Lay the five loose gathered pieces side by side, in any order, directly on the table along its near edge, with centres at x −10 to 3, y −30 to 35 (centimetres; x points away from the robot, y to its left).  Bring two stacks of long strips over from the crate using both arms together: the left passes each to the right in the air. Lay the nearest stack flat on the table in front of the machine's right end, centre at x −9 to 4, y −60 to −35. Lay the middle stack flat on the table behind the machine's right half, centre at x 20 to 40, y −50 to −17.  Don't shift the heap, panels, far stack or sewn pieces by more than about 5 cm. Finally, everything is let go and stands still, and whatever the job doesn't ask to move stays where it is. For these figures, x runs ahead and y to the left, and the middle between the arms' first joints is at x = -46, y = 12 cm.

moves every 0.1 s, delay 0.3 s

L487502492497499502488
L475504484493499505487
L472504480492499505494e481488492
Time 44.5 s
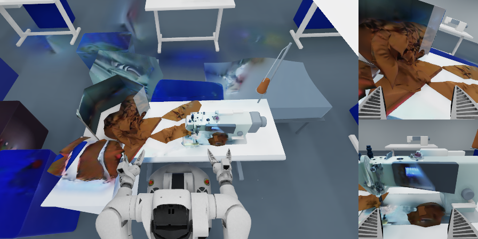C558 R554770369500537593600501500119e533728207 L421774366497540592594471516119e440727204

L485502489496499503500e477488492
L486504488495500504487
L477504484493499504487
L472504481492498505495e483489495
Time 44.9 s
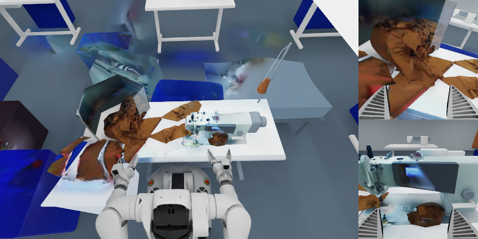C558 R554770369500537593600501500119e533728207 L411776360491547588595479521105e437724203

L485501489496499503500e478487495
L485503488495500504487
L476504483493499505487
L474505482492499505494e481488497
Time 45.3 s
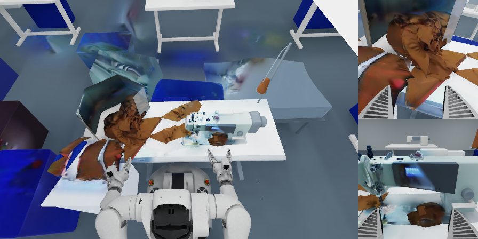C558 R554770369500537593600501500119e533728207 L402777354487554583596486525092e432721201

L484503489495500503500e478485497
L488504491496500503487
L486504490496499502487
L487504490496499502495e486488498
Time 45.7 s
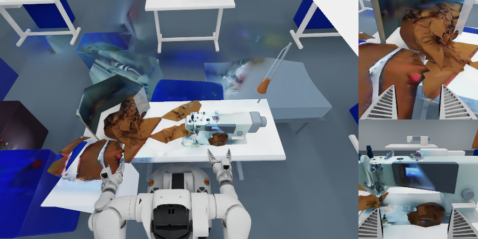C558 R554770369500537593600501500119e533728207 L392779347482560578596495527077e426716199

L490503493497500502500e483485498
L492502494497500502500
L493502495
L495502496498500501500e491490499
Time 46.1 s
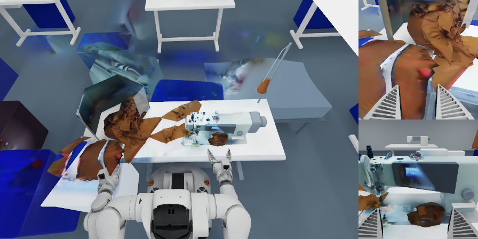C558 R554770369500537593600501500119e533728207 L387780344479564574596500528064e421713199

L496501496e489488499
L496501497
L496501497499500501500
L496501497
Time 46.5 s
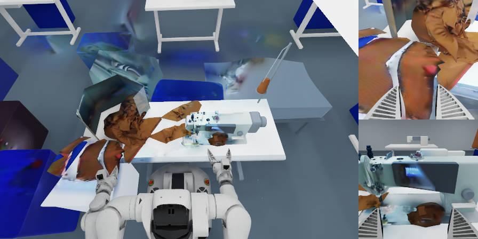C558 R554770369500537593600501500119e533728207 L384780342477565572596502528064e418710198

L497501497498500500500e489491501
L498500499e490492501
hold
hold
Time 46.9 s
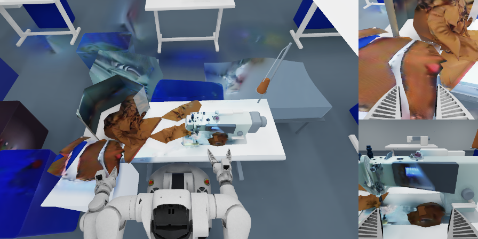C558 R554770369500537593600501500119e533728207 L383781341476566572596503529064e416707198

hold
hold
L499512501500498500500
L498522504500496501500
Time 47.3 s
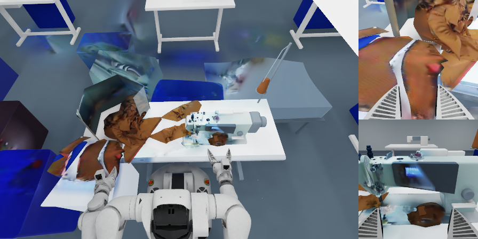C558 R554770369500537593600501500119e533728207 L383781341477566571596503528064e414707199

L497522504501497501500
L497520504e491503504
L498520501e490500503
L498518500
L499511500
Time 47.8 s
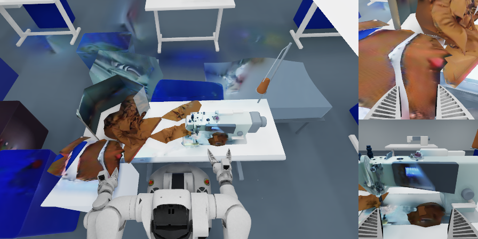C558 R554770369500537593600501500119e533728207 L382789342474566570595503532064e413711200

L500506501
L500502502500500500491
L500500502500500500491
L500499501500500500483e496497500
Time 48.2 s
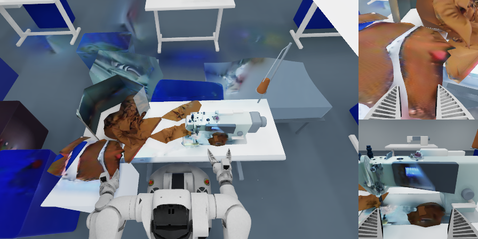C558 R554770369500537593600501500119e533728207 L382795341474566570595503532064e411711201

L502499501500500500483e496496500
L502500500501501500483
L499500499500500500483
L498500499500500501483
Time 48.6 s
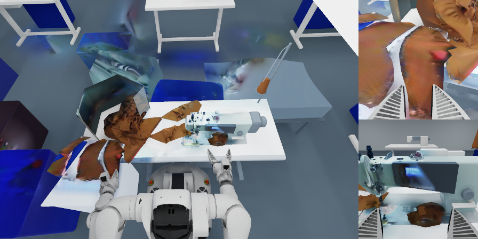C558 R554770369500537593600501500119e533728207 L382796342474566570595504532039e410711201

L498500499500500501483
L499500500500500500483
L499500500500500500491
L500500500500500500491
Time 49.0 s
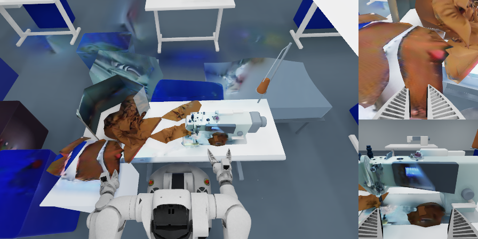C558 R554770369500537593600501500119e533728207 L382796342474566570595503532029e409711201

L500488498500500500491
L500475495
L502469494
L504470493
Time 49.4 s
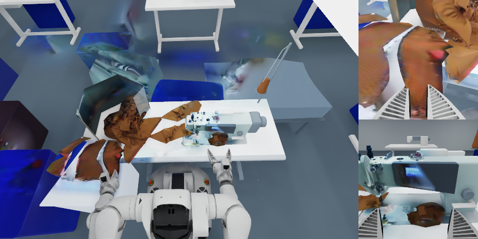C558 R554770369500537593600501500119e533728207 L381794341474566570595504532029e410709200

L504483496
L504496499e498492499
L503500500e496495500
L502499501
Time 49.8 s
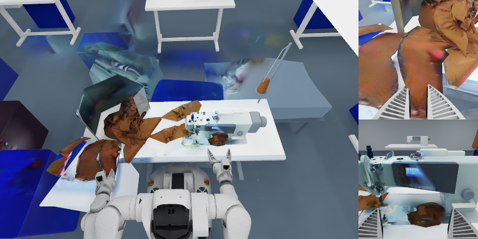C558 R554770369500537593600501500119e533728207 L381783339473566570595504532029e413703198

L502499501
L502499501
L502499501
hold
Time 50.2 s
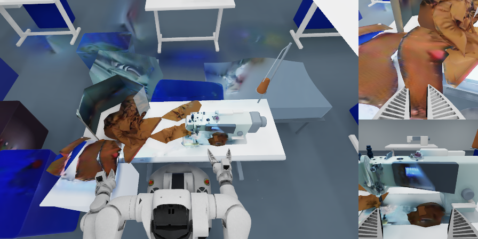C558 R554770369500537593600501500119e533727207 L382783339474566570595504532029e412700198

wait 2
R490502500504497495500 L516496501500504500490
R479504501508493489500 L531493501500509500490
R482505499506494491500 L523494499500507501490
R481505499506493491492 L522495499499507501490
R476505500508492488492 L529494501499510501490
R481505500506494492500 L522496501500508501490
R480503501507494492496 L522498503500508500490
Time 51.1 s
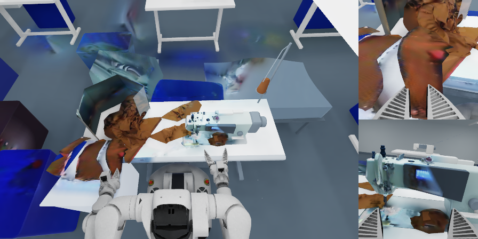C558 R548771369497528596599487507115e537725205 L393781340481566573597503522029e412695197

R475503502509492487500 L527497507500511500490
R470505502510490486493 L531498511500513501490
R470504502511490486495 L530500513500514502490
R470504501511490486493 L530501515500514501490
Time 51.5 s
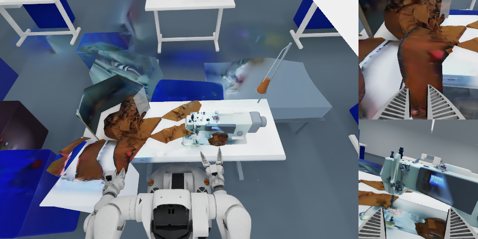C558 R539774369491518598594470515106e542728206 L404779341492566575600502509029e408692198

R469504501511490486500 L528501517500514501490
R470504502511490486494 L528502517499514501490
R470504502510490486500 L528503519500514501490
R470504502510490486493 L527503520500514501490
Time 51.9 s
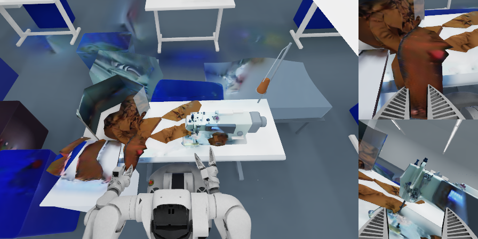C558 R527776369479506598583449521097e547734210 L416779347506566575599503490029e398697204

R470504502511490486495 L527503520500514500490e461512538
R470504502511490486494 L526502521501514501490e461507541
R470504502511490487500 L525502520501514501490
R470503502511490486493 L526502520500514501490
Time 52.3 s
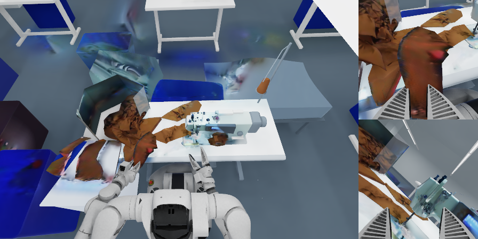C558 R515778369466498594567430522087e551741215 L428781354520567572596502471029e384705216

R470504502511490486495 L527503520500515501490
R471504501511490486494 L527502521501515501490
R471504501511490486500 L526502520500514501490
R471503501511490486493 L515500514501508501490
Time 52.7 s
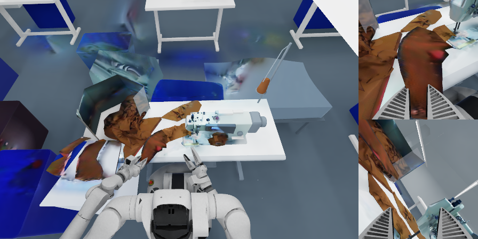C558 R504780370453492588549415518078e556748222 L439782362534567566588503452029e372708232

R471504502510491486495 L503498507501503501490
R483502502506495492500 L498499502e498494503
R486501502506495493496 L497500502e498493502
R482504500507494491500 L498501500
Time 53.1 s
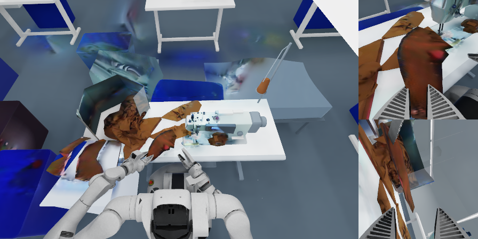C558 R491782369439491579528404510069e559753229 L446783366542567562581503442029e366709244

R483503501507494491500 L498501501
R491501502504497495500 L498500501
R492500502503497496495
R490502500503497495495
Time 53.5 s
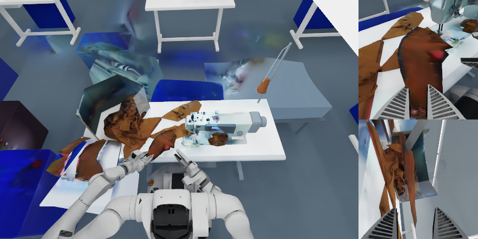C558 R485784370433491573517401504065e561756233 L446782366542567562581503442029e365708245

R490503500503497495500
R492502500503497497500
R493501501503498497500
R493501500502498497500
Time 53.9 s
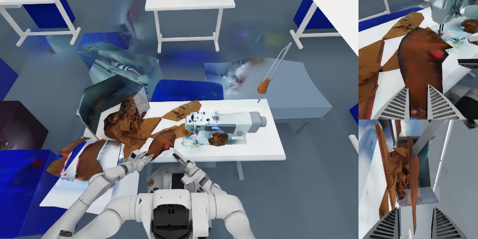C558 R482784370429492570511401500059e562757236 L445782367542567562581503442029e365707245

R494501500502498497500 Le498494502
R494501500502498497500 Le498493502
R495501500502498497500
R497501500
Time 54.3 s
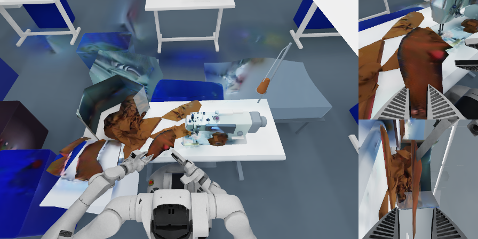C558 R480784370427493568507400497059e563758238 L445782367541567562581504442029e365707245

R498500499
R498500499
R498500499
hold
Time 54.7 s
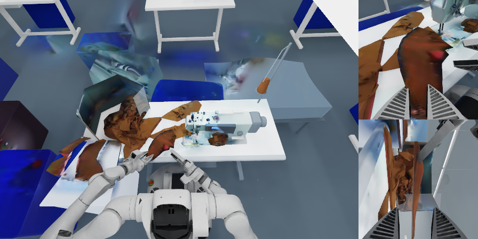C558 R479785370426493567505400496059e564759239 L445783366541567562581503442029e365706245

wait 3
R489499510499501502500
R478498521499501503500
R484497520
R487496520501501501494
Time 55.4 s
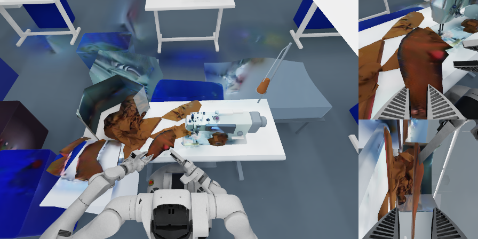C558 R477785371426493567506400496059e562759240 L445782367541567562581503442029e365706245

R484498519500500500494
R484496519
R492497512
R494498510500501501495
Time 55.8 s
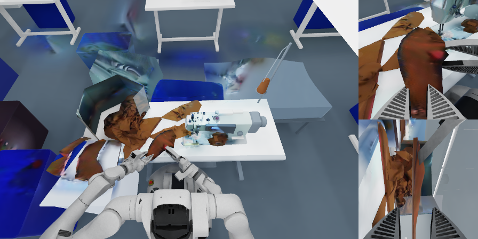C558 R469784378426493567507400497053e557763245 L445782367541567562581503442029e365706245

R492499509500501501495
R492498509
R494499508
R495499507
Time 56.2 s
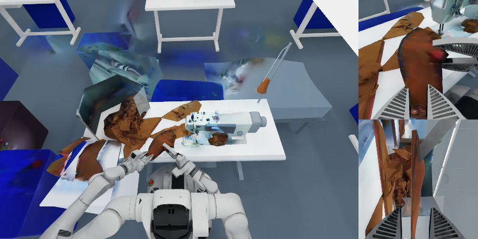C558 R466783382427492567508400497049e555765249 L445782367541567562581503442029e365706245

R496500506
R496500506
R496500505
R496499505
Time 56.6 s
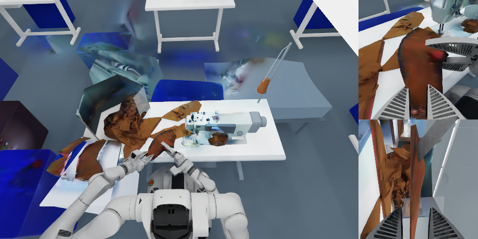C558 R463783384427492568508400496048e552766251 L445782367541567562581503442029e365706245

R497500504
R499500503500500500491
R500500501500500500491
R500500501500500500483
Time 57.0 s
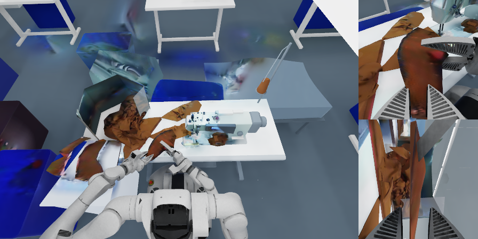C558 R461783386427492568508400496048e551766252 L445782367541567562581503442029e365706245

R500500500500500500483
R500500500500500500483
R500500500500500500486
R500499500500500500488
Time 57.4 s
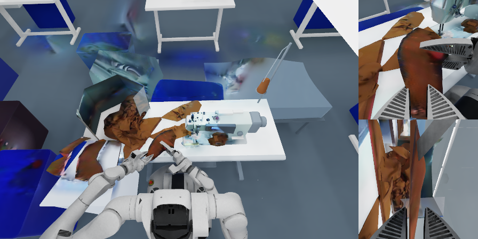C558 R461783386427492568508400496026e551767253 L445782367542567562581503442029e365706245

R500499500500500500491
R500498500500500500494
R500499500500500500495
R500499500500500501495
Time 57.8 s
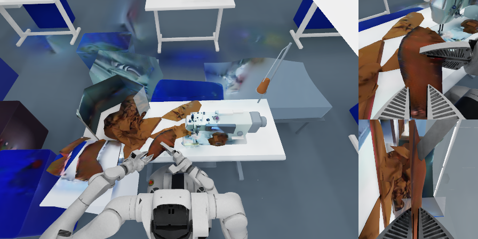C558 R461783386427492568507400497007e551767253 L446782367542567562581503442029e365706245

hold
hold
hold
hold
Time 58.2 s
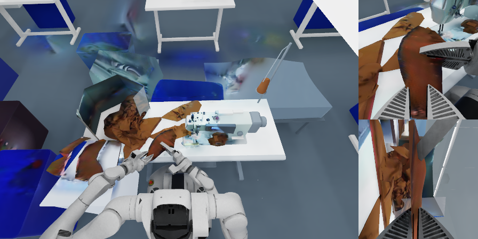C558 R461783386427492568507400497007e551767253 L446782367542567562581503442029e365706245

L500501500500500500540
L500501500500500500540
L500500500500500500537
L500500500500500500516
L500500500500500500507
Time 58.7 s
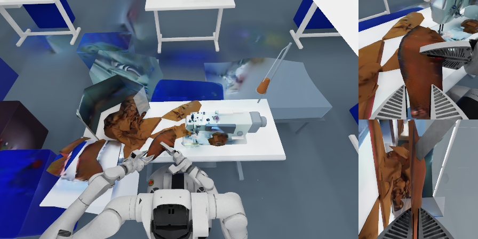C558 R461783386427492568508400496007e551767253 L446782367542567562581503442062e365706245

hold
hold
hold
L495488493500500500513
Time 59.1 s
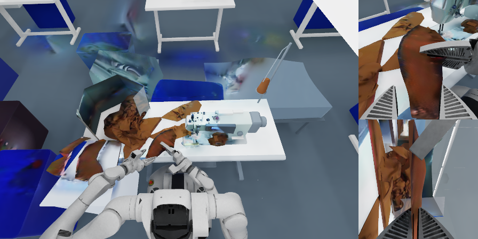C558 R461783386427492568508400496007e551767253 L446782367542567562581503442077e365705244

L490475487500500500513
L492472480499500499508
L497484485
R514502493500506499494 L490496490498498499506
R527503486499511498494 L481499493498496499506
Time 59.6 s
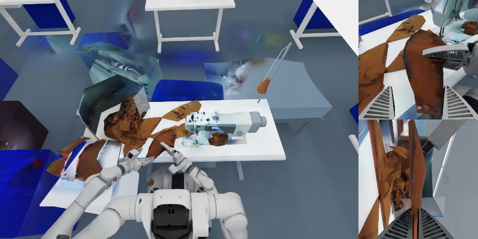C558 R461783386427492568508400496007e551766251 L441774364541566563581505442089e367704238

R531505484498512498494 L479500494498495499500
R532505484498512498494 L476500495498495499506
R534505483498513497494 L474500495498495499506e508489485
R532505483498513497494 L476500496498495499500e506489487
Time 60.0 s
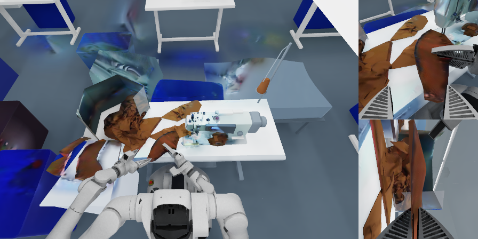C558 R468783382435494575506400497007e550762242 L436772361539567563584503446094e371702231

R533505484499512498494 L478500496498496498506
R535504485499512498494 L477499495498496498506
R533505486499511498494 L477498496498495499500
R535504488499510498494 L477498497498495499506
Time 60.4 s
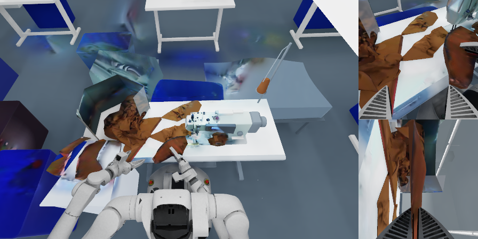C558 R479785377446497584504400499007e549755230 L426772359535568564587501451100e373699226

R538504491499509498494 L478499496498495498506
R535503492499508498494 L479500496498496498500
R535503495499506499494 L479500497498496499506
R538503498499505499494 L478500498498496499506
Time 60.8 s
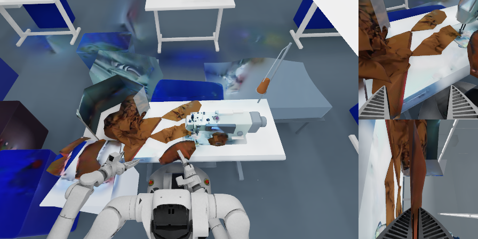C558 R494787372460500592501400500007e547747221 L415772358531570565590499457108e376697222

R538503499500505499494 L479501498498496498500
R537502500500504499494 L479501499499497498506
R538503501499503499494 L479501500499497499506
R536503501499502499494 L477500502499496500500
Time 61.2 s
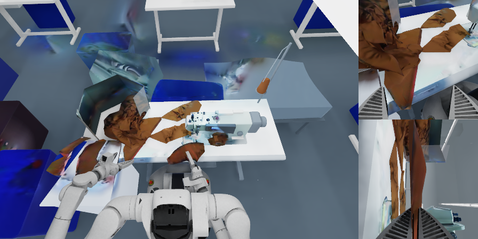C558 R509788371468501595501400501007e549744218 L406772357528571565593497463114e377696220

R521501500 L487499501
R521501500500501499494 L489500501499498499500
R531502501500502499494 L485501502499498498500
R537503501500502499494 L480501503499498498500
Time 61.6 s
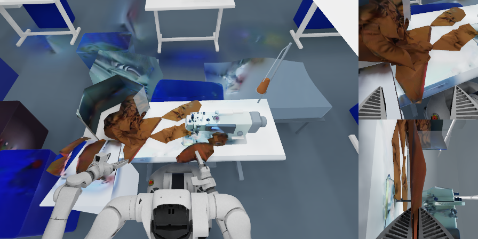C558 R522789372472503596500400503007e554744217 L397772357525572565594497467119e377696220

R522502499 L487499503
R521503500500501499494 L487499505500498500500
R531503501500502499494 L483500505
R537503501499503499494 L478501506499497500500
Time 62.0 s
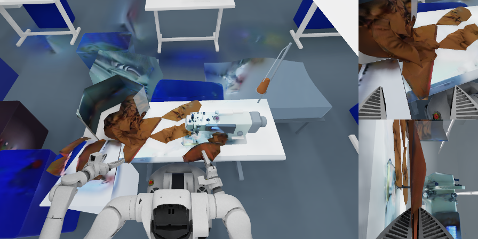C558 R533790373474503597500400503007e558743218 L391773358525572564595494470119e376695222

R522502500 L487499505
R522502499 L488500505
R532502500499501499494 L484501506500498498500
R536502500 L479502507
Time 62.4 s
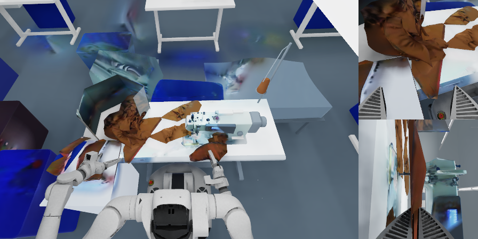C558 R545791374477504597500400504007e562743219 L383774359522573564596494474119e374695224

R521501499 L489500505
R522501499498500499494 L488500506500499500500
R531500499 L484502508499498500500
R536502498498500499494 L480503509499498499500
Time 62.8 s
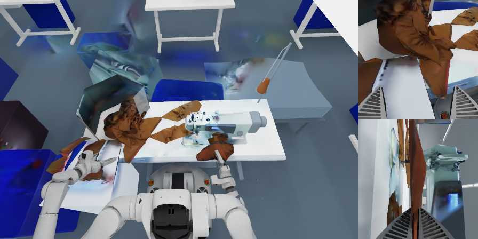C558 R556792375479505598499400505007e567742220 L376775361521573565597493476119e373694226

R521501498 L488502505
R521501499498500499494 L488501506500499500500
R531500500 L484502509500498500500
R537501499498500498494 L480502510
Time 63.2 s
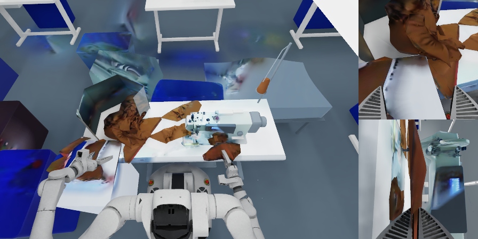C558 R568792375479507598499400507007e572741221 L370776363520574564597492479119e370694230

R522501499 L488500507
R521501499498500499494 L488501507500499499500
R531500499 L484502509
R537501499498500499494 L480502511500498500500
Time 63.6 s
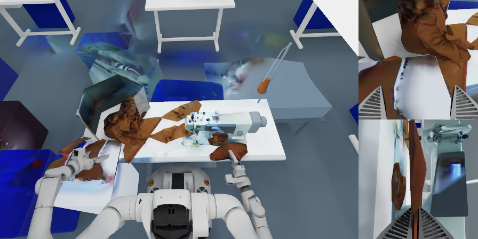C558 R579793375480510597498401510007e578739223 L363777366518574564598492481119e368694233

R522500500 L489501508
R522499500498500499494 L488501507
R531499500 L482502509500499499500
R537501500498500499494 L479502511500498499500
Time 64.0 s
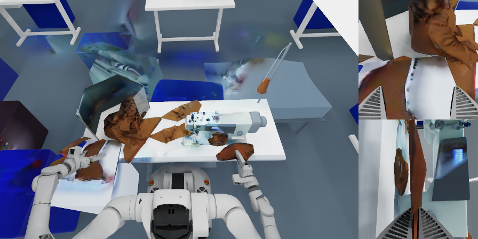C558 R591793375480512597498401512007e583738225 L356778368517575564598491484119e366693237

R522500501 L489500508
R523498503498500499494 L488500508500499500500
R531499505498500499494 L482502509
R534500505497500498494 L479503510500499500500
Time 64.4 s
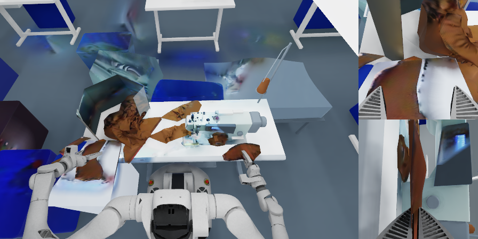C558 R602794375481515597498401515007e588736229 L349780371516575564599491486119e365693242

R533500508497500498494 L479502511500498500500
R535501511496500498494 L478502512499498499500
R531500511497500499494 L480502511
R530500514496500499494 L490499508
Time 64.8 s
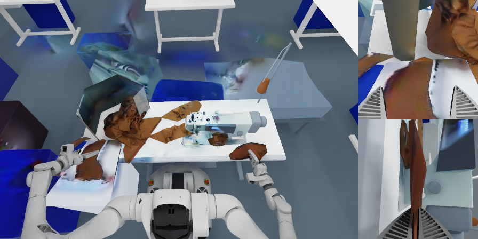C558 R613795376482519596497402519007e593735233 L342781373515576564599490489119e363692246

R532502516495499498494 L498498504
R527501515496499498494 L502498502e500504498
R526501516496499499494 L501498502
R529503517495500499494 L502498502
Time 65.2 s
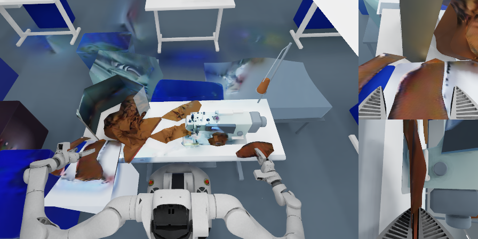C558 R626796380482525595497403525007e599735241 L335783376514576563599489490119e362692252

R527500516497500498494 L502499501
R520503513498499498494
R517507512498499499494
R511510509
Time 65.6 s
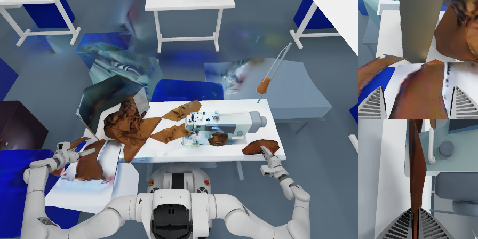C558 R637799385483532593495405532007e605734253 L335782376514576563599490490119e362692252

R505510507
R501505504501500499514
R501497504501500499514
R501498502500500499533
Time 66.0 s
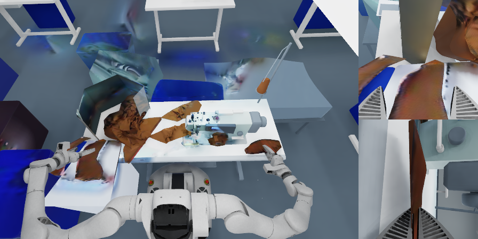C558 R642805388482535592495406535007e606736262 L335782376515576563599489490119e362692252

R501499500500500499523
R503498492500500499513
R505499483
R504501477
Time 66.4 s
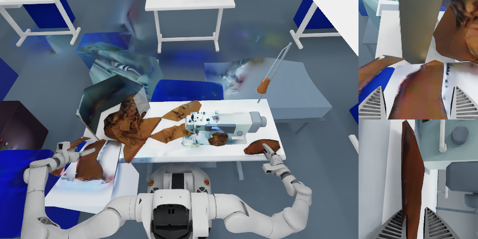C558 R642804389482535592494406534039e606737263 L335782376515576563599489490119e362693252

R503502475
R502503474
R502502474
R503493474499500500506
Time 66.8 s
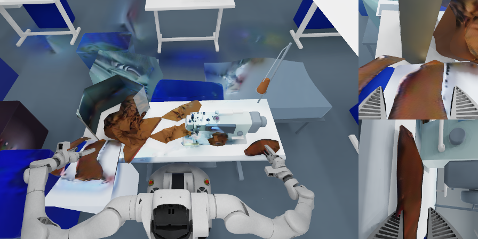C558 R644803383483534593494406533042e606735260 L335782376515576563599489490119e362693252

R502487477499499500506
R500490481
R499490486499500500507
R499489489500500500507
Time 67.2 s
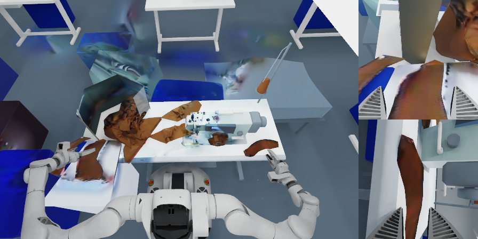C558 R646800373483534592494406533047e607731253 L335782376515576563599489490119e362693252

R500494488
R501494492
R499494494
R499494495
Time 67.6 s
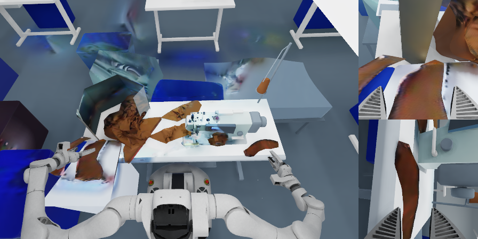C558 R647795369483534592494406534053e607727248 L335782376515576563599489490119e362693252

R500496496
R500496496
R500495497
R499496496
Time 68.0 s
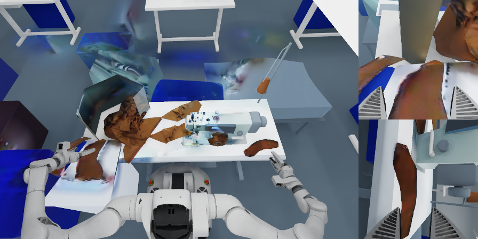C558 R647793367483534592494406534053e607725246 L335782376515576563599489490119e362693252

R499498497
R500499499
hold
hold
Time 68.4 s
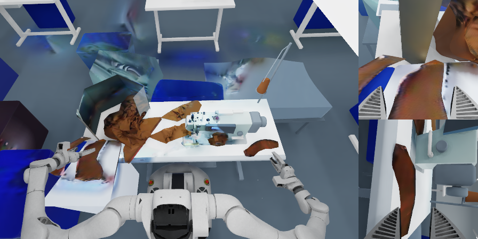C558 R647792366483534592494406534053e607724245 L335782376515576563599489490119e362693252

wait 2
R485498499502500500500 L500508495
R470498497503499501500 L499515491500499500500
R464500493503500501500 L498517489
R478500494 L498509494
R478500494502500501500 L497509498
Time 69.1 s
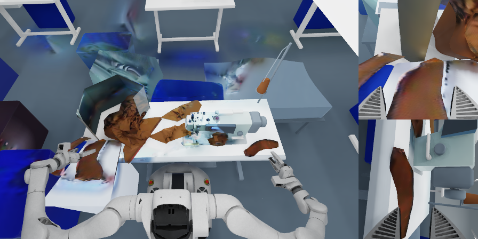C558 R641791366481532593494405531053e605724241 L336785374515576563599489490119e362693251

R471498495504500501500 L498513500
R464499494504499500500 L497514500
R476502494 L496507502
R476500495502500501500 L504502499
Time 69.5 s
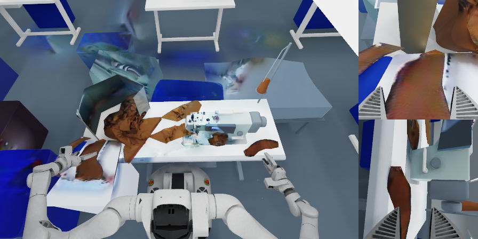C558 R630789364481527594495404527053e601724233 L336791372515577563599489490119e362695250

R468500494504500501500 L512500496
R462501493504499501500 L517501492
R477500496 L512501494
R477499496502500500505 L513500493500500500500
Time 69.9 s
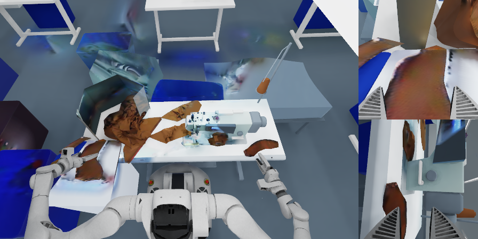C558 R620789363481524595496403523053e596724227 L337793372514576563599490490119e363696249

R468499495503500500505 L517499491
R462499494504499500500 L521500488500501499500
R477499496503499500500 L513500491
R477498496503499500500 L513500492
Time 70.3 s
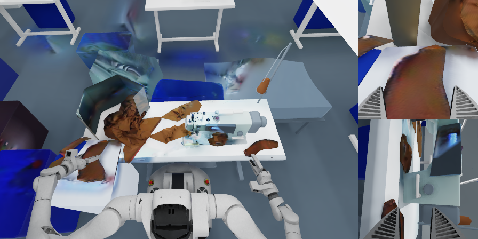C558 R607788361480519596497402519057e590725221 L344793369514576563599491489119e364697244

R468498496503499500500 L517499491500500500500
R463497495504499500500 L521499488500501499500
R477498497 L513499492
R477498497502499500500 L512500492
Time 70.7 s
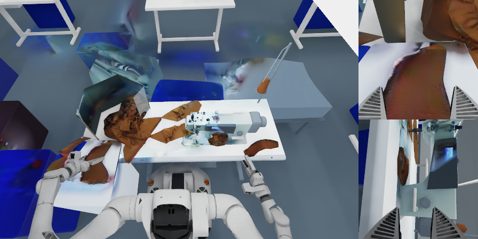C558 R595787359478515596497401514057e585726217 L351794365515576563599491488119e366697239

R468497497503498500500 L517499490501501500500
R463496496503497500500 L521499488
R477497498 L512499493
R477497498502498499500 L511499493500500500500
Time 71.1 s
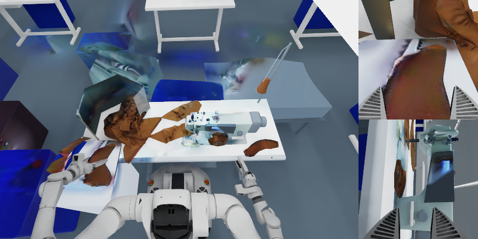C558 R584787358476511596497401511058e580726214 L358794361517576562599490486119e368697234

R468498497503497499500 L516499490500501500500
R463496497504497500500 L520499488
R477496499503498500500 L512499492
R477495500502497499500 L513499492500501499500
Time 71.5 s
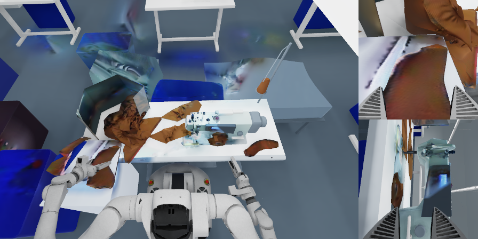C558 R574786357473509596497400508058e577726212 L363794359517576563598490485119e370697230

R467495499502496498500 L517499490
R462495498503496499500 L520499489500502500500e509502487
R477498498502497499500 L512499493e506503492
R477496499502497499500 L509500494
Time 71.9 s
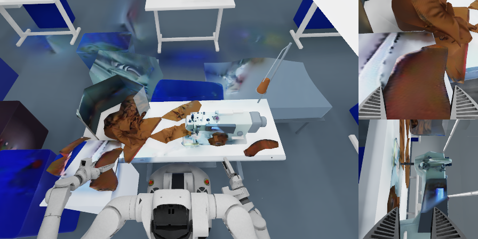C558 R560784356468505595496400504058e574727211 L371794354519576562598490483119e373697226

R467495499503496498500 L511500493500501500500
R462494499503495499500 L512501491
R478495501502497499500 L507501494
R477496500502497499500 L502494498500501500500
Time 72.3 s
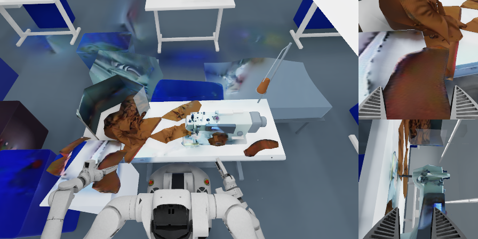C558 R549784355464504593494400502058e572727210 L376793352520576562598490481119e375697223

R468496499503496498500 L499487500
R467495499503496499500 L500486500
R477496501502497499500 L503490500
R489498501 L504492504498503505500
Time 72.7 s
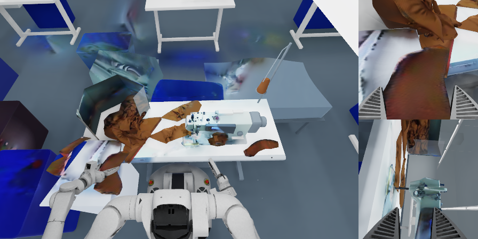C558 R537782354459502591493400499058e570728210 L378791350520576561598491480119e376696221

R496498501 L505492509496506510500
R497499500 L509494512495508512500
R497499500 L509498511495508511500
R498500500 L508499510496506509500
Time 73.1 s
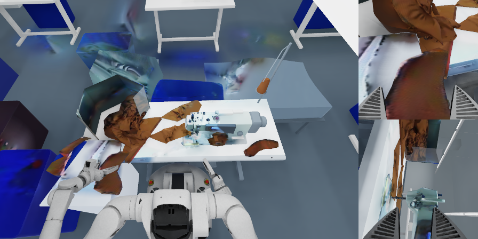C558 R532781354457501590493400497058e569729210 L378788351517579559597495478119e375694223

R498500500 L506498506497503505500
L505498505498503504500
L504498506498503504500
L504498506498504505500
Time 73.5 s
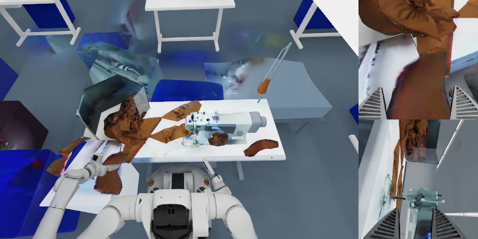C558 R532781354456500590492400497058e569729210 L380787355510585552595508469119e369691232

L504498506498504505500
L504498506498503505500
L504498506499503504500e494486516
L503498504500502502500e497486510
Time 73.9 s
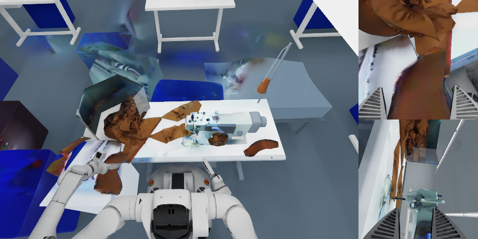C558 R532781354456500590492400497058e569729210 L381787357507587549592513464119e367690237

L503502499
hold
L501499502
L501499502
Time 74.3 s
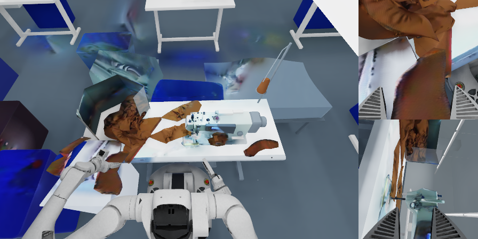C558 R532781354456500590492400497058e569729210 L382787358504588548591516461119e365687241

hold
hold
hold
L501508507500502500500
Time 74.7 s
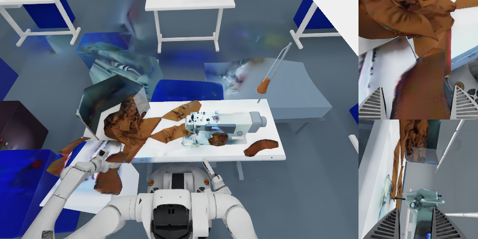C558 R532781354456500590492400497058e569729210 L382787358505588548591516461119e365687242

L502517513499503500500
L502525508
L500528504
L498519501
L498509501
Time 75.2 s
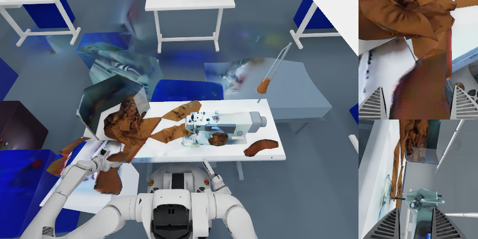C558 R532781354456500590492400497058e569729210 L383793361507588547590515459119e363687245

L498504501501500501491
L498502500500500501491
L498501499500500501483
L499501499500501500483
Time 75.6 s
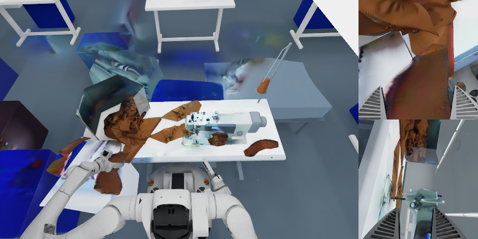C558 R532781354456500590492400497058e569729210 L383798362507588547590515459117e363688248

L499500499500501500483
L498500499500500501483
L498500500500500501491
L500500500500500500491
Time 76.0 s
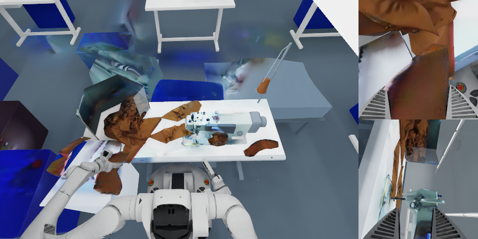C558 R532781354456500590492400497058e569729210 L383798361507588547590515459103e363688248

L502488500500500500491
L503475500
L505470499
L505471498
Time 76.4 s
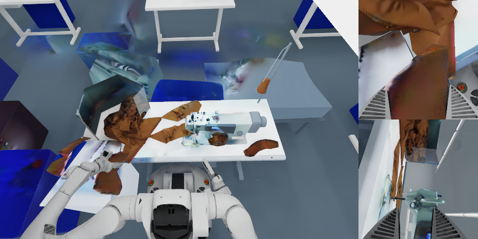C558 R532781354456500590492400497058e569729210 L382796362505588548590517459102e363687247

L504484498
L503496498
L503501498
L503501499
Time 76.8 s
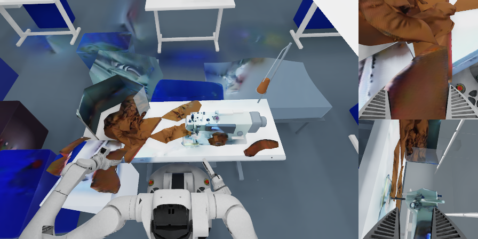C558 R531781354456500590492400497058e569729210 L383786362505588548590517459102e364686245

L503500499
L503501499
hold
hold
hold
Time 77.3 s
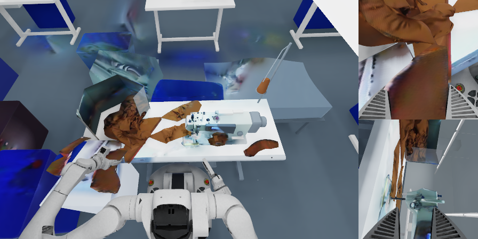C558 R531781354456500590492400497058e569729210 L383786362506588548590517459102e364686245

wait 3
R491500500501499499500 L514496501502501498490
R483500499502497499500 L529493502504502496490
R483500500502497499500 L530492503505502495490
R483500500502497499500 L530491504506502496490
R482501500502496498500 L533490504506502496490
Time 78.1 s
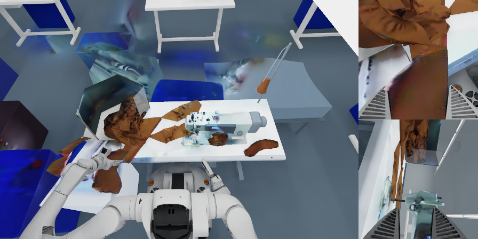C558 R528781354455500589492400495058e569729211 L390785361509587549589515458102e364687244

R484501500502497498500 L531491503505503495490e503499492
R483501500502497498500 L530491505506503495490e502500493
R481502500502496498500 L532492503506502496490
R484502500502497499500 L528492503505502496490
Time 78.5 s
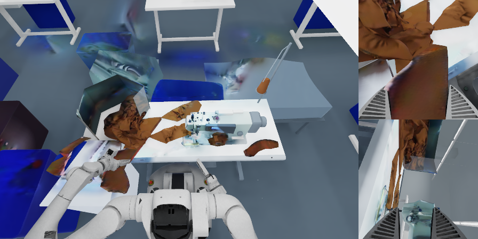C558 R520781353450498587490401492058e568732212 L403782363516582555589512456102e365689241

R483502500502497499500 L529491508505502496490
R480501500503496498500 L532491512505502496490
R485501500502497498500 L527492511504502497490
R484501500502497499500 L525492515504503498490
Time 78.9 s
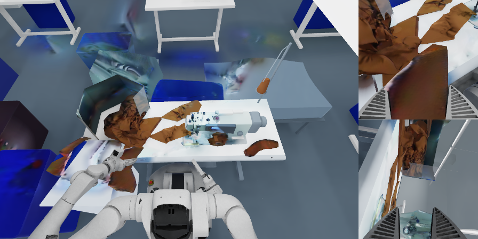C558 R512782353446496584488401488058e568734213 L414779364522577560588510454102e365691240

R480502500502496498500 L529492519504503498490
R485501501502497498500 L524493516503502498490
R485501500502497498500 L521494520503502499490
R480502499502496498500 L523495525503502499490
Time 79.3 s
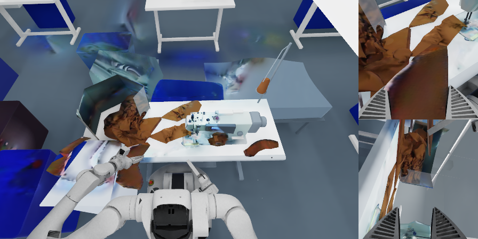C558 R504782353441495581487402484058e567737215 L426777369527573562587509451102e363692246

R484502500502497499500 L520494523503502499490
R485502501502497499500 L519494525
R482502500502496498500 L520496529501502500490
R483501500502497498500 L519495528502503500490
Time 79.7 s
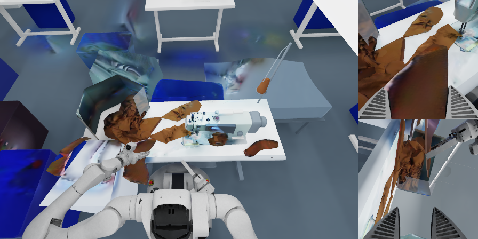C558 R497782352438494578486403481058e567739217 L435776377530571564586509449102e361691259

R483502500502497498500 L519495529502502500490
R482502500502496498500 L520496531502502500490
R484502501502497499500 L519495528502502500490e505501535
R483502500502497499500 L519496528502502500490
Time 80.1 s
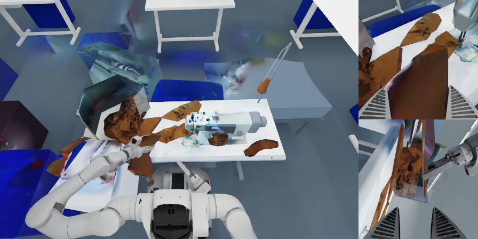C558 R490782352434493574485404477058e566742219 L442775387531570564585509448102e361688273

R482502500502497498500 L519483540505502500490e501516539
R484502501501497498500 L521474549506502500490e500526544
R492502501 L519473546506502500490e500529539
R493501500501498499500 L522471547506503500490e501543541
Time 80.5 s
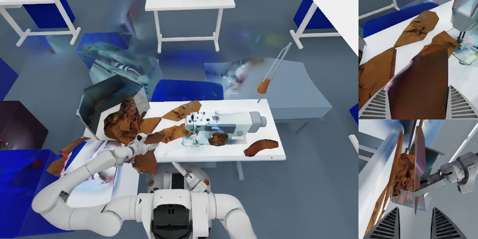C558 R482782352430492571484405473058e566745222 L448780391533572561584508446102e362690284

R490502499 L526470545506503500490e504550541
R491503499501498500500 L529470541506504500490e507549540
R494502499 L527471536507504500490e509539534
R495501500500499499500 L517473529507502499490
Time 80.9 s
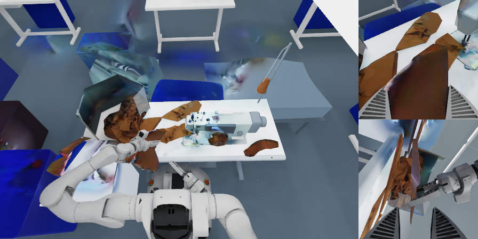C558 R479782352428492569483406471058e565746223 L449780397532572562584508446102e362697290

R495501499 L506488516
R495501499 L502496510
R496501499500499500500 L501497509
R497501500 L501498508
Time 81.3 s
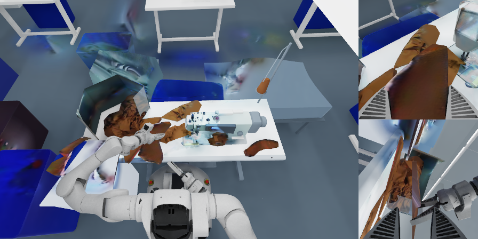C558 R476783352427492568483406471058e565748224 L457773407535569564582511444101e364710300

R496502500500499500500 L501498508
R496502499 L500498508501500500490
R498502499 L499497506
R499502499 L499499503
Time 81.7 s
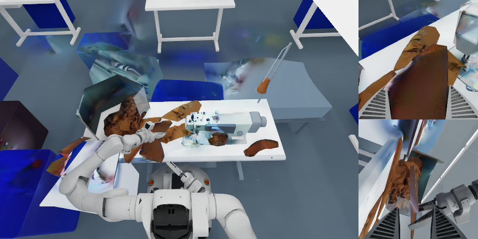C558 R475782352427491568483406470058e564748224 L458773409535568564582511444101e365711302

R500502499 L499500502
R500502499 L499500502
R500502499 L498500502
L498500502
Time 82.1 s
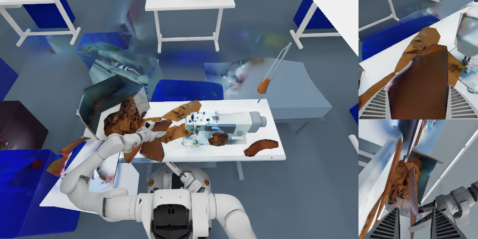C558 R475782352426491567483406470058e564748225 L458772410535568564582511444101e365712303

hold
hold
hold
hold
R490501511501499500500
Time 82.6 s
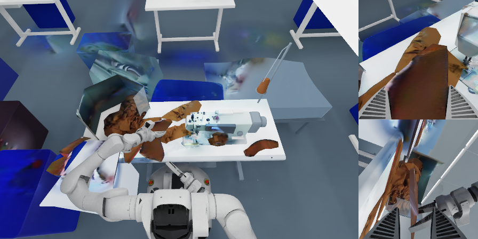C558 R475783352426492567483406470058e564749225 L458772410535568565582511444101e365712303

R480501522
R485499520
R486497518501500501496
R482498517
R483497517
R491498511
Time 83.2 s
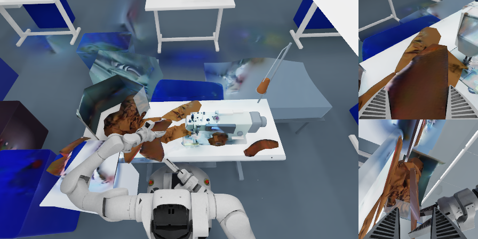C558 R468783358426491566484406469056e561754230 L458773410535568564582511444101e365712303

R492498508500500500495
R491499508500500500494
R491498508
R493499507
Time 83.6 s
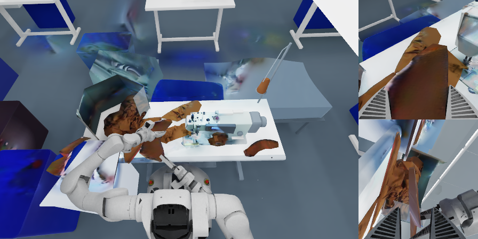C558 R463783363426490566485406469051e557757234 L458773410535568564582511444101e365712303

R494499506
R495500505
R495500504
R494500504
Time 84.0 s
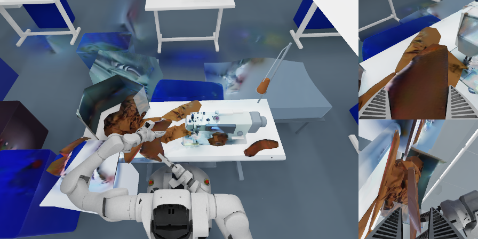C558 R460782366426490566485406469048e555759236 L458772410535568565582511444101e365712303

R494499504
R496499503
R498500501500500500491
R499501500500500499491
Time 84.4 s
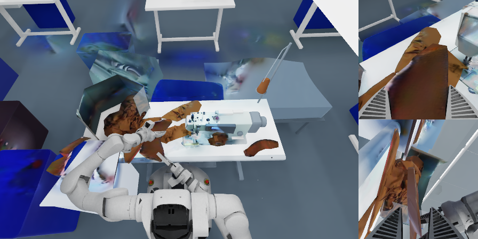C558 R458782367426490566485406469048e554760237 L458772410535568565582511444101e365712303

R499500500500500499483
R499499500500500500483
R499500500500499500483
R499500499500499500486
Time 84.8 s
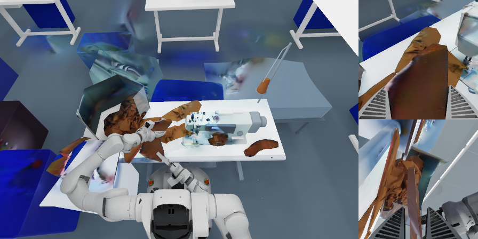C558 R458782368426490566484406469034e554760238 L458772410535568565582511444101e365712303

R500499499500500500488
R500499500500500501490
R500499500500500501495
R500499499500500500495
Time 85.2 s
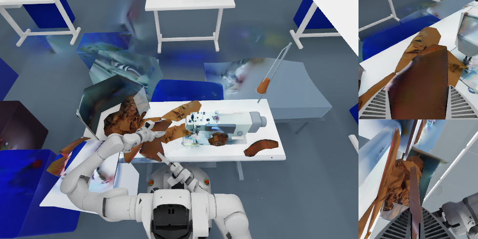C558 R458782368426491566484406469013e554760238 L458773410535568564582511444101e365712303

R500499500500500500495
R500499500
hold
hold
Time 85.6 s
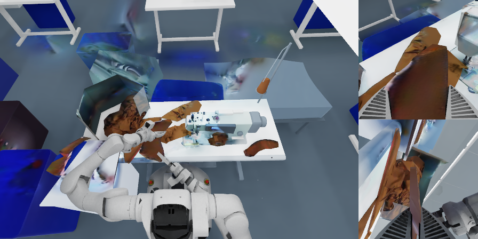C558 R458782368426491566484406469013e554760238 L458773410535568564582511444101e365712303

L500500500500500500521
L500500500500500500521
L500500500500500500514
hold
hold
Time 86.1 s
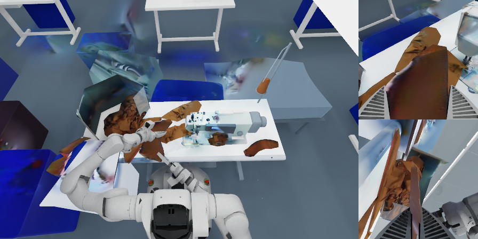C558 R458782367426491566484406469013e554760238 L458773410535568564582511444118e365712303

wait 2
L497486494
L493473488
L492470482
L494486486
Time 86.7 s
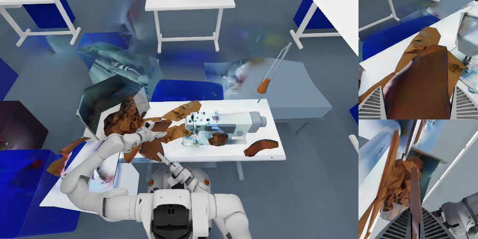C558 R458782367426491566484406469012e554760238 L458771410535568565582511444119e365711303

L485496488497506507491
L475497486495512511491e497479496
L465490491496513513483
L465493489495512513484
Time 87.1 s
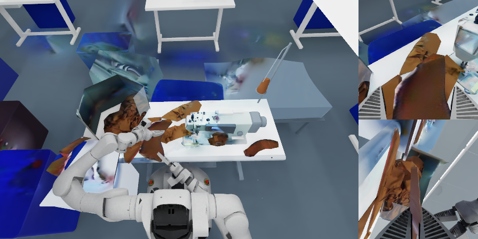C558 R458782367426491566484406469012e554760238 L455762404536570562580512441115e363702299

R512498491 L469492491496510511483
R524496483 L473492492496509509486
R528497479 L476494493497508509492
R523486486498500500490 L476491496498508509485
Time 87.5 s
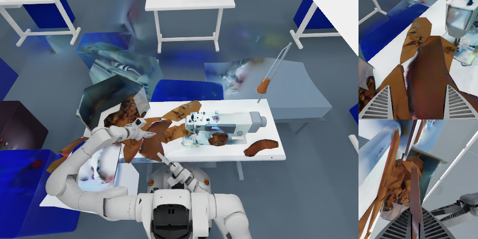C558 R459781366426491566484406469012e556759236 L442759401534579552565520427088e362693297

R519474493496500501490 L476491496498509509487
R513472494497500501490 L478490498498509507495
R510472496497500500490 L479492500498508507488
R510469499496500500490 L478494502498508507491
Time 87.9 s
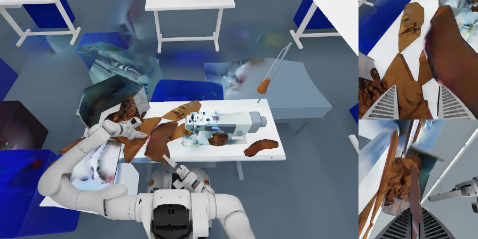C558 R469777362426491567485406471012e562754231 L433758398530585544554523419068e362685296

R510466500496500500490 L479494502498508507495
R506479499 L487495501499505504500
R506479500498500500490 L486497503498505504500
R511473504496501500490 L478501503497508507500e501505510
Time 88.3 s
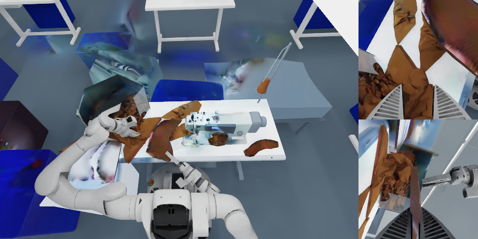C558 R474764362427494568485404476012e568750228 L423757397525589537541525412053e362682296

R512466504496501501490 L478499505497509508500
R513468507497502501490 L477503507496509508500
R514470510497504500490 L476501511497509507500
R514472511497504500490 L471486519501509507500
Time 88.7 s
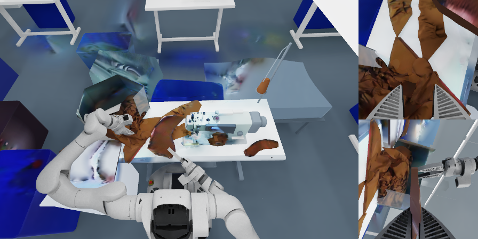C558 R479752364428498569486403482012e572747227 L413757399519593531528525407053e363681299

R517473516497505501490 L467482524502510508500
R519475520497506501490 L465483527501511509500e507465513
R520474522498507501490 L464484528501511510500e510465517
R521476525498508501490 L463483529501511511500e513467518
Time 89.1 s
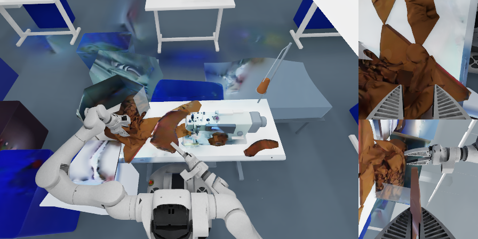C558 R484741368431501573486402488012e573747228 L405763399514597522516519403053e364675304

R522478527498509502490 L465482530502511510500
R523478528499509502490 L471488526501510508500
R514485518500505501490 L484497512499505505500
R514487519499506501490 L483501509498505505500
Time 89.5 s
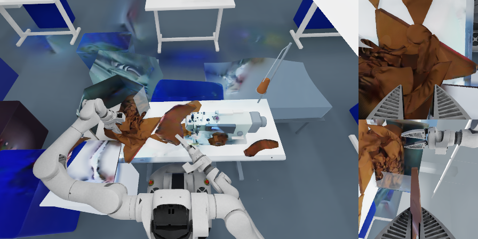C558 R492733378439504579486401495012e572751232 L391761407504598519499519402053e367666310

R519487526498508501490 L476503511497508507500
R521483531499509501490 L472504513497509508500
R513487519500506501490 L484502509498505505500
R514488520500506501490 L495502501e509488507
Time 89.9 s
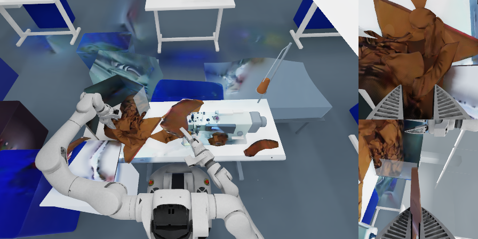C558 R498729385446506584487401499012e570756238 L383762412498599516490516402053e371662315

R518492528499508500490 L500502498e508486503
R522489534499510500490e481518537 L503493504
R515491522500507500490e485512524 L504495503
R515491522500507501490 L503500499
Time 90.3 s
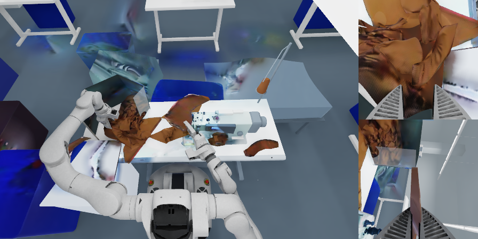C558 R504726395455508589488401503012e566762249 L377764414493599513484512402053e374659320

R519496529498509500490 L500502497e507488502
R522494534499510500490 L500502498e509485502
R515493523500507501490 L501491507
R515494523499507501490 L500498501
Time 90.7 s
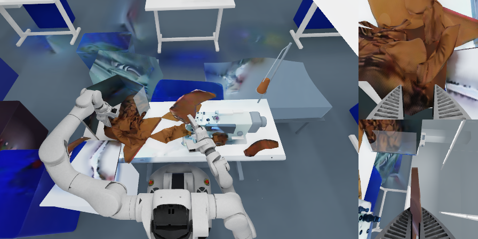C558 R509725404463510592488401507012e561767258 L377763414493599514484512402053e375657320

R519496529498509500490 L498502498
R521494534499510500490 L498502498e509487502
R514494523500507500490 Le511485503
R514495523499507500490 L500493505
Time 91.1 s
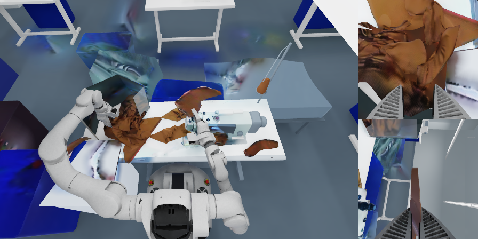C558 R516724416475514596490401511012e556769271 L378762414493599514483513402053e378654321

R518497529498509500490
R521495533498510501490 L499502498
R514495521500507501490 L499502498e509489502
R513496521499507500490 Le511487503
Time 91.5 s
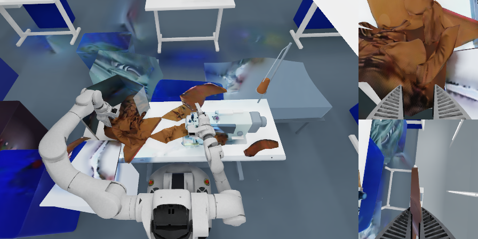C558 R522724426485516598491402515012e550770283 L378762415493599514483513402053e380651322

R517500528497509500490 L500495503
R519499532497511501490
R519501531496511502490 L499502498
R519503531496511502490 L499502499
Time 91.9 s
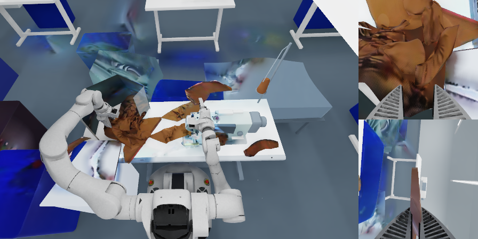C558 R528724436496520598493402520012e545769294 L378762415493599514483513402053e382649322

R518502529496511501490e472486528 Le508492503
R516505529495511502490e468483528 Le508492502
R516507530494511502490 L499497502
R517506527495511502490
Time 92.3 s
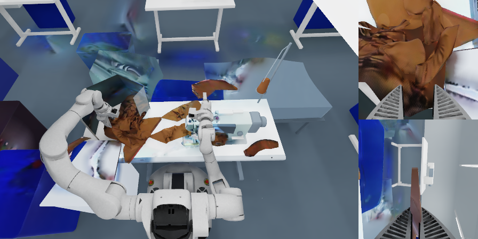C558 R536727448511526596498404527012e536764306 L378763414494599514484512402053e382648323

R518506527495511502490e474477526
R520509528494512503490e474473528
R513508526495510503490
R515508525495511502490
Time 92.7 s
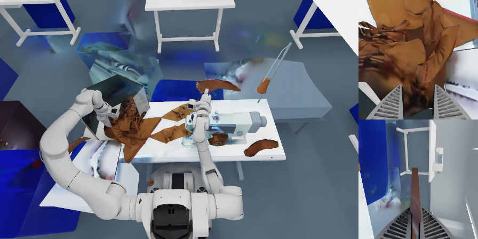C558 R543731459525535590504406535012e526756317 L378762414493599514483513402053e384647323

R520510526494512502490
R517508523495510502490
R517509520496509502490
R520515519495510502490
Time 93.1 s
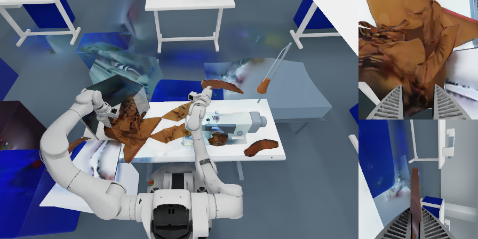C558 R548737468535543583512410542012e520747326 L378763414493599514483513402053e384647323

R519513516495509502490
R518514511496507502490
R521518508497507502490e508482516
R521523507496506503490e509483515
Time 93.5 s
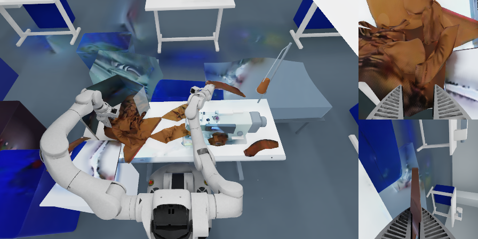C558 R556746477545553573523415548012e517735337 L378763414493599514484513402053e384647323

R525522504496506502490
R523524503496506503490
R521527502496506503490
R514515501498504501490e508491508
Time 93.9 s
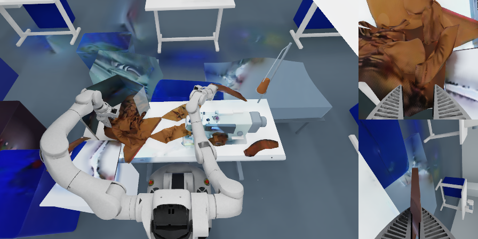C558 R564755479548558565530419550012e519727343 L378763414493599514484513402053e384647323

R514515501498503501490e509491508
R524522501497505502490
R523526501496505503490
R515521502498503502490
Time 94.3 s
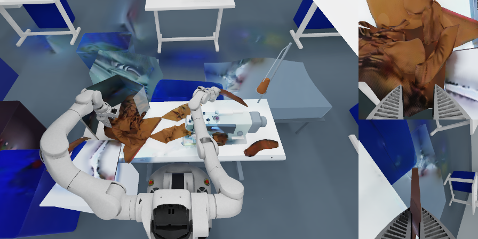C558 R570765480550563560536423552012e521720347 L378763414493599514484513402053e384647323

R510518502499502501490 Le503496501
R505518500 Le503496501
R501515501 L501498501
R495515499499499501514
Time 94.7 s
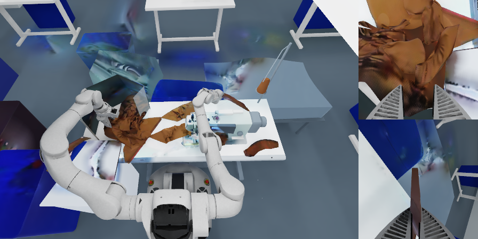C558 R576775480550567555541426554012e523713351 L378763414494599514484513402053e384647323

R491514497497497502513
R488517496496496503536
R491517496497496502527
R492517495495496503528
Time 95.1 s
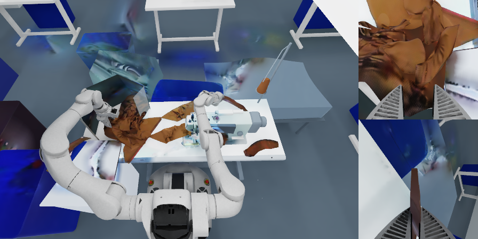C558 R575783480548570554542428556022e524709353 L378762415493599514483513402053e385646324

R491518495494495504517
R490517496493494506522e510510500
R490518495493494507516e511507501
R502514493494496504521
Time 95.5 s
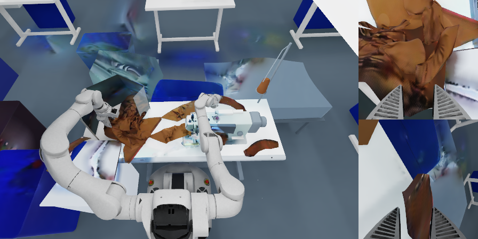C558 R571790478541575552542434563062e525714352 L378762414493599514483513402053e385646324

R495508496495495503515
R493506496495496503520
R493506496495496504514
R490501498497497503514
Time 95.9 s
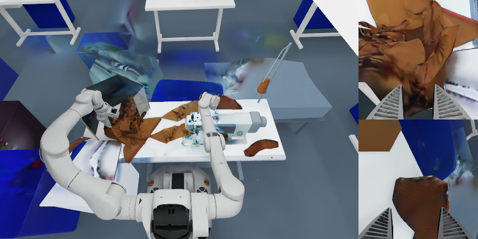C558 R566796476531582548542443571086e528715352 L378762414493599514483513402053e385646324

R488499499498497502508
R485498499498497502509
R483495500499497502506
R488481503503498500487
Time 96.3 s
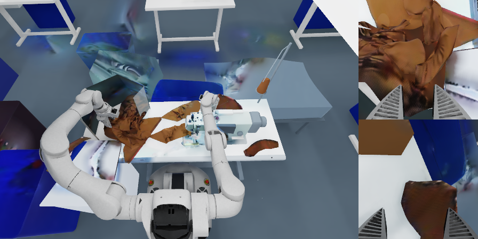C558 R563798474525586544540449576107e529712353 L378762414493599514483513402053e385646324

R494470505507499497484
R500477502506500496493
R502478499506500496484
R505470500508500495483
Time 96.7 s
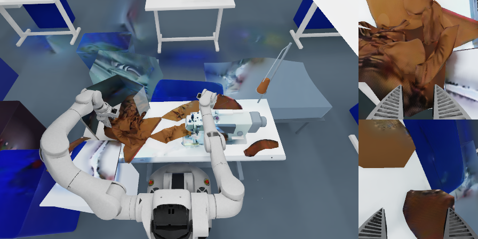C558 R557789476523584548538446575096e529718351 L378762414493599514483513402053e385646324

R505466501510500495493
R504480499506500497500
R506480497506500496491
R508470497508499495491
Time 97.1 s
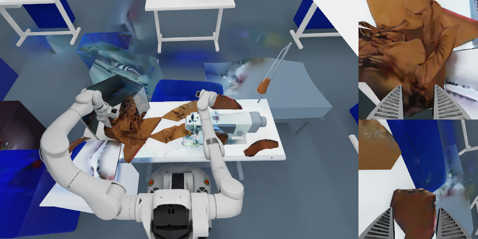C558 R557777477527577558534436569079e529730346 L378762414493599514483513402053e385646324

R507468497509499495500
R506479498506500496500e498511491
R504484498504500497491e496507493
R502483498505499497491
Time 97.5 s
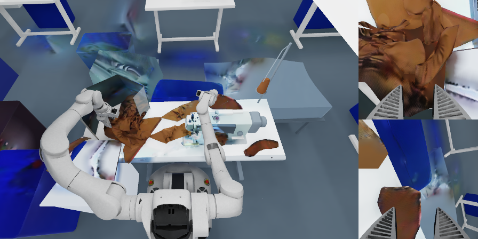C558 R559768476529570565531429563069e531736342 L378762414493599514483513402053e385646324

R504483498505500497496
R504487498504500497500
R504488499503500498500
R504490499502500498500e493502496
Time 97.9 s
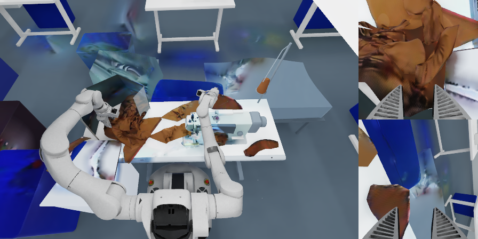C558 R560759476531563571527423557060e531740339 L378762414493599514483513402053e385646324

R503492499502500498500e491501496
R499495500
R501495500502500498500
R504493499
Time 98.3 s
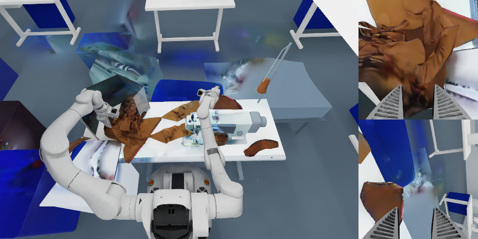C558 R561755475532560573526420555060e530741337 L378762414493599514483513402053e385646324

R503494499502500498500
R502495499e493500497
R502497500e493499498
hold
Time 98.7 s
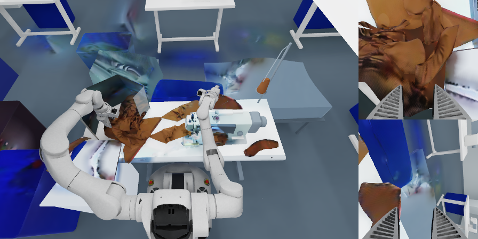C558 R561753475533559574525419553060e529742337 L378762414494599514483513402053e385646324

hold
hold
hold
hold
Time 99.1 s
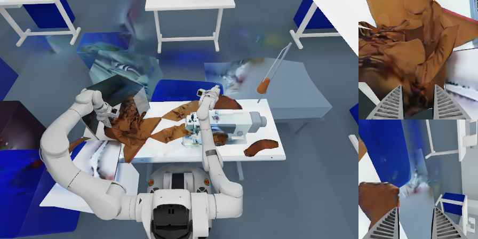C558 R561753475533558575524418552060e528742336 L378762414494599514483513402053e385646324

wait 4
L498512498495501497500
L495524495490502493500
L495532495492501495500
L497534496495501498500
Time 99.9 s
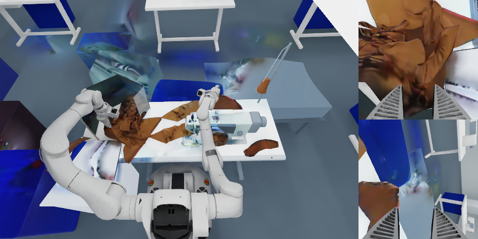C558 R561752475533557575524418552060e528742336 L378763415495599512484512402053e385648326

L501530498
L501529499
L501519499
L500510499
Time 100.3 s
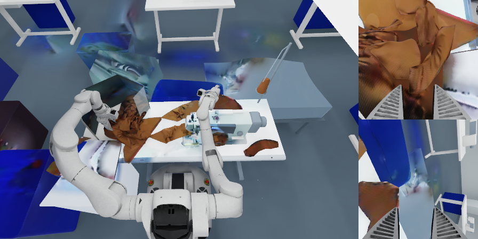C558 R561752475533557575524418552060e528742336 L376775413500600505483505402053e387655333

L499504501500500500495e505500504
L499502501500500500495e505499503
L500498501500501500492
L501498501500501500492
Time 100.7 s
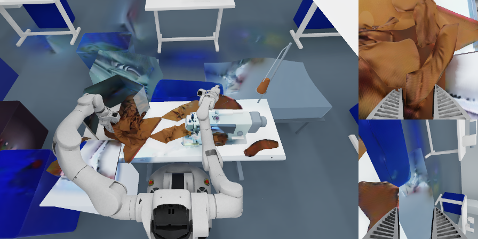C558 R561752475533557575524418552060e528742336 L377781413501600504483504402050e388658335

L501499501500500500492
L500500500500500500492
L500500500500500500492
L500500500500500500492
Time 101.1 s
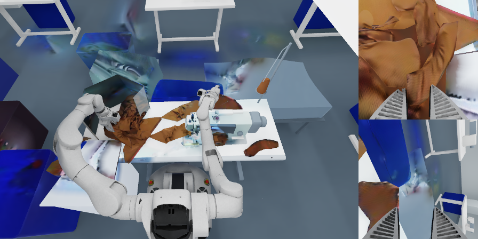C558 R561752475533557575524418552060e528742336 L377781413501600504483504402037e389658336

L500500500500500500492
L500500500500500500492
L500500500500500500492
L500500500500500500492
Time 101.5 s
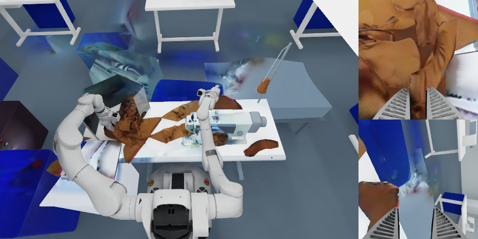C558 R561752475533557575524418552060e528742336 L377781413501600504483504402025e389658336

L500500500500500500494
L500500500500500500495
L500500500500500500495
L500500500500500500495
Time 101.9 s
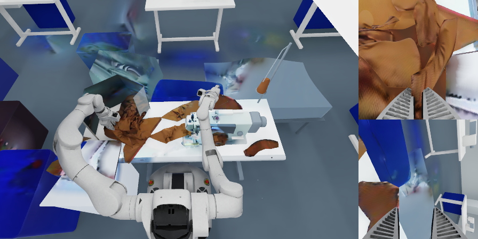C558 R561752475533557575524418552060e528742336 L377781413501600504483504402010e389658336

L500500500500500500495
hold
hold
hold
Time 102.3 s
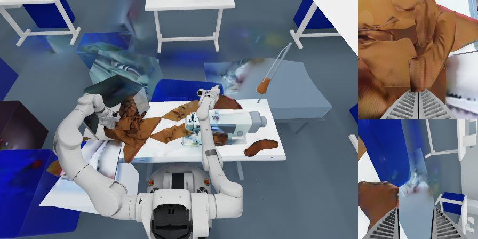C558 R561752475533557575524418552060e528742336 L377781413501600504483504402000e389658336

L500490500
L500480499
L500475500501500501500
L501475500
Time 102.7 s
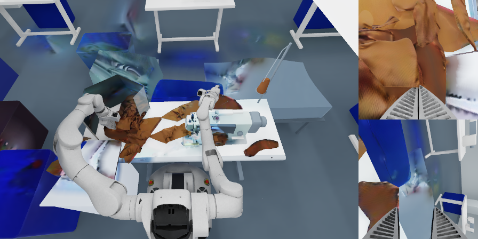C558 R561752475533557575524418552060e528742336 L377780413501600504483504402000e389657335

L499474500502500500500
L499474500
L498485499
L499495500
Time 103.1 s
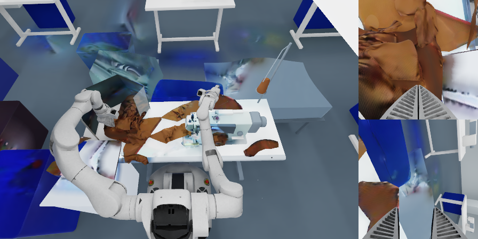C558 R561752475533557575524418552060e528742336 L377769413501600505482505402000e388652332

hold
hold
hold
hold
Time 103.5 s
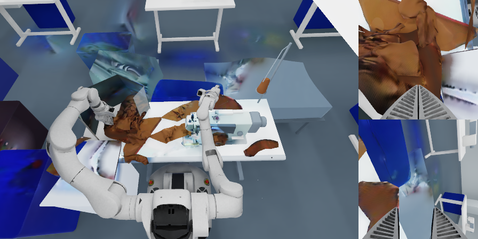C558 R561752475533557575524418552060e528743335 L377765413501600506482506402000e387650329

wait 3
R502488493504499499500 L508502487499499496524
R505476486508497497500 L516504475498498492524
R506474481509496496500 L521504470498497489517
R502487487505497497500 L515501482500498492500
R501487488505497498500e497512485 L515501483500498492525
R502479485507496497500e497514481 L520503477499497490525
R504475481509496497500 L524505472498497488513
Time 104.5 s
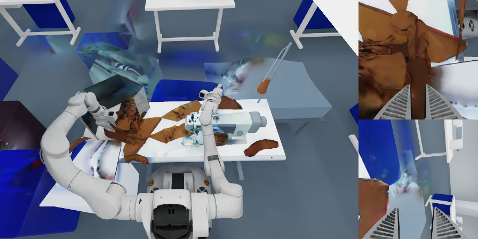C558 R565743470533548581519412544060e531749329 L383767403511599504485505401024e381650322

R503487487505498498500 L516501484499498492500
R506492486504498498500 L517503485499498493522
R509487481505498498500 L522507479499498491522e482515479
R512484477506498498500e502513479 L526509475499497489512e479520475
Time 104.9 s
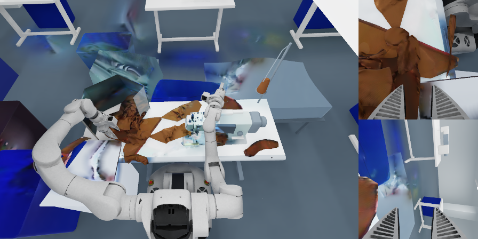C558 R566734465531538587514407535060e532754323 L390769394523597502489505401047e375653315

R512488476505498498500e500513478 L526512476499497489514
R511493475504497498500 L526513478498498489513
R513494475504498498500 L526513481499498489507
R517495474504499499500 L527515481499497489513
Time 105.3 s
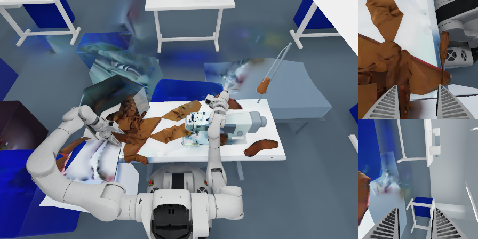C558 R571727456531530590510405528060e534759317 L399773384535594501493504400073e369659307

R517499473503499499500 L529515482499498490512
R518500473502499499500 L527515483499498491507
R509501483e501505486 L516510490500498494500
R510501483501499499500e500505486 L517509492500498494512
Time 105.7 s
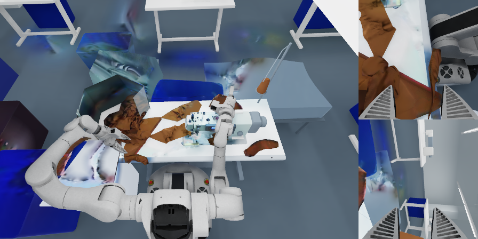C558 R579724446530524592508403522060e538763309 L410780376548588500496502400090e365667301

R515501477 L523513488500498492512e499510500
R518502473502499500500 L528515483499498490507
R509502483 L517511486499498493500
R510503482501499499500 L506505493500498498500
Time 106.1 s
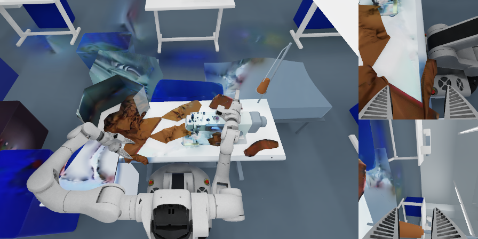C558 R586723438530522593507402520060e540766302 L417785371556583500498501400100e363673298

R516500476
R518501472501500499500 L502499500
R517501472502500499500 L502499501
R518502471502499499500
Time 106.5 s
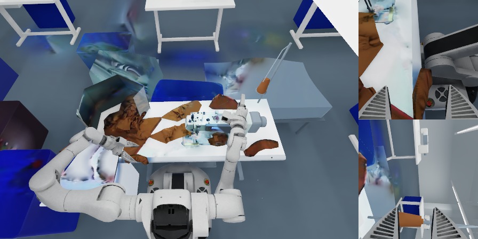C558 R593723429530519594507402518060e544768294 L421788368561579498498498400102e363675299

R518502473
R517502473501499499500
R517501473502499499500e512501466
R515503474501499499500e511499467
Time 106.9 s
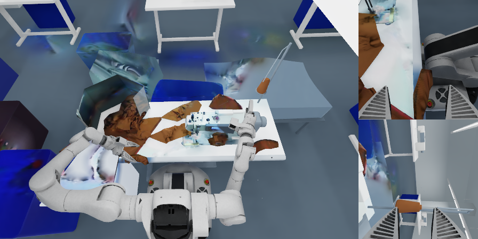C558 R602723418530516594506401515060e548770284 L422788368562579498499499400102e363675299

R509503484
R506502488501499500500
R507500487
R506502487
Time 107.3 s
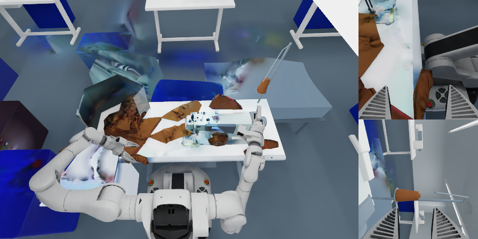C558 R609722409530513594505401513060e552770275 L422788368562579498499498400102e363675299

R504501490500499499500
R503501492
R502502494
R501501495
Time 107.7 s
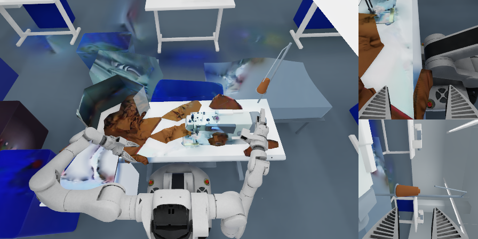C558 R613722404530512595504401511060e553770270 L422788368562579498499498400102e363675299

R500500496501500501500
R500500496
R501501496
R501500496
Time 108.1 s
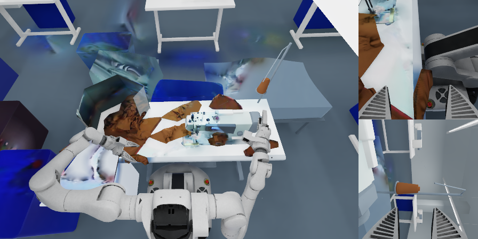C558 R615722401530511595504401511060e554769267 L422788368562579498499498400102e363675299

R499500497
R498501499
R497500500
R497500500
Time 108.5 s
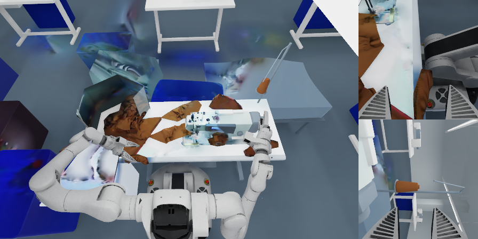C558 R616722400531511595504401510060e554769266 L422788368562579498499498400102e363675299

R497500500
R497500500
hold
hold
hold
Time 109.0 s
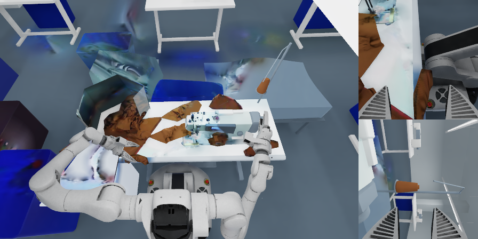C558 R616722400530511595504401510060e554769266 L422788368562579498499498400102e363675299

hold
L505513500498501500500
L510526499495502500500
L511540489492503501500
L511542487492503502500
L510537490495502501500
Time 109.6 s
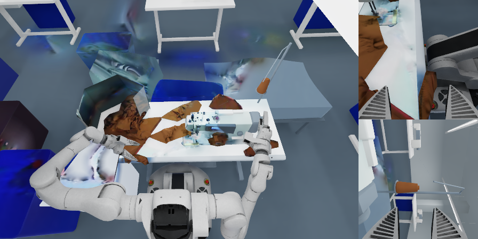C558 R615722400530511595504401510060e554769266 L424790371563578498499498400102e365674305

L509533492497502501500e507516519
L506522494e502513509
L501515492
L498508496499500501495
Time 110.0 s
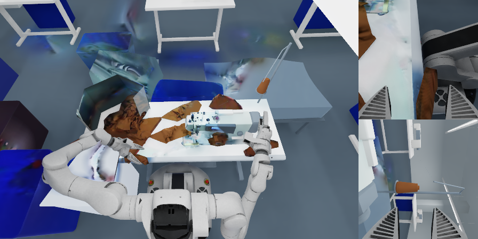C558 R615722400530511595504401510060e554769266 L429803369562578491496492400102e369675319

L498503500500500501495
L498501500500500501495
L499500501500500501495
L499500500501501501495
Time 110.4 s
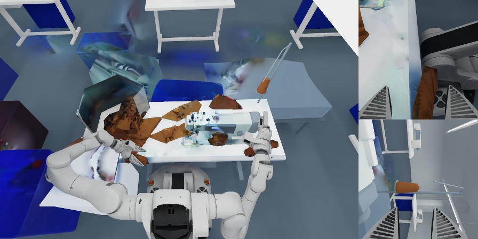C558 R615722400530511595504401510060e554769266 L430807367562578490496490401096e370678320

L499500500501501500495
L499500500500500500495
L500500500500500500495
L500500500500500500495
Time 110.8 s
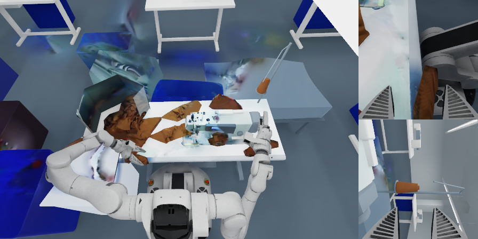C558 R615722400530511595504401510060e554769266 L430807367562578490496491401089e370678320

L500500500500500500495
L500500500500500500495
L500500500500500500495
L500500500500500500495
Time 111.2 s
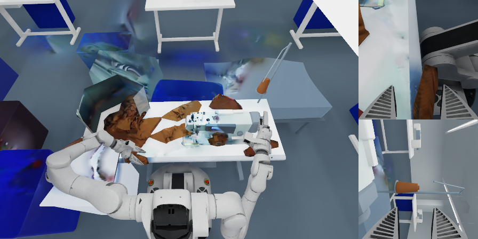C558 R615722400530511595504401510060e554769266 L429807367561578490496491401080e370678320

L500500500500500500495
L500500500500500500495
L500500500500500500495
L500500500500500500495
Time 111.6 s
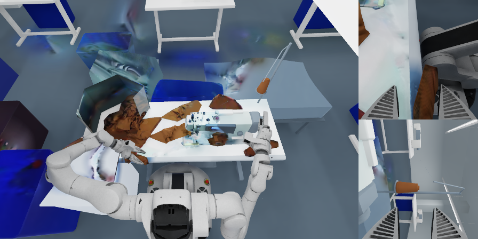C558 R615722400530511595504401510060e554769266 L429807367562578490496491401071e370678320

L500500500500500500495
L500500500500500500495
L500500500500500500495
L500500500500500500495
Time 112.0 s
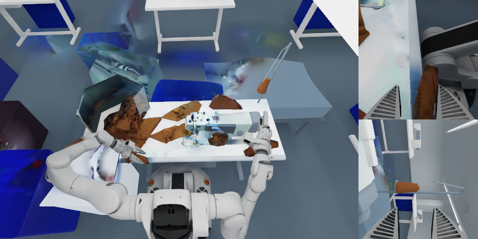C558 R615722400530511595504401510060e554769266 L429807367562578490496491401063e370678320

L500500500500500500495
L500500500500500500495
L500500500500500500495
L500500500500500500495
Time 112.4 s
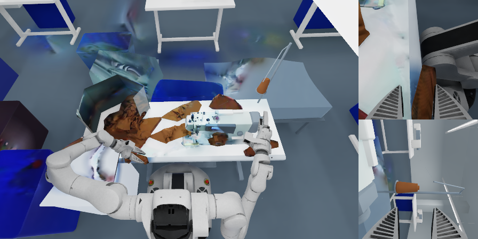C558 R615722400530511595504401510060e554769266 L429807367562578490496491401054e370678320

L500500500500500500495
L500500500500500500495
L500500500500500500495
L500500500500500500495
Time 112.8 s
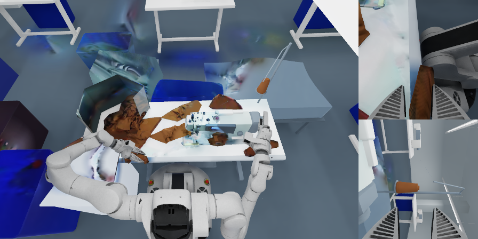C558 R615722400530511595504401510060e554769266 L429807367562578490496491401046e370678320

L500500500500500500495
L500500500500500500495
L500500500500500500495
L500500500500500500495
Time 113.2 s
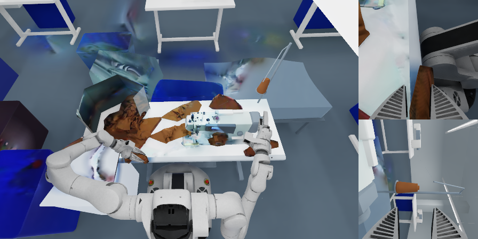C558 R615722400530511595504401510060e554769266 L429807367562578490496491401040e370678320

L500500500500500500495
L500500500500500500495
L500500500500500500495
L500500500500500500495
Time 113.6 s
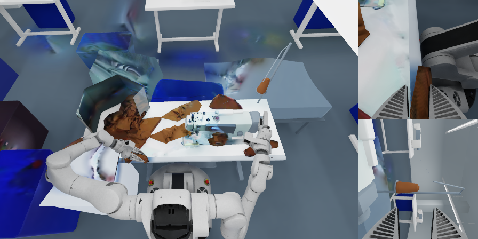C558 R615722400530511595504401510060e554769266 L429807367562578490496491401036e370678320

L500500500500500500507
L502491509
L505481517
L507476523
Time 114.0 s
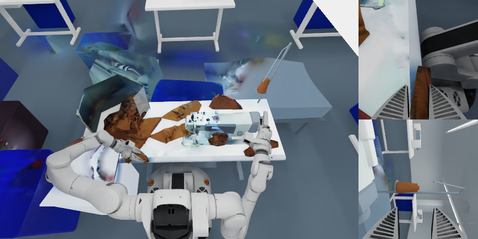C558 R615722400530511595504401510060e554769266 L429807367562578490496491401035e370677320

L506476524
L503486515
L501495505
hold
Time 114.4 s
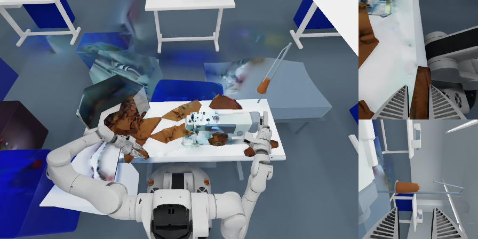C558 R615722400530511595504401510060e554769266 L431800373562578490496491401034e371675322

hold
hold
hold
L516498499
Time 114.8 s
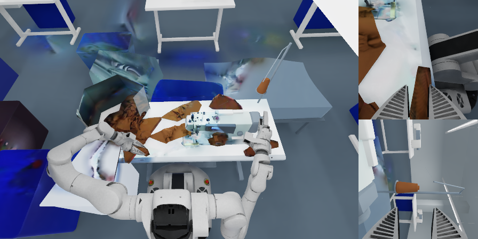C558 R615722400530511595504401510060e554769266 L432798376561578490496491400034e373673324

L530497499
L537496500
L524497501
L524497501
L531497501501499501500
L537496500
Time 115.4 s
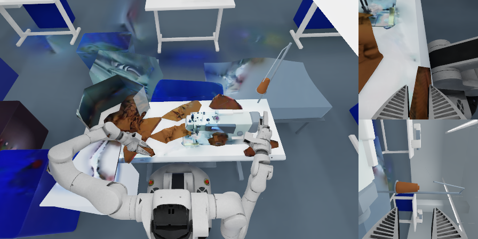C558 R615722400530511595504401510060e554769266 L443797375561578490496490401034e374671326

L524496500
L524497500e502501504
L531498501e504501506
L536500496500499500500
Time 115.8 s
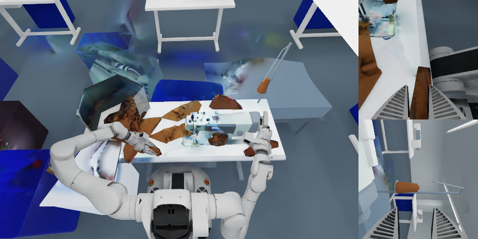C558 R615722400530511595504401510060e554769266 L454796376561579491497491400034e376669328

L523501496
L523499498
L531499500
L537499498
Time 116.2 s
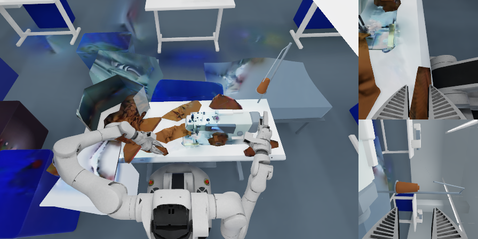C558 R615722400530511595504401510060e554769266 L466795376561579492498492400034e379669331

L523501497500500500500
L523501497e507503508
L532499499
L537500497500499500500
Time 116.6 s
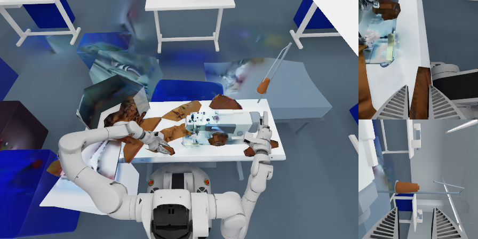C558 R615722400530511595504401510060e554769266 L477794376561579492498492400034e384668335

L523502497
L523502497
L531500500
L537500499
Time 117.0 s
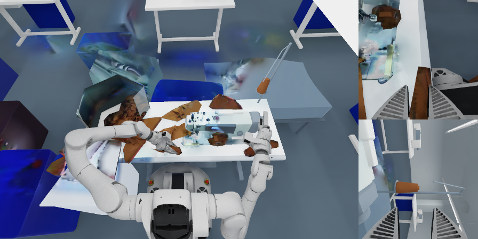C558 R615722400530511595504401510060e554769266 L489793376561579493499492400034e389668340

L523502499e511506509
L523503499501499501500e510508508
L529503500
L536502496
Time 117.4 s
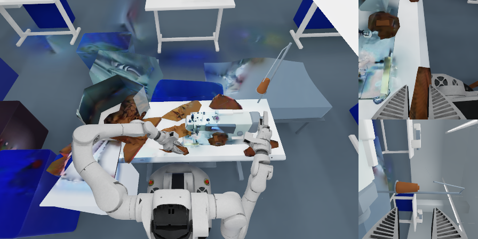C558 R615722400530511595504401510060e554769266 L501792376562578493499492400034e396668345

L523502498
L524502499
L531501502
L538501500500499500500e524511511
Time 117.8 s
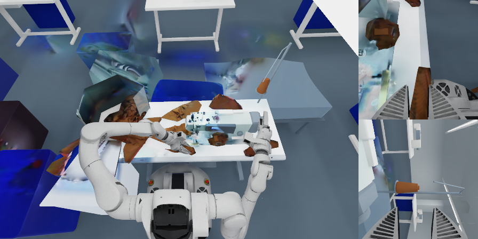C558 R615722400530511595504401510060e554769266 L511793376561579495500493400033e402670349

L524503499e514510507
L522505497
L530503501
L538500500501500500500
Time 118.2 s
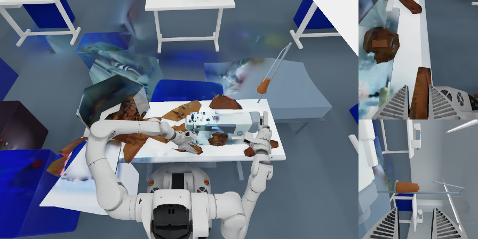C558 R615722400530511595504401510060e554769266 L524793376561579495501493400033e411672353

L524502499
L524502499e517511505
L532502502501499501500e523514505
L537504500
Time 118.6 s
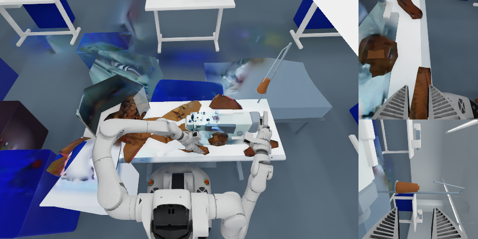C558 R615722400530511595504401510060e554769266 L536793376561579496501494400033e419675355

L523505497
L524504499
L532503502
L539503501
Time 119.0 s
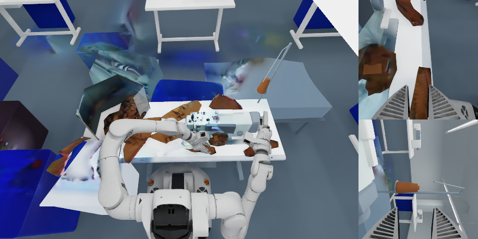C558 R615722400530511595504401510060e554769266 L547794376560580497502494400033e429679357

L525503499
L525504499e520513499
L532506502e527516497
L537510501
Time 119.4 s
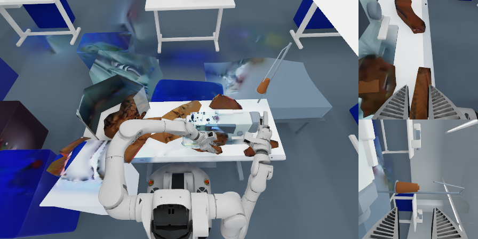C558 R615722400530511595504401510060e554769266 L557795377560580497502495400033e438681357

L524507499
L522506500
L524508503
L525508501
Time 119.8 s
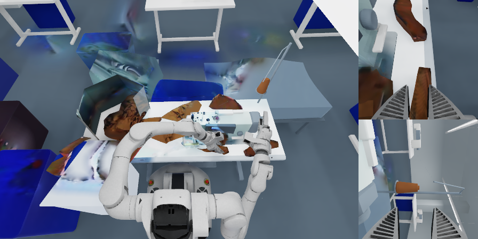C558 R615722400530511595504401510060e554769266 L570797378560580497502494400033e450686355

L521507500
L512504501
L506506501e503510499
L503510502e500513499
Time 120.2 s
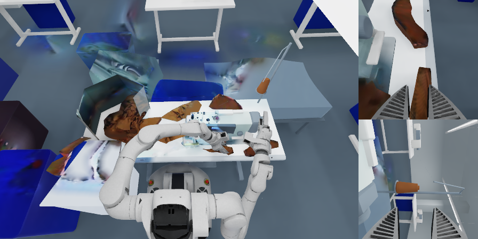C558 R615722400530511595504401510060e554769266 L578800379560580497503494400033e458689353

L502512499
L502509500
L502506501
L502506501
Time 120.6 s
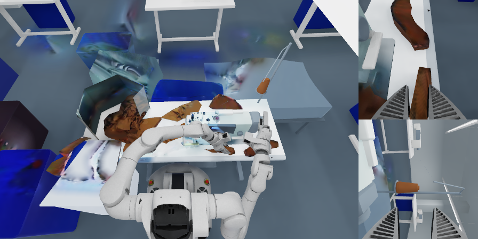C558 R615722400530511595504401510060e554769266 L579803379560580497502494400033e461692352

L502506501
L502506501
L502505502
L501503502501499500525
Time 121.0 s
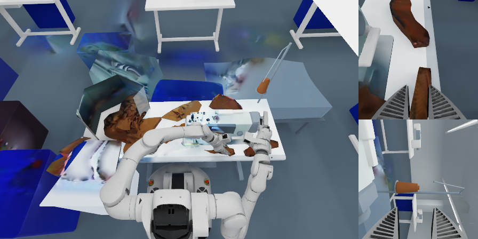C558 R615722400530511595504401510060e554769266 L580806379560580497503494400033e462694351

L500502502501499500525e497505501
L500501501500500500514
L499502501
L500501502
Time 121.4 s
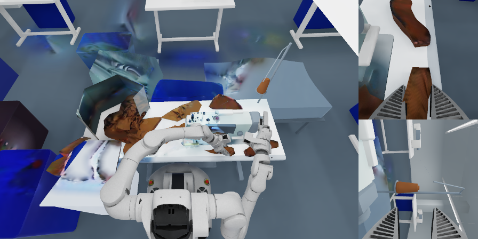C558 R615722400530511595504401510060e554769266 L580806379560580497503494400049e462695351

hold
hold
hold
hold
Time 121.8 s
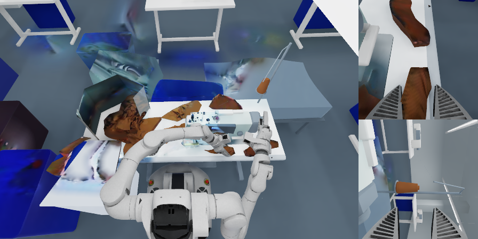C558 R615722400530511595504401510060e554769266 L580807379560580497503494400056e462696351

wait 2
L493482500
L487464500
L482456504
L480457505
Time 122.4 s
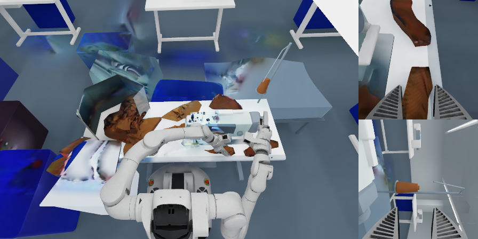C558 R615722400530511595504401510060e554769266 L580805378560580497503494400056e460694352

L472469503500499501500e465486510
L466481501500498502500e461494509
L467492501500498503500
L467495499500498502508
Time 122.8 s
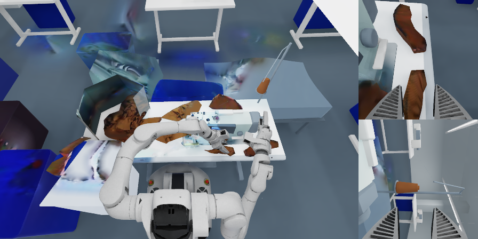C558 R615722400530511595504401510060e554769266 L573788378560580497503494400056e449686355

L465494498500498502508
L461495498500498503500
L476496500
L476496501500498502500
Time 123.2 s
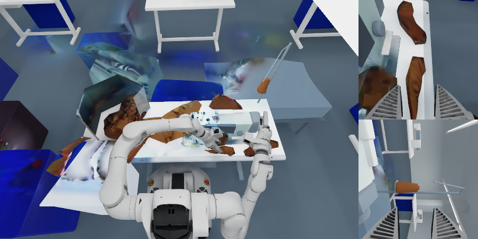C558 R615722400530511595504401510060e554769266 L559786378558582499505495400063e437684357

L469495500499498502500e473501499
L462495502499498503500e468501498
L460498503500498503506
L461497504500498503506
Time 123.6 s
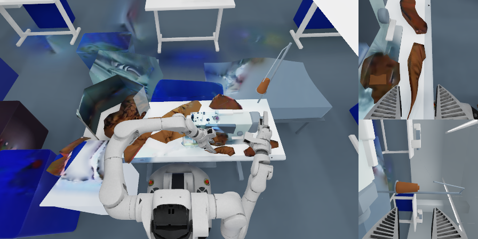C558 R615722400530511595504401510060e554769266 L548783378555583500508495400063e426683357

L462495507500497503500
L463493507500498503500
L464493508500498503500
L463494510500498503500
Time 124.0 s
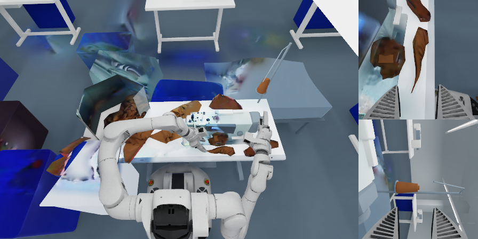C558 R615722400530511595504401510060e554769266 L533783380552586502511496401068e415681355

L462495511500498503500
L462495512500498503500
L463495512501498503500
L477496508
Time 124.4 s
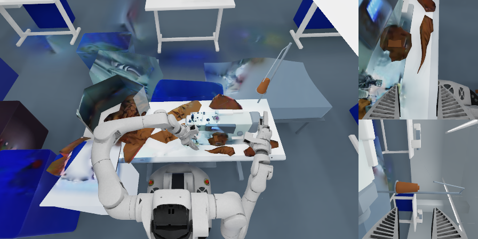C558 R615722400530511595504401510060e554769266 L521780382549587502513496401068e407678353

L477496507500498502500
L469496509
L463495513500498503500
L479495509
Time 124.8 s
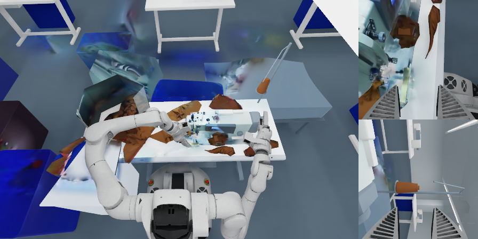C558 R615722400530511595504401510060e554769266 L508778386546589504515496401068e400674349

L479495508501499502500
L470496509500499502500
L464494512500498502500
L479495508
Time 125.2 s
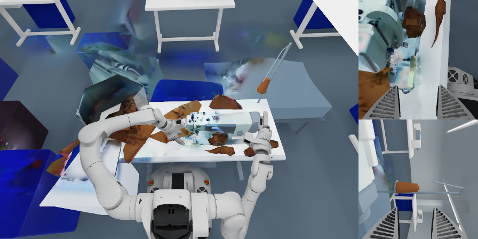C558 R615722400530511595504401510060e554769266 L497777390543590505517497402068e395672345

L480494508501498501500
L472494509500499502500
L465493513500498503500
L480494510
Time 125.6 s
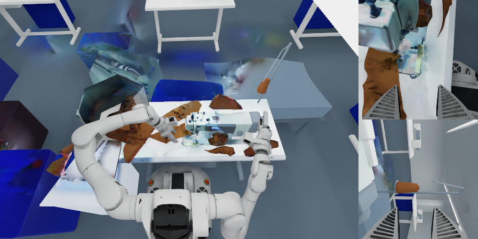C558 R615722400530511595504401510060e554769266 L486775393540591506520497402068e390669342

L480494509501499501500
L471495510500499502500
L466493514500498502500
L480494510
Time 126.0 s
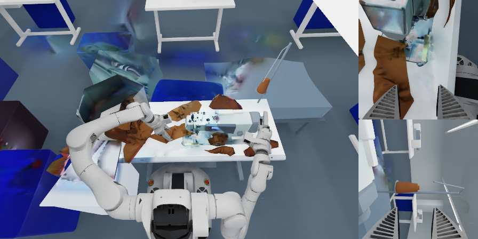C558 R615722400530511595504401510060e554769266 L475774397537593506521498402068e387667339

L479494509501498501500
L471494510501498502500
L466493513501498502500
L480494509
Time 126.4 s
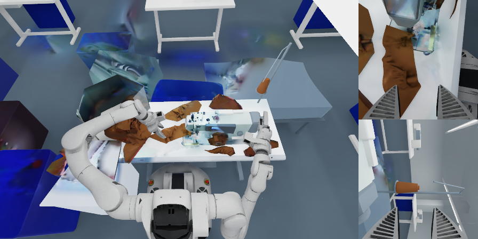C558 R615722400530511595504401510060e554769266 L464772400535594507523499403068e385665336

L480495509500499501500
L471495510500499502500
L466493513501498502500e492503493
L480494509e494504496
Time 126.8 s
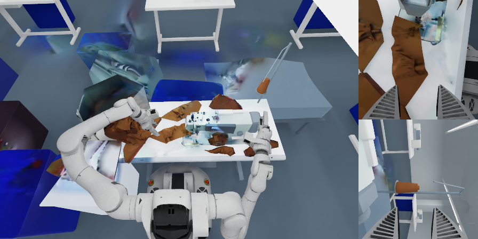C558 R615722400530511595504401510060e554769266 L455771404532594508525500403068e382664333

L480498506499498501500
L471498508499499502500
L466495512501498503500
L480496508
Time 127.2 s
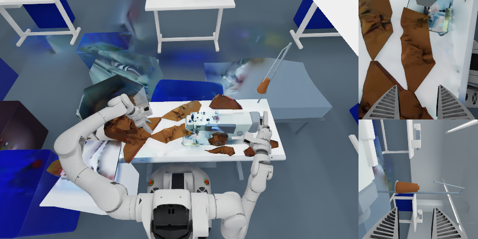C558 R615722400530511595504401510060e554769266 L443769408529595508527500404068e380664331

L480496507
L470497509500499502500
L464496512500498503500
L480496507
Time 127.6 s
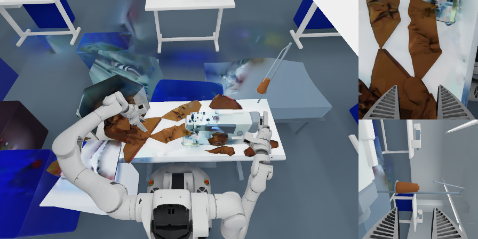C558 R615722400530511595504401510060e554769266 L433768411526596509529502404068e379664330

L480497507500499501500
L471498508500499502500
L465498510501498502500
L479498506
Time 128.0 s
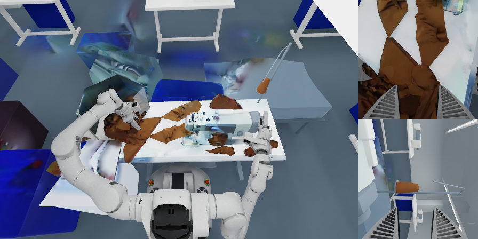C558 R615722400530511595504401510060e554769266 L421767415523597509530502405068e379663329

L478500505500499501500e504492500
L470500507500499502500e506491502
L471493513502499502500
L482495508
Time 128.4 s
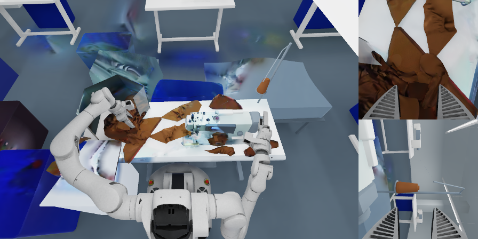C558 R615722400530511595504401510060e554769266 L409768416520598509533502405068e379663328

L483500504500499501500
L483501504
L483502503500499501500
L487502502e507493504
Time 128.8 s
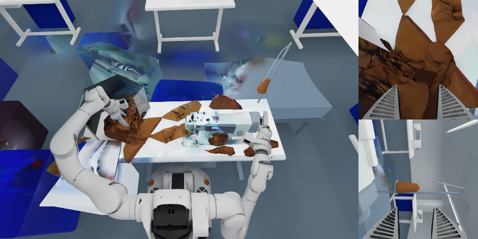C558 R615722400530511595504401510060e554769266 L400766420518598511534505406068e380661329

L490501501499500501500e508492505
L495492507
L497496504
L495499502500500501500
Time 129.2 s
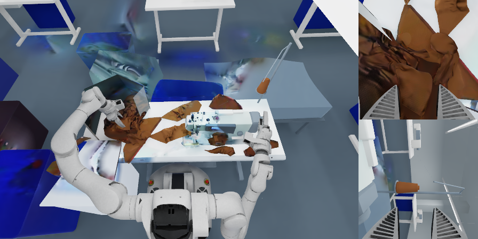C558 R615722400530511595504401510060e554769266 L393768421515598510535504407068e381661330

L495500501
L495501501
L495501501e506493502
L497501500e507491502
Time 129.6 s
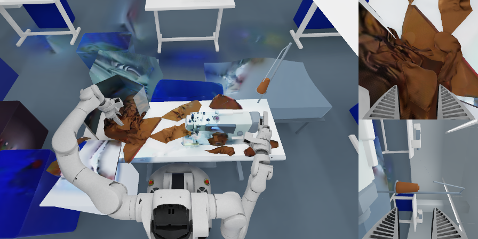C558 R615722400530511595504401510060e554769266 L391766422515598511535505407068e383660331

L502494505
L503495503
L502499501
L502500500
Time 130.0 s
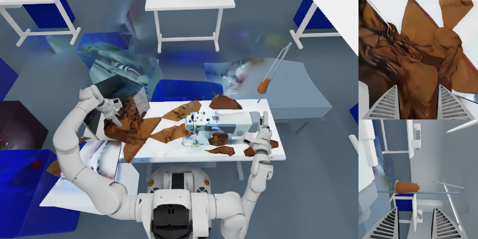C558 R615722400530511595504401510060e554769266 L389767422514598510535505406068e384659332

L502500500
hold
hold
hold
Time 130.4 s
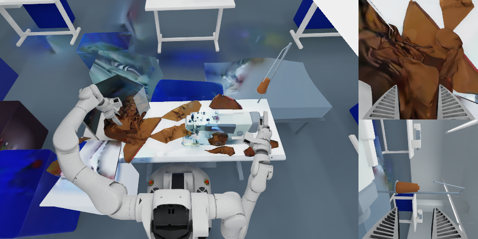C558 R615722400530511595504401510060e554769266 L389767422514598511535505407068e384658332

hold
L501512499501499500500
L501524498
L500530495
L500530497
L502529497
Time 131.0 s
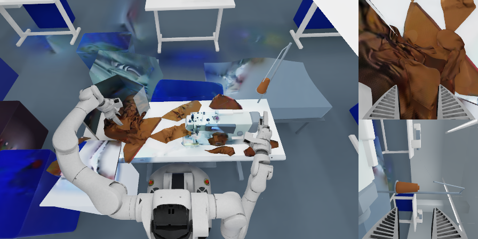C558 R615722400530511595504401510060e554769266 L390771423515598513535507407068e384659332

L502527497
L500500500500500500500
L500500500
L499506500
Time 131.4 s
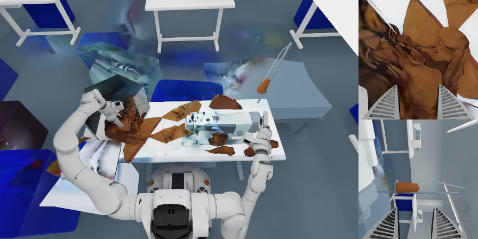C558 R615722400530511595504401510060e554769266 L390775423515598514536508407068e383661332

L500502501
hold
hold
hold
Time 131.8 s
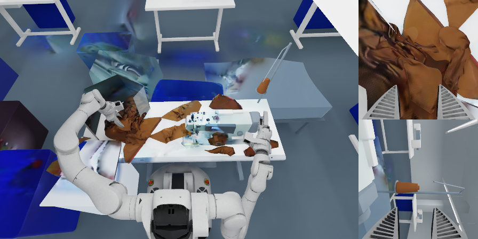C558 R615722400530511595504401510060e554769266 L390775423515598513536507407068e383661332

hold
L499492496500497500500
L498483492500494500500
L496487490501488499500
L496495489501483499500
L494501487500481499500
L495501487499482499500
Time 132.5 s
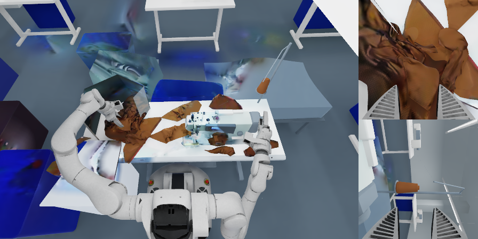C558 R615722400530511595504401510060e554769266 L390771421514598515543508410068e381659329

L496502488499484498500
L496505489500485499500
L496511492500490500500
L498517494499495500500
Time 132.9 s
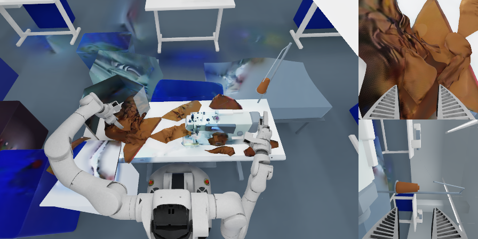C558 R615722400530511595504401510060e554769266 L388772417512598518565506424068e378659324

L499521496
L500522496
L503519496
L505515494
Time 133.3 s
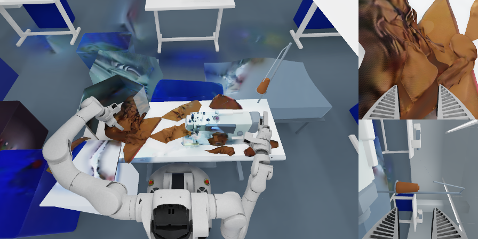C558 R615722400530511595504401510060e554769266 L387776416510598520572507430068e376661323

L510508490
L513503487
L513500486
L512498486
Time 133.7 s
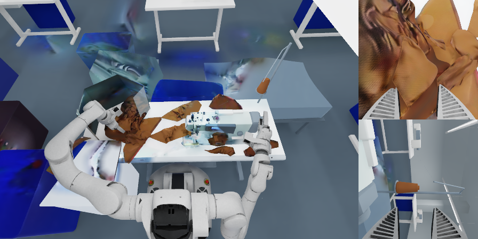C558 R615722400530511595504401510060e554769266 L388783414510598519572507431068e375663323

L505484493
L499471499
L497470511
L497475518
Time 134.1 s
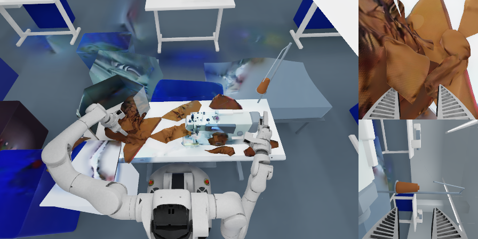C558 R615722400530511595504401510060e554769266 L394781409510598519572506431068e374662321

L499485518
L501492516
L501498511
L501499508
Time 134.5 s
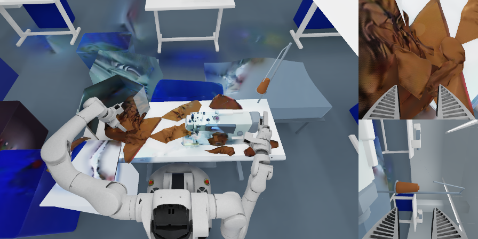C558 R615722400530511595504401510060e554769266 L393772413510598519572506431068e376659322

L501499506
L501499505
L501499505
L501498505
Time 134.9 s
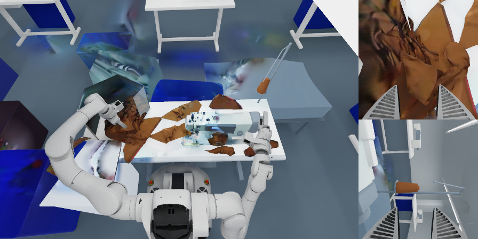C558 R615722400530511595504401510060e554769266 L393771418510598519572506431068e379658325

L501498505
L501499504
hold
hold
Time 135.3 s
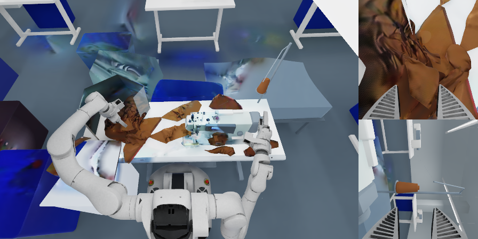C558 R615722400530511595504401510060e554769266 L394770420510598519572506431068e380658327

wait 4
L500510498499502501500
L501519496498503502500
L501525496498502502500
L499526499
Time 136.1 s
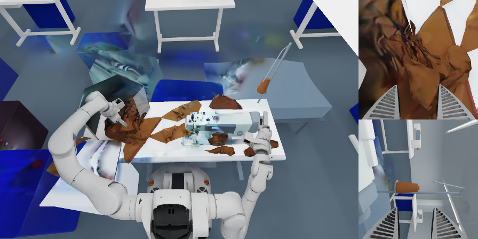C558 R615722400530511595504401510060e554769266 L394771421510598519571506430068e381658329

L501527500
L503526500
L502519499
L502511499
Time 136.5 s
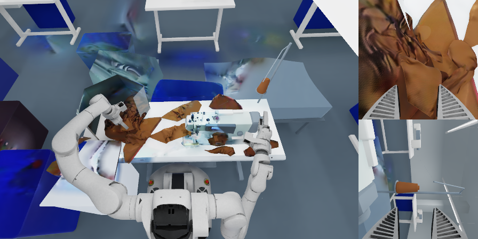C558 R615722400530511595504401510060e554769266 L394781420508598517570507429068e382661331

L502505500499500499495
L501502500499500499495
L501501499500500500492
L500501498500500500492
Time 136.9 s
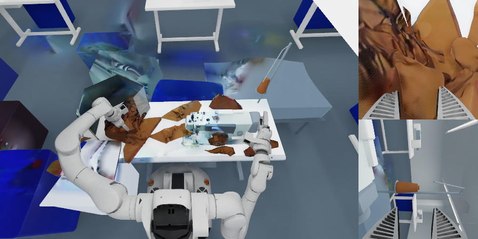C558 R615722400530511595504401510060e554769266 L395786420508598517570506429066e382664333

L500501498500500500492
L499500499500499500492
L500500499500500500492
L500500499500500500492
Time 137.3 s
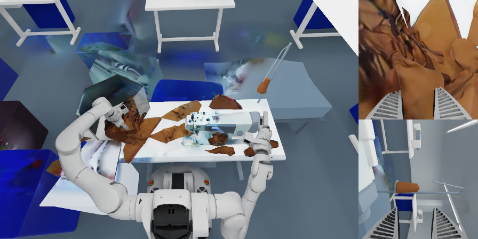C558 R615722400530511595504401510060e554769266 L395786420509598517569506428053e382664333

L500501499500500500492
L500501499500500500492
L500500500500500500492
L500500500500500500495
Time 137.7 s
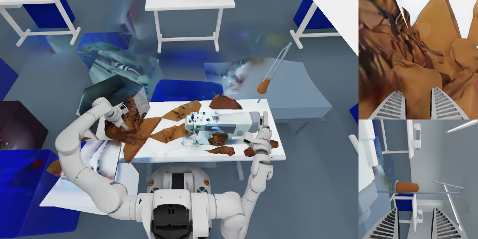C558 R615722400530511595504401510060e554769266 L395786420509598517570506428043e382664333

L500500500500500500495
L499487499500500500506
L498473498
L498464499
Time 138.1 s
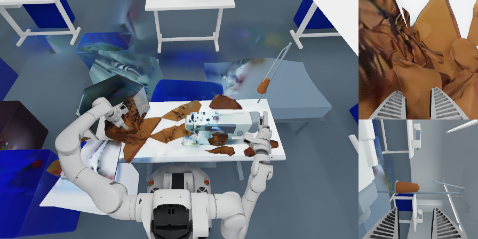C558 R615722400530511595504401510060e554769266 L395786420509598517569506428043e382663332

L497463500
L497477501e497495494
L498491502e497502498
L499501498
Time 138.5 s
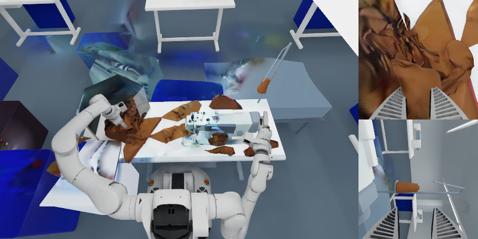C558 R615722400530511595504401510060e554769266 L395775419509598516570505428041e381660330

L499501499
hold
hold
L513497495500501500500
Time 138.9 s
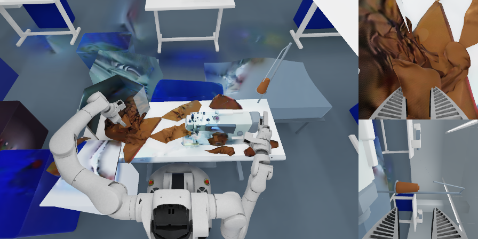C558 R615722400530511595504401510060e554769266 L395773419509598517570506429041e381659329

L527494490499503499500
L536493487499504498500
L523495493
L523497492500503499500
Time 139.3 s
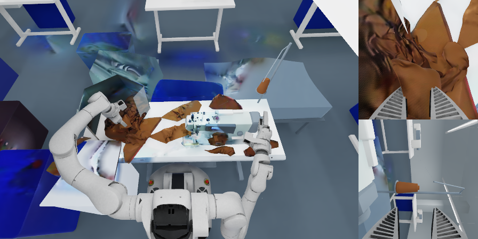C558 R615722400530511595504401510060e554769266 L399772417510598516568505427041e381659328

L530497489500503499500
L536496486499504499500
L522499491
L522503491499502499500
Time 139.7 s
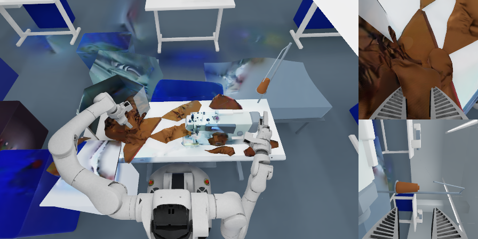C558 R615722400530511595504401510060e554769266 L410770414512598516565504424041e381658328

L530505487500503499500
L535506484499504499500
L521505489499503499500e506493503
L521506489499503499500e507493503
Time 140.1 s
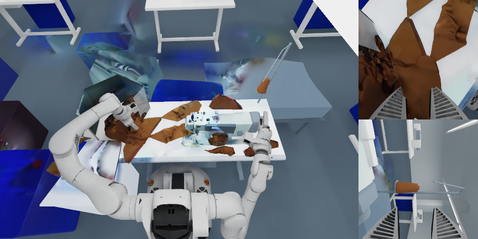C558 R615722400530511595504401510060e554769266 L421770410513598515562504422041e382657328

L531502492501503499500
L537505488500504498500
L521507488499503499500
L520508489499503499500
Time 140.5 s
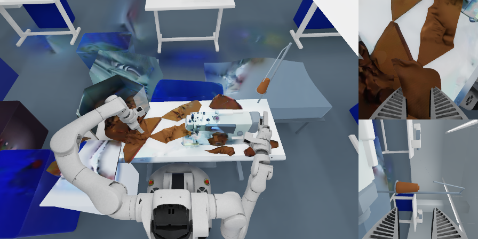C558 R615722400530511595504401510060e554769266 L432772406515598514559503419041e383656330

L528509487499503499500e511495507
L534512484499504499500e514494510
L524504493500503499500
L524505492500503499500
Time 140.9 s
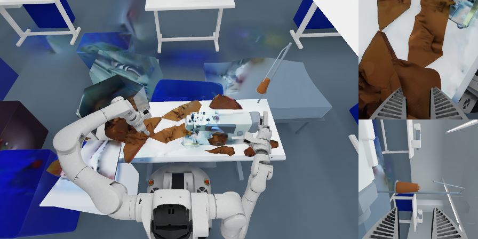C558 R615722400530511595504401510060e554769266 L440775401516598512556501417041e385657332

L530509488500503499500
L535511484499504498506
L523508489499503499500e512496507
L524508490500503499500e513495507
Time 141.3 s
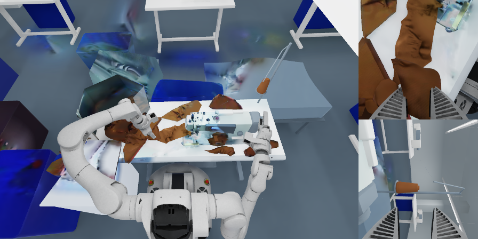C558 R615722400530511595504401510060e554769266 L452778397518598511552500415041e390655335

L531507490501503498500
L536509486499504498500
L524507489499503499500
L524507490500503499500
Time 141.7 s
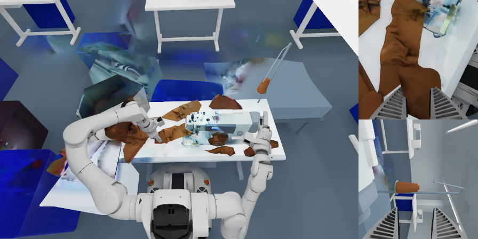C558 R615722400530511595504401510060e554769266 L462782393520598510549499413040e394655339

L530509488500503499500
L536511484499504498500
L524508489499503499500
L524507490499502499500
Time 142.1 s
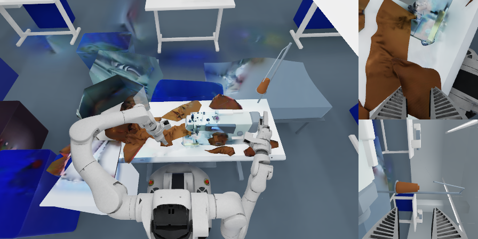C558 R615722400530511595504401510060e554769266 L472785388521597509545499411040e399656342

L531508489499503498500
L536510486499504498500
L523508490
L524507491500502499500
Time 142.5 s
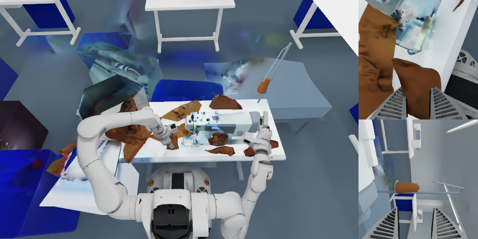C558 R615722400530511595504401510060e554769266 L483788384523597507541497409040e405658346

L531508491500503498500
L537509488499504498500
L524507492
L525506493499502499500e514513507
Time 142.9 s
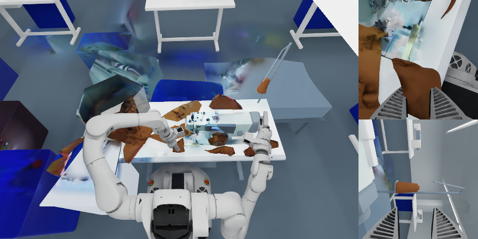C558 R615722400530511595504401510060e554769266 L493792380524597506537496407040e412660350

L532507493499503499500e519516509
L534511489499504499500
L522508492
L522508496500502499500
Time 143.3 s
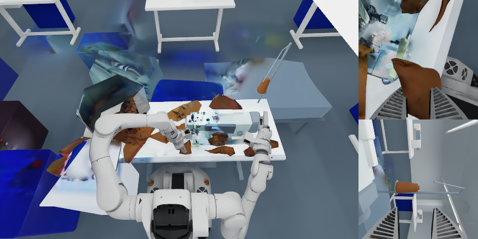C558 R615722400530511595504401510060e554769266 L504794378526596504534495406040e418663352

L526508498500502499500
L527509496500503499500
L522507496
L513509498
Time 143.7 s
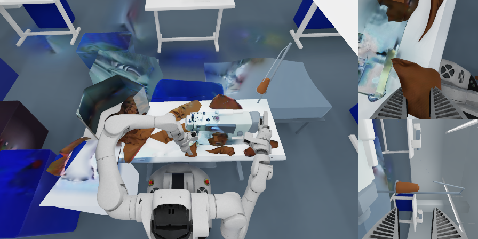C558 R615722400530511595504401510060e554769266 L514798376526596503530494405040e427668355

L507511500e502513503
L503511501e499513503
L501510499499500499500
L500508501
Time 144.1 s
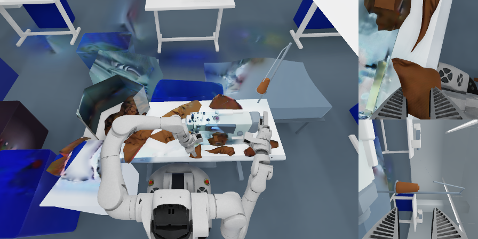C558 R615722400530511595504401510060e554769266 L520801375527596502528494404040e432671356

L501507501
L501506501
L502506501
L501507501
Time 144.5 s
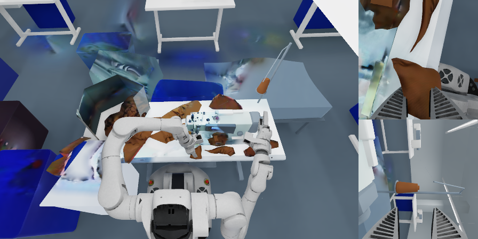C558 R615722400530511595504401510060e554769266 L520804374528596501527493404040e432674357

L501506500
L500504500500500500523
L500502501500500500523
L500501501500500500514
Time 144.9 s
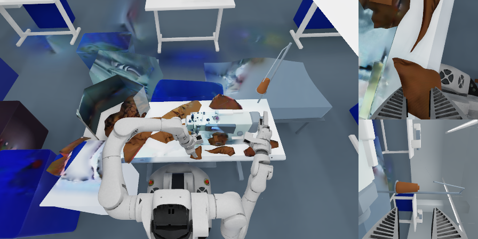C558 R615722400530511595504401510060e554769266 L521806374528596501527493404040e432676357

hold
hold
hold
hold
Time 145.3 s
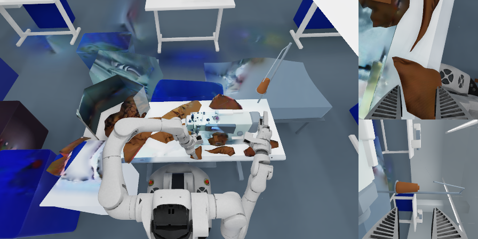C558 R615722400530511595504401510060e554769266 L521807374528596501527493404061e432676357

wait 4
L498480500
L495460500
L490452501
L485454502501498501500
L475472503501494501516
L466488505502492500516e464495494
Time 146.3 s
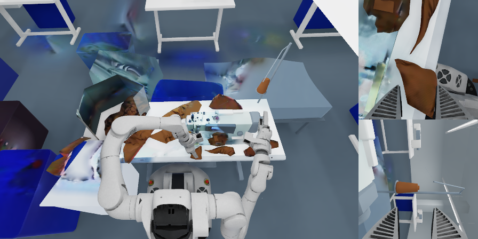C558 R615722400530511595504401510060e554769266 L519795375528596501527493404061e428670355

L463496504501491500509e462501494
L466497506500491500509
L466499508501490500508
L464499509501490500505
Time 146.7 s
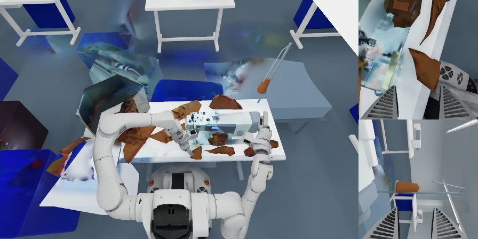C558 R615722400530511595504401510060e554769266 L507788376527596506536496407076e418664352

L476498506500494499500
L477499508500493499500
L470500510501492500500
L465500512501490500500
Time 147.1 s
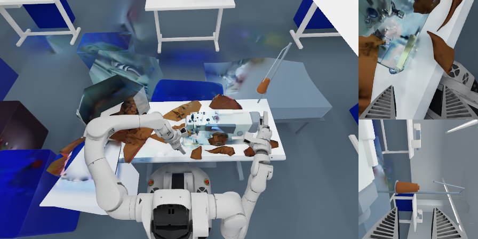C558 R615722400530511595504401510060e554769266 L495788379526596510547496412084e406664349

L477499507501493500500e478507491
L477499507501494500500e479508490
L470501506499492500500
L464501511500491500500
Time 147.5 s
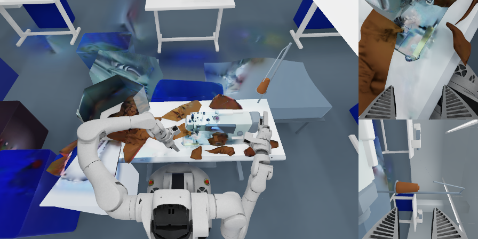C558 R615722400530511595504401510060e554769266 L484788385525596516556499417084e397665345

L475501507500494500500
L474500508501494500500
L469500511501492501500
L464500514501491501500
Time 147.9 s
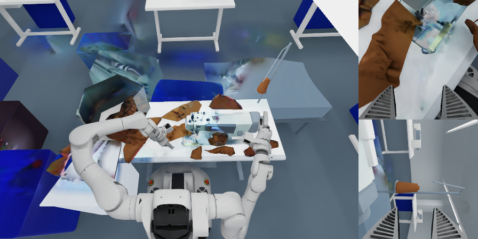C558 R615722400530511595504401510060e554769266 L473788388524595518564498424084e389667340

L476500509501494500500
L475500510501494500500e486507489
L470500512501492500500
L463502514501491501500
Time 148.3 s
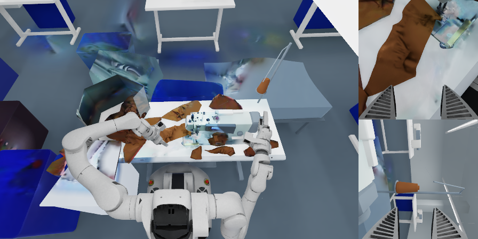C558 R615722400530511595504401510060e554769266 L462788393521595522572500430084e383668336

L474502510500494501500
L475501511500494500500
L471501514501492500500
L467501516501492501500
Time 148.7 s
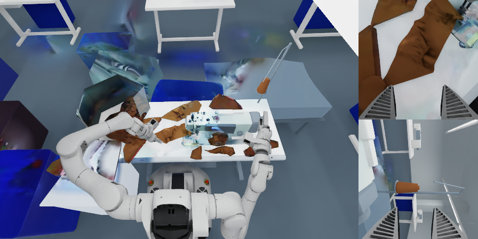C558 R615722400530511595504401510060e554769266 L451788398519595525578501438084e378670331

L477501511500494501500
L482501510500495500500
L483501509500496500500
L484501509500496500500
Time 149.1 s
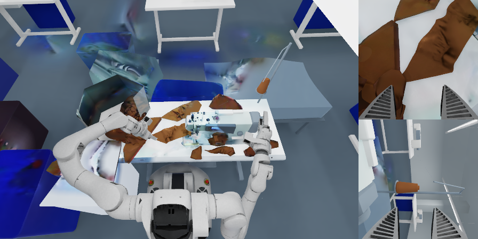C558 R615722400530511595504401510060e554769266 L441789403516595528584502445084e376671329

L487501507500497500500
L489501505
L491501504500498500500
L493500503
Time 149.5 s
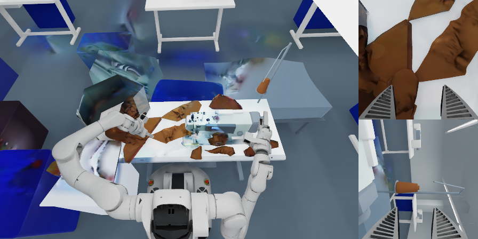C558 R615722400530511595504401510060e554769266 L435789408515594530587502450084e375671328

L494500503500498500500
L495499503
L495499503
L495500503500499500500
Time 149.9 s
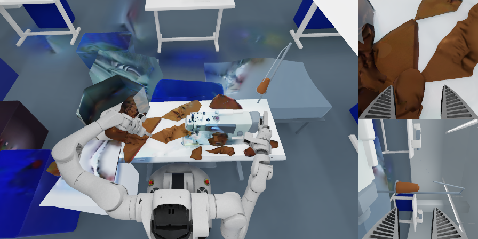C558 R615722400530511595504401510060e554769266 L432789409514594530588502452084e375672327

L495500502
L497500501
hold
hold
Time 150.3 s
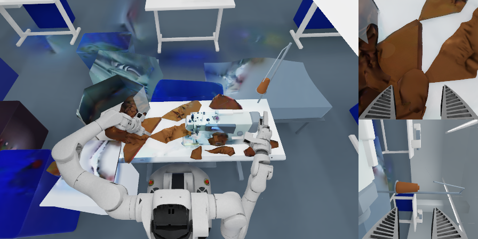C558 R615722400530511595504401510060e554769266 L430789411514594530589502453084e375672327

hold
L500511500498498501500
L500524500497496502500
L503530500497496501500
L503530501
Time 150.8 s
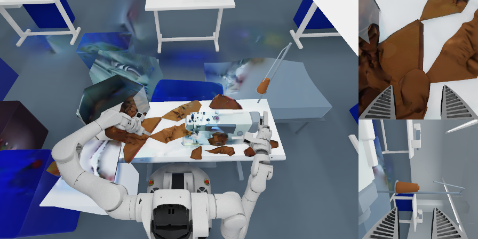C558 R615722400530511595504401510060e554769266 L429790411513595530589503454084e376672328

L503527501
L502524501
L502516501
L501510500
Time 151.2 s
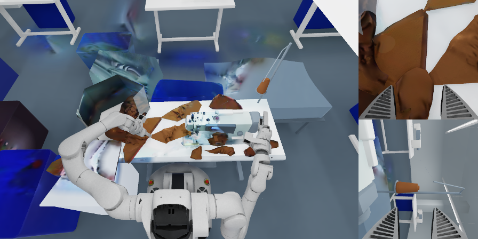C558 R615722400530511595504401510060e554769266 L430801412511595528591502458084e379676333

L501504500500500500495
L501502500500500501495
L501501500500500500492
L501501499500500500492
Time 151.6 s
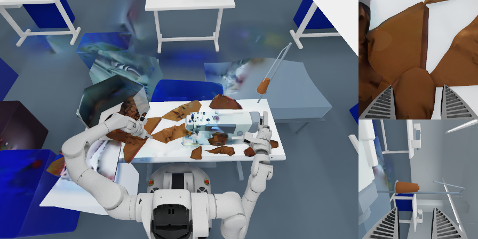C558 R615722400530511595504401510060e554769266 L430806412511595528590502457083e380678334

L500501499500499500492
L500501500500499500492
L502500499499500499492
L501500499499500500492
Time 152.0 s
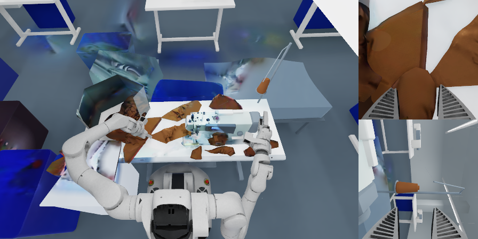C558 R615722400530511595504401510060e554769266 L430806413510595528590503457070e380678335

L499500499500500500492e498504499
L500500499500500500492e498504498
L498502499500500501492
L499500500500500501495
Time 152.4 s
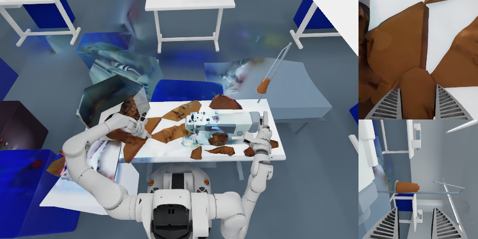C558 R615722400530511595504401510060e554769266 L431806413511595528591502458059e380678335

L500500500500500500495
L501486500500500500506
L502472500
L503464502
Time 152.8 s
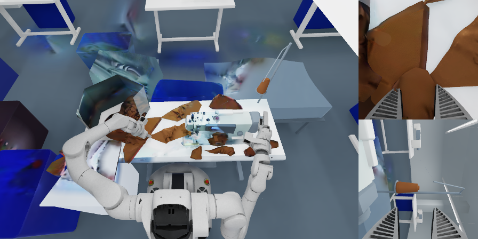C558 R615722400530511595504401510060e554769266 L430806412510596528591503458058e380678334

L503463503
L502476503
L501490503
L501497501
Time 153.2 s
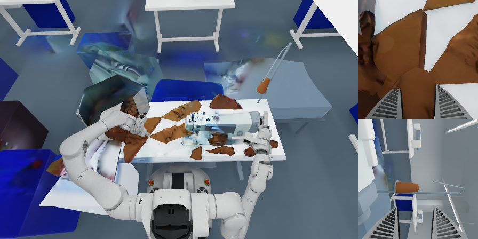C558 R615722400530511595504401510060e554769266 L431797412510596527591503458058e379675333

L501498500
L501498500
L501498501
L501499501
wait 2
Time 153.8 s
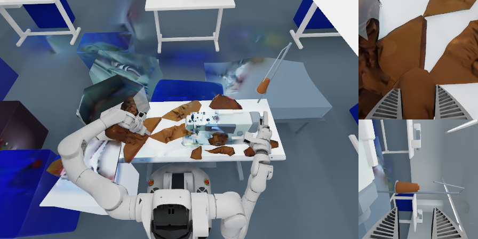C558 R615722400530511595504401510060e554769266 L431793412510596528591503458058e379673332

hold
L510494490500503499500
L520488481499506499500
L524484477500507499500
L515489487501505500500
L517494488500505500500
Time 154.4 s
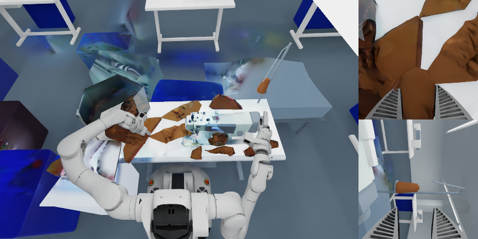C558 R615722400530511595504401510060e554769266 L435791408512596527589502454058e378672331

L525496484500507500500
L529496481500509499500
L530500483500509499500
L532504484500509499500
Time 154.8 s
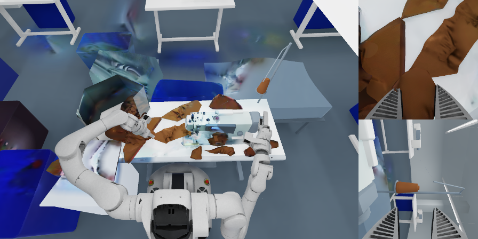C558 R615722400530511595504401510060e554769266 L442788403514596526586502448058e378671331

L533506485500509499500
L533508487500510499500
L534510487500510499500
L534512486500510499500
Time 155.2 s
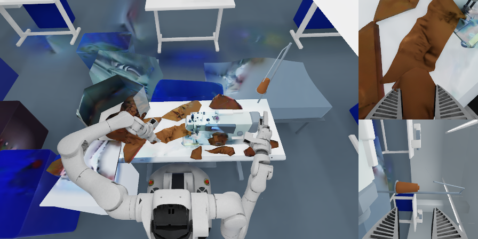C558 R615722400530511595504401510060e554769266 L455788395518596523578500437058e381671334

L522508492500506499500
L522507492500506499500
L529509491500508499500
L534512488500510499500
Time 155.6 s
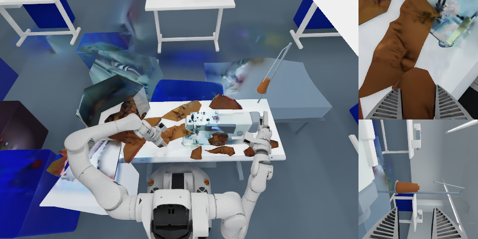C558 R615722400530511595504401510060e554769266 L467792389522596520570499428058e386673339

L522508493500507500500e511511510
L523507493500506499500e511511510
L527511489500508500500
L533512487500510500500
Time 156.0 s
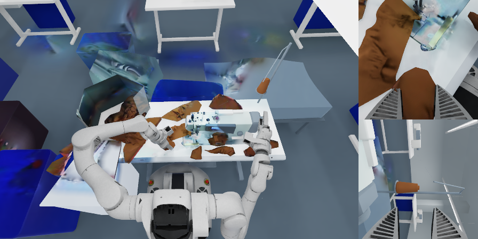C558 R615722400530511595504401510060e554769266 L478794386525595517561498421058e391675344

L522507493500507499500
L522507495500506499500
L524508496500506499500
L525508494500507499500
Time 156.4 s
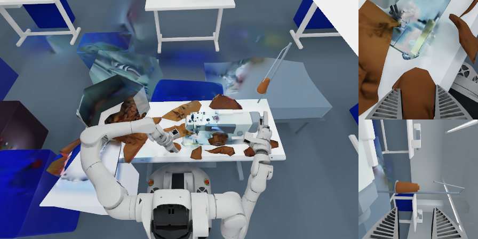C558 R615722400530511595504401510060e554769266 L488798381527595513552497415058e397678348

L519506496500505499500
L511509498500503500500
L505511501
L502512501
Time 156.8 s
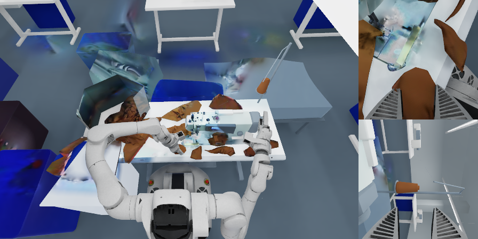C558 R615722400530511595504401510060e554769266 L496801379529595511545496411058e402680351

L501510501
L501508501
L502507501
L501507501
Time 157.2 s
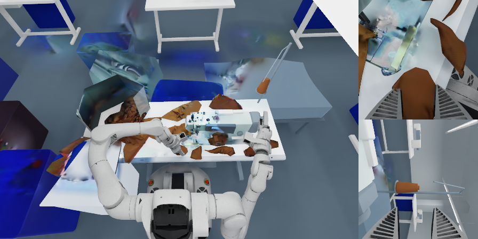C558 R615722400530511595504401510060e554769266 L497805379529595510544496410058e405682352

L501507501
L501507501
L501506501
L501503501501501500522
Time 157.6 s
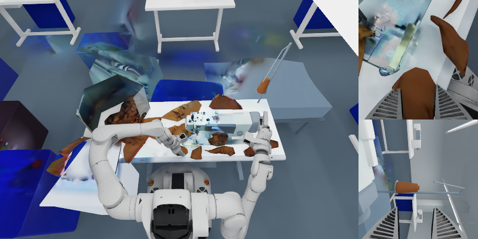C558 R615722400530511595504401510060e554769266 L498807379529595510544496410058e405683352

L501502502501501499522
L501501501500501499514e498505499
hold
L499502500
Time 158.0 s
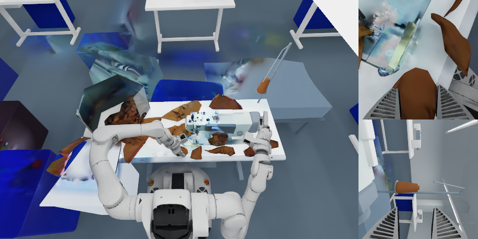C558 R615722400530511595504401510060e554769266 L498808379529595511544497410076e405684353

L498501502
L499501501
hold
hold
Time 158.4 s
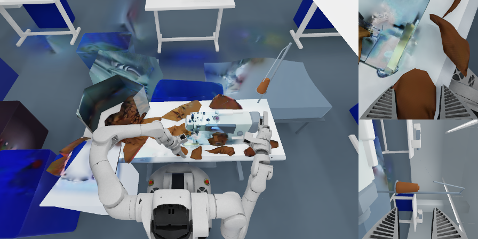C558 R615722400530511595504401510060e554769266 L498808379530595510543496410079e405685352

hold
hold
hold
hold
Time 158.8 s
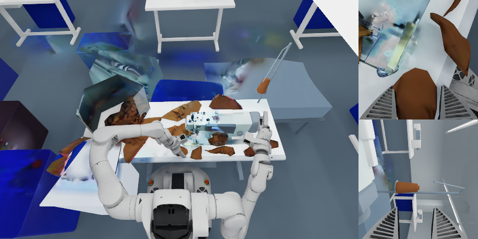C558 R615722400530511595504401510060e554769266 L498808379530595510543496410079e404684352

L497481500
L495463499
L485462503501496500495
L475471508502492501495
L468482512503489500492
L467490515503488500492
L469495514502488500492
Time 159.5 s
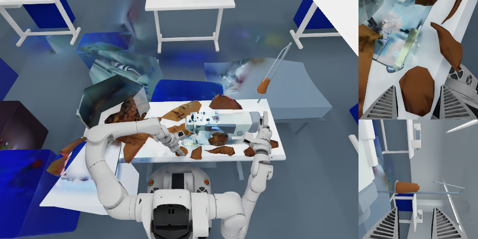C558 R615722400530511595504401510060e554769266 L494797380529595512547497412075e400679349

L471494515502489499492
L470494516502488499492
L470494517501488500492
L471493518501489500495
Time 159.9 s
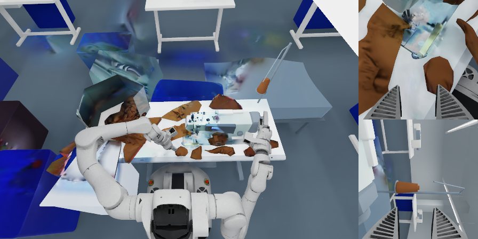C558 R615722400530511595504401510060e554769266 L479793386526594521561501421060e390676343

L470493520502488499500e482505485
L470494519502488499500e482506484
L469497515501488500500
L470495517501488500500
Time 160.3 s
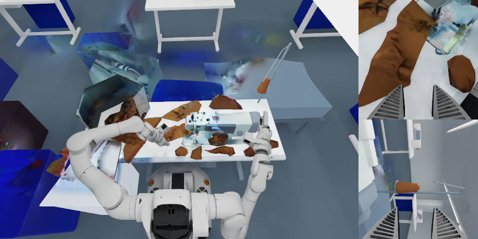C558 R615722400530511595504401510060e554769266 L467789395522593528573503432051e383676337

L471493520502489499500
L470493520502489499500
L469493521502488500500
L471493520502488500500
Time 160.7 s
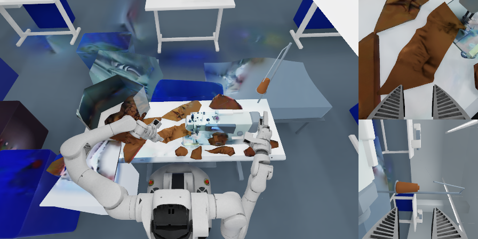C558 R615722400530511595504401510060e554769266 L455788401518593533582504444051e378677332

L471494519502488499500
L470495519502488499500
L470496519502488499500
L470498519502488499500
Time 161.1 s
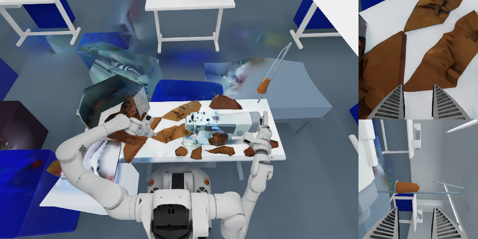C558 R615722400530511595504401510060e554769266 L444786409512592538589506456051e375676328

L470499519502488500500
L472500517502489500500
L484501509501493499500
L486503507500494499500
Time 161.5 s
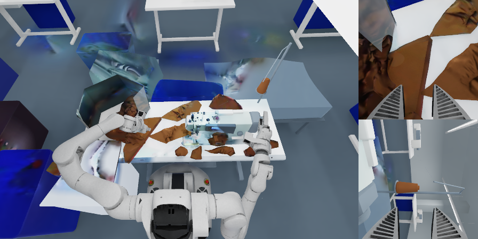C558 R615722400530511595504401510060e554769266 L431784417506590543595507471051e373677326

L485504507500494500500
L486504507500495500500
L490504505500496499500
L492504504501496499500
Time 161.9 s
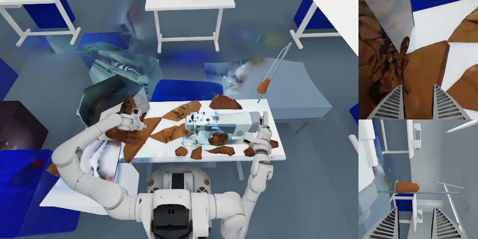C558 R615722400530511595504401510060e554769266 L422784423501589545598508482051e372677325

L493503504501496500500
L494502503
L496502503500498500500
L496502502
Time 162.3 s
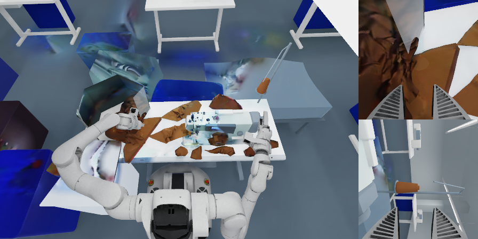C558 R615722400530511595504401510060e554769266 L419785424500589546599507486051e372678325

L496502502500498500500
L496502502500498500500
L497502502
L499502501e501494501
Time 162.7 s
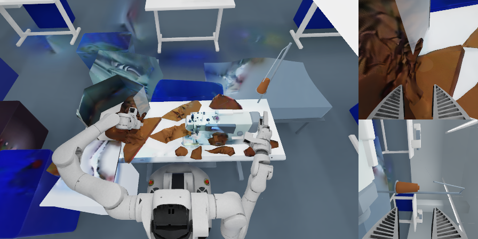C558 R615722400530511595504401510060e554769266 L417785426498589546599508489051e372678325

Le501494501
L502494504
L502496503
L501499501
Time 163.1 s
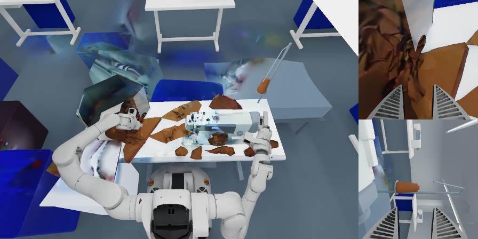C558 R615722400530511595504401510060e554769266 L415787425497589545599508490051e373677325

hold
hold
hold
hold
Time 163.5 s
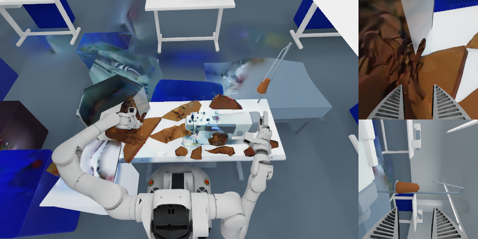C558 R615722400530511595504401510060e554769266 L415786426498589546599508490051e373677326

hold
L501513501500498499500
L500526503500497499500
L498531504
L498528505
L499525505
L499524505
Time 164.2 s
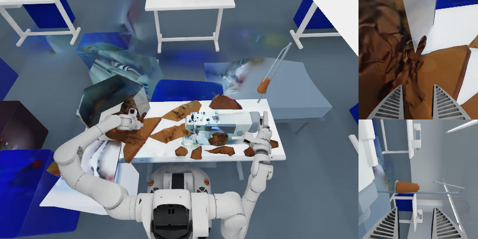C558 R615722400530511595504401510060e554769266 L416793427497589546600507493051e374679327

L499518503
L499511501
L499505501500500501495
L498502501500500501495
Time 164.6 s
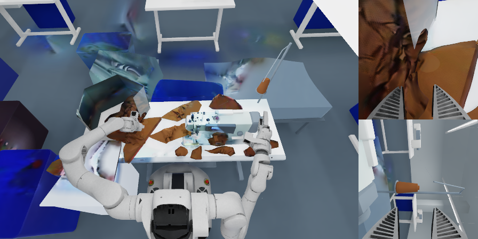C558 R615722400530511595504401510060e554769266 L416802429497589546600506493051e376683330

L498501501500500501492
L498501500500500501492
L498501500500500500492
L498501500500500500492
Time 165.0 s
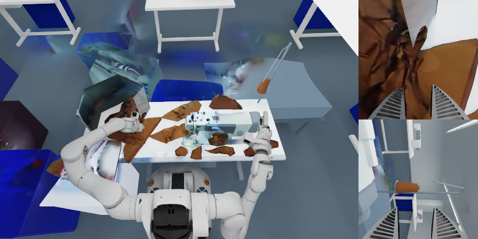C558 R615722400530511595504401510060e554769266 L416803429497589546600507493044e376683331

L498501500500500500492
L499501500500500500492
L499500500500500500492
L499500500500500500492
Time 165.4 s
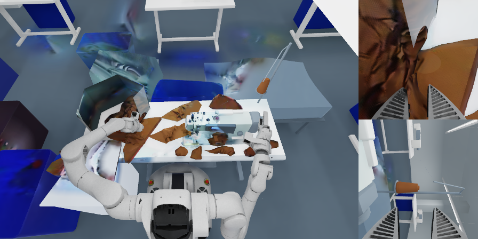C558 R615722400530511595504401510060e554769266 L416803429497589546600507493029e376684331

L500500500500500500492
L500500500500500500492
L500500500500500500492
L500500500500500500492
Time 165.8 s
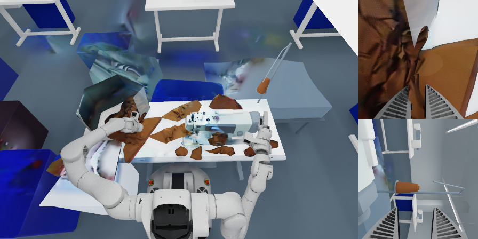C558 R615722400530511595504401510060e554769266 L415803430497589546600507493022e376684331

L500500500500500500495
L500500500500500500506
L502491498
L503481497
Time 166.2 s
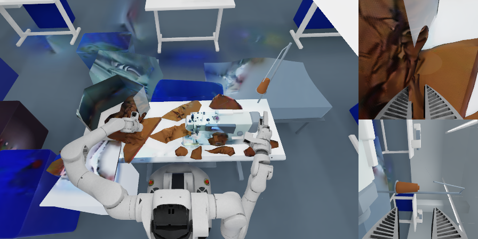C558 R615722400530511595504401510060e554769266 L415803429497589546600507493020e376683331

L506475496
L506475497
L506475496
L506475496
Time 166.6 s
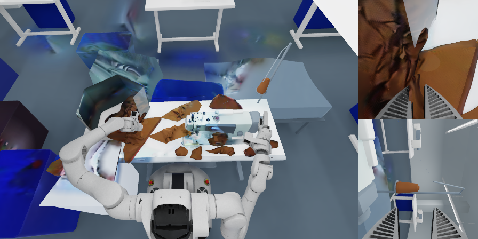C558 R615722400530511595504401510060e554769266 L416798428497589546600507493020e375682330

L504484498
L503493499
L502498499
L502498499
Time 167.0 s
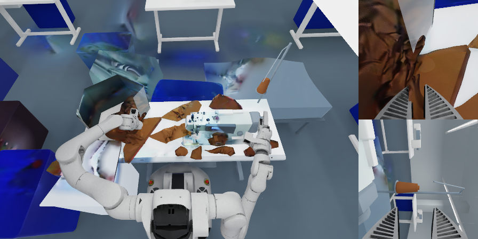C558 R615722400530511595504401510060e554769266 L417790427497589546600507493020e374679328

L502498499
L502499499
hold
hold
L513484490500504500500
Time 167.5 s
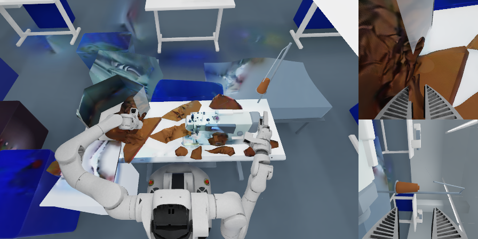C558 R615722400530511595504401510060e554769266 L418790427497589546600507493020e374678327

L524469481500508500500
L528472479500510500500
L526483479500510500500
L519491484500507500500
L520498484500507500500
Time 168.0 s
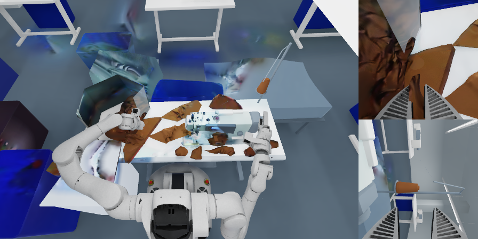C558 R615722400530511595504401510060e554769266 L424783422500589545599507486020e373676325

L525504481500509500500
L522506483500508500500
L521510483499508500500
L523514481499509500500e503499505
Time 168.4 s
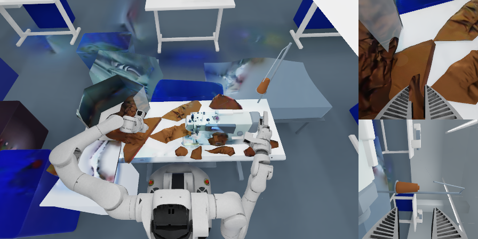C558 R615722400530511595504401510060e554769266 L434780415506589545596507474020e372674324

L523515480499508501500e504499505
L525509485501508500500
L526513484501509500500
L525517480500509500500
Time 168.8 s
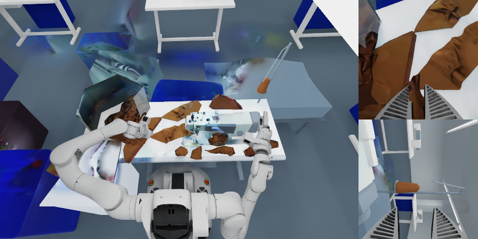C558 R615722400530511595504401510060e554769266 L444785405511590542592506462020e373675325

L526517479499509500500
L527516479499509499500
L527515480500509499500
L527515479500509500500
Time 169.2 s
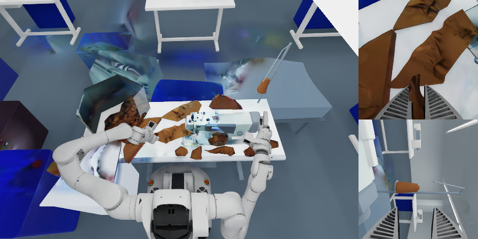C558 R615722400530511595504401510060e554769266 L454790398516590541587507451020e374677327

L528514478499509500500
L527512479499509500500
L525512481500509500500
L522511483500508499500
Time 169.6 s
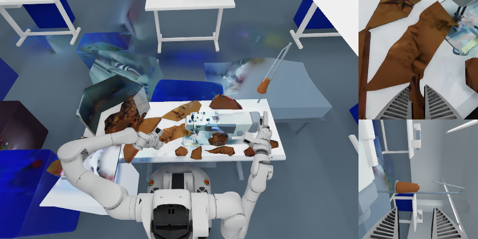C558 R615722400530511595504401510060e554769266 L465795390521590538580506440020e377679331

L519510485499506499500
L513507490499504500500
L507510495
L503512499
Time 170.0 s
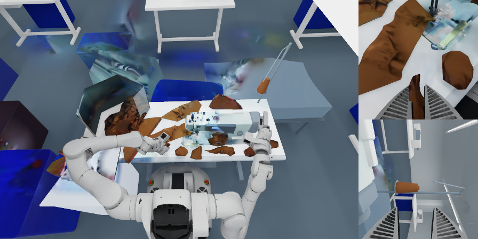C558 R615722400530511595504401510060e554769266 L473799383525590534573505432020e380682335

L501512500
L502510500
L501509500
L501507500
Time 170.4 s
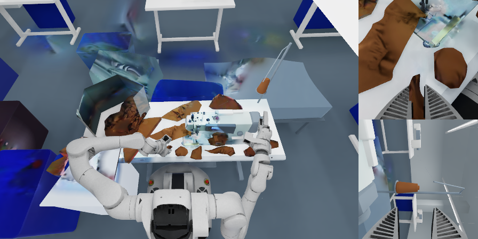C558 R615722400530511595504401510060e554769266 L475802382526591534572505431020e381683337

L501507501
L501507501
L501507500
L501505500500500499522
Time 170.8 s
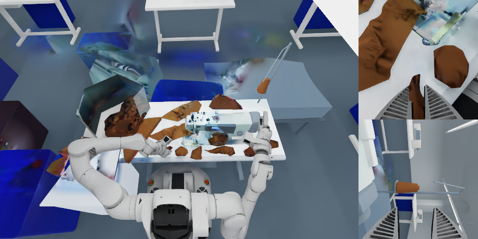C558 R615722400530511595504401510060e554769266 L475804382526591534572505431020e382685337

L501504500500500499522
L500503501500500500514
L500501502
hold
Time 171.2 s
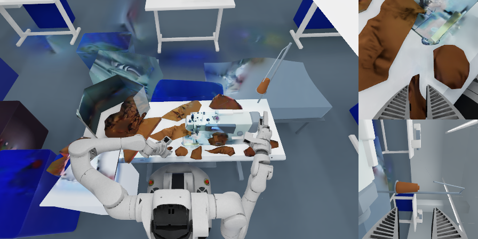C558 R615722400530511595504401510060e554769266 L475806381526590533572505430039e382686337

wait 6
L498483497
L495465494
L493456493
L492455494
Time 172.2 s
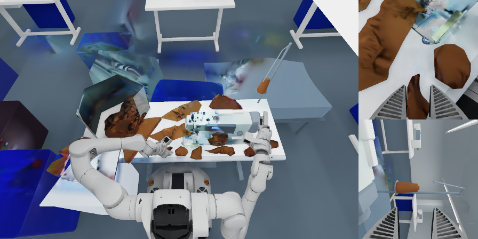C558 R615722400530511595504401510060e554769266 L475804381526590533572505431041e381684336

L482462500500504502521
L472468507500508503521
L465480512499510503534
L462489516499510504525
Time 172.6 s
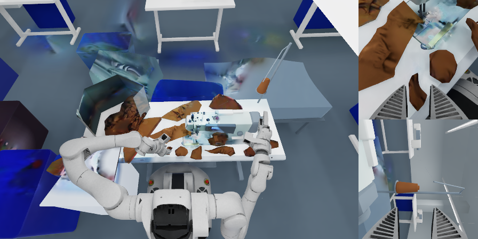C558 R615722400530511595504401510060e554769266 L472788379527591532570505429050e377676330

L463495513498509504513
L465497512497509504500
L463499512497510504500
L465500511498510504500
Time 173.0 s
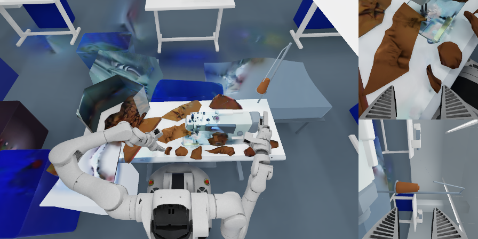C558 R615722400530511595504401510060e554769266 L459782383528592526558506419083e372672323

L466500510498509503500
L465501511497509503500
L468500513498509503500
L469499514499510503500
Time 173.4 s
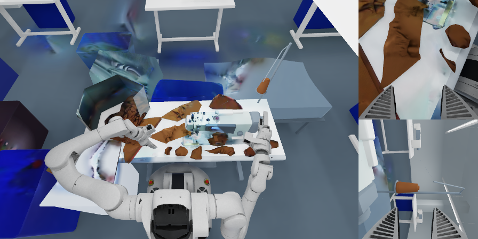C558 R615722400530511595504401510060e554769266 L446783388526594520546506411083e370672320

L469499514498511503500
L469499515498510503500
L470501515499510502500
L470503514499510502500
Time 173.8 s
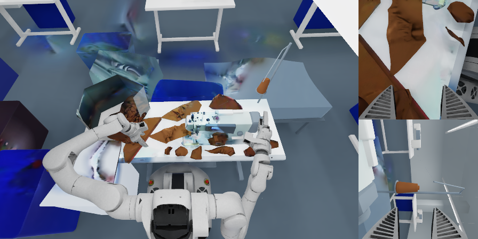C558 R615722400530511595504401510060e554769266 L432784392524596512532504405083e370671318

L472504513499509503500
L483502509499506502500
L487503507499505501500
L486505506499505501500
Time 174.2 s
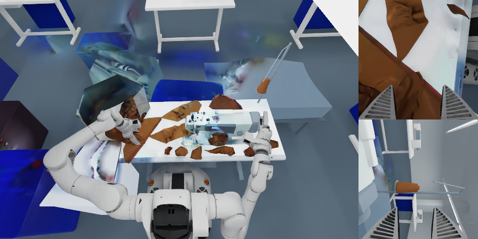C558 R615722400530511595504401510060e554769266 L418785397521598506516503401083e371671320

L486507505499504501500
L489506504499503501500
L492505503499503501500
L494503502
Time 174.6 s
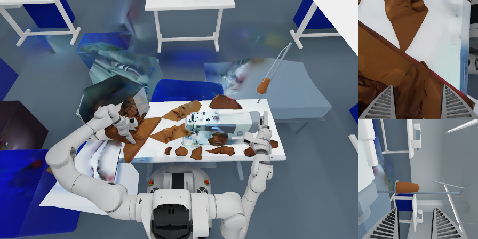C558 R615722400530511595504401510060e554769266 L413787400520598504510502401083e372671322

L495503501500502501500e505492504
L495503501e506491505
L499495508501502500500
L499497507
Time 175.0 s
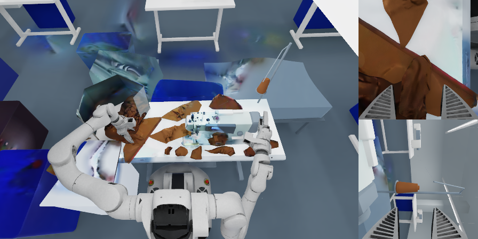C558 R615722400530511595504401510060e554769266 L408790399517598501506500400083e373671324

L498501502500502499500
hold
Le503495502
Le503495502
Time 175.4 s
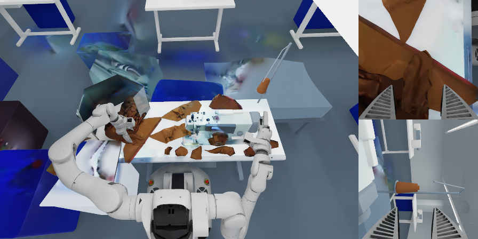C558 R615722400530511595504401510060e554769266 L407789402517598502503501400083e375669325

L503495505
L503496504
L503498502
hold
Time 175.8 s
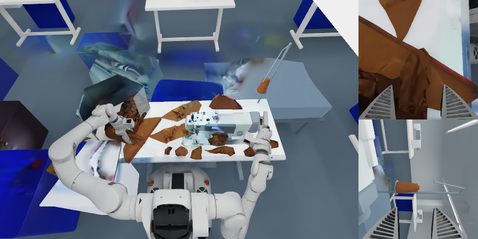C558 R615722400530511595504401510060e554769266 L406790401517599501503500400083e375668326

hold
hold
hold
hold
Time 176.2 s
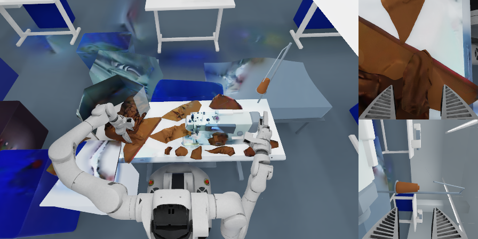C558 R615722400530511595504401510060e554769266 L407789402518598501503501400083e375668326

L502512499500498500500
L503525497500497501500
L502531494498497501500
L502528495
L501526498
L502525498
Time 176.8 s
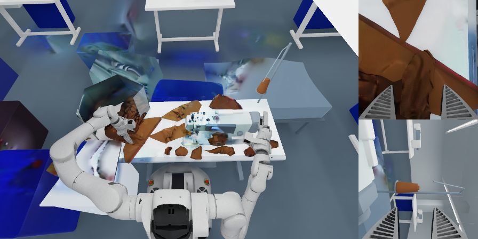C558 R615722400530511595504401510060e554769266 L408797401518598502506501400083e376670328

L502517498
L501510498
L500504500500500500495
L500502500500500500495
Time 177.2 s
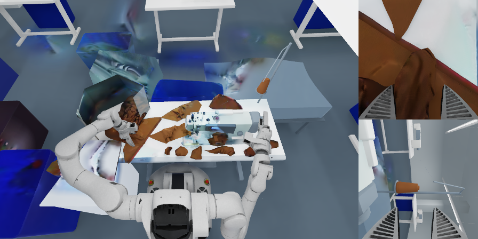C558 R615722400530511595504401510060e554769266 L408805401517599501506500400083e377674330

L500501500500500500492
L500501500500500500492
L500500501500500500492
L500500501500500500492
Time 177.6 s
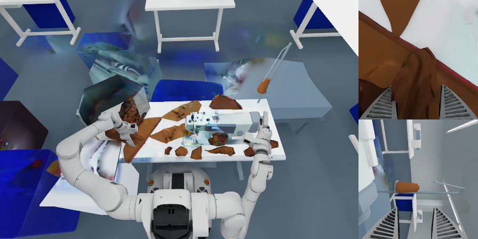C558 R615722400530511595504401510060e554769266 L408807401517599501506500400075e377675331

L500499500500500500492
L500500500500500500492
L500500500500500500492
L500500500500500500492
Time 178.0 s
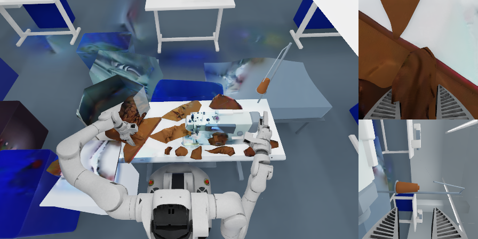C558 R615722400530511595504401510060e554769266 L408807401517599501506500400062e377675331

L500500499500500500492
L500500500500500500495
L500500500500500500495
L502487497500500500506
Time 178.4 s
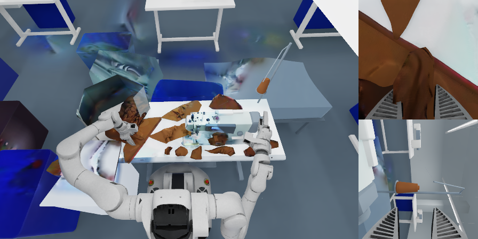C558 R615722400530511595504401510060e554769266 L408807401517599501506500400058e377674331

L504475495
L503469495
L502468495
L499480498
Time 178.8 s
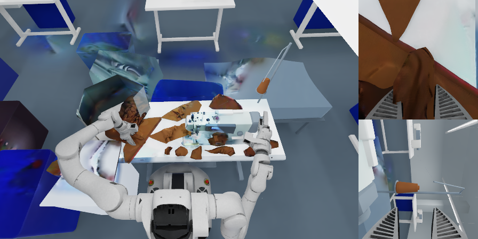C558 R615722400530511595504401510060e554769266 L410802400518598501506500400058e376673329

L497493501
L496500500
L497501499
hold
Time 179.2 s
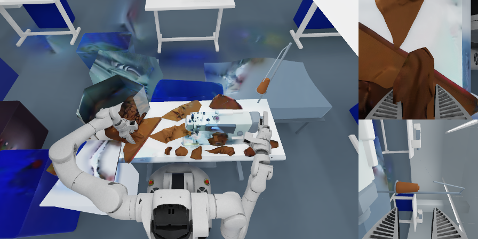C558 R615722400530511595504401510060e554769266 L412794399518598501506500400058e375669326

hold
hold
hold
hold
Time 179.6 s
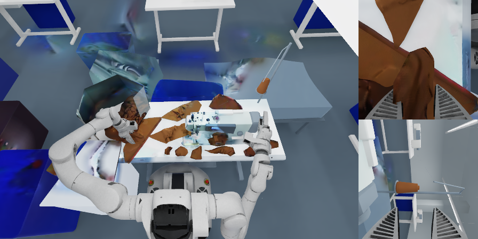C558 R615722400530511595504401510060e554769266 L411794398517598501506500400058e375669326

L512503492500498500500
L525505485499496500500
L529505483498496499500
L529505483499496499500
L532506482499495499500
L530505482498496499500
L529506481498496500500
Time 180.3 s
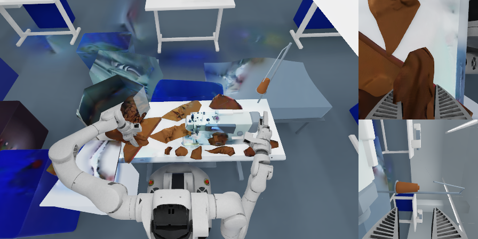C558 R615722400530511595504401510060e554769266 L420796393517599501512499401058e375669326

L531507480498495500500
L529507481498496500500
L524510483498497500500
L521511485499497500500e502512507
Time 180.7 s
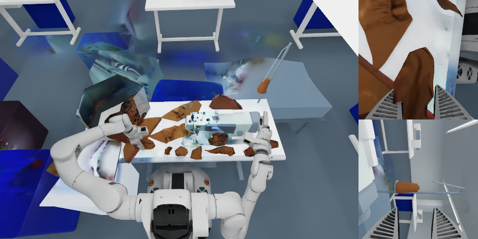C558 R615722400530511595504401510060e554769266 L432798386518598501519497402058e376670328

L518511486e502512506
L512511486498498499500
L506510493
L503510498
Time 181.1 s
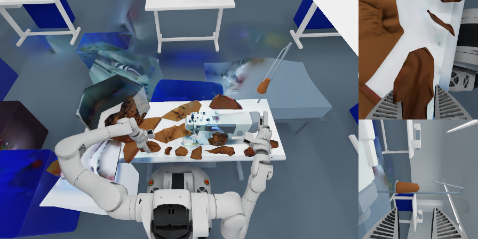C558 R615722400530511595504401510060e554769266 L441801381517599501523497403058e378672331

L503510499
L504509499
L503508499
L503507499
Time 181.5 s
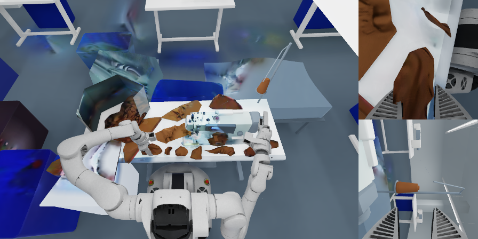C558 R615722400530511595504401510060e554769266 L442805379517598500524496403058e378675332

L503506500
L502506500
L502506499
L502504500500500500522
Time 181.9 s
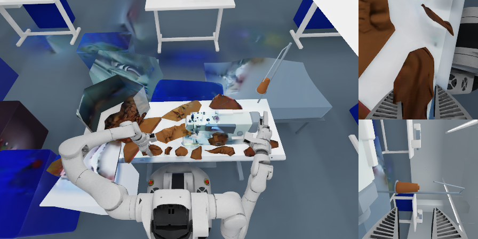C558 R615722400530511595504401510060e554769266 L442808379518598500524496403058e379676333

L502502501500500500522
L502501500500500500513
hold
hold
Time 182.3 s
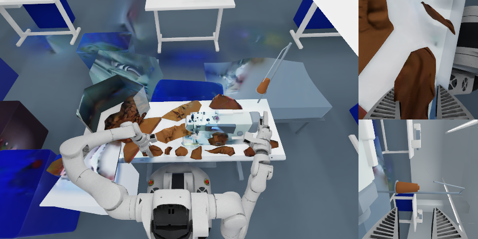C558 R615722400530511595504401510060e554769266 L442809379517598500524496403076e379677333

hold
hold
hold
hold
hold
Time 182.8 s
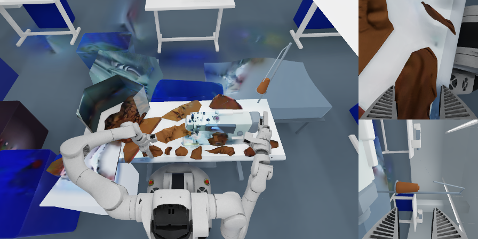C558 R615722400530511595504401510060e554769266 L442809379517598500524496403077e379676333

hold
L499483501
L497465501
L496456502
L494456502
L488459498501500500514
L482461496501500500514
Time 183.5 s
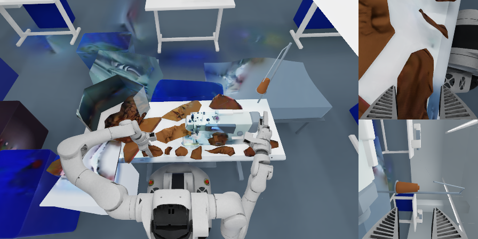C558 R615722400530511595504401510060e554769266 L442799379517598499524495403077e377672330

L478464493501500500522
L477464493502500500517
L476464491501500500524
L476464491501499500517
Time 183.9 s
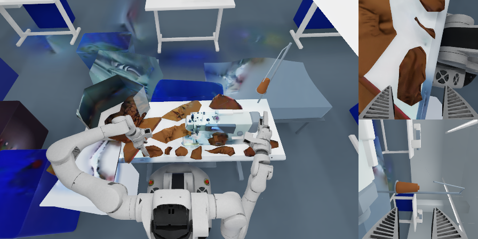C558 R615722400530511595504401510060e554769266 L436784375518598498524494403097e373666321

L486477497502499500509
L495491502
L498499501
hold
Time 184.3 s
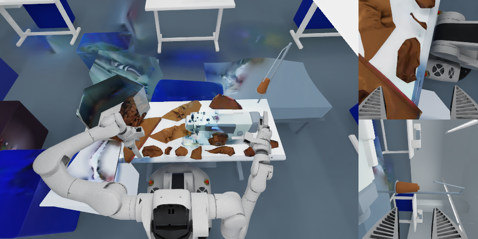C558 R615722400530511595504401510060e554769266 L428772371518598499524495403119e368663311

hold
hold
hold
hold
hold
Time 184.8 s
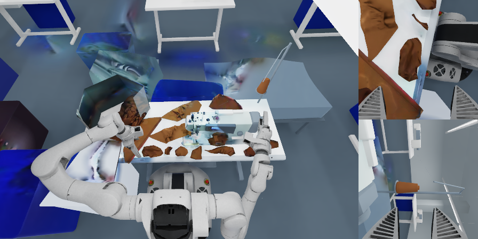C558 R615722400530511595504401510060e554769266 L428772372518598500524495403119e368663309

hold
hold
hold
hold
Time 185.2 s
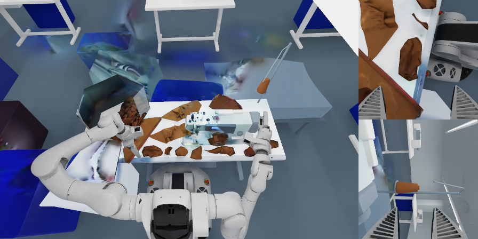C558 R615722400530511595504401510060e554769266 L428772372518598500524496403119e368663309

hold
hold
hold
hold
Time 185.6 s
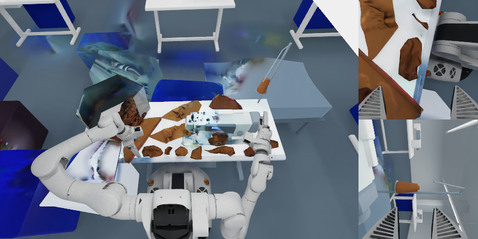C558 R615722400530511595504401510060e554769266 L428772372518598500524496403119e368663309

done
